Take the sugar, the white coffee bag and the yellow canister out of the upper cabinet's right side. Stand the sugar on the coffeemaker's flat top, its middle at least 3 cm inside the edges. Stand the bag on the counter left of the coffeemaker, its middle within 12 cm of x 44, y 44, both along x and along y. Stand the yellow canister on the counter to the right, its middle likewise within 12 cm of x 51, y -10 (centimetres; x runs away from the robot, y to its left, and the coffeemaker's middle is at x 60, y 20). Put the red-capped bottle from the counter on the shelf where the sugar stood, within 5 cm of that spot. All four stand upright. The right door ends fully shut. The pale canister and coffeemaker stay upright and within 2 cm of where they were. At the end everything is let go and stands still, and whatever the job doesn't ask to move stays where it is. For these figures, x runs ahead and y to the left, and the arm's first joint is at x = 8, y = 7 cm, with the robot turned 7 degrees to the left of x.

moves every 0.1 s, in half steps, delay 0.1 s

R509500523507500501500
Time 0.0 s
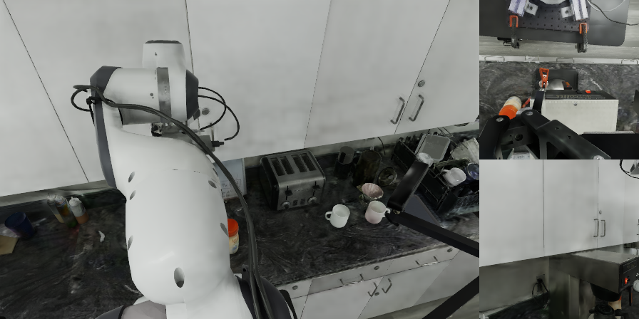C542 R457642378494598482404490474089e484589277

R519500544512500501500
R529502561516500501500
R529502566519500502500
R525500561519500502500
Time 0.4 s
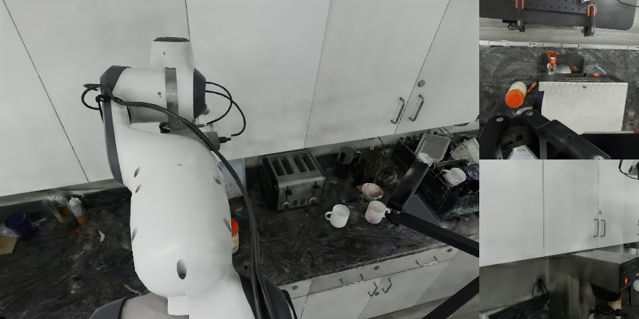C542 R461642388493599492404491473089e484588278

R526500559517498503500
R528502564519498502500
R530502568519500502500
R528502564518500500500
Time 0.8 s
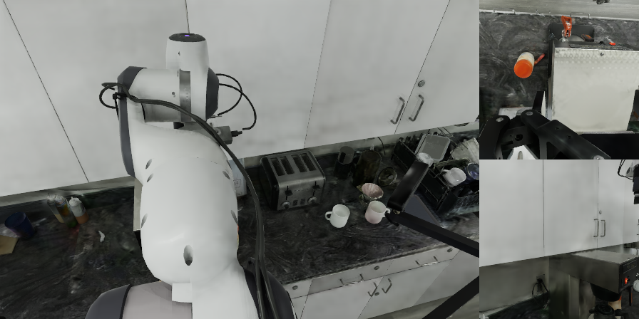C542 R466642401491599506404493471089e484587280

R527502567519498502500
R527502567519498502500
R531502565519500502500
R529500566519500502500
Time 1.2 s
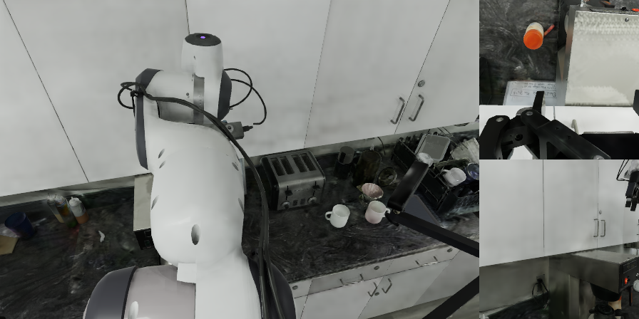C542 R472642415489598519405495470089e485585283

R527502567519498502500
R527502567517498503500
R522502560517498503500
R520500550515498504500
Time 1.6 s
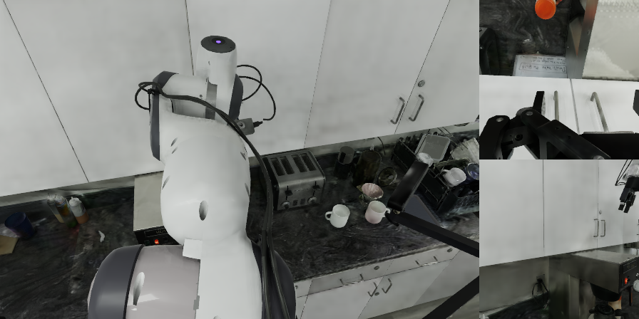C542 R478642429488594532405498469089e485584288

R514500540512498503500
R508500521505498502500
R507500519505500502500
R508498521505500502500
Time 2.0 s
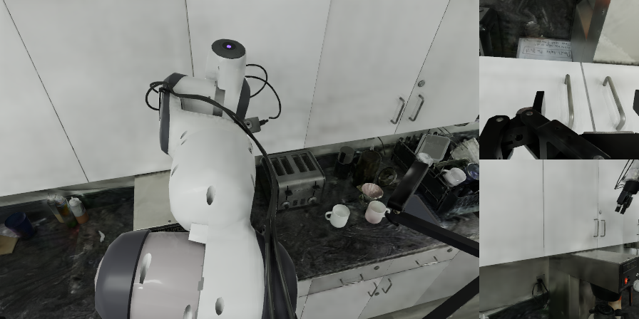C542 R480642436486591539405499468089e486583291

R509500523505500502500
R505502520505498502500
R504498518
R507500514504500500500
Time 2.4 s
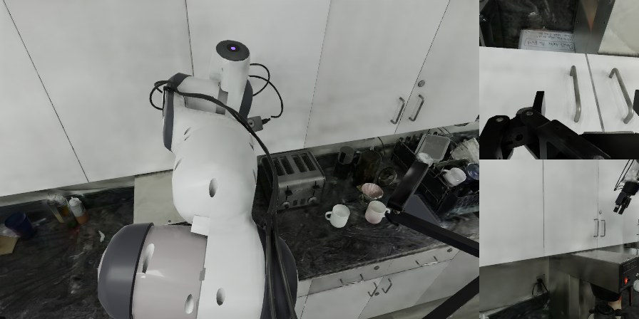C542 R482642439485590542405500468089e486582293

R505500515
R505500515505500502500
R503500510
R503500505
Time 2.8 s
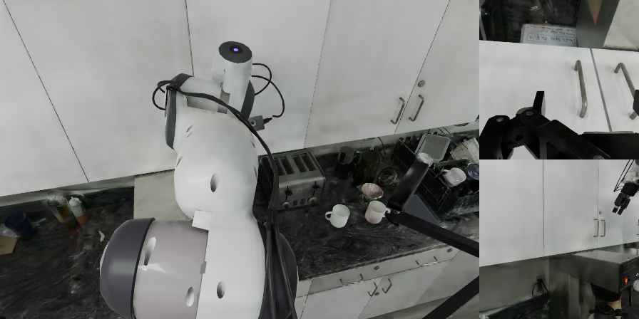C542 R483642442485588545405500468089e486582294

hold
hold
hold
R493514514500500500460
R488528526500500500460
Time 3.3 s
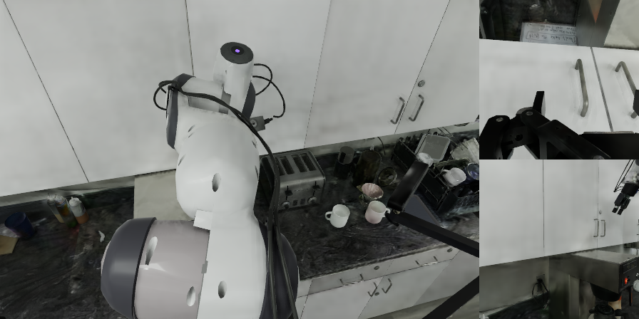C542 R483642442484588545405500468089e486582294

R482540537500500500460
R484538536500500500460
R490520520500500500468
R493516517500500500478
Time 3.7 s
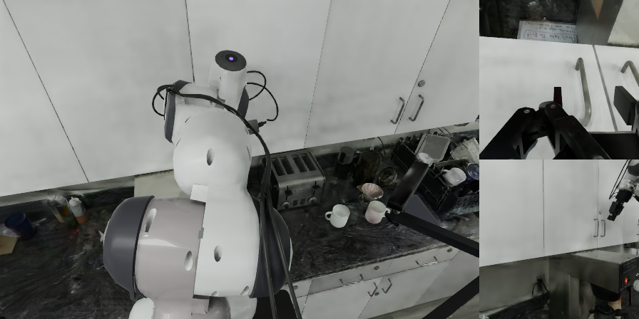C542 R480649449485588545405500468052e485580302

R493516517500500500488
R491520518
R493516517
R496508511
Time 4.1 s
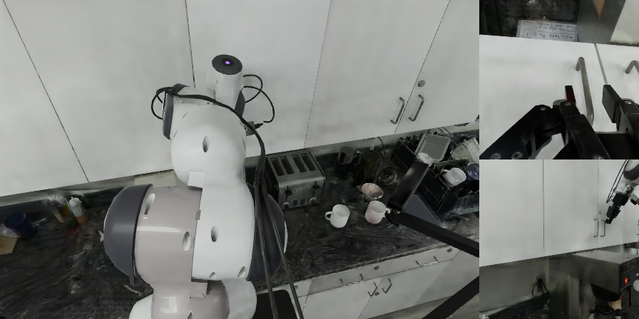C542 R478653452485588544405500468034e484579306

R496508511
R494510512
R494510512
R495510509
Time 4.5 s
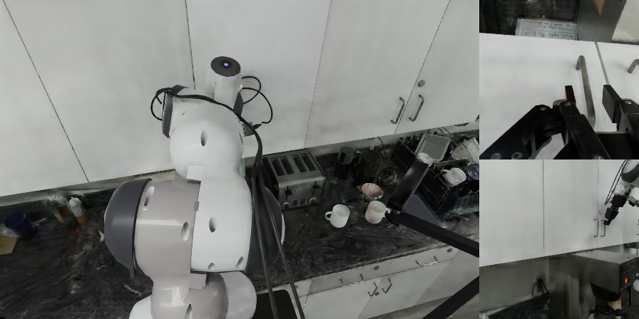C542 R477655454485588544405500468035e483579308

R496510511
R496504506
R499500503501502502466
R500498500501502502466
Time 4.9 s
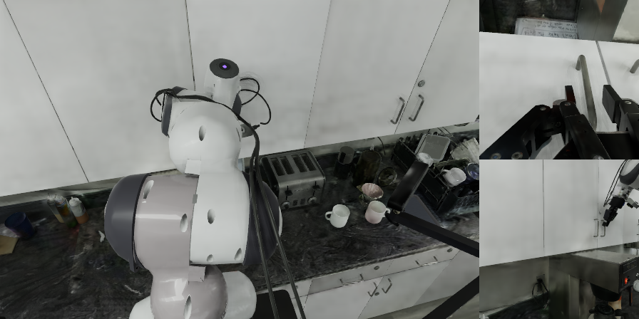C542 R476657456485588545405500468033e483579310

R500500500500500500469
R500500500500500500479
R500500500500500500489
R504500500500500500492
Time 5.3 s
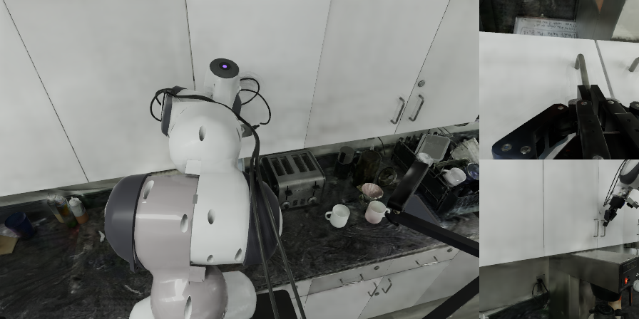C542 R476656456485588545405500468009e483579310

R504500500500500500492
R503500501500500500492
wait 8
R509500482
R515500466499496498492
R526500443
R531500434499494498492
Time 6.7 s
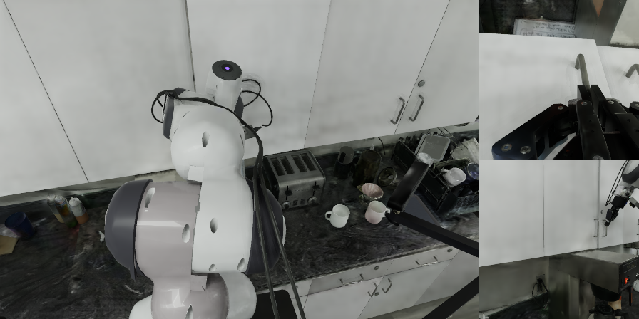C542 R478656451484588544406499466009e484579306

R534500433499494498492
R538500435499494498492
R534500442499494498492
R538500444499494498492
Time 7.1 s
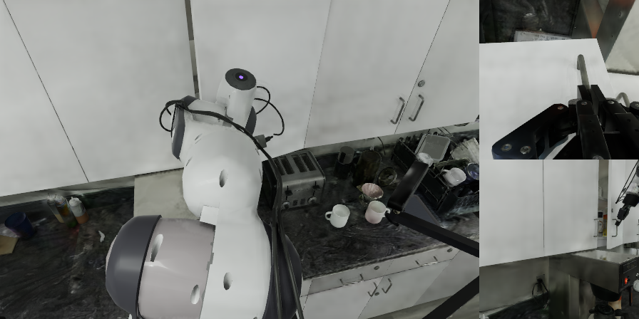C542 R484656438482589542408499461009e488582293

R541500443499494498492
R542500444499494498492
R545500445499494498492
R545500450499494498492
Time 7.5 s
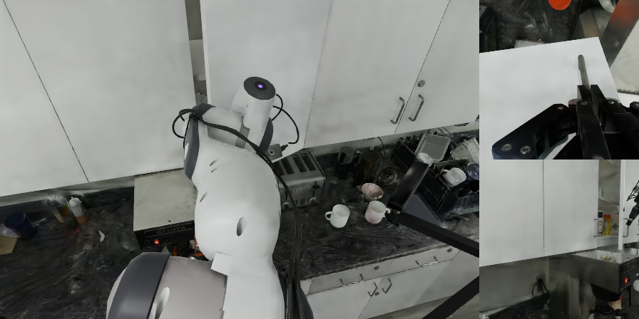C542 R492656426480589541410499457009e490587282

R544500452499496498492
R548500453501494497492
R551500454501494497492
R549500454499494498492
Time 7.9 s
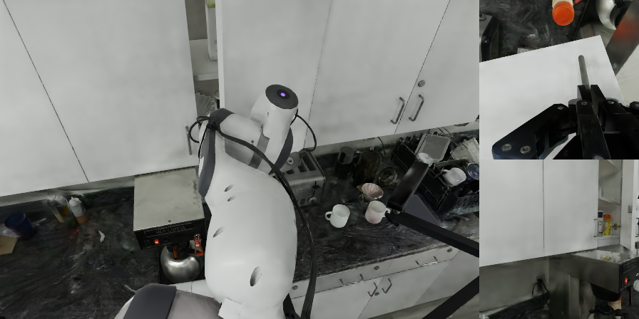C542 R501656416478589540412500452009e490591274

R551500458498494496492
R552500460497494499492
R551500462497494499492
R553500463497492499492
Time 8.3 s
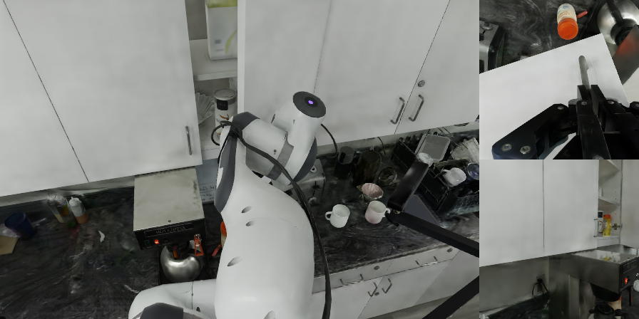C542 R513656407477590538414500448009e490595268

R554500465499492498492
R553500468497494499492
R556500469497494499492
R555500471497492499492
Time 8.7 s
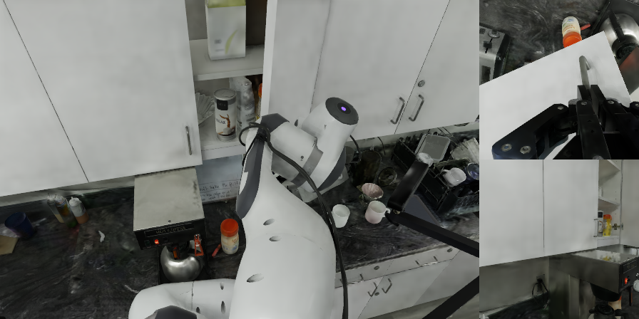C542 R525656400476590537417501444009e491596267

R554500474496492500492
R557500475496492500492
R558500477496492500492
R559500479496492500492
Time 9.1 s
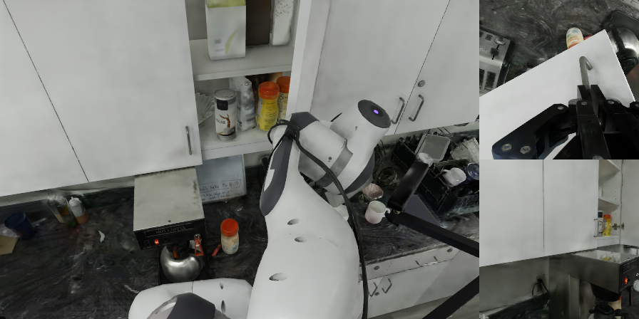C542 R537656396475590535420501441009e493596269

R556500482497494499492
R544500486496494500492
R537500489496494500492
R531500490496494500492
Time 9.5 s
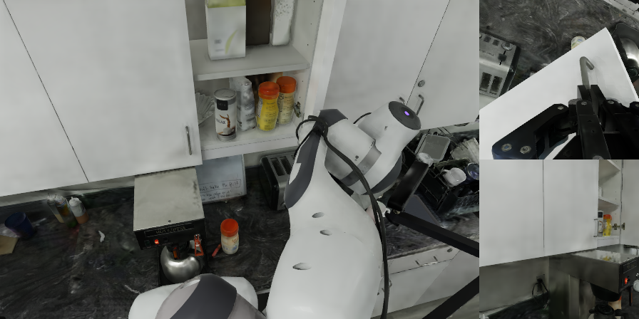C542 R550656393474590534422501437009e498594273

R523500489
R517500490
R514500491
R514500491496496500492
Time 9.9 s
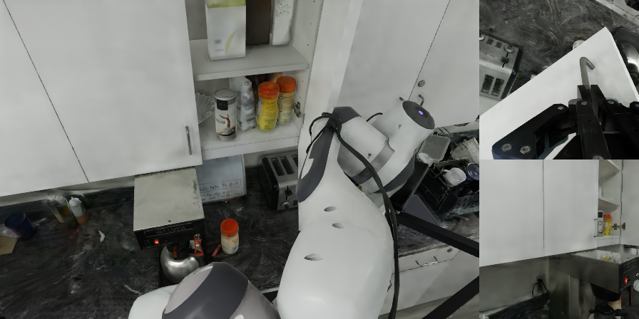C542 R555656392474591533423501436009e500593275

R511500490
R511500490
R511500490
R511500490
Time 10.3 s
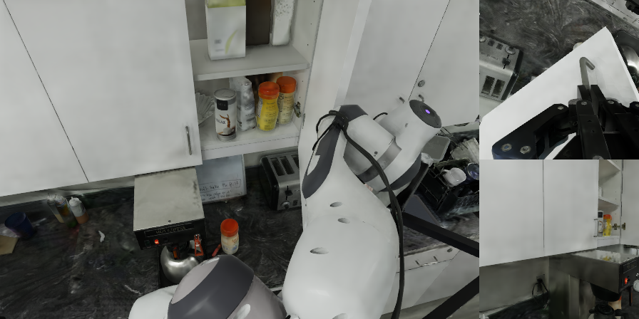C542 R558656392473591532424501435009e501593277

R504500489496498500514
R497500490496498502514
R496500491496498502514
R496498502500498500505
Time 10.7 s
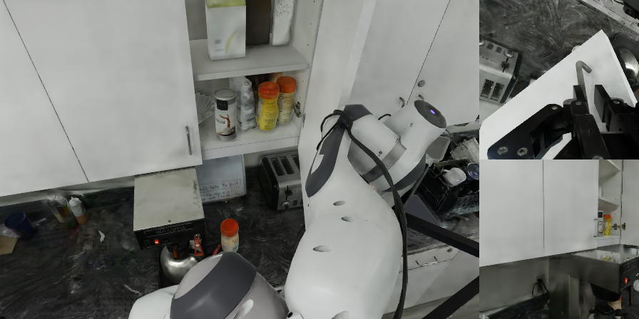C542 R560657390473591531424500434020e502593278

R492498506
R495500503
hold
hold
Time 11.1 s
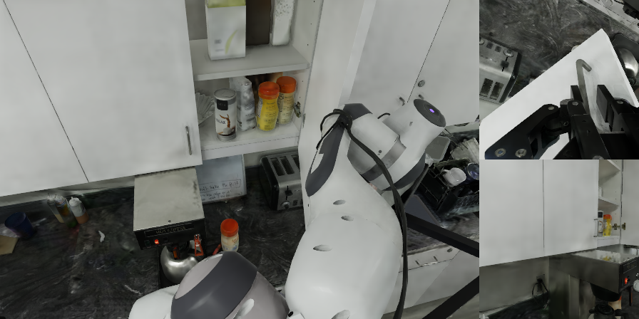C542 R559656391473591531425500434023e502593278

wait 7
R501494475
R504490452
R490488434500508500500
R474490432499512498500
R474496459498508496500
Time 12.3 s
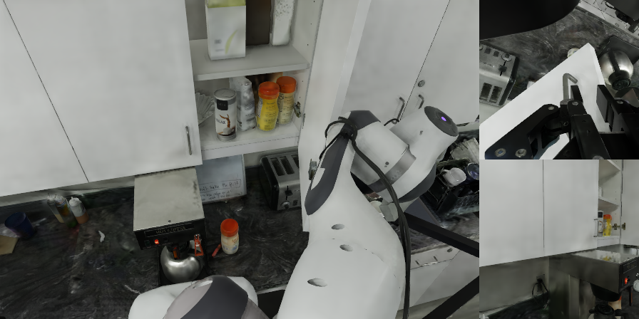C542 R558654381474591531423499437023e497596270

R464498471499514498540
R450500475497520499540
R434498465498522496540
R461500474499516498540
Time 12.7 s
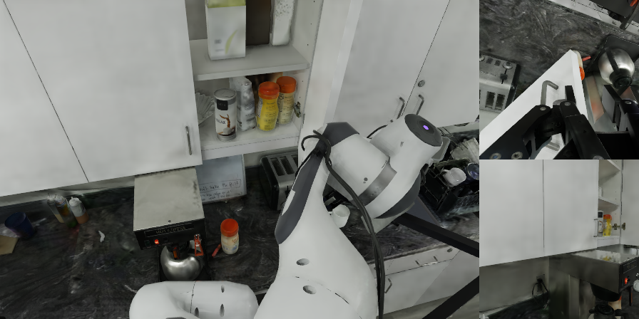C542 R549653373479592533416499446039e487600262

R460500486500514500540
R447498492500518500536
R425494483502522499527
R451498481502516499518
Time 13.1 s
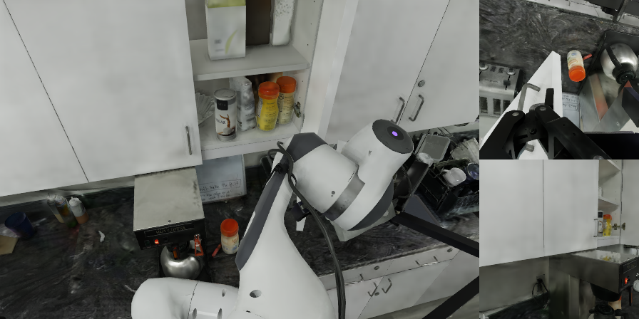C542 R539653370484592534409500458076e477605255

R455496504505508502509
R444488527507508505500
R430484529512510506500
R453492513508508503500
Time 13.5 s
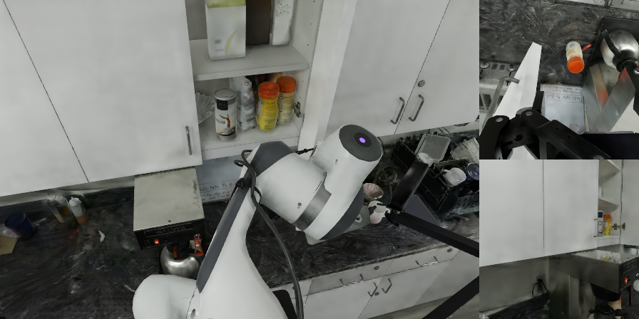C542 R529651370485591538407500465089e469611250

R464492526511502504500
R460486546513500505500
R448484558516500506500
R464490537511500504500
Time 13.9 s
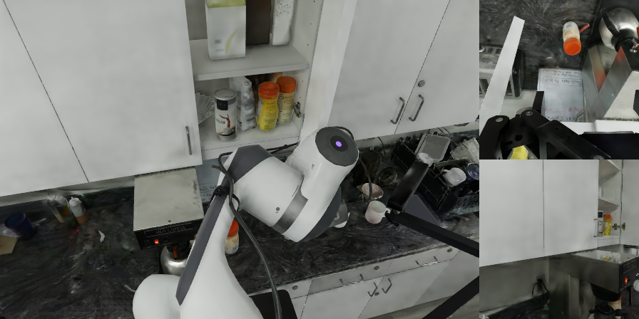C542 R518648377484587547405501468089e467616247

R472490540511500504500
R468486553512500506500
R459486566514500507500
R474492548509500505500
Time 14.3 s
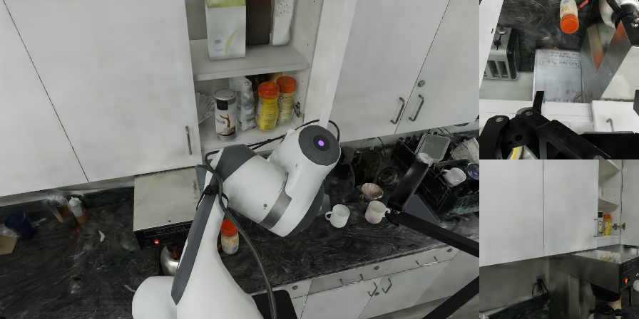C542 R511646387482582554405501468089e470616246

R482490546508502503500
R479486559509502505500
R473488573511502504500
R483494552506502504500
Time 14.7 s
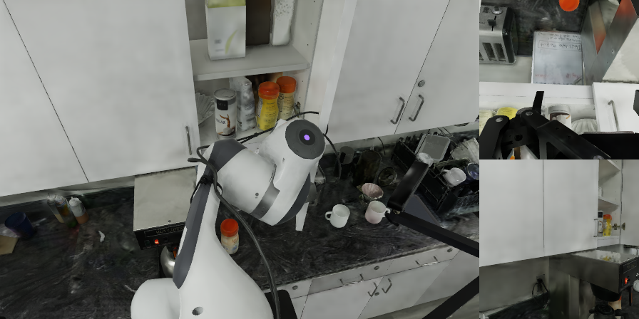C542 R507644396481578559405501469089e474613248

R488492548506504504500
R487488557508504503500
R483488577508504503500
R487492557
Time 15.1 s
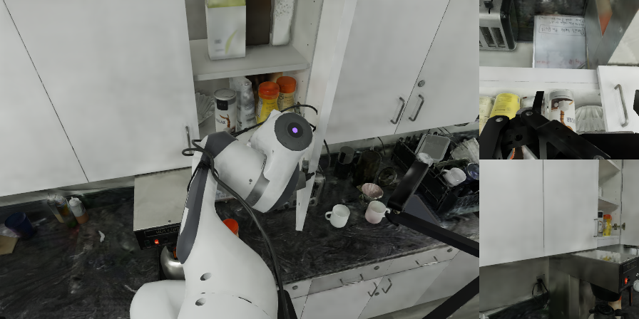C542 R503642409481574564404501471089e479606254

R491490551505502502500
R489488556508504503500
R483490575508504503500
R487494557
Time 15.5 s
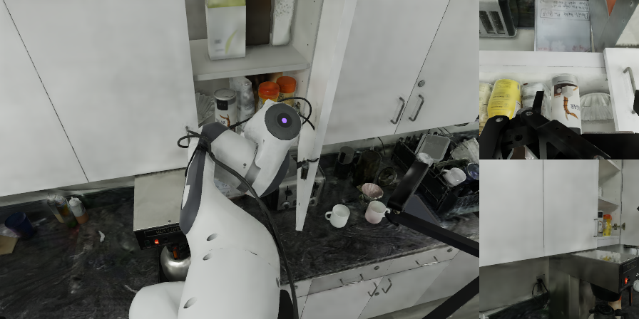C542 R500640421482571568404501474089e484599262

R492488553505502502500
R490488558508504503500
R483492575508504503500
R487496557504504503500
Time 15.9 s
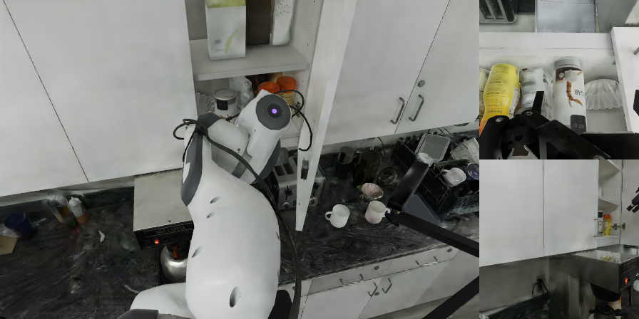C542 R497638433483568572403501476089e487593271

R494488552505504502500
R491488555508504503500
R485494567506504504500
R490496558505504502500
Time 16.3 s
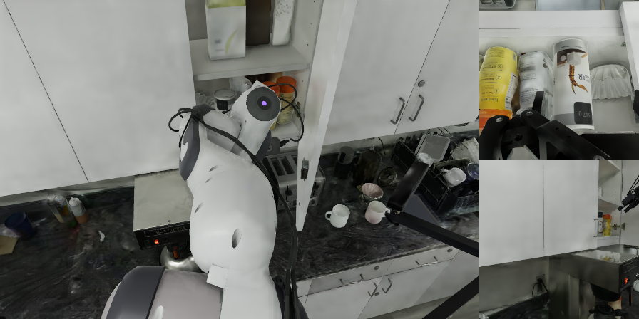C542 R494636445484564575402501478089e489587281

R500492527
R498496519
R496498524501500502500
R495496531503502501500
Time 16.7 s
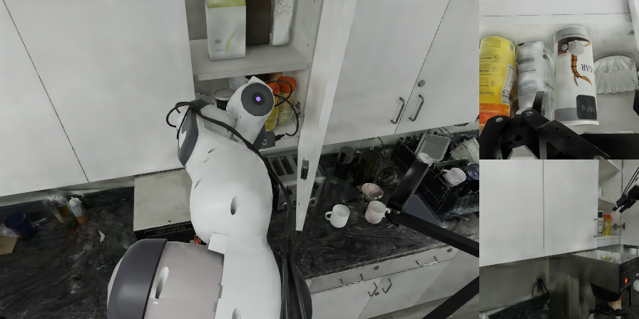C542 R493635451485563576402501480089e489584288

R498498528
R500500518
R499498516503500501500
R500498518
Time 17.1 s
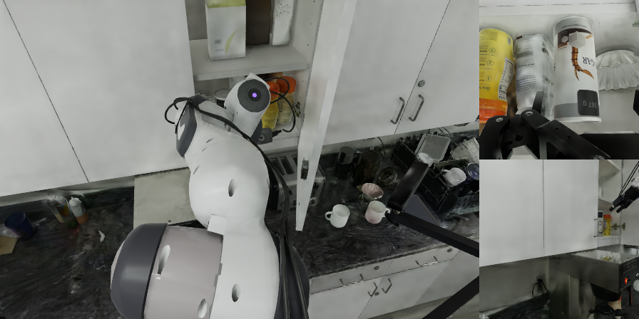C542 R492635455485562577402501480089e489583292

R498500519503502501500
R500498518
R501498511
R501500506
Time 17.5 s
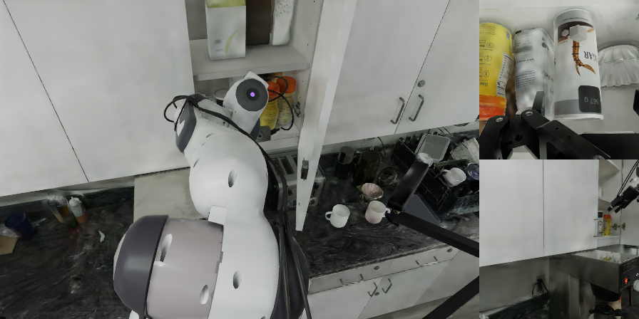C542 R491634458486561578402501481089e489582294

hold
hold
hold
hold
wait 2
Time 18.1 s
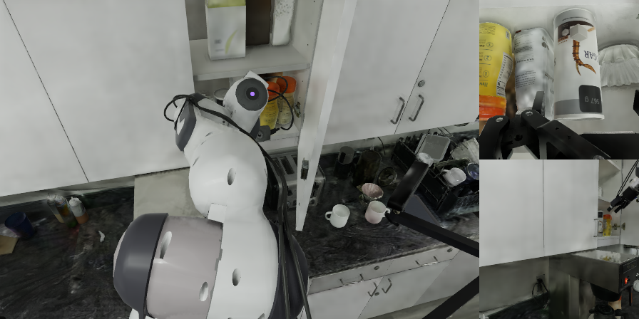C542 R491634458486561578402501481089e489582296

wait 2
R495506522498504501500
R490510545496506500500
R485512567495508498500
R486508569496508500500
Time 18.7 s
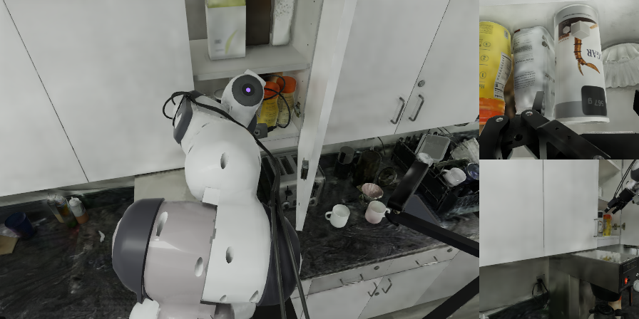C542 R490636465488562577401500484089e487580301

R493504541
R496502533
R495502531
R496504533
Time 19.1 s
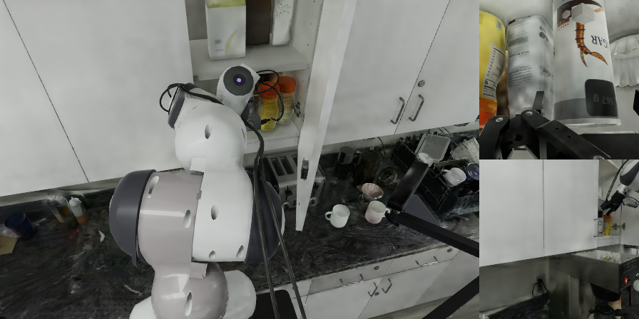C542 R488637474490563577401500487089e484579312

R496504529
R498498519
R500498518
R499502516
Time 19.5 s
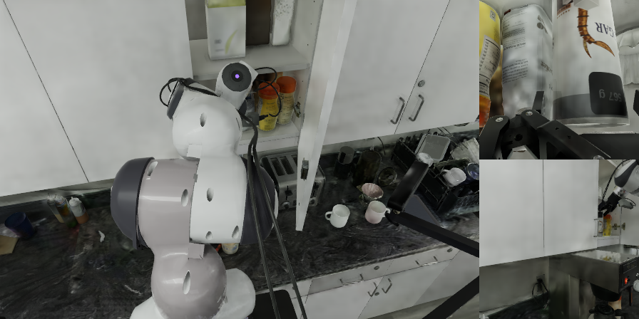C542 R488637479490563577401500487089e483579318

R499502512
R498500510
R499500512
R500502513
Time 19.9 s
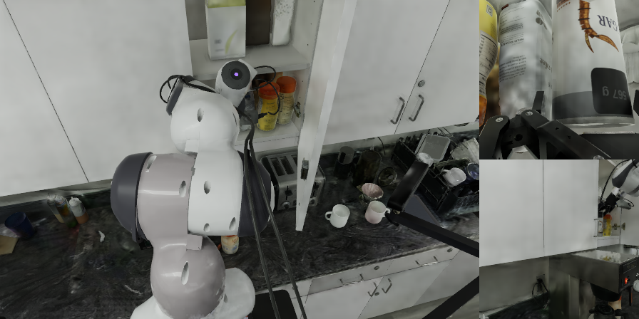C542 R487638482490563577401500487089e482579321

R499502512
R498500505498500501460
R500500500498500501460
R502500499500500500460
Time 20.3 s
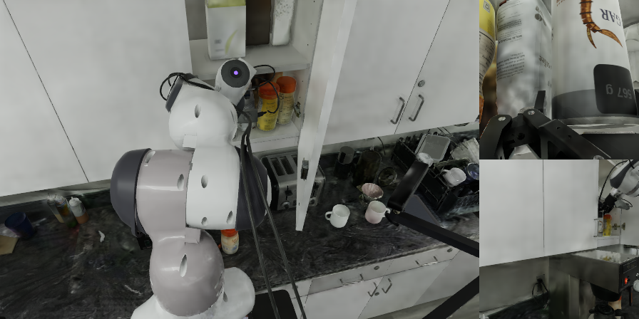C542 R487638484490563577401500487081e481579323

R502500499500502500460
R501504497499502498460
R501504497499500498460
R504504498498500501460
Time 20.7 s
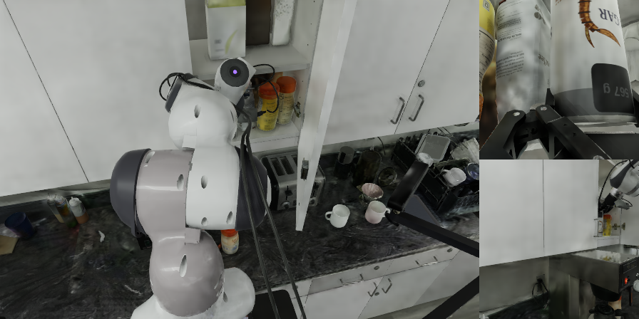C542 R487637484490563577401500487070e481579323

R504504498
R502504499
hold
hold
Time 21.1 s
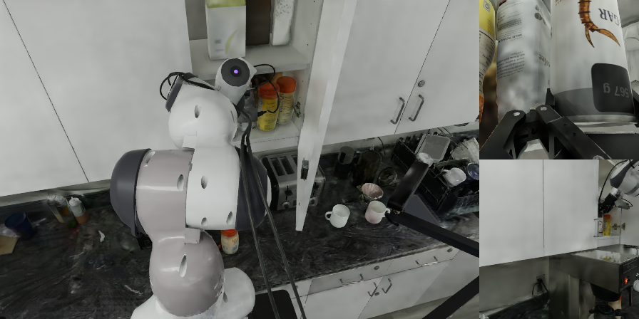C542 R487638484490563577401500487070e481579323

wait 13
R498496487
R496488478
R495486453
R493484439
R487482431
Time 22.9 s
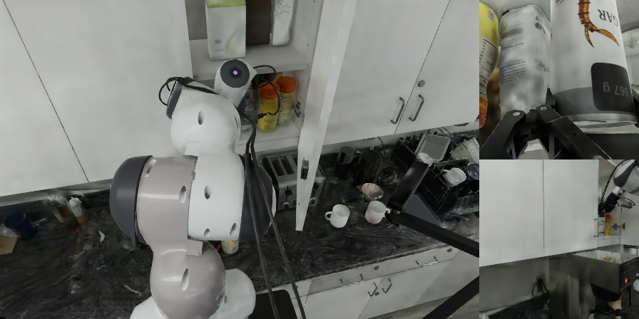C542 R487638480490565576401500487070e482579319

R482478431504498500490
R472478436504496500490
R466478439503494501490
R469480448
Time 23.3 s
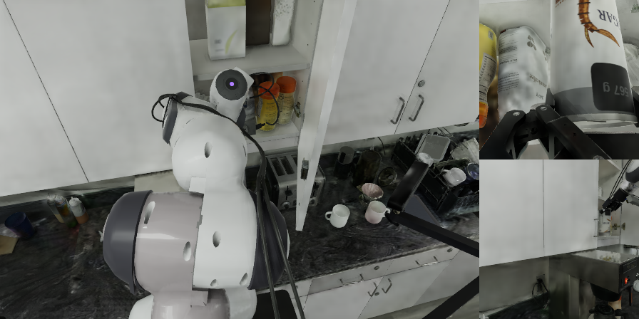C542 R483637464488564576401500484070e485580302

R468488451503494501490
R464500448503492501490
R457508443503492501490
R458508449504492500490
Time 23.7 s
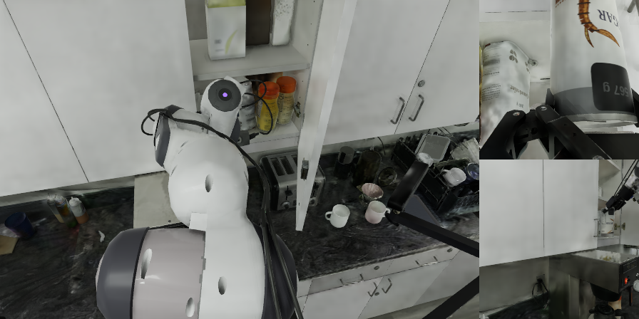C542 R475639452484565574402500479070e486583291

R457514456504492500490
R458520458503492501490
R447514468503490501490
R439506478505490502490
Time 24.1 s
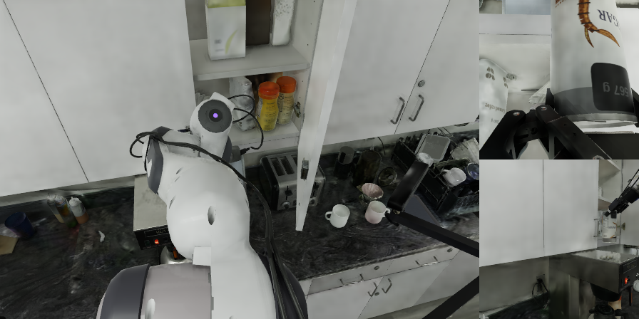C542 R466645442479566573404500473070e488586283

R442502490505490502490
R441502502504490503490
R438496510503490501490
R450490515504494503490
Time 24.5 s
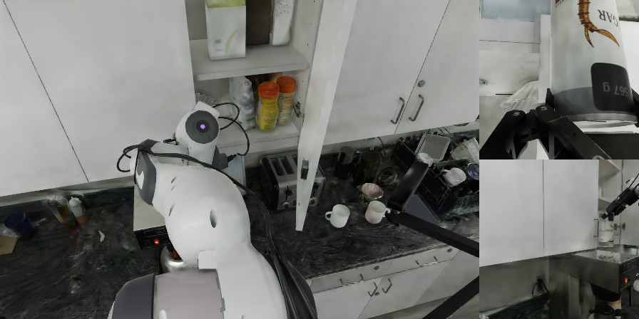C542 R456649439474565571406500466070e490587283

R462496514504496503490
R469500510504494500490
R465502510504494503490
R478496510
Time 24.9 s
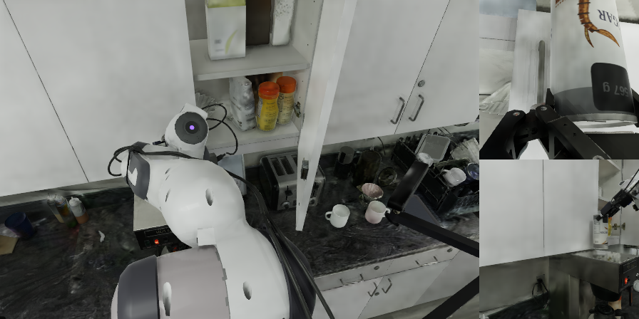C542 R446652441470565570408501460070e491584289

R490496507
R494498505
R492502506
R493500508
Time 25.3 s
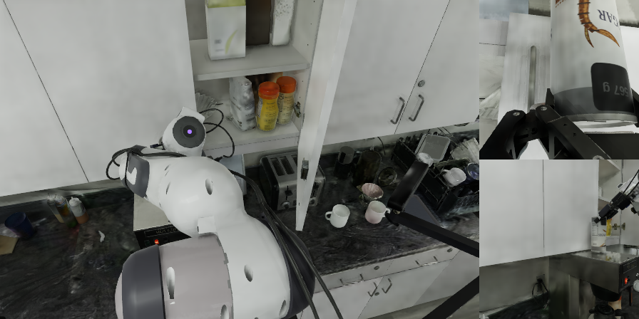C542 R444655441470565569408500460070e491583292

R495494507
R495494504
R497500504
R497504504
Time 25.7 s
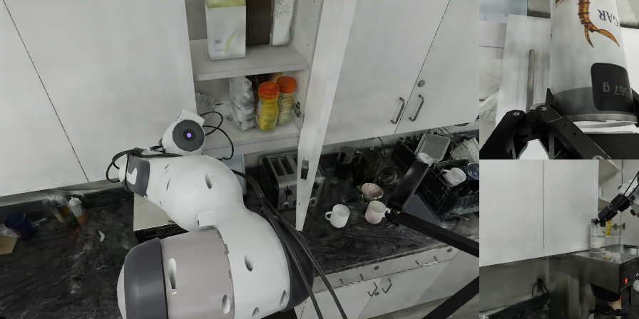C542 R444657441469564570408500460070e491583293

R496504502502498499519
R496504502500498500519
R498504501500500500519
R497496504501500502512
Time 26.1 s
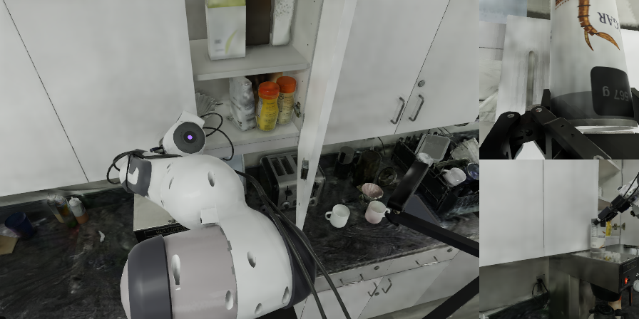C542 R444658441469564570409500459081e492583294

R497490504
R496492502
R498494501
hold
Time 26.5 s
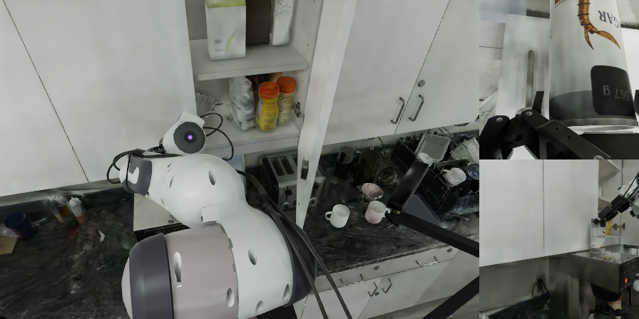C542 R443657442469564570409500459089e492583294

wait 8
R507484483
R516468468
R533456462503502501500
R543456469504504500500
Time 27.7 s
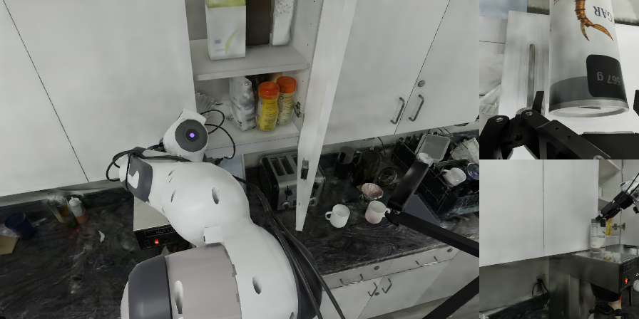C542 R444654439468563570409499459089e493585289

R550466498510504502500
R554470521512504503500
R547482529511504504500
R542482533512504506472
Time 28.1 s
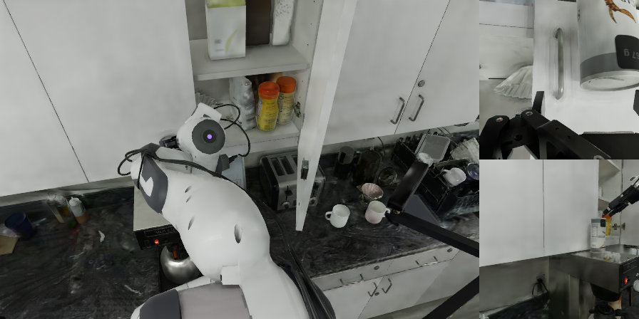C542 R456644438469557576407500462089e497590280

R548478539513504505472
R556480544516506506475
R533488528508504503484
R533488527508504503494
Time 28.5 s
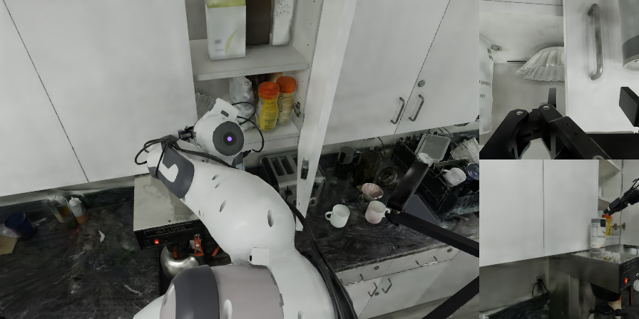C542 R465640445470549582406500465066e503589285

R547480533511504504500
R560478542513506505500
R533490527508502503500
R534486524507504501500
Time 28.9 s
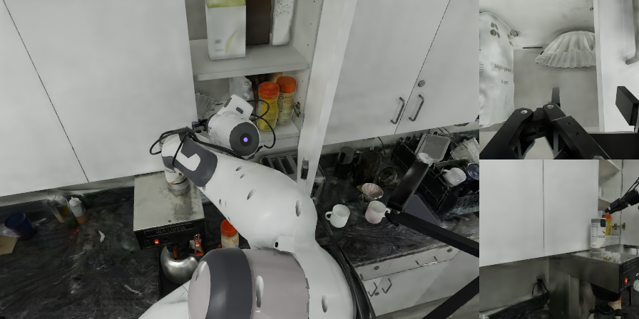C542 R475636452471542586405499468060e509591290

R548480530509506500500
R564476541510508502500
R535488527505504502500
R535488523504506500500
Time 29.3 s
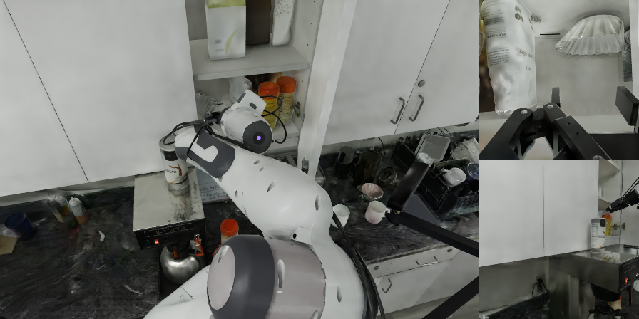C542 R485632457474537589404499472060e514592293

R545484525504508500500
R554482530504508500500
R539486526504504500500
R519494513
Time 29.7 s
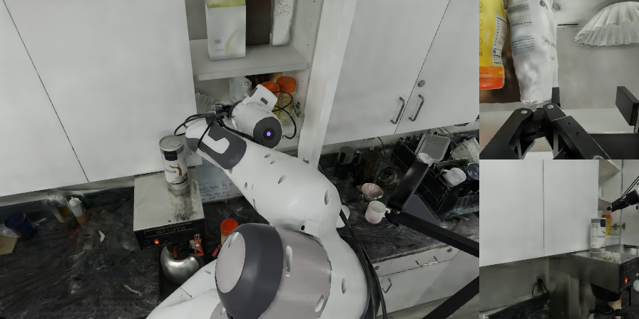C542 R494629462478534591403500477060e516592296

R516496510502502499500
R520494508502504499500
R524492513
R517494512
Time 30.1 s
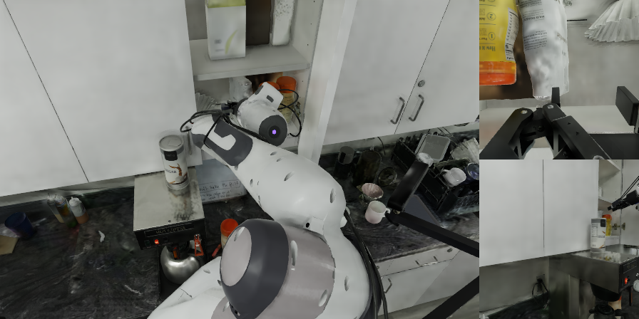C542 R498628464480533592402500478060e517592298

R513496509502502499500
R514496507
R514496507502504499500
R513494509
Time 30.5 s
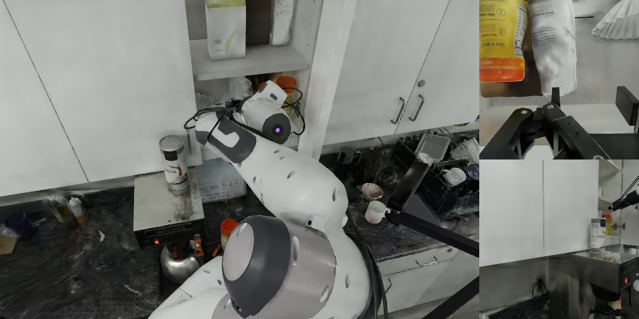C542 R501627466481532593402500480060e518592299

R512496507
R504500505
hold
hold
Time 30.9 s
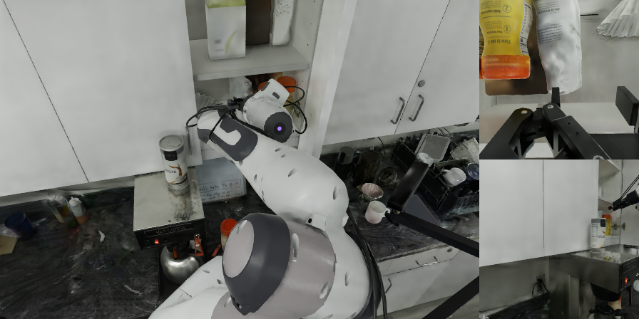C542 R502626467482532593402500481060e518592299

hold
hold
hold
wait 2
R503500521
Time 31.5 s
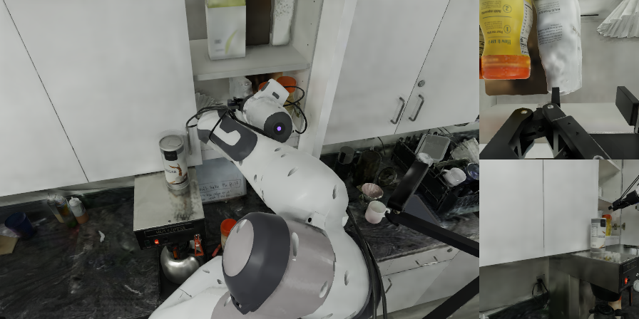C542 R502626467482532593402500481060e518592301

R506502541502496499500
R510502564503492501500
R513502569504490503500
R510502566503492501500
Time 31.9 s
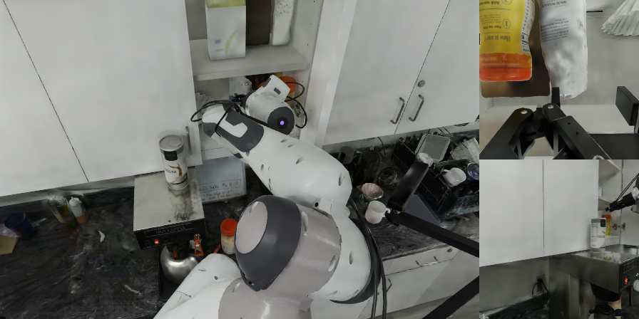C542 R504627476479531593403500478060e522594308

R504500560503494501500
R499500536
R499500529
R498502528
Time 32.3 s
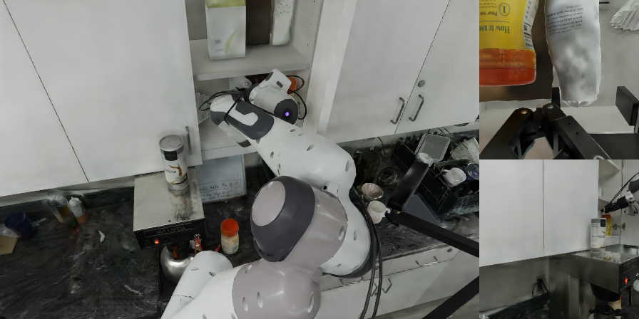C542 R504627486476529592403500475060e526597319

R496500529500498500500
R497500526
R500500518
R497502517
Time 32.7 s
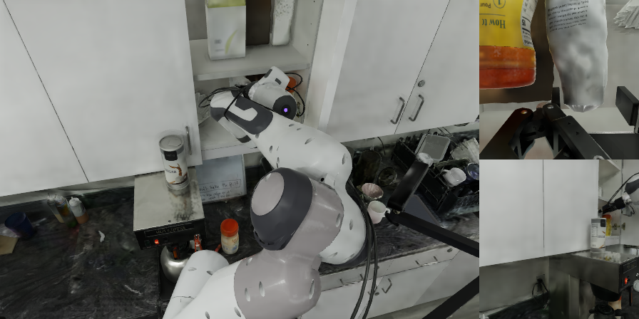C542 R503628491475529592403500474060e526597324

R496500515
R498502514
R499502516
R499500516
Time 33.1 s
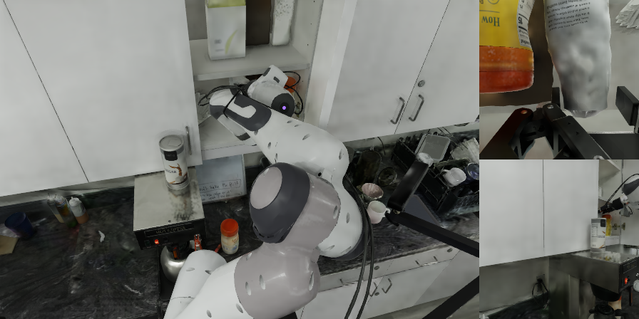C542 R502628494475529592404500474060e526598327

R499498512
R500500504500500500460
R500500500500500500460
R502500499500500500460
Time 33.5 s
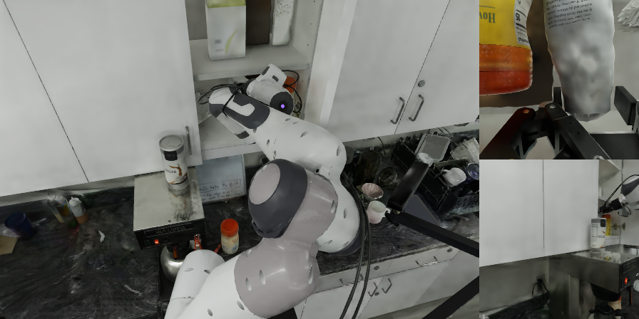C542 R502628496475529592404500474053e526598329

R500500500500500500460
R500500500500500500460
R500500500500500500460
R500500500500500500460
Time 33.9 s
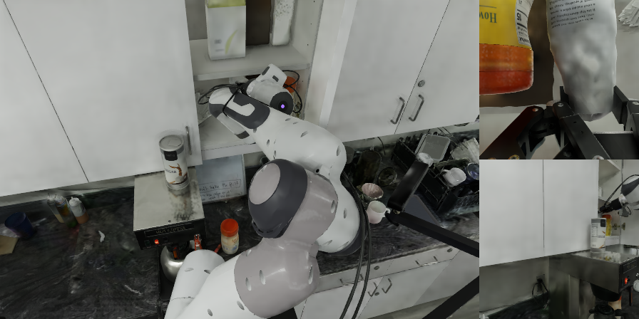C542 R502628496475529592403500474045e526598329

hold
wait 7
R495494489
R489488477
R490484452
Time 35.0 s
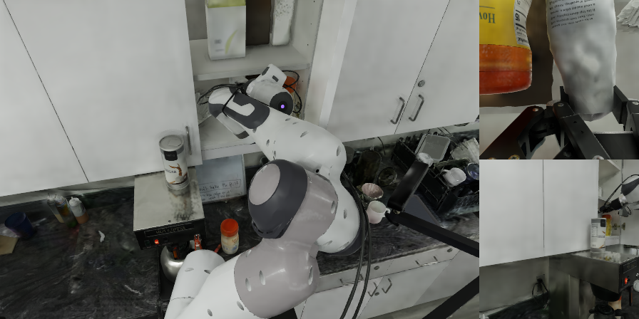C542 R502628495475529592404500474045e526598329

R494484436
R498488426
R495488425503498501490
R495488453
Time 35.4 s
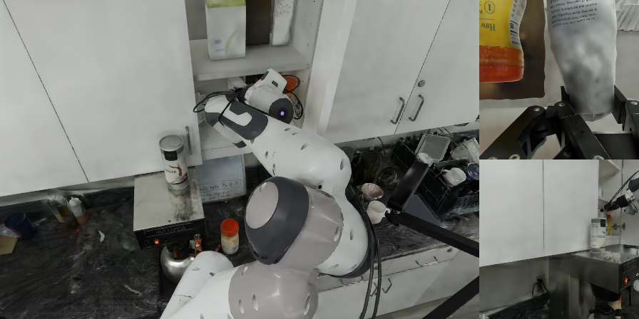C542 R501627482475530592403500474043e525595316

R495490453503496501490
R493488444500496500490
R492486424500494500490
R492486424499496498490
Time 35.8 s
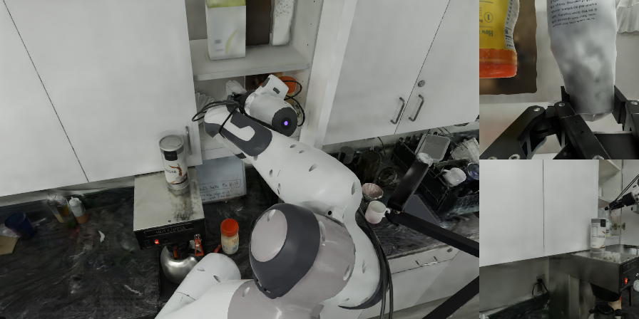C542 R500626471473530592404500472043e525597304

R482482431497494499490
R478482431497494499490
R488486452
R480480458492498497490
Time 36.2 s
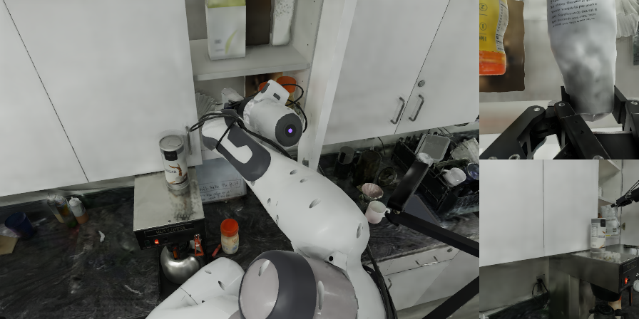C542 R497624458470532590405500468043e522598290

R460472462484496494490
R450462451480496492490
R477476466488498494490
R471478476487496495490
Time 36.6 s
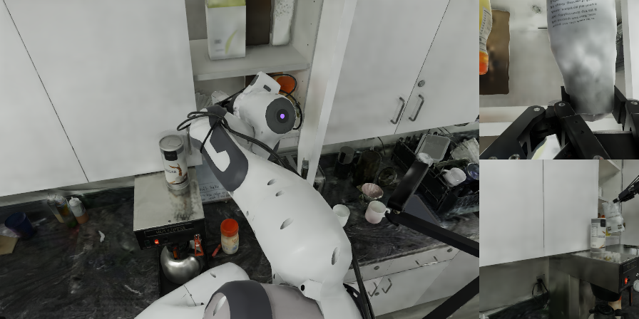C542 R489620448468542585406500465043e511596280

R455470480481494493490
R445458473478496491490
R452460474479498488490
R450466475477496489490
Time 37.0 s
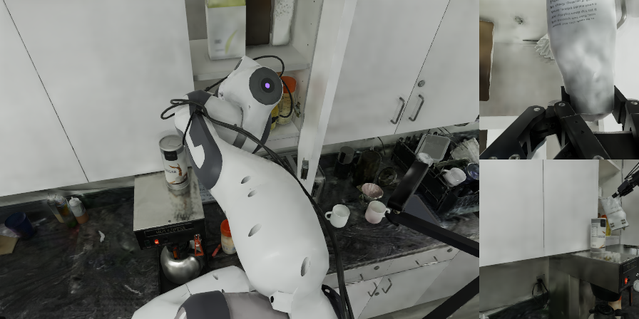C542 R481615444467553578408500461043e504594278

R449462476478498491490
R449464478478500491490
R447472477479500488490
R444474476479500488490
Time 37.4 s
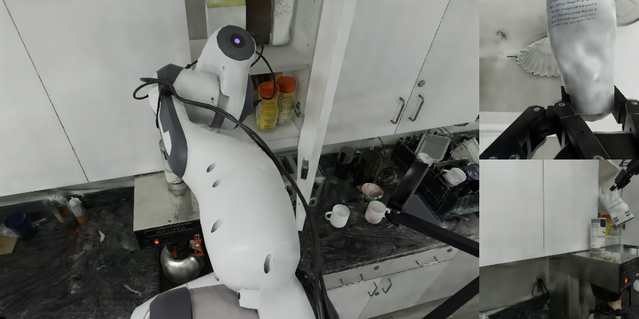C542 R467610438470569565409499458043e497590279

R469478486488502493490
R469488486488506493490
R456496483485508492490
R430492478481508489490
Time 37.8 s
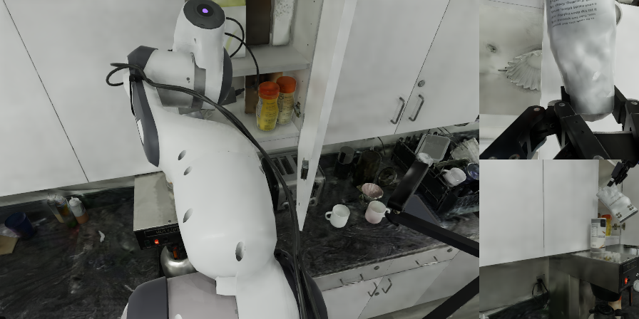C542 R458608434474578556409499460043e493587283

R460488490490506494490
R470502492491512495490
R459512489489516496490
R431516484488518493490
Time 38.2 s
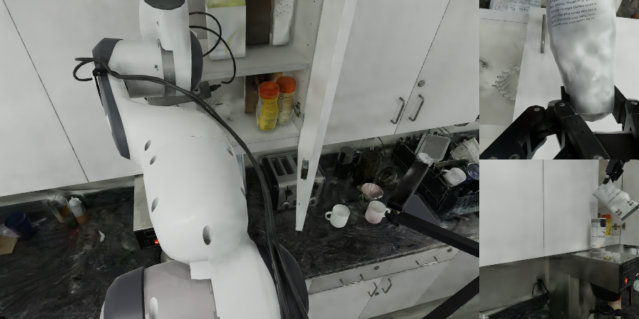C542 R447609430481585550406499465043e488585286

R460504495493512495490
R474512497496514495490
R464522495495520498490
R438534492494522496490
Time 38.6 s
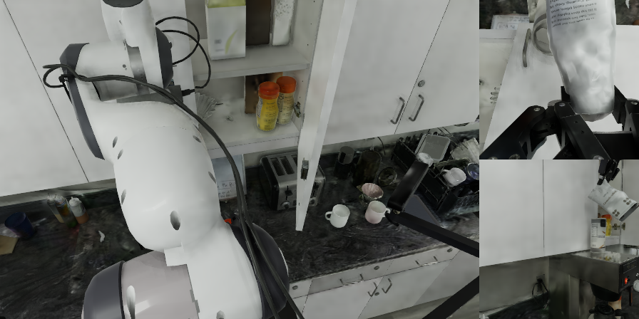C542 R438612429487588546404499474043e484583289

R462520498498516496490
R477518502501516497490
R469528499500522500490
R447546496499526498490
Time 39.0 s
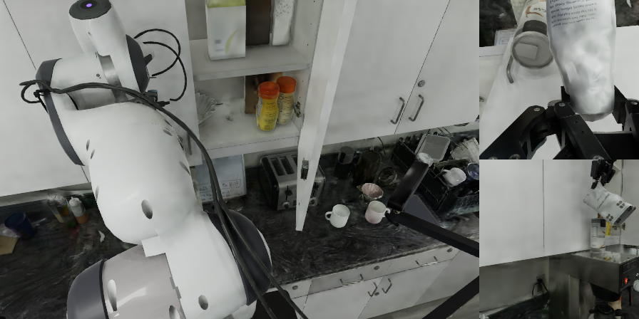C542 R427619427494590543401499489043e479582291

R469526504501516497490
R476520505501516497490
R468526502500522500490
R445544497499526498490
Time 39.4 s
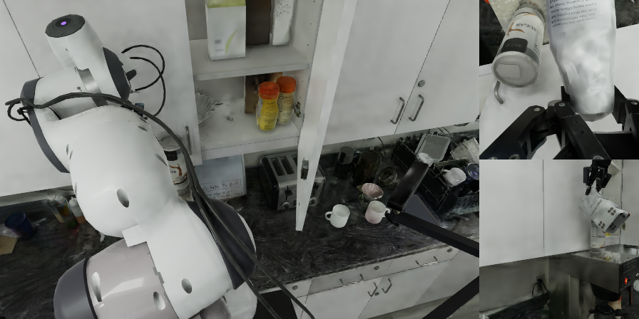C542 R419627427500591542400499503043e475581294

R468524502501516497490
R478518506501516497490
R468526502502522499490
R446546499501524497490
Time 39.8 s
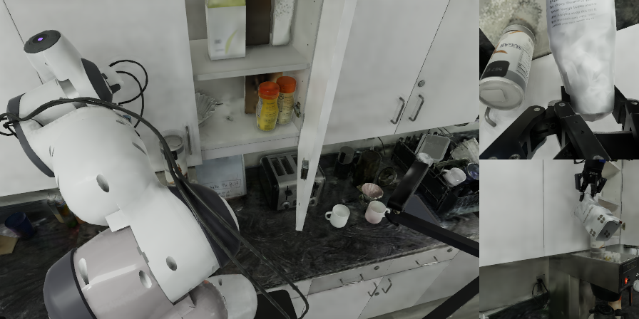C542 R412634426506591541401499515043e471580297

R467524505502516499490
R481520507502516499490
R475532503502520499490
R456556497501522497490
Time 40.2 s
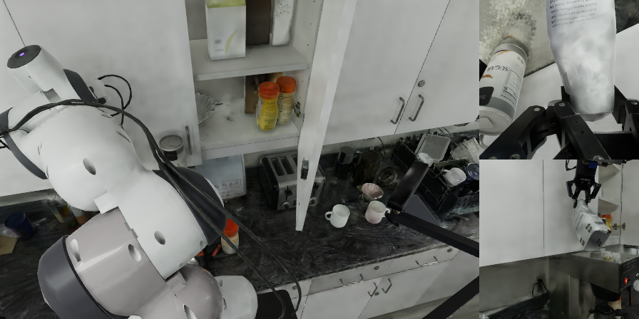C542 R403644426512592538405500531043e467579304

R471532505502516499490
R486526509504514498490
R484540503504518498490
R471564499504522498490
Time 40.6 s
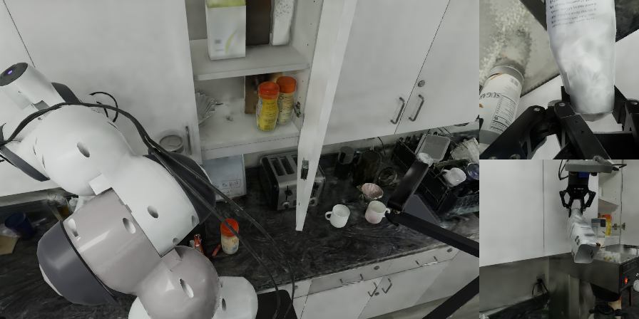C542 R398652426516592536409500541043e464579309

R480538505504514498490
R491532509505510497490
R492542502507516497490
R484568499506518495490
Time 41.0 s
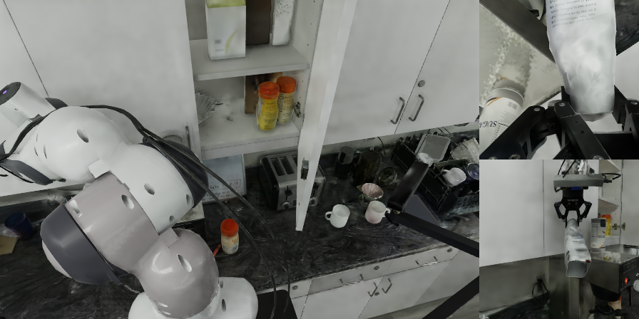C542 R393664425522591535415500553043e461579317

R487542506505510497490
R491534509507508497490
R490540503511510495490
R481568498510512493490
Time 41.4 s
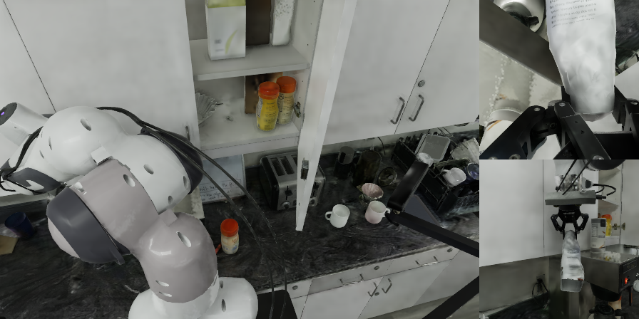C542 R391674425526590535420501559043e460580324

R489542505507508497490
R489532510510504493490
R484540503515504490490
R476566496516506488490
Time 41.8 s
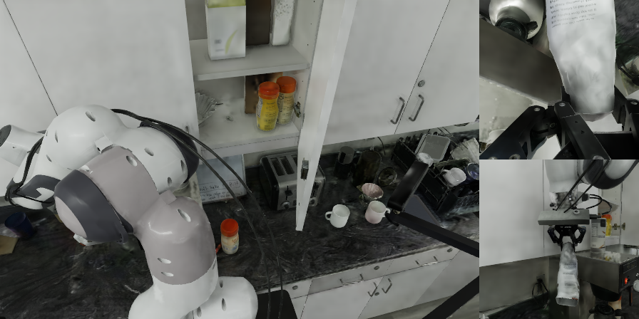C542 R388687424533586538424501564043e457582334

R485542505510504493490
R487528511513502489490
R482536504518502487490
R472564493521502483490
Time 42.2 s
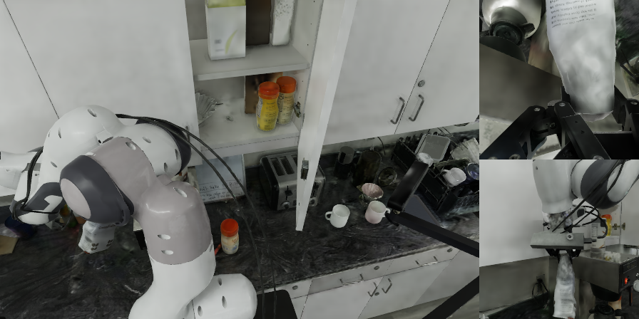C542 R384698423541580544425501566043e452587344

R482540504515500490490
R486526513515500490490
R481534507518500487490
R471564496522500481490
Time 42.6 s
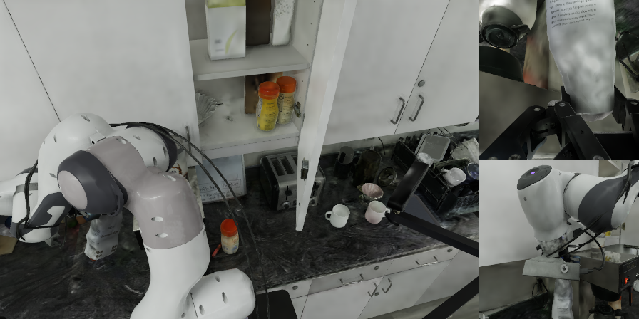C542 R381709422547571552426501567043e444594353

R477542502516500488490
R483526510515500490490
R480530509517500490490
R472562498523500483490
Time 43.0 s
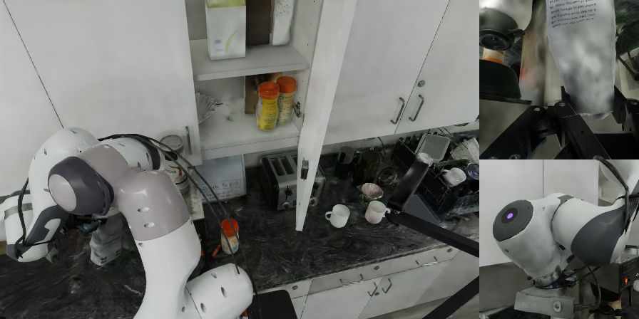C542 R377720421554561558426501567043e434604358

R478544500516500488490
R479526508515500490490
R478528510517500490490
R473560500523498483490
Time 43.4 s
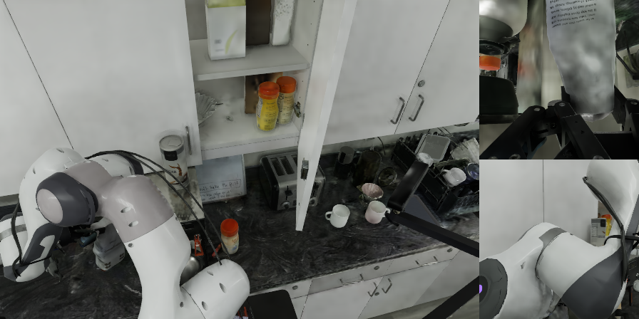C542 R374729420558551563426501567043e423615360

R477546498516498488490
R478528506512500492490
R481528511512502492490
R484544503513500489490
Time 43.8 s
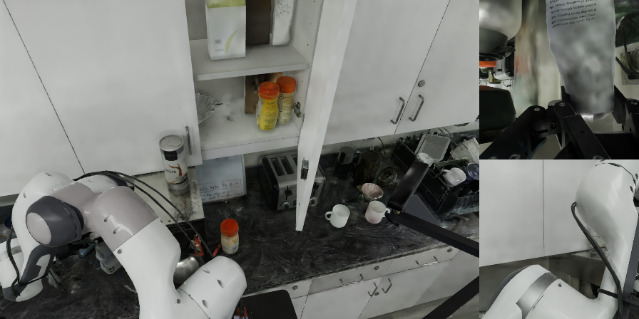C542 R369742419563538568426502567043e412631359

R484548499512498492490
R487524506508500498490
R493520512506500499490
R495518507505498497490
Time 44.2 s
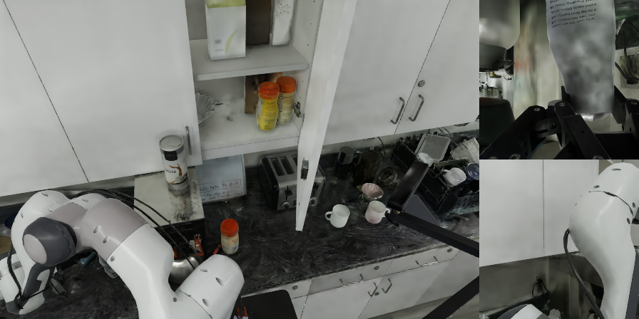C542 R368752418564532570426502567043e406643356

R493512503505498497490e485520483
R492504506e489514485
R494508505
R495510504
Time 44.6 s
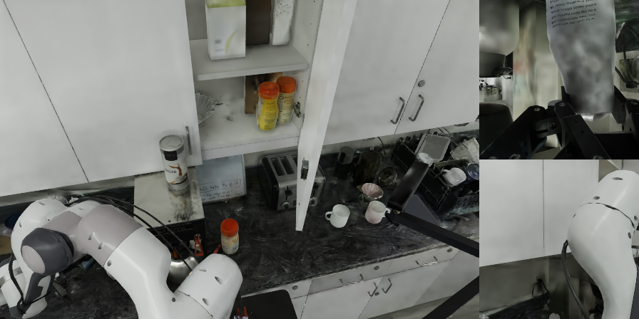C542 R367757418564530570426502567043e404648355

R497504508
R495502507
R495504507
R495506507
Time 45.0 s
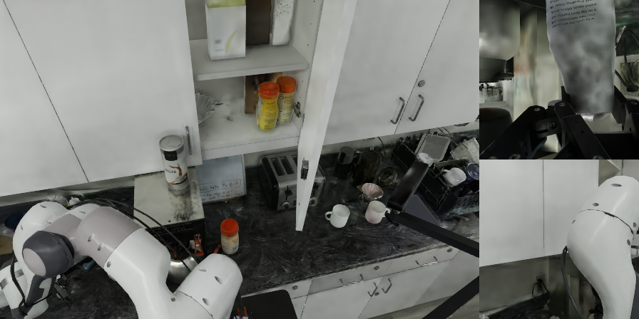C542 R367759418565530570426502567043e404650354

R495506507503498501524
R497506508503498501524
R497506508501498502524
R497500508503500501517
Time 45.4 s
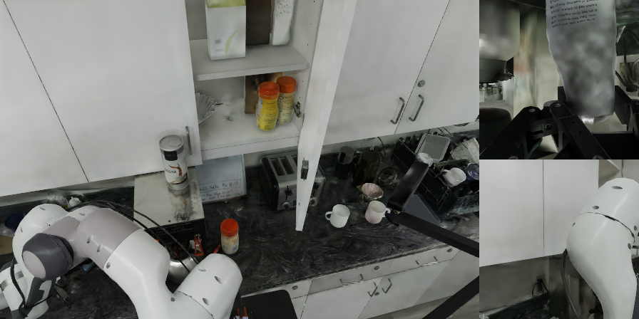C542 R367760418565529570426502567054e403651354

R494494505503500501508
R495494504
hold
hold
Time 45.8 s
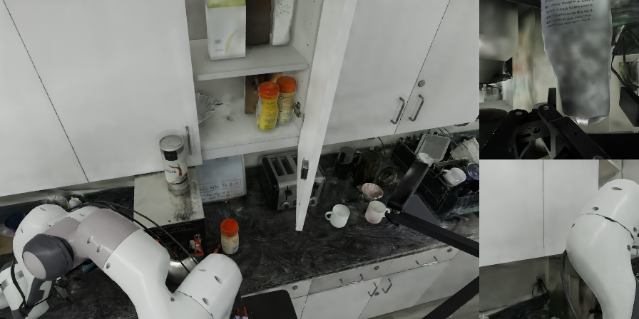C542 R367760418565529571426501567067e403652354

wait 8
R491480491
R484458481
R483432475494500505500
R492424475489500510500
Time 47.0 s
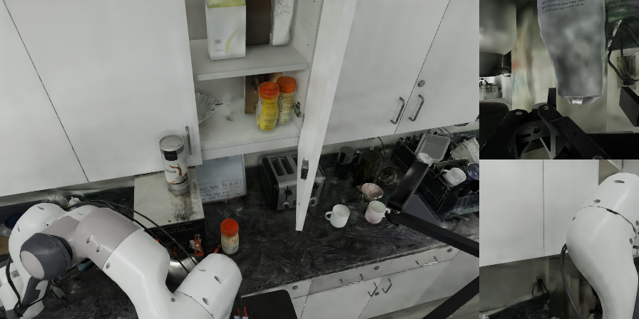C542 R364754416564529571426500567067e404647354

R516424492481500516520
R532430502475500521520
R542432509472500525517e586362517
R544428508471498527508e594366502
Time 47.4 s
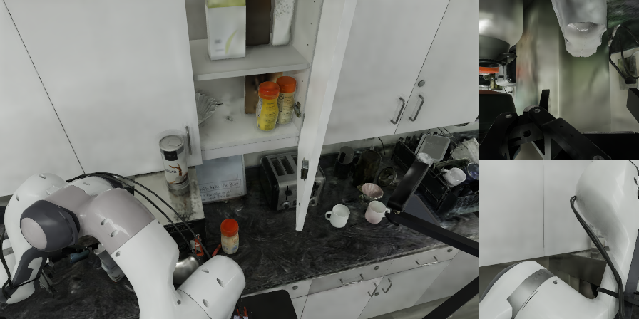C542 R366738416560546565426501567083e414626356

R542426504471498527500
R545426505470498525500
R546418509470498525500
R545412507470496525500
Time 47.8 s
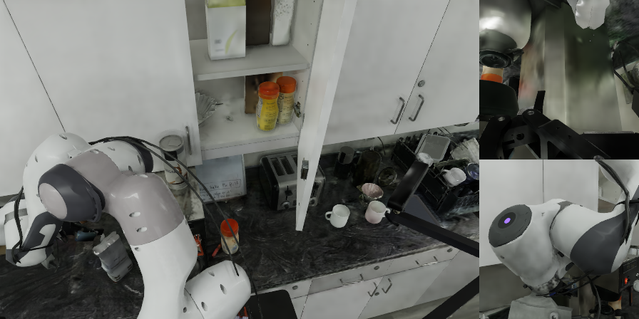C542 R374722418548569554425500567087e434601354

R547402506471492523500
R548402508473490522500
R546402509476490518500
R545402510479490517500
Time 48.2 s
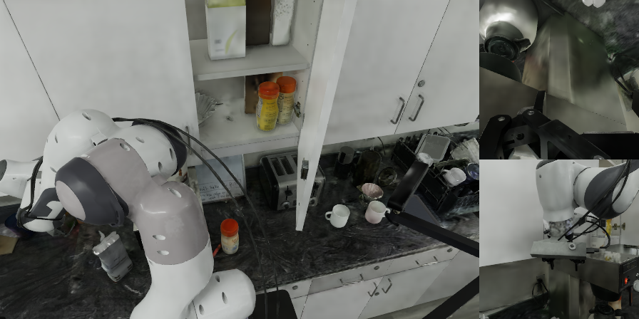C542 R384701422533585541422500562087e452586341

R540400510480488514500
R541402511482486513500
R544402512483484510500
R544402512485482510500
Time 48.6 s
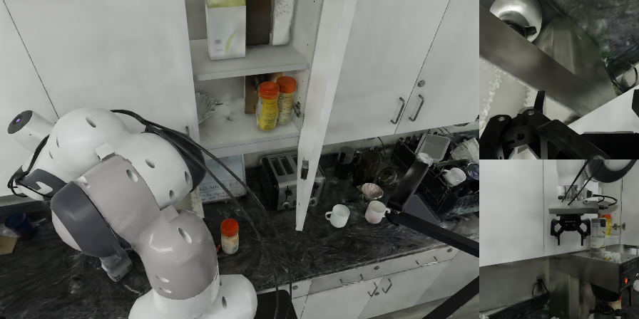C542 R392679425521593532416500554087e461580325

R549402514486482509500
R556406520486480507500
R568418521489476505500
R574426525491472504500
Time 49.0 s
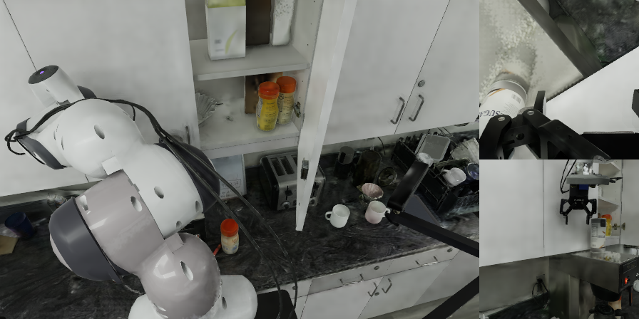C542 R404659429512596525409500541087e465579315

R571446519495474503500
R559460516496478502500
R552470515498480501500
R536480510499488503500
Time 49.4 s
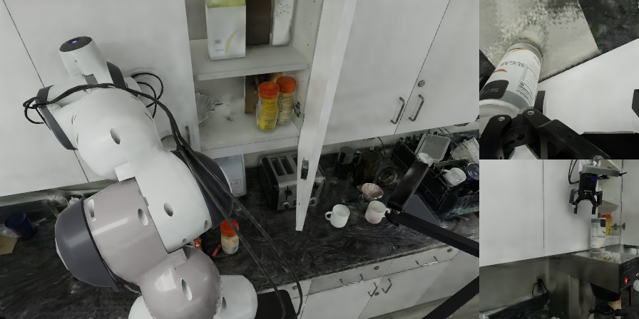C542 R418648434507597524403501523087e469578312

R540482510501486502500
R550484512503480501500
R569480518503478501500
R545488510501486502500
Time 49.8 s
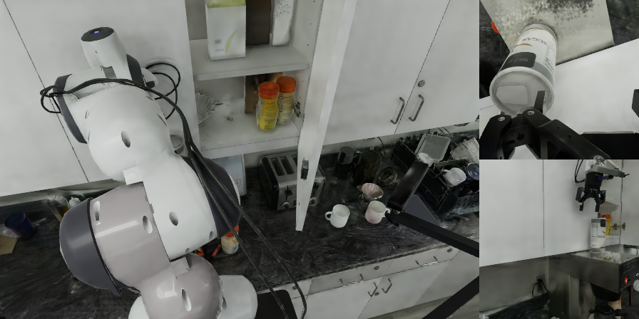C542 R428643437504597525401501511087e471578310

R538492511503486501500
R550492516505480502500
R572490521508478503500
R545494512505486502500
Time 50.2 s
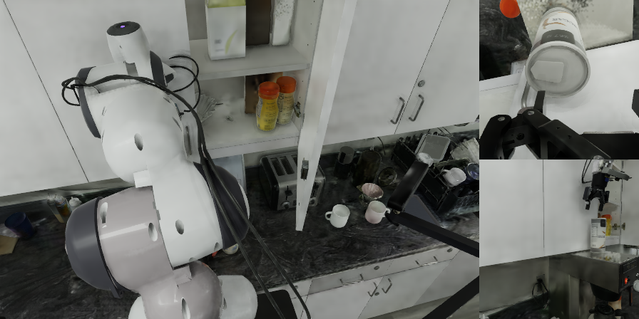C542 R440641441500596528400501498087e473578308

R536496511505490502500
R548494517507486501500
R571492524508484503500
R544496512506490504500
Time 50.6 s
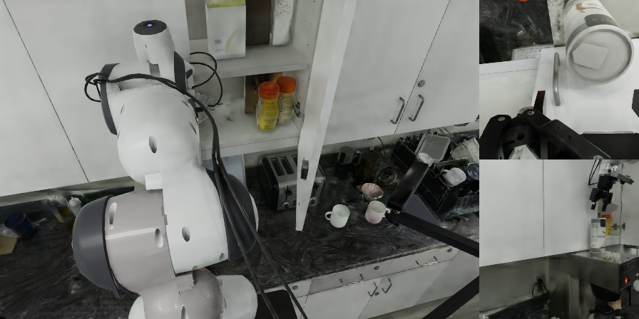C542 R451639445497595532401501488087e476579307

R536496514508494503500
R549496519511492504500
R571496524513492505500
R544498514509494505500
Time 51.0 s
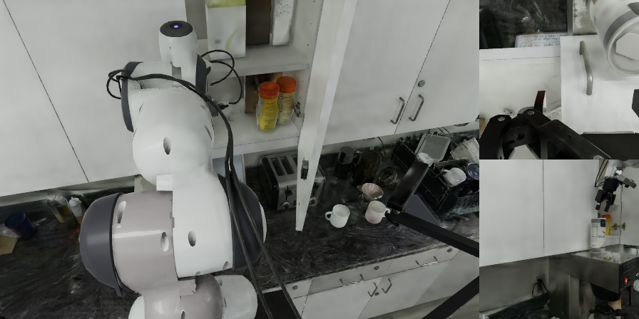C542 R462638449494592538402501482087e478579306

R534500515510498502500
R546498522512498503500
R571500528518500505500
R545502516511500504500
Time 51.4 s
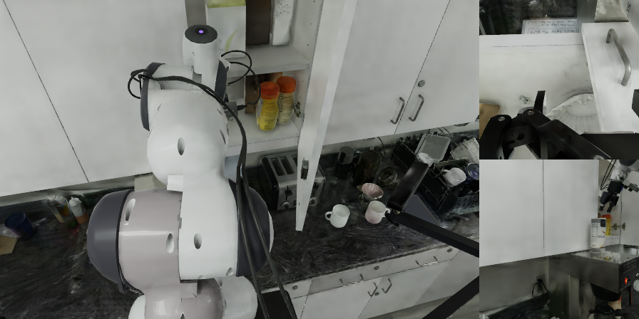C542 R473638454492589545402501480087e480579305

R535500517512502503500e496500497
R547496524516506506500
R570502531520508506500
R543506520512504503500
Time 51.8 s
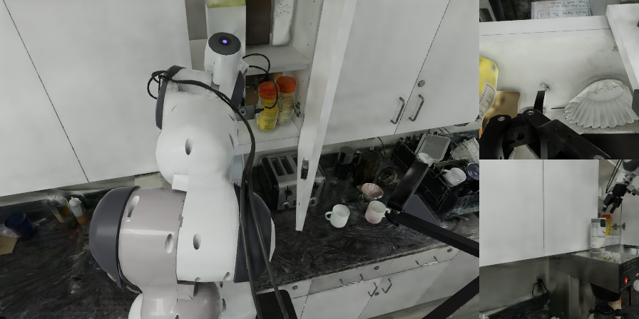C542 R484637459491583554401500483087e480579305

R535502521514508502500
R547500529520512504500
R567506533523514502500
R562510532523514502500
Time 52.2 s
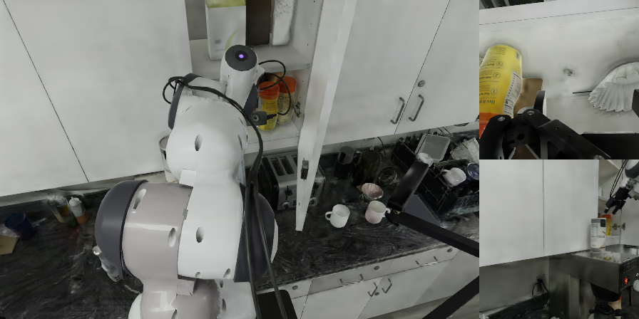C542 R495637464494576565400500491087e481579307

R550502530521514501500
R544504523516510501500
R535502519513508500500
R529500515512506501500
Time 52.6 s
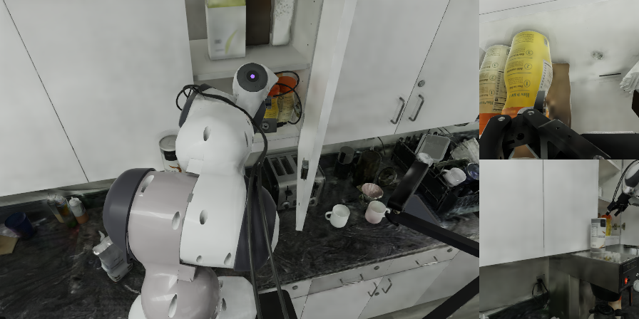C542 R505638469500568574400501499087e482579311

R523502511510506502500
R518502509507506501500
R517500507506504499500
R514502507506504499500
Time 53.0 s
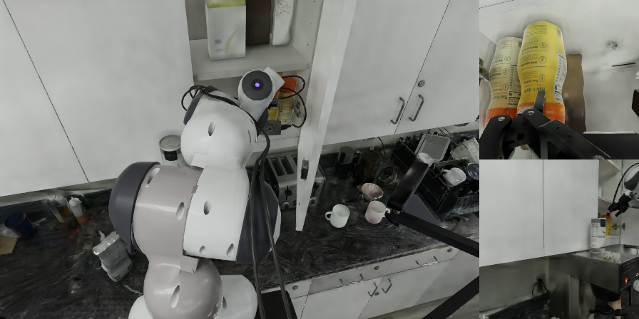C542 R511638473503562578400501504087e483579314

R514502507505504502500
R513502505505504502500
R514500507
R511500504504502500500
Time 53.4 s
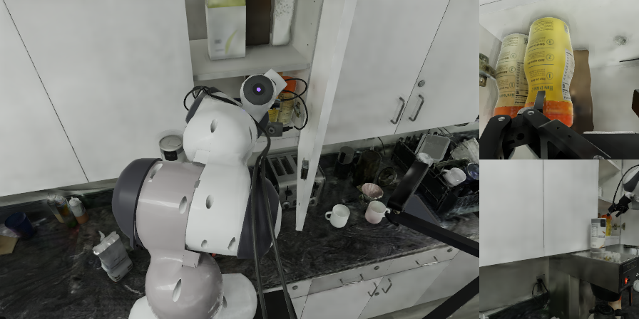C542 R513638474505560580400500506087e483579315

R504500503
hold
hold
hold
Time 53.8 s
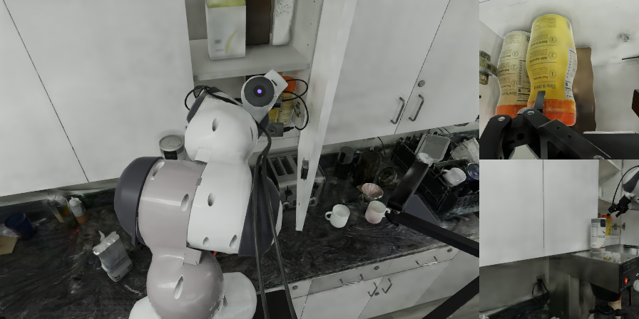C542 R514638475506558581400500507087e484579316

hold
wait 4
R518504518500504500500
R533508537500510500500
R544512559499514498500
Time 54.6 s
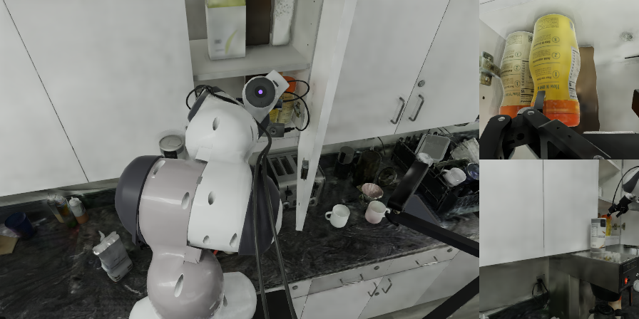C542 R516639476507558581400500509087e483579318

R539512563500514500500
R527506543500508500500
R520502537500504500500
R511500537
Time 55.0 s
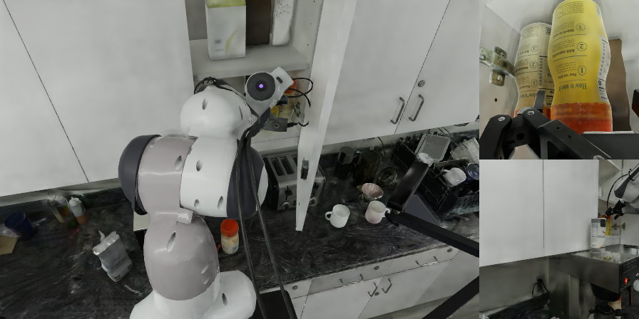C542 R524641486514558580401500517087e480580332

R512502539
R507504534
R505502524
R504500522
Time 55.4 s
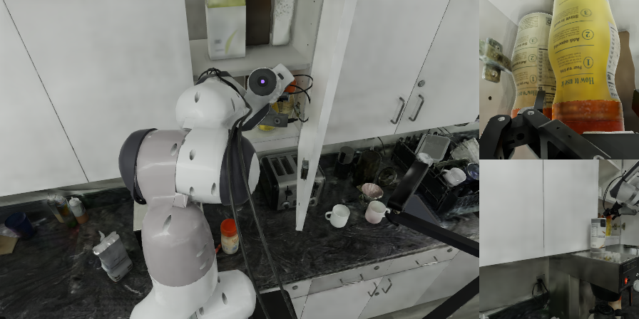C542 R525642493514558580402500518087e478582339

R503502521
R502502514
R504502513
R503500516
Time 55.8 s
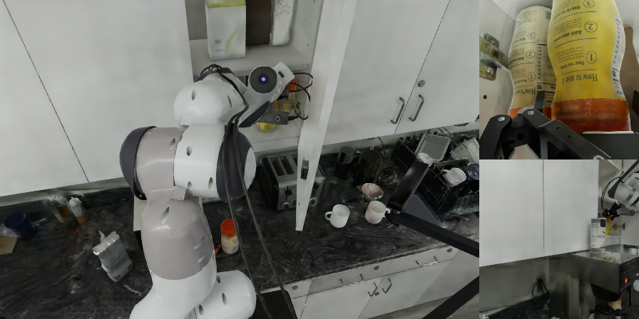C542 R526642496514558580402500518087e477583343

R502502519
R501502517
R502502508500500500460
R502500504500500500460
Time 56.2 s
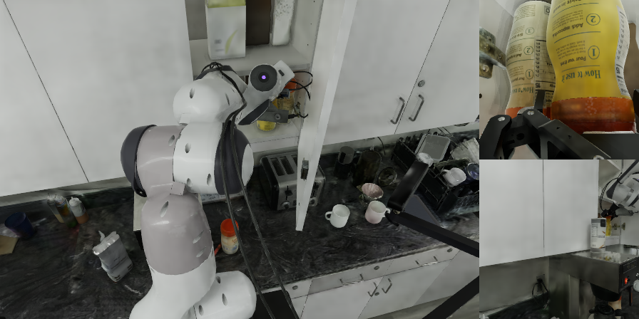C542 R526642499515558580402500518085e476584345

R501500502500500500460
R501500502500500500460
R501500502500500500460
R501500502500500500460
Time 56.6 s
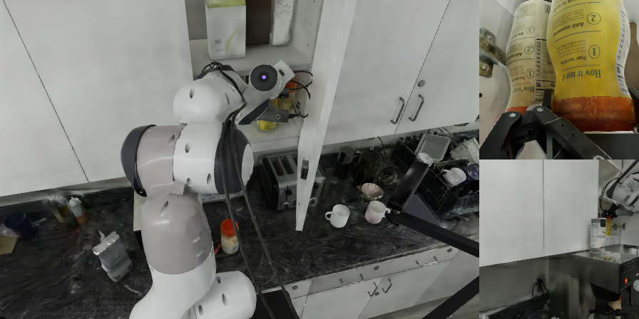C542 R526642499515558580402500518075e476584345

hold
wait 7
R503494488
R504486476
R504484449
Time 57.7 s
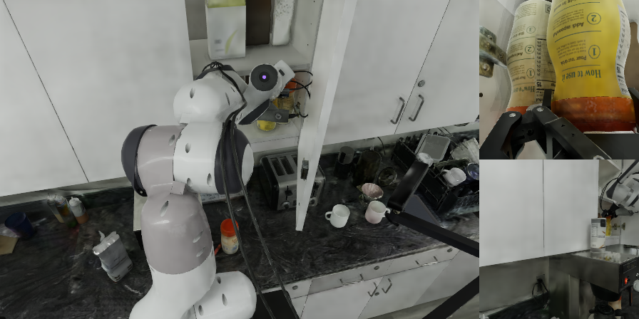C542 R527642498515558580402500518075e476583344

R499484432
R481488427500496500490
R468490433500490500490
R477490460503492501490
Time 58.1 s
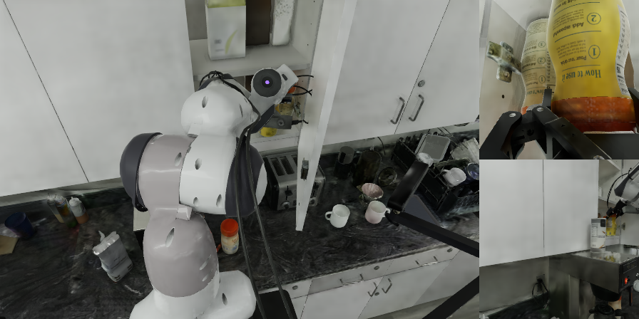C542 R526640485513559580401500515075e480580331

R469490468503490501490
R453492467502486499490
R436490455502480499490
R446494446497480499490
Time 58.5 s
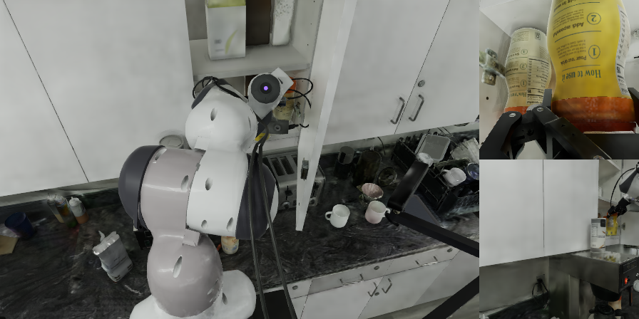C542 R517639478505559581400500506075e484579321

R451504448492482502490
R463502464494488501490
R484510476488492499490
R499528480479494497490
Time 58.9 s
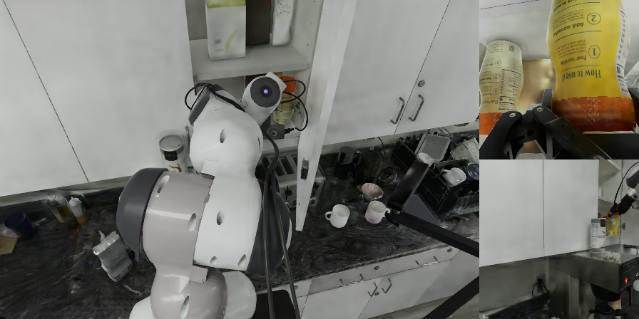C542 R509641469496563578400500495075e486579311

R507548483468496498490
R514552493468498498490
R503562496474490497490
R486560498483484497490
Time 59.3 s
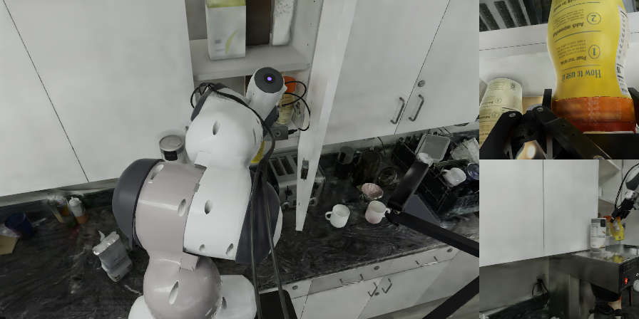C542 R510650465495577564400500492075e484579314

R475556494489482501490
R471554494494480501490
R467554496497478499490
R462556494500478500490
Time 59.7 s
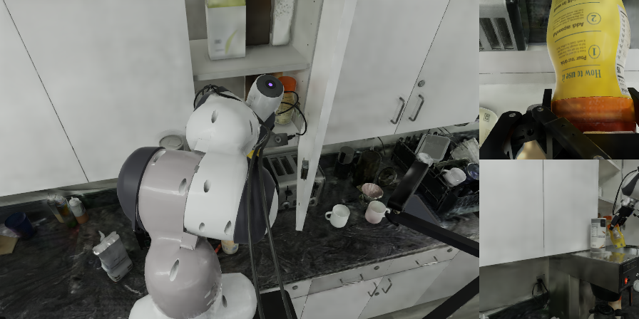C542 R505666464487584553403500476075e483579322

R477534498500488500490
R483536497501490502490
R480546496502486499490
R475568494501484502490
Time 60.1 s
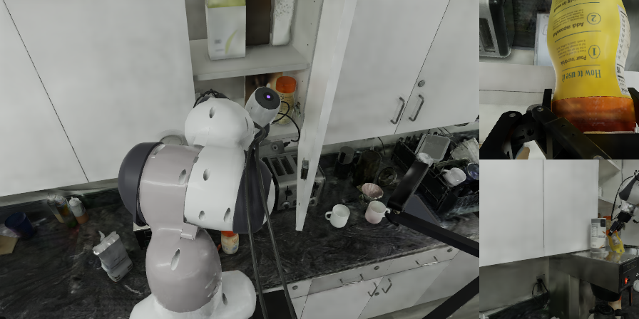C542 R500674463482584551406500467075e482579325

R487544500502490499490
R494536501505496502490
R496546497506498504490
R497572493505496502490
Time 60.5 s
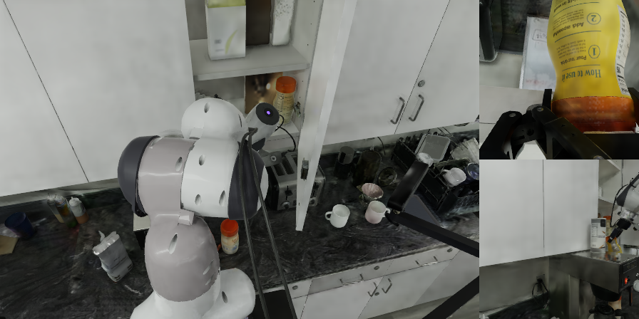C542 R497685462478584550409500460075e480580330

R497548499
R506534504507502501490
R513542500511506504490
R520570495511508504490
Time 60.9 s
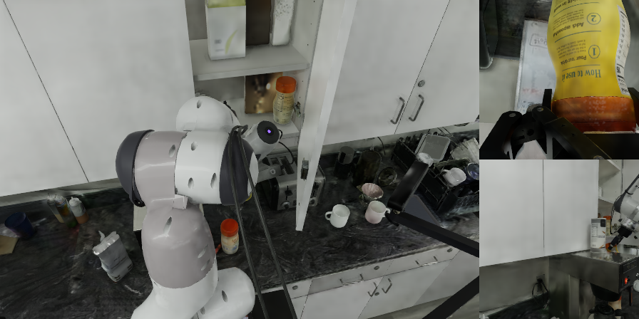C542 R498698461476581553409500459075e477582339

R510548497507504501490
R509532505510504502490
R519540502511508504490
R526568494511510504490
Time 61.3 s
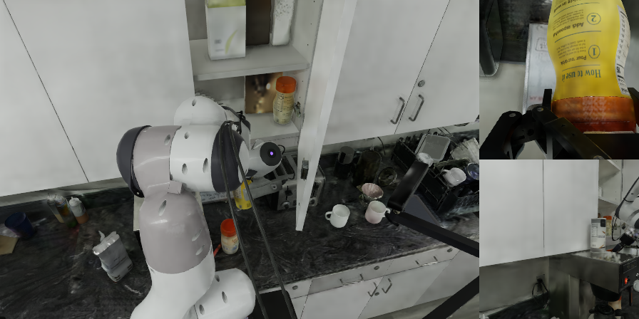C542 R501710460477578559407500464075e474585347

R514546502508506503490
R512532506510506502490
R518540500510510502490
R526568494511510504490
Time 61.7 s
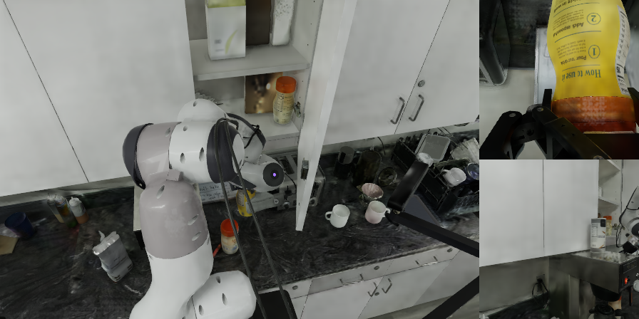C542 R505721460480574564405500470075e473589356

R515546499508506503490
R515534504509506500490
R516540501509510500490
R522566494510510502490
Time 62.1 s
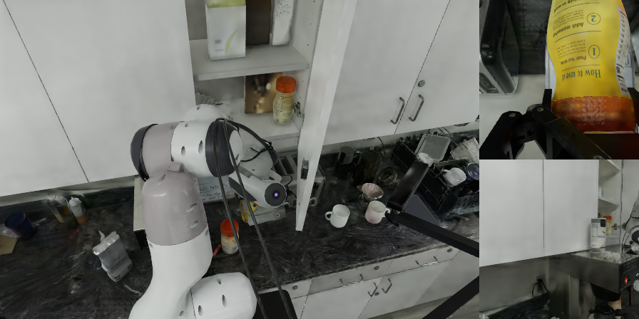C542 R509732459483570570403500476075e472595364

R516548497508506503490
R517534503510506502490
R517538503510510502490
R522566496512510501490
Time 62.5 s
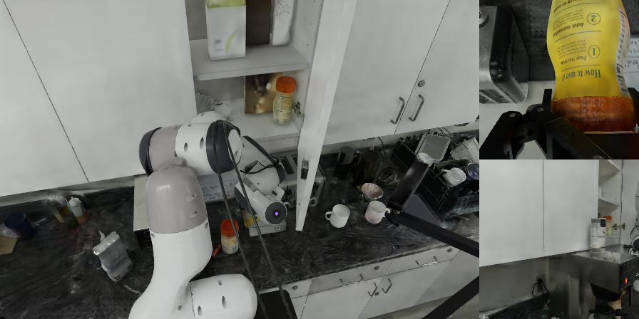C542 R513743458486565574402500482075e472602373

R514548498506506499490
R512536503506506499490e480542532
R513540505507508501490e473548533
R512552497507506501490
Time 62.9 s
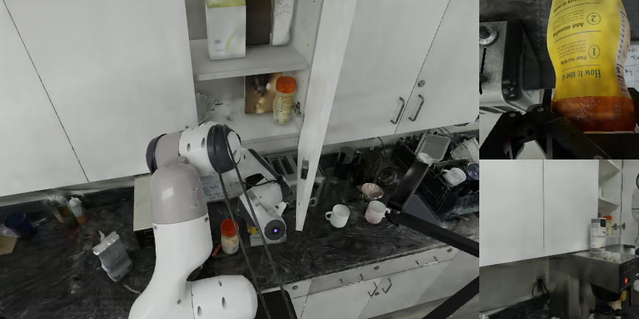C542 R516753458490562578401500487075e472610380

R509552496
R510526506504502500490
R505526506e482536518
R502526499e473536517
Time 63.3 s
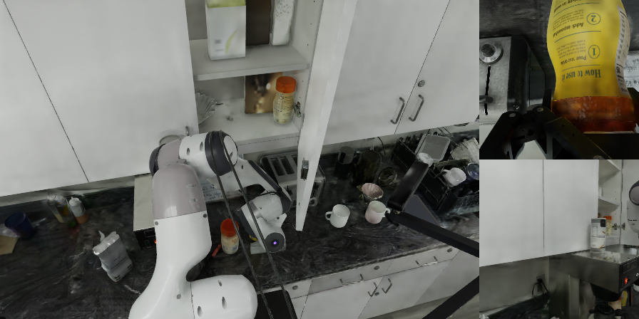C542 R518765457492559580401500490075e470621387

R498518501502500499490
R500506504
R505508502
R502512499e487520506
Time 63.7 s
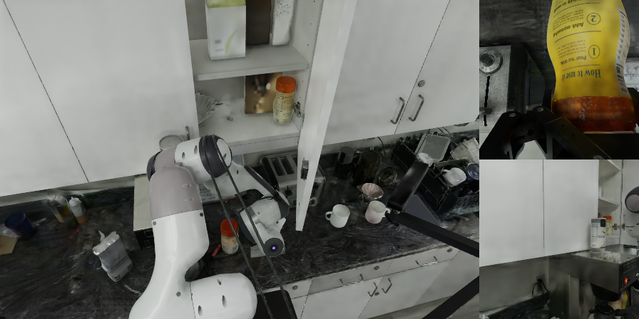C542 R518770457492559581401500490075e466628390

R499508503e480518505
R497504504
R499504503
R504504503
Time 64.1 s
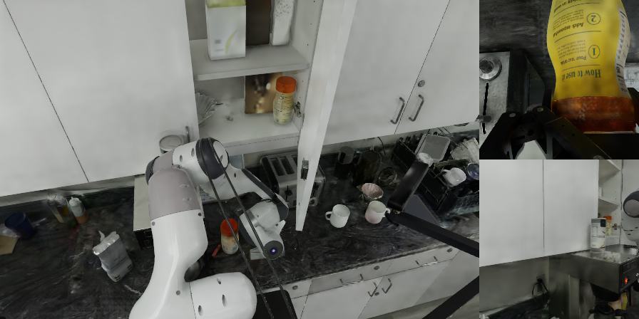C542 R518773457492559581401500490075e465631391

R503502501501502502514
R500502500500500500511
R499502498500500500511
R499502498500500500505
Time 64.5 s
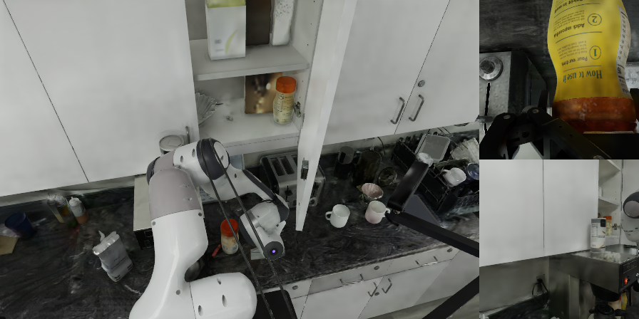C542 R519773458492558581400500490084e465632391

hold
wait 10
R501488484
R503476465
R500466449497498499500
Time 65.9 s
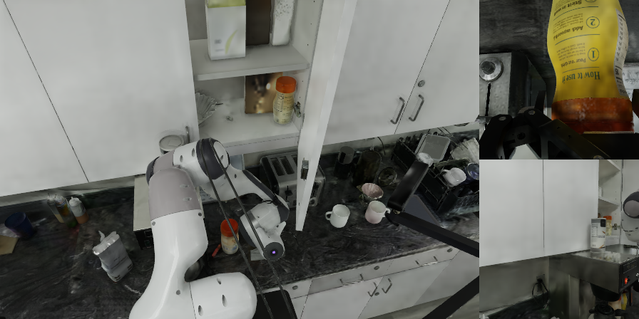C542 R519772455492558581400500490086e465631391

R493466444
R477476442491492500500e469470482
R466486439488488499500e458478482
R470490455488490499500
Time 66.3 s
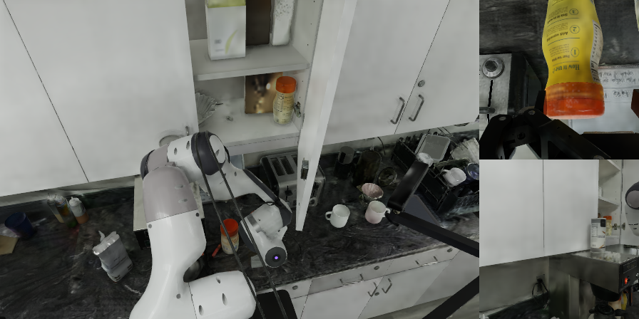C542 R516767443489562578401500486086e463623387

R463490460490490498500
R459490455488486499500
R462492463490488498500e461490483
R461484479495486498500e452494483
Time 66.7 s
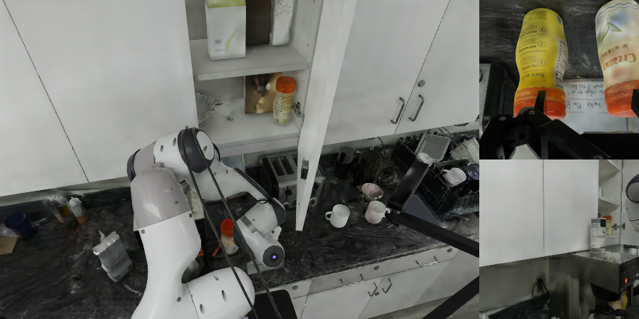C542 R508765434483568572403500477086e457618383

R457482489499484498500
R462480489500486500500
R480482492500490500500
R471472499503486501500e473492482
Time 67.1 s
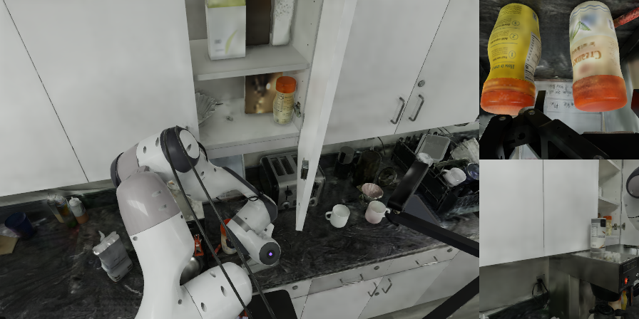C542 R499761431476569568406500467086e449616379

R454464502504480503500e459490475
R463476498503488501500
R495494498
R512502501
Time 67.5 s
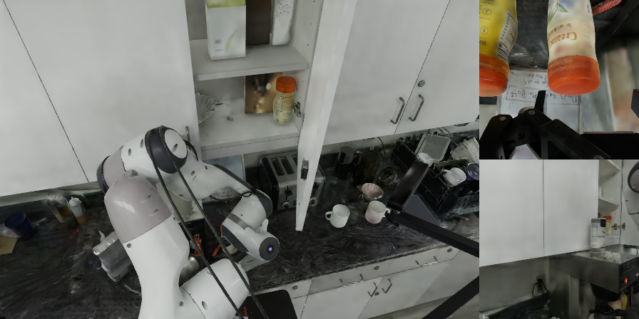C542 R492756430469568567409500458086e444613375

R505502502
R499502503
hold
hold
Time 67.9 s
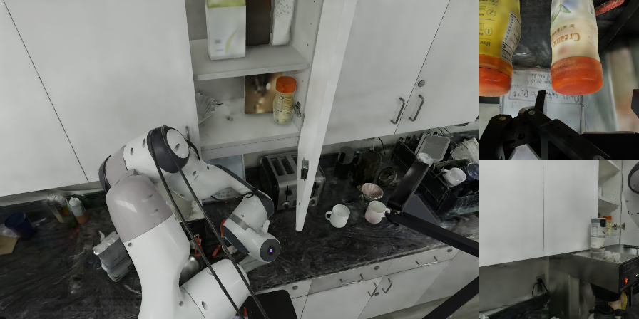C542 R493756430469567567409500459086e445613376

hold
hold
R497516517500492500500
R491530533500486500500
R488544545499484503500
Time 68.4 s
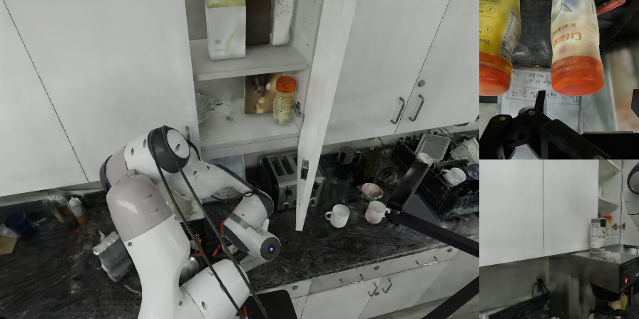C542 R493757431469567567410501457086e445614376

R487544542498488501500e476566529
R491524527500494500500e471548514
R488520521
R487518519500498500500
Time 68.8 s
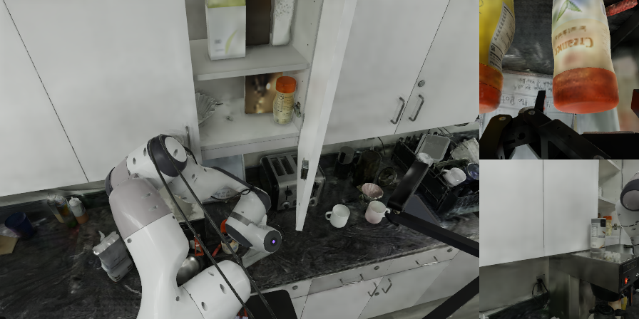C542 R490765440462568563414500449086e442626382

R493518519
R496518515
R493514512e480528501
R493514514e475530499
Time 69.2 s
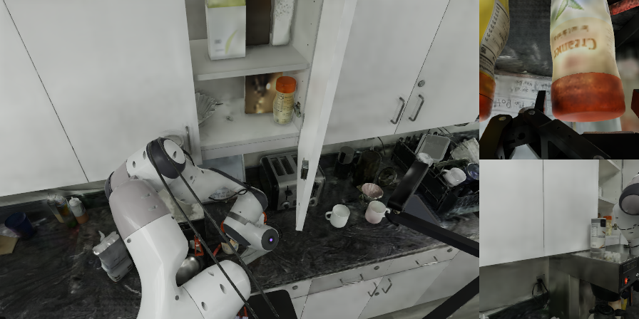C542 R488769443462568563415500448086e441630383

R492514511
R496504506
R500500509
R498506510
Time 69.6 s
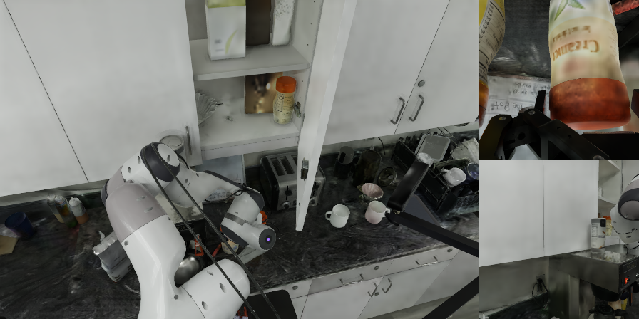C542 R487771445462568563415500448086e437634383

R494510512e487520500
R496510506e484522499
R498504501500500500460
R499498503503500501460
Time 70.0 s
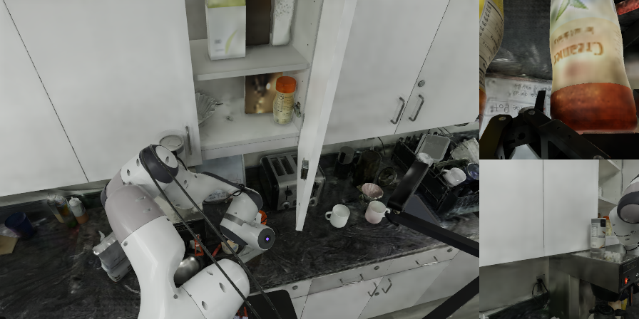C542 R486773446462568563415500448084e436636383

R504496503503500501460
R500498500502500499460
R500498500500500500460
R500498500500500500460
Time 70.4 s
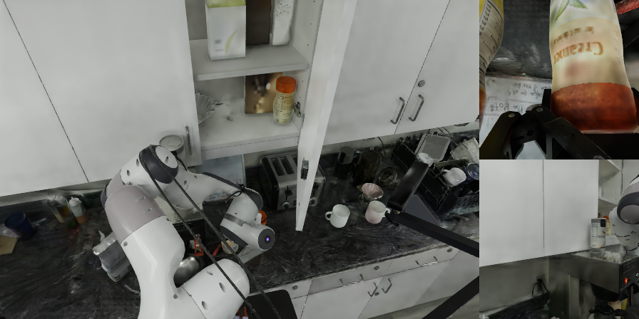C542 R486772446462568563415500448076e436637383

hold
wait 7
R500486500
R500472500
R499442503
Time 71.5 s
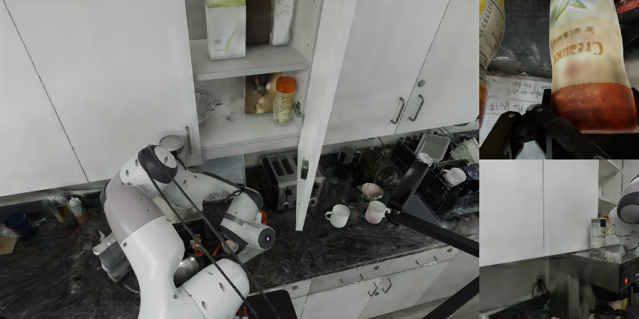C542 R486771446462567563415500448076e436635383

R497424504500498500490
R499404512497492499490
R500394518497488499490
R503388525496484497490
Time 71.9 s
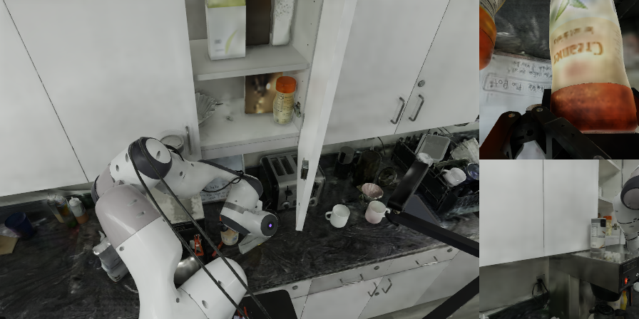C542 R486757447460567562416500445076e435625378

R503390521496484497490
R501392520495484498490
R497390521497484499490e525432455
R494388520497484499490e530432450
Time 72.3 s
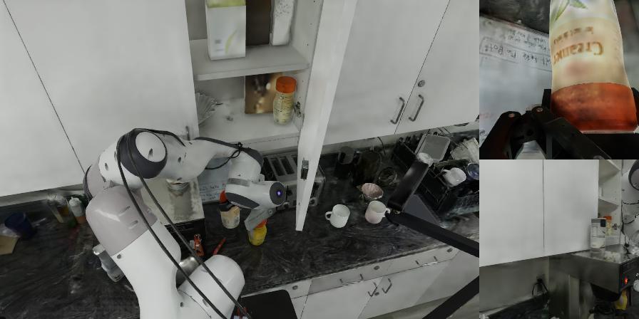C542 R486731453453569554425500434076e437611368

R495388518499484498490
R492388515498484496490
R484390512497486499490
R488388512497492499490
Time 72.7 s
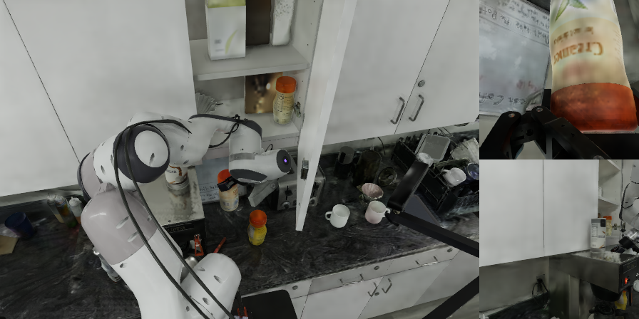C542 R485710456448570549432500427076e441600359

R495386509500496500490e522456443
R503386507500502500490e515460439
R508384507500508500490
R516386506502516499490
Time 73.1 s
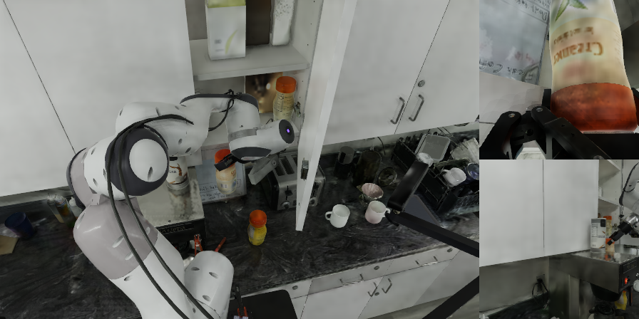C542 R484684458446570547434499425076e442592347

R513388505503522501490
R521390503503526501490
R528388502503530501490
R527390505503530501490
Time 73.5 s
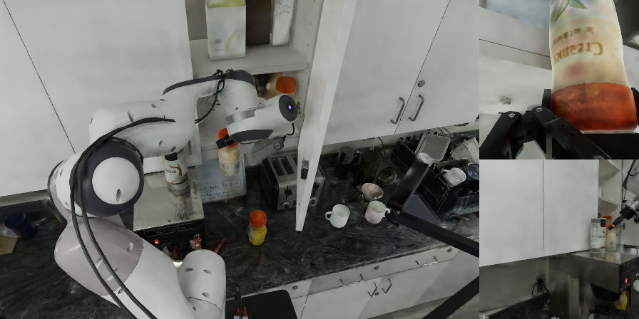C542 R488661459455569556422499438076e435592339

R520396506504528500490
R509418523503522501490
R502436537503518501490e494504501
R488466559503510501490
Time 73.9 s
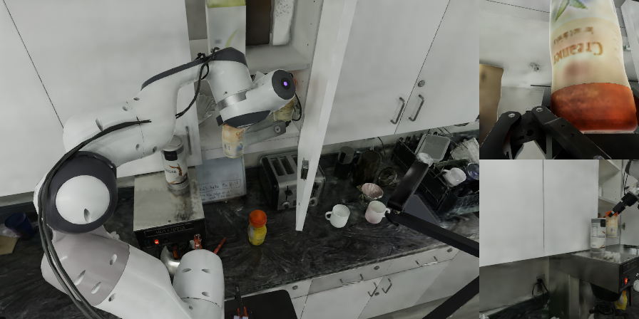C542 R492641461465568565412499453076e429595335

R482484569502506499490
R487496551
R490496545
R488498539
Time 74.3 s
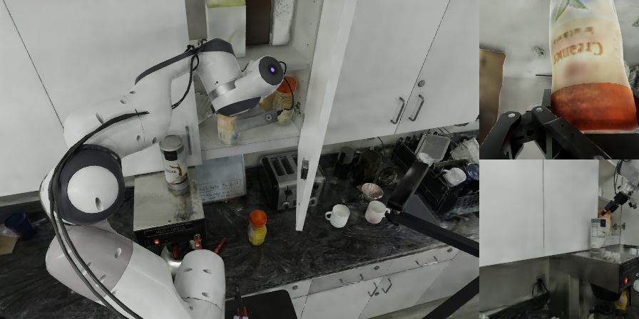C542 R488639471468568566410499457076e430595339

R485500547
R492498535
R495496527
R495498522
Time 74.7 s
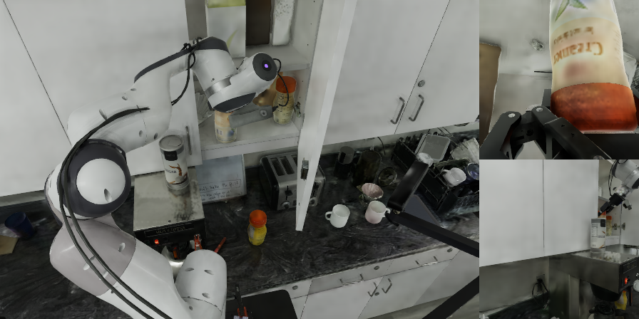C542 R485639477468568566410499457076e431596341

R494498525
R495498522
R498496519
R497500517
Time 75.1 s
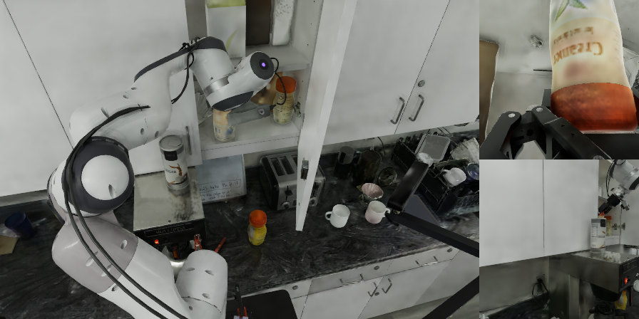C542 R484640481468568566410499457076e432596343

R497504517
R499504516
R501500511502502499514
R502498508502502499513
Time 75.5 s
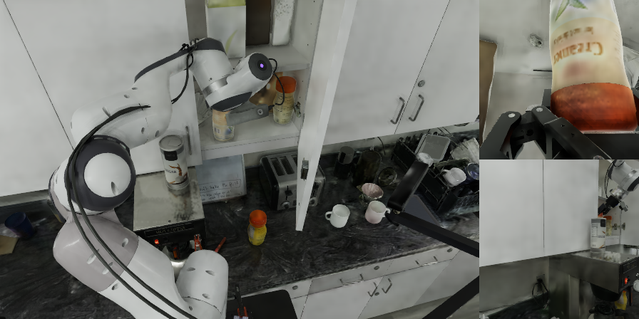C542 R483641482468568566410499457076e432596344

R501498506502502499513
R501498506502500499507
R500500504
R502500504
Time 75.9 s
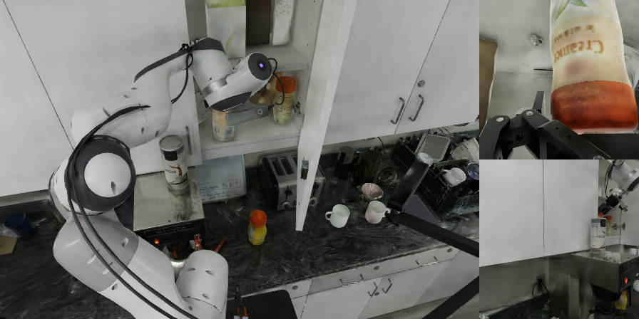C542 R483641483468568566410500457088e432596344

R502500504
hold
hold
hold
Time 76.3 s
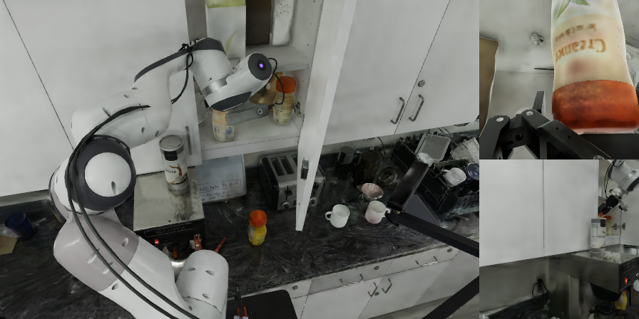C542 R483641483468567567410500457088e432596344

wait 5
R510494480
R520488457
R524488433
R521492428497502499500
R514496447
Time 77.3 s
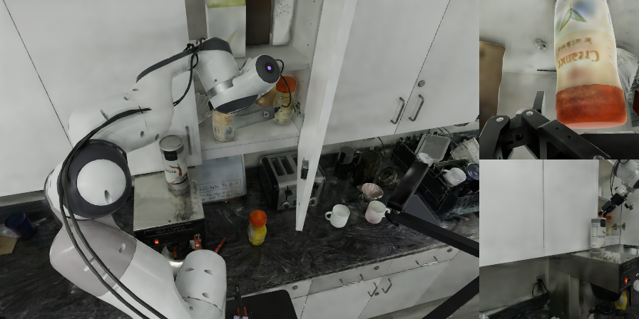C542 R488639475468567567410500457088e431595340

R509500445497502499460
R511506435496504500460
R513508421495506498460
R504502449496504497460
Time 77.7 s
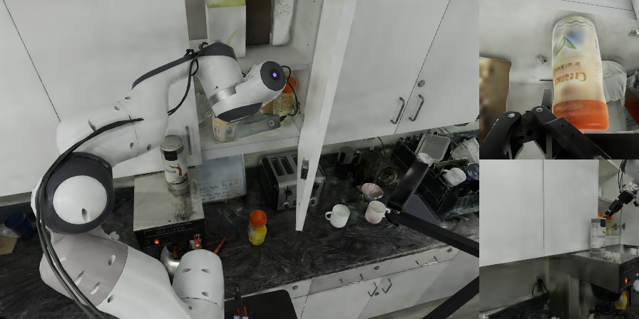C542 R491639463471569566408500460071e427597334

R501506451496504497460
R508510438495506498460
R509512421495508498460
R499506447496504500464
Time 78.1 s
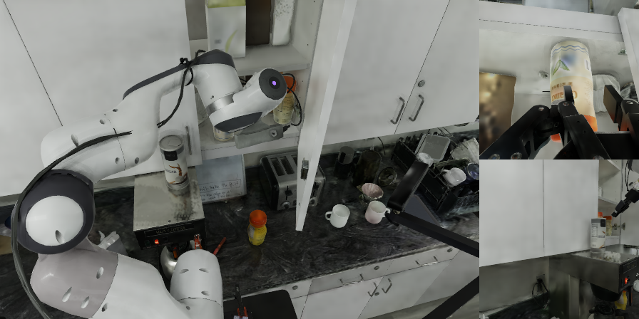C542 R493641451475571566407500464032e421600329

R501508451496504500474
R510508438495506498483
R509510421495508498493
R496508446495504498500
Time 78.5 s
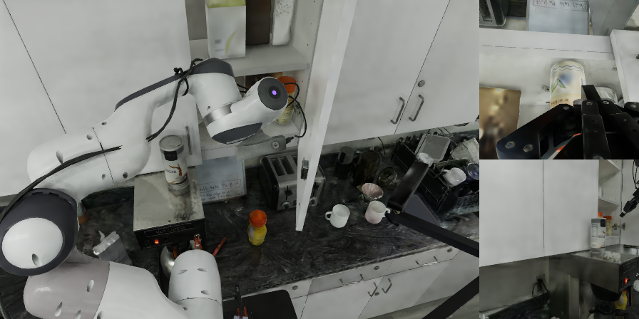C542 R495643439478574564405500468001e416604325

R501508451496504500500
R508508438496508500500
R509510421495508498500
R496508446495504498500
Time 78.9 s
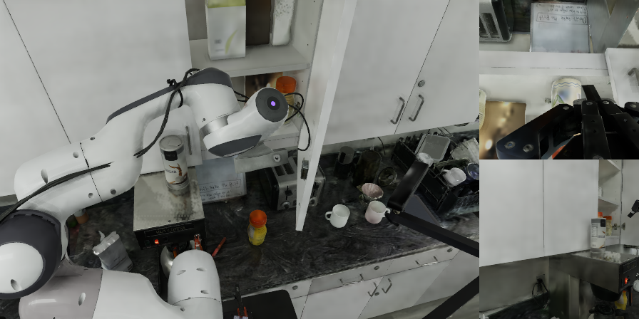C542 R497644428482576563404500472001e411608320

R504506452496504500500
R515508439496504500500
R516510422496504500500
R502508448496504500500
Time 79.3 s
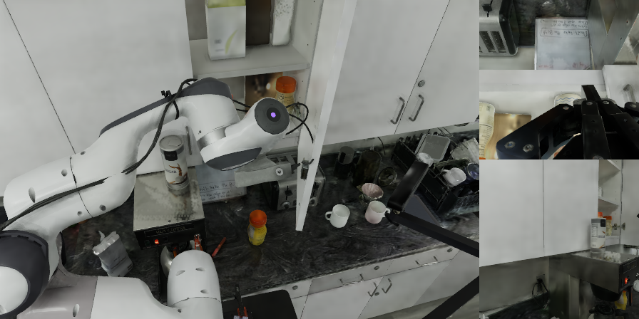C542 R499646418485578561403500475001e408612317

R509506454495502498500
R520508444495500498500
R527506427496500500500e492512521
R515504448e491514528
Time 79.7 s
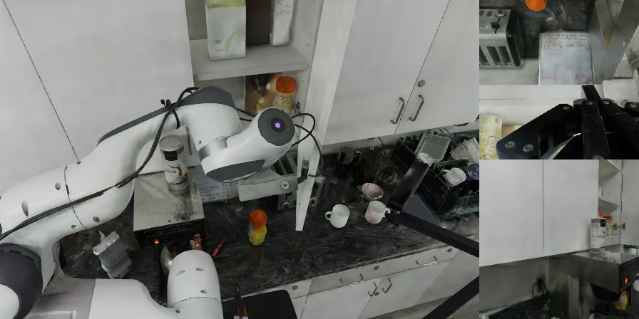C542 R503648405487580558403501477001e406615316

R519504456495498498500
R529506449493496499500
R539504437494496501500
R524500457e511490541
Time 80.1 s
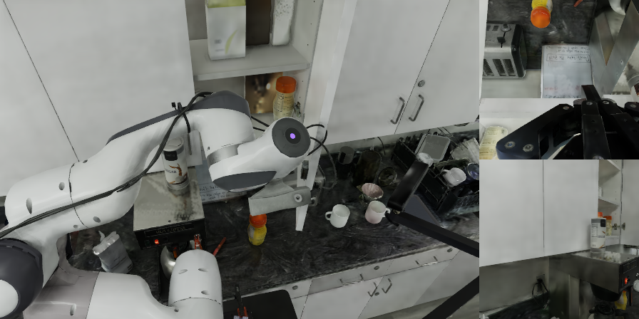C542 R509649394487583555403501476001e406615321

R525500464496494500500e512492558
R537504456495492498500
R551504445496492500500
R531500463496492502500e532472534
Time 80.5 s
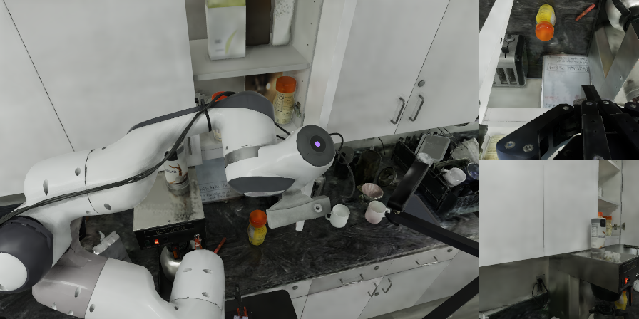C542 R516650385485584552404501472001e411611330

R532494469497492499500e533478546
R543496464495490498500
R558498455496488502500
R537498471499490503500e550464530
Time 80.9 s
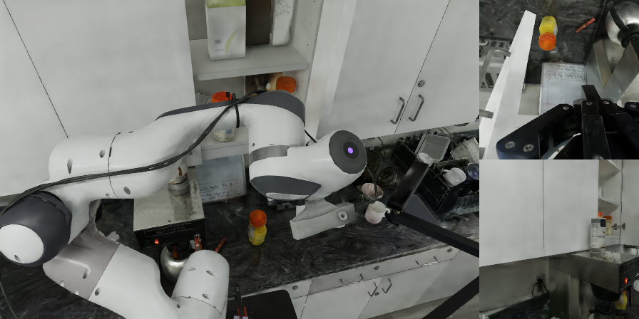C542 R525650377483585549406501465001e419604337

R538488482500490500500e552472535
R546484485500486500500
R558480486504484503500
R566468499511478508500e608436495
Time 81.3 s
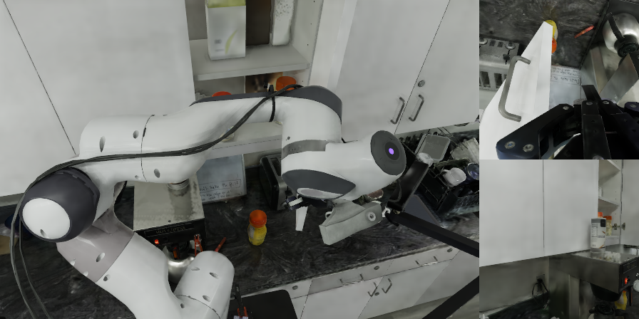C542 R533648374480586547409501458001e430597342

R567454519513476509500e615446496
R564438549518474514500
R559432563521474516500
R544440563519478517500
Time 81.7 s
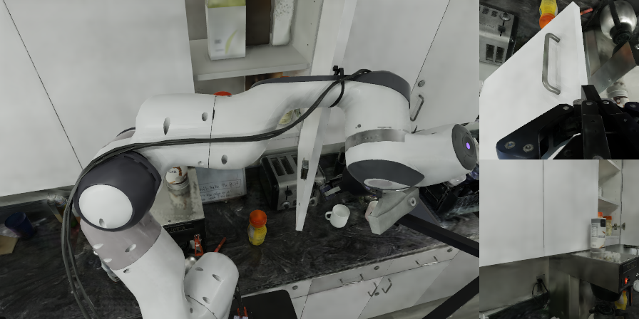C542 R549638380463576553419501441001e456584337

R534446557514482515500
R515472531506490508500
R503490505
R493502495
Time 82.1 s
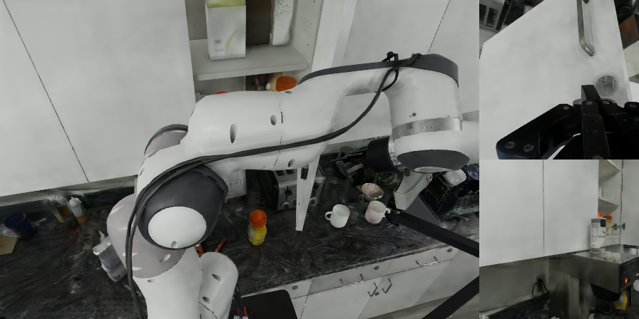C542 R556629390451567555426500433001e475579329

R492500497
R496500497
R496500497
hold
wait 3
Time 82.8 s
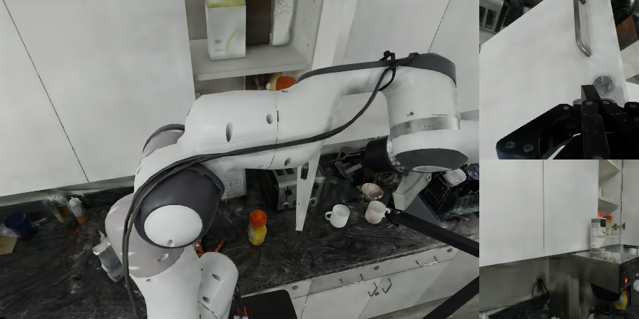C542 R555629389451568554426500433001e473579329

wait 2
R480502505
R461502512
R448500516
R448498516
R443498516503502501500
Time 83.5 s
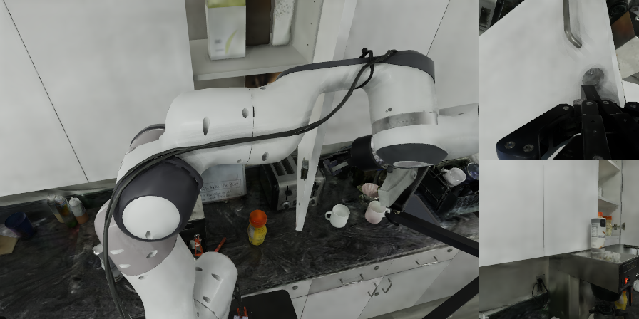C542 R547629391451569554426500433001e465581333

R434500520e430522538
R442502519e434524538
R444502522499502498500
R443500525
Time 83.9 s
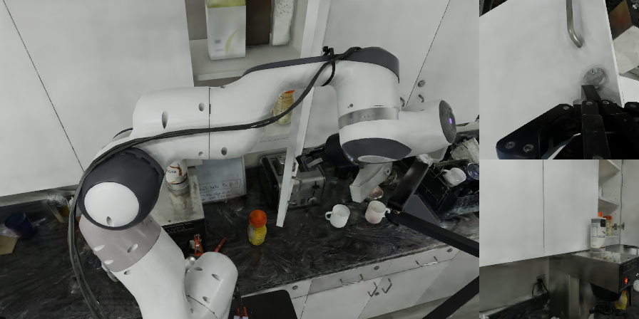C542 R535629394451568554425500433001e454584338

R439500525503504501500
R438500528
R440500531
R442500532e448536521
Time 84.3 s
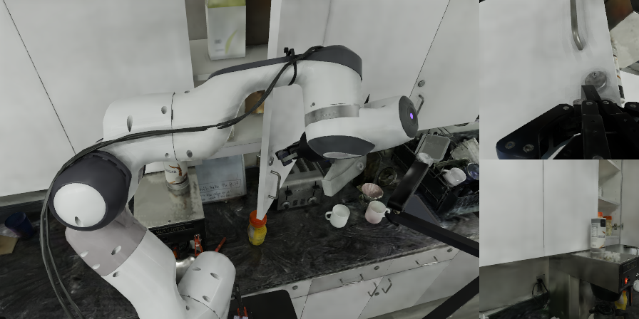C542 R521629400452568555424500435001e440591341

R446500535500504500500e449540522
R446502539
R448502540
R449500542
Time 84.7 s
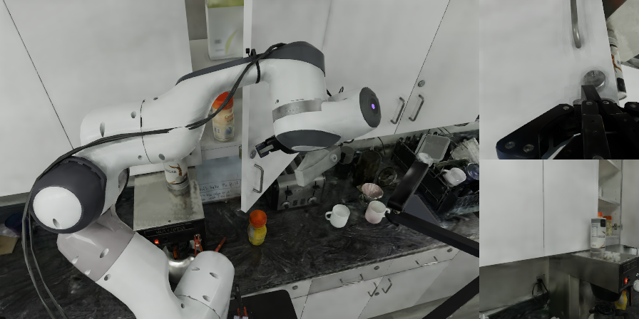C542 R511629406453569556423500436001e430597344

R453500545
R454502547500504500500
R453504551
R455502555
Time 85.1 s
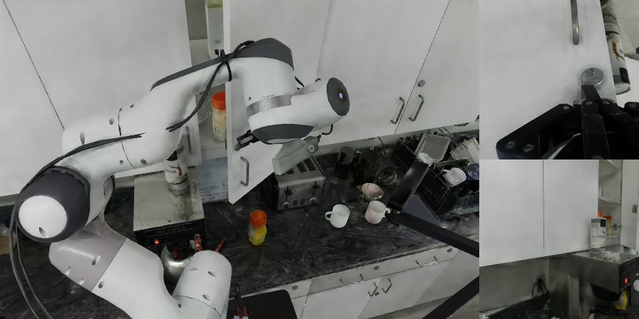C542 R498629416453569556423500436001e422604343

R459502553
R463500553500504500500
R463500557
R464502559
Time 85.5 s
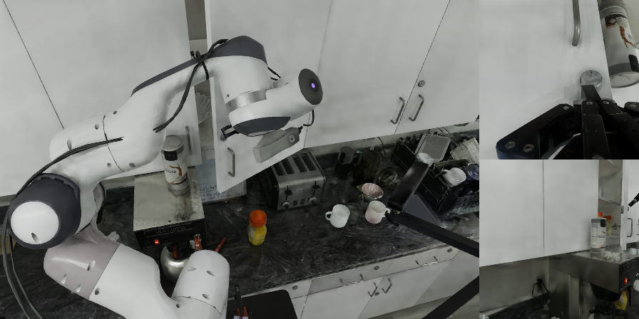C542 R489629427454569557422500437001e417609342

R467502560
R470500563503502501500
R471500560
R476502560500504500500
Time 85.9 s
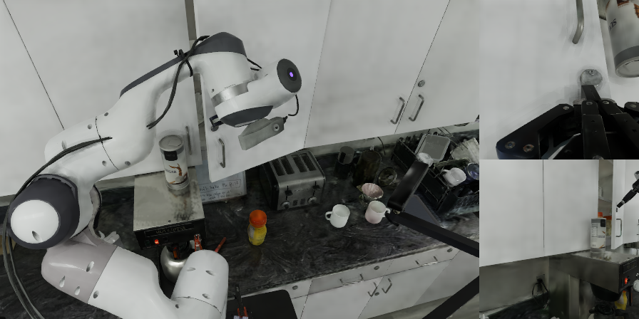C542 R481629439455568557422500438001e414612343

R478500557
R488500539
R494500534
R496498533
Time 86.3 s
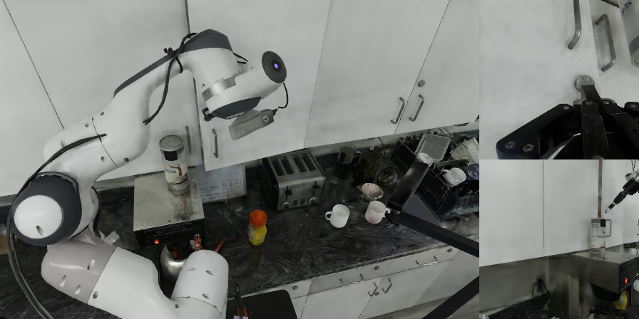C542 R477630448456568558421500439001e414613344

R491500537
R496502524
R498500519
R498500519
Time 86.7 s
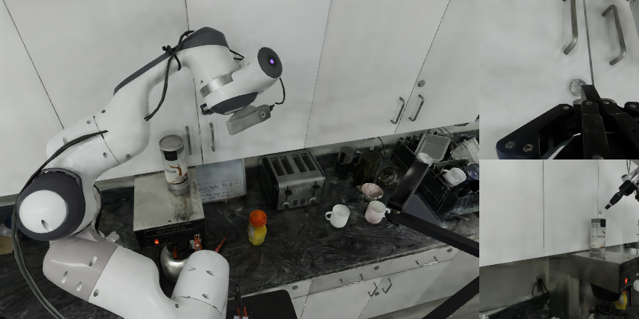C542 R475630453456568558421500439001e414613345

R495500522
R499500516
R501500515
R499500516500502500500
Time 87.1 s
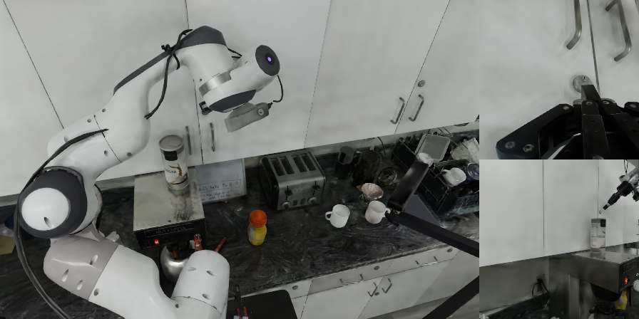C542 R474630456456569558421500439001e415613346

R498500519
R499500516
R501502511
R503502505
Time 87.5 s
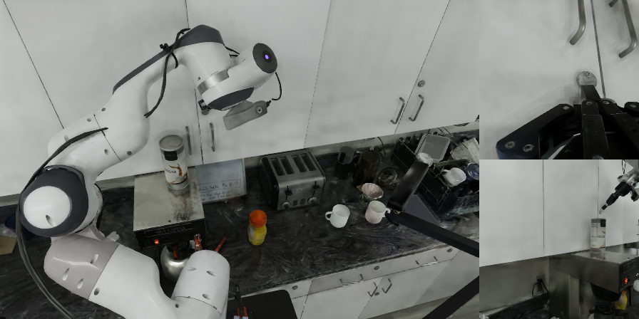C542 R474629458456569558420500439001e415614347

R502500504
R502500504
R502500504
R502500504
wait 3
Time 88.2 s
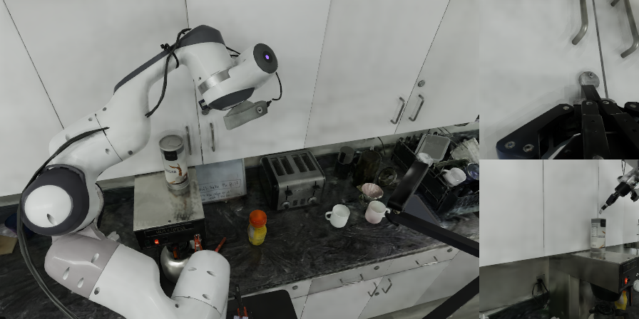C542 R474630459456569558420500440001e415614347

hold
R513492485
R525486468
R533482453501500502540
R527484454501500502540
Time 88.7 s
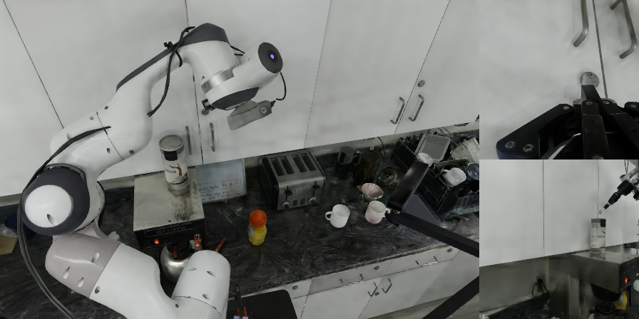C542 R478627455456568559420500440002e416612347

R520490464499498498540
R515492471497498499540
R511496481498500501540
R510496484500500500540
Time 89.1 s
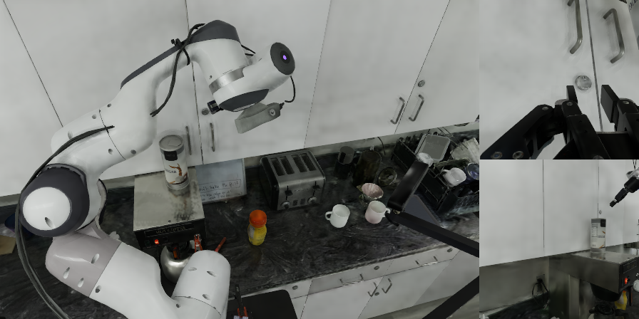C542 R482625449456568559420500440036e417610346

R508498485499500498540
R507496483499500498539
R507496483500498500530
R507498483500498500521
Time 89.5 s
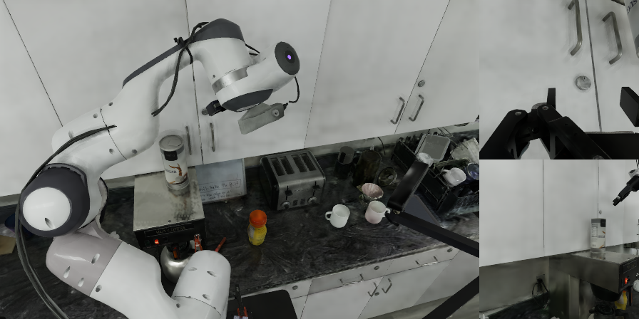C542 R484624446456568559420500440072e418609346

R508498485500500500512
R507496486
R500498491
R499502494
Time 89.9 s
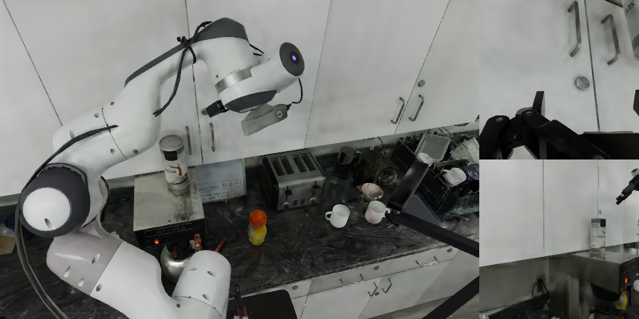C542 R485623444456568559420500440089e419609346

R498502496
R498502496
R498502496
R498502496
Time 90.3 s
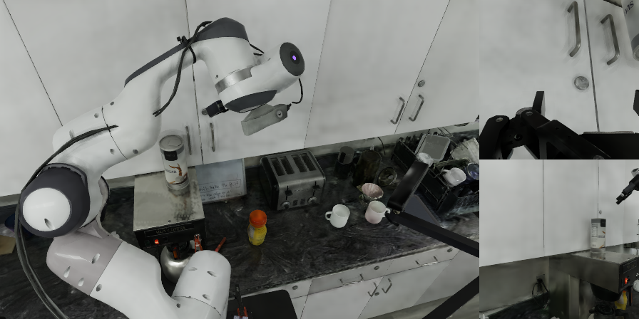C542 R485623444456568559420500440089e419609346

hold
hold
hold
hold
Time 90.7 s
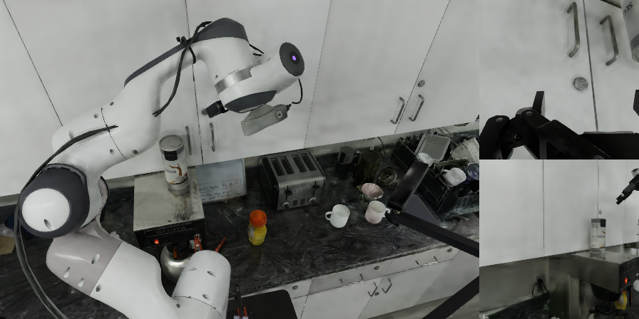C542 R485623444456568559420500440089e418609346

hold
hold
hold
hold
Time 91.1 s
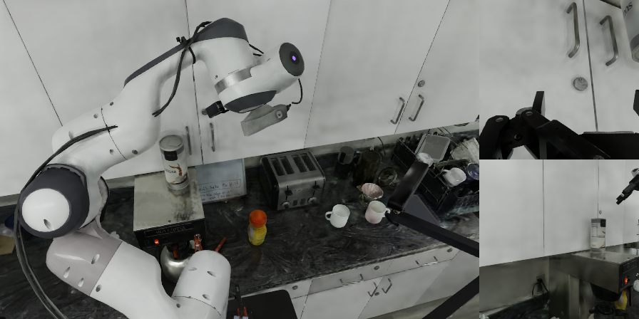C542 R485623444456568559420500440089e418609346

done
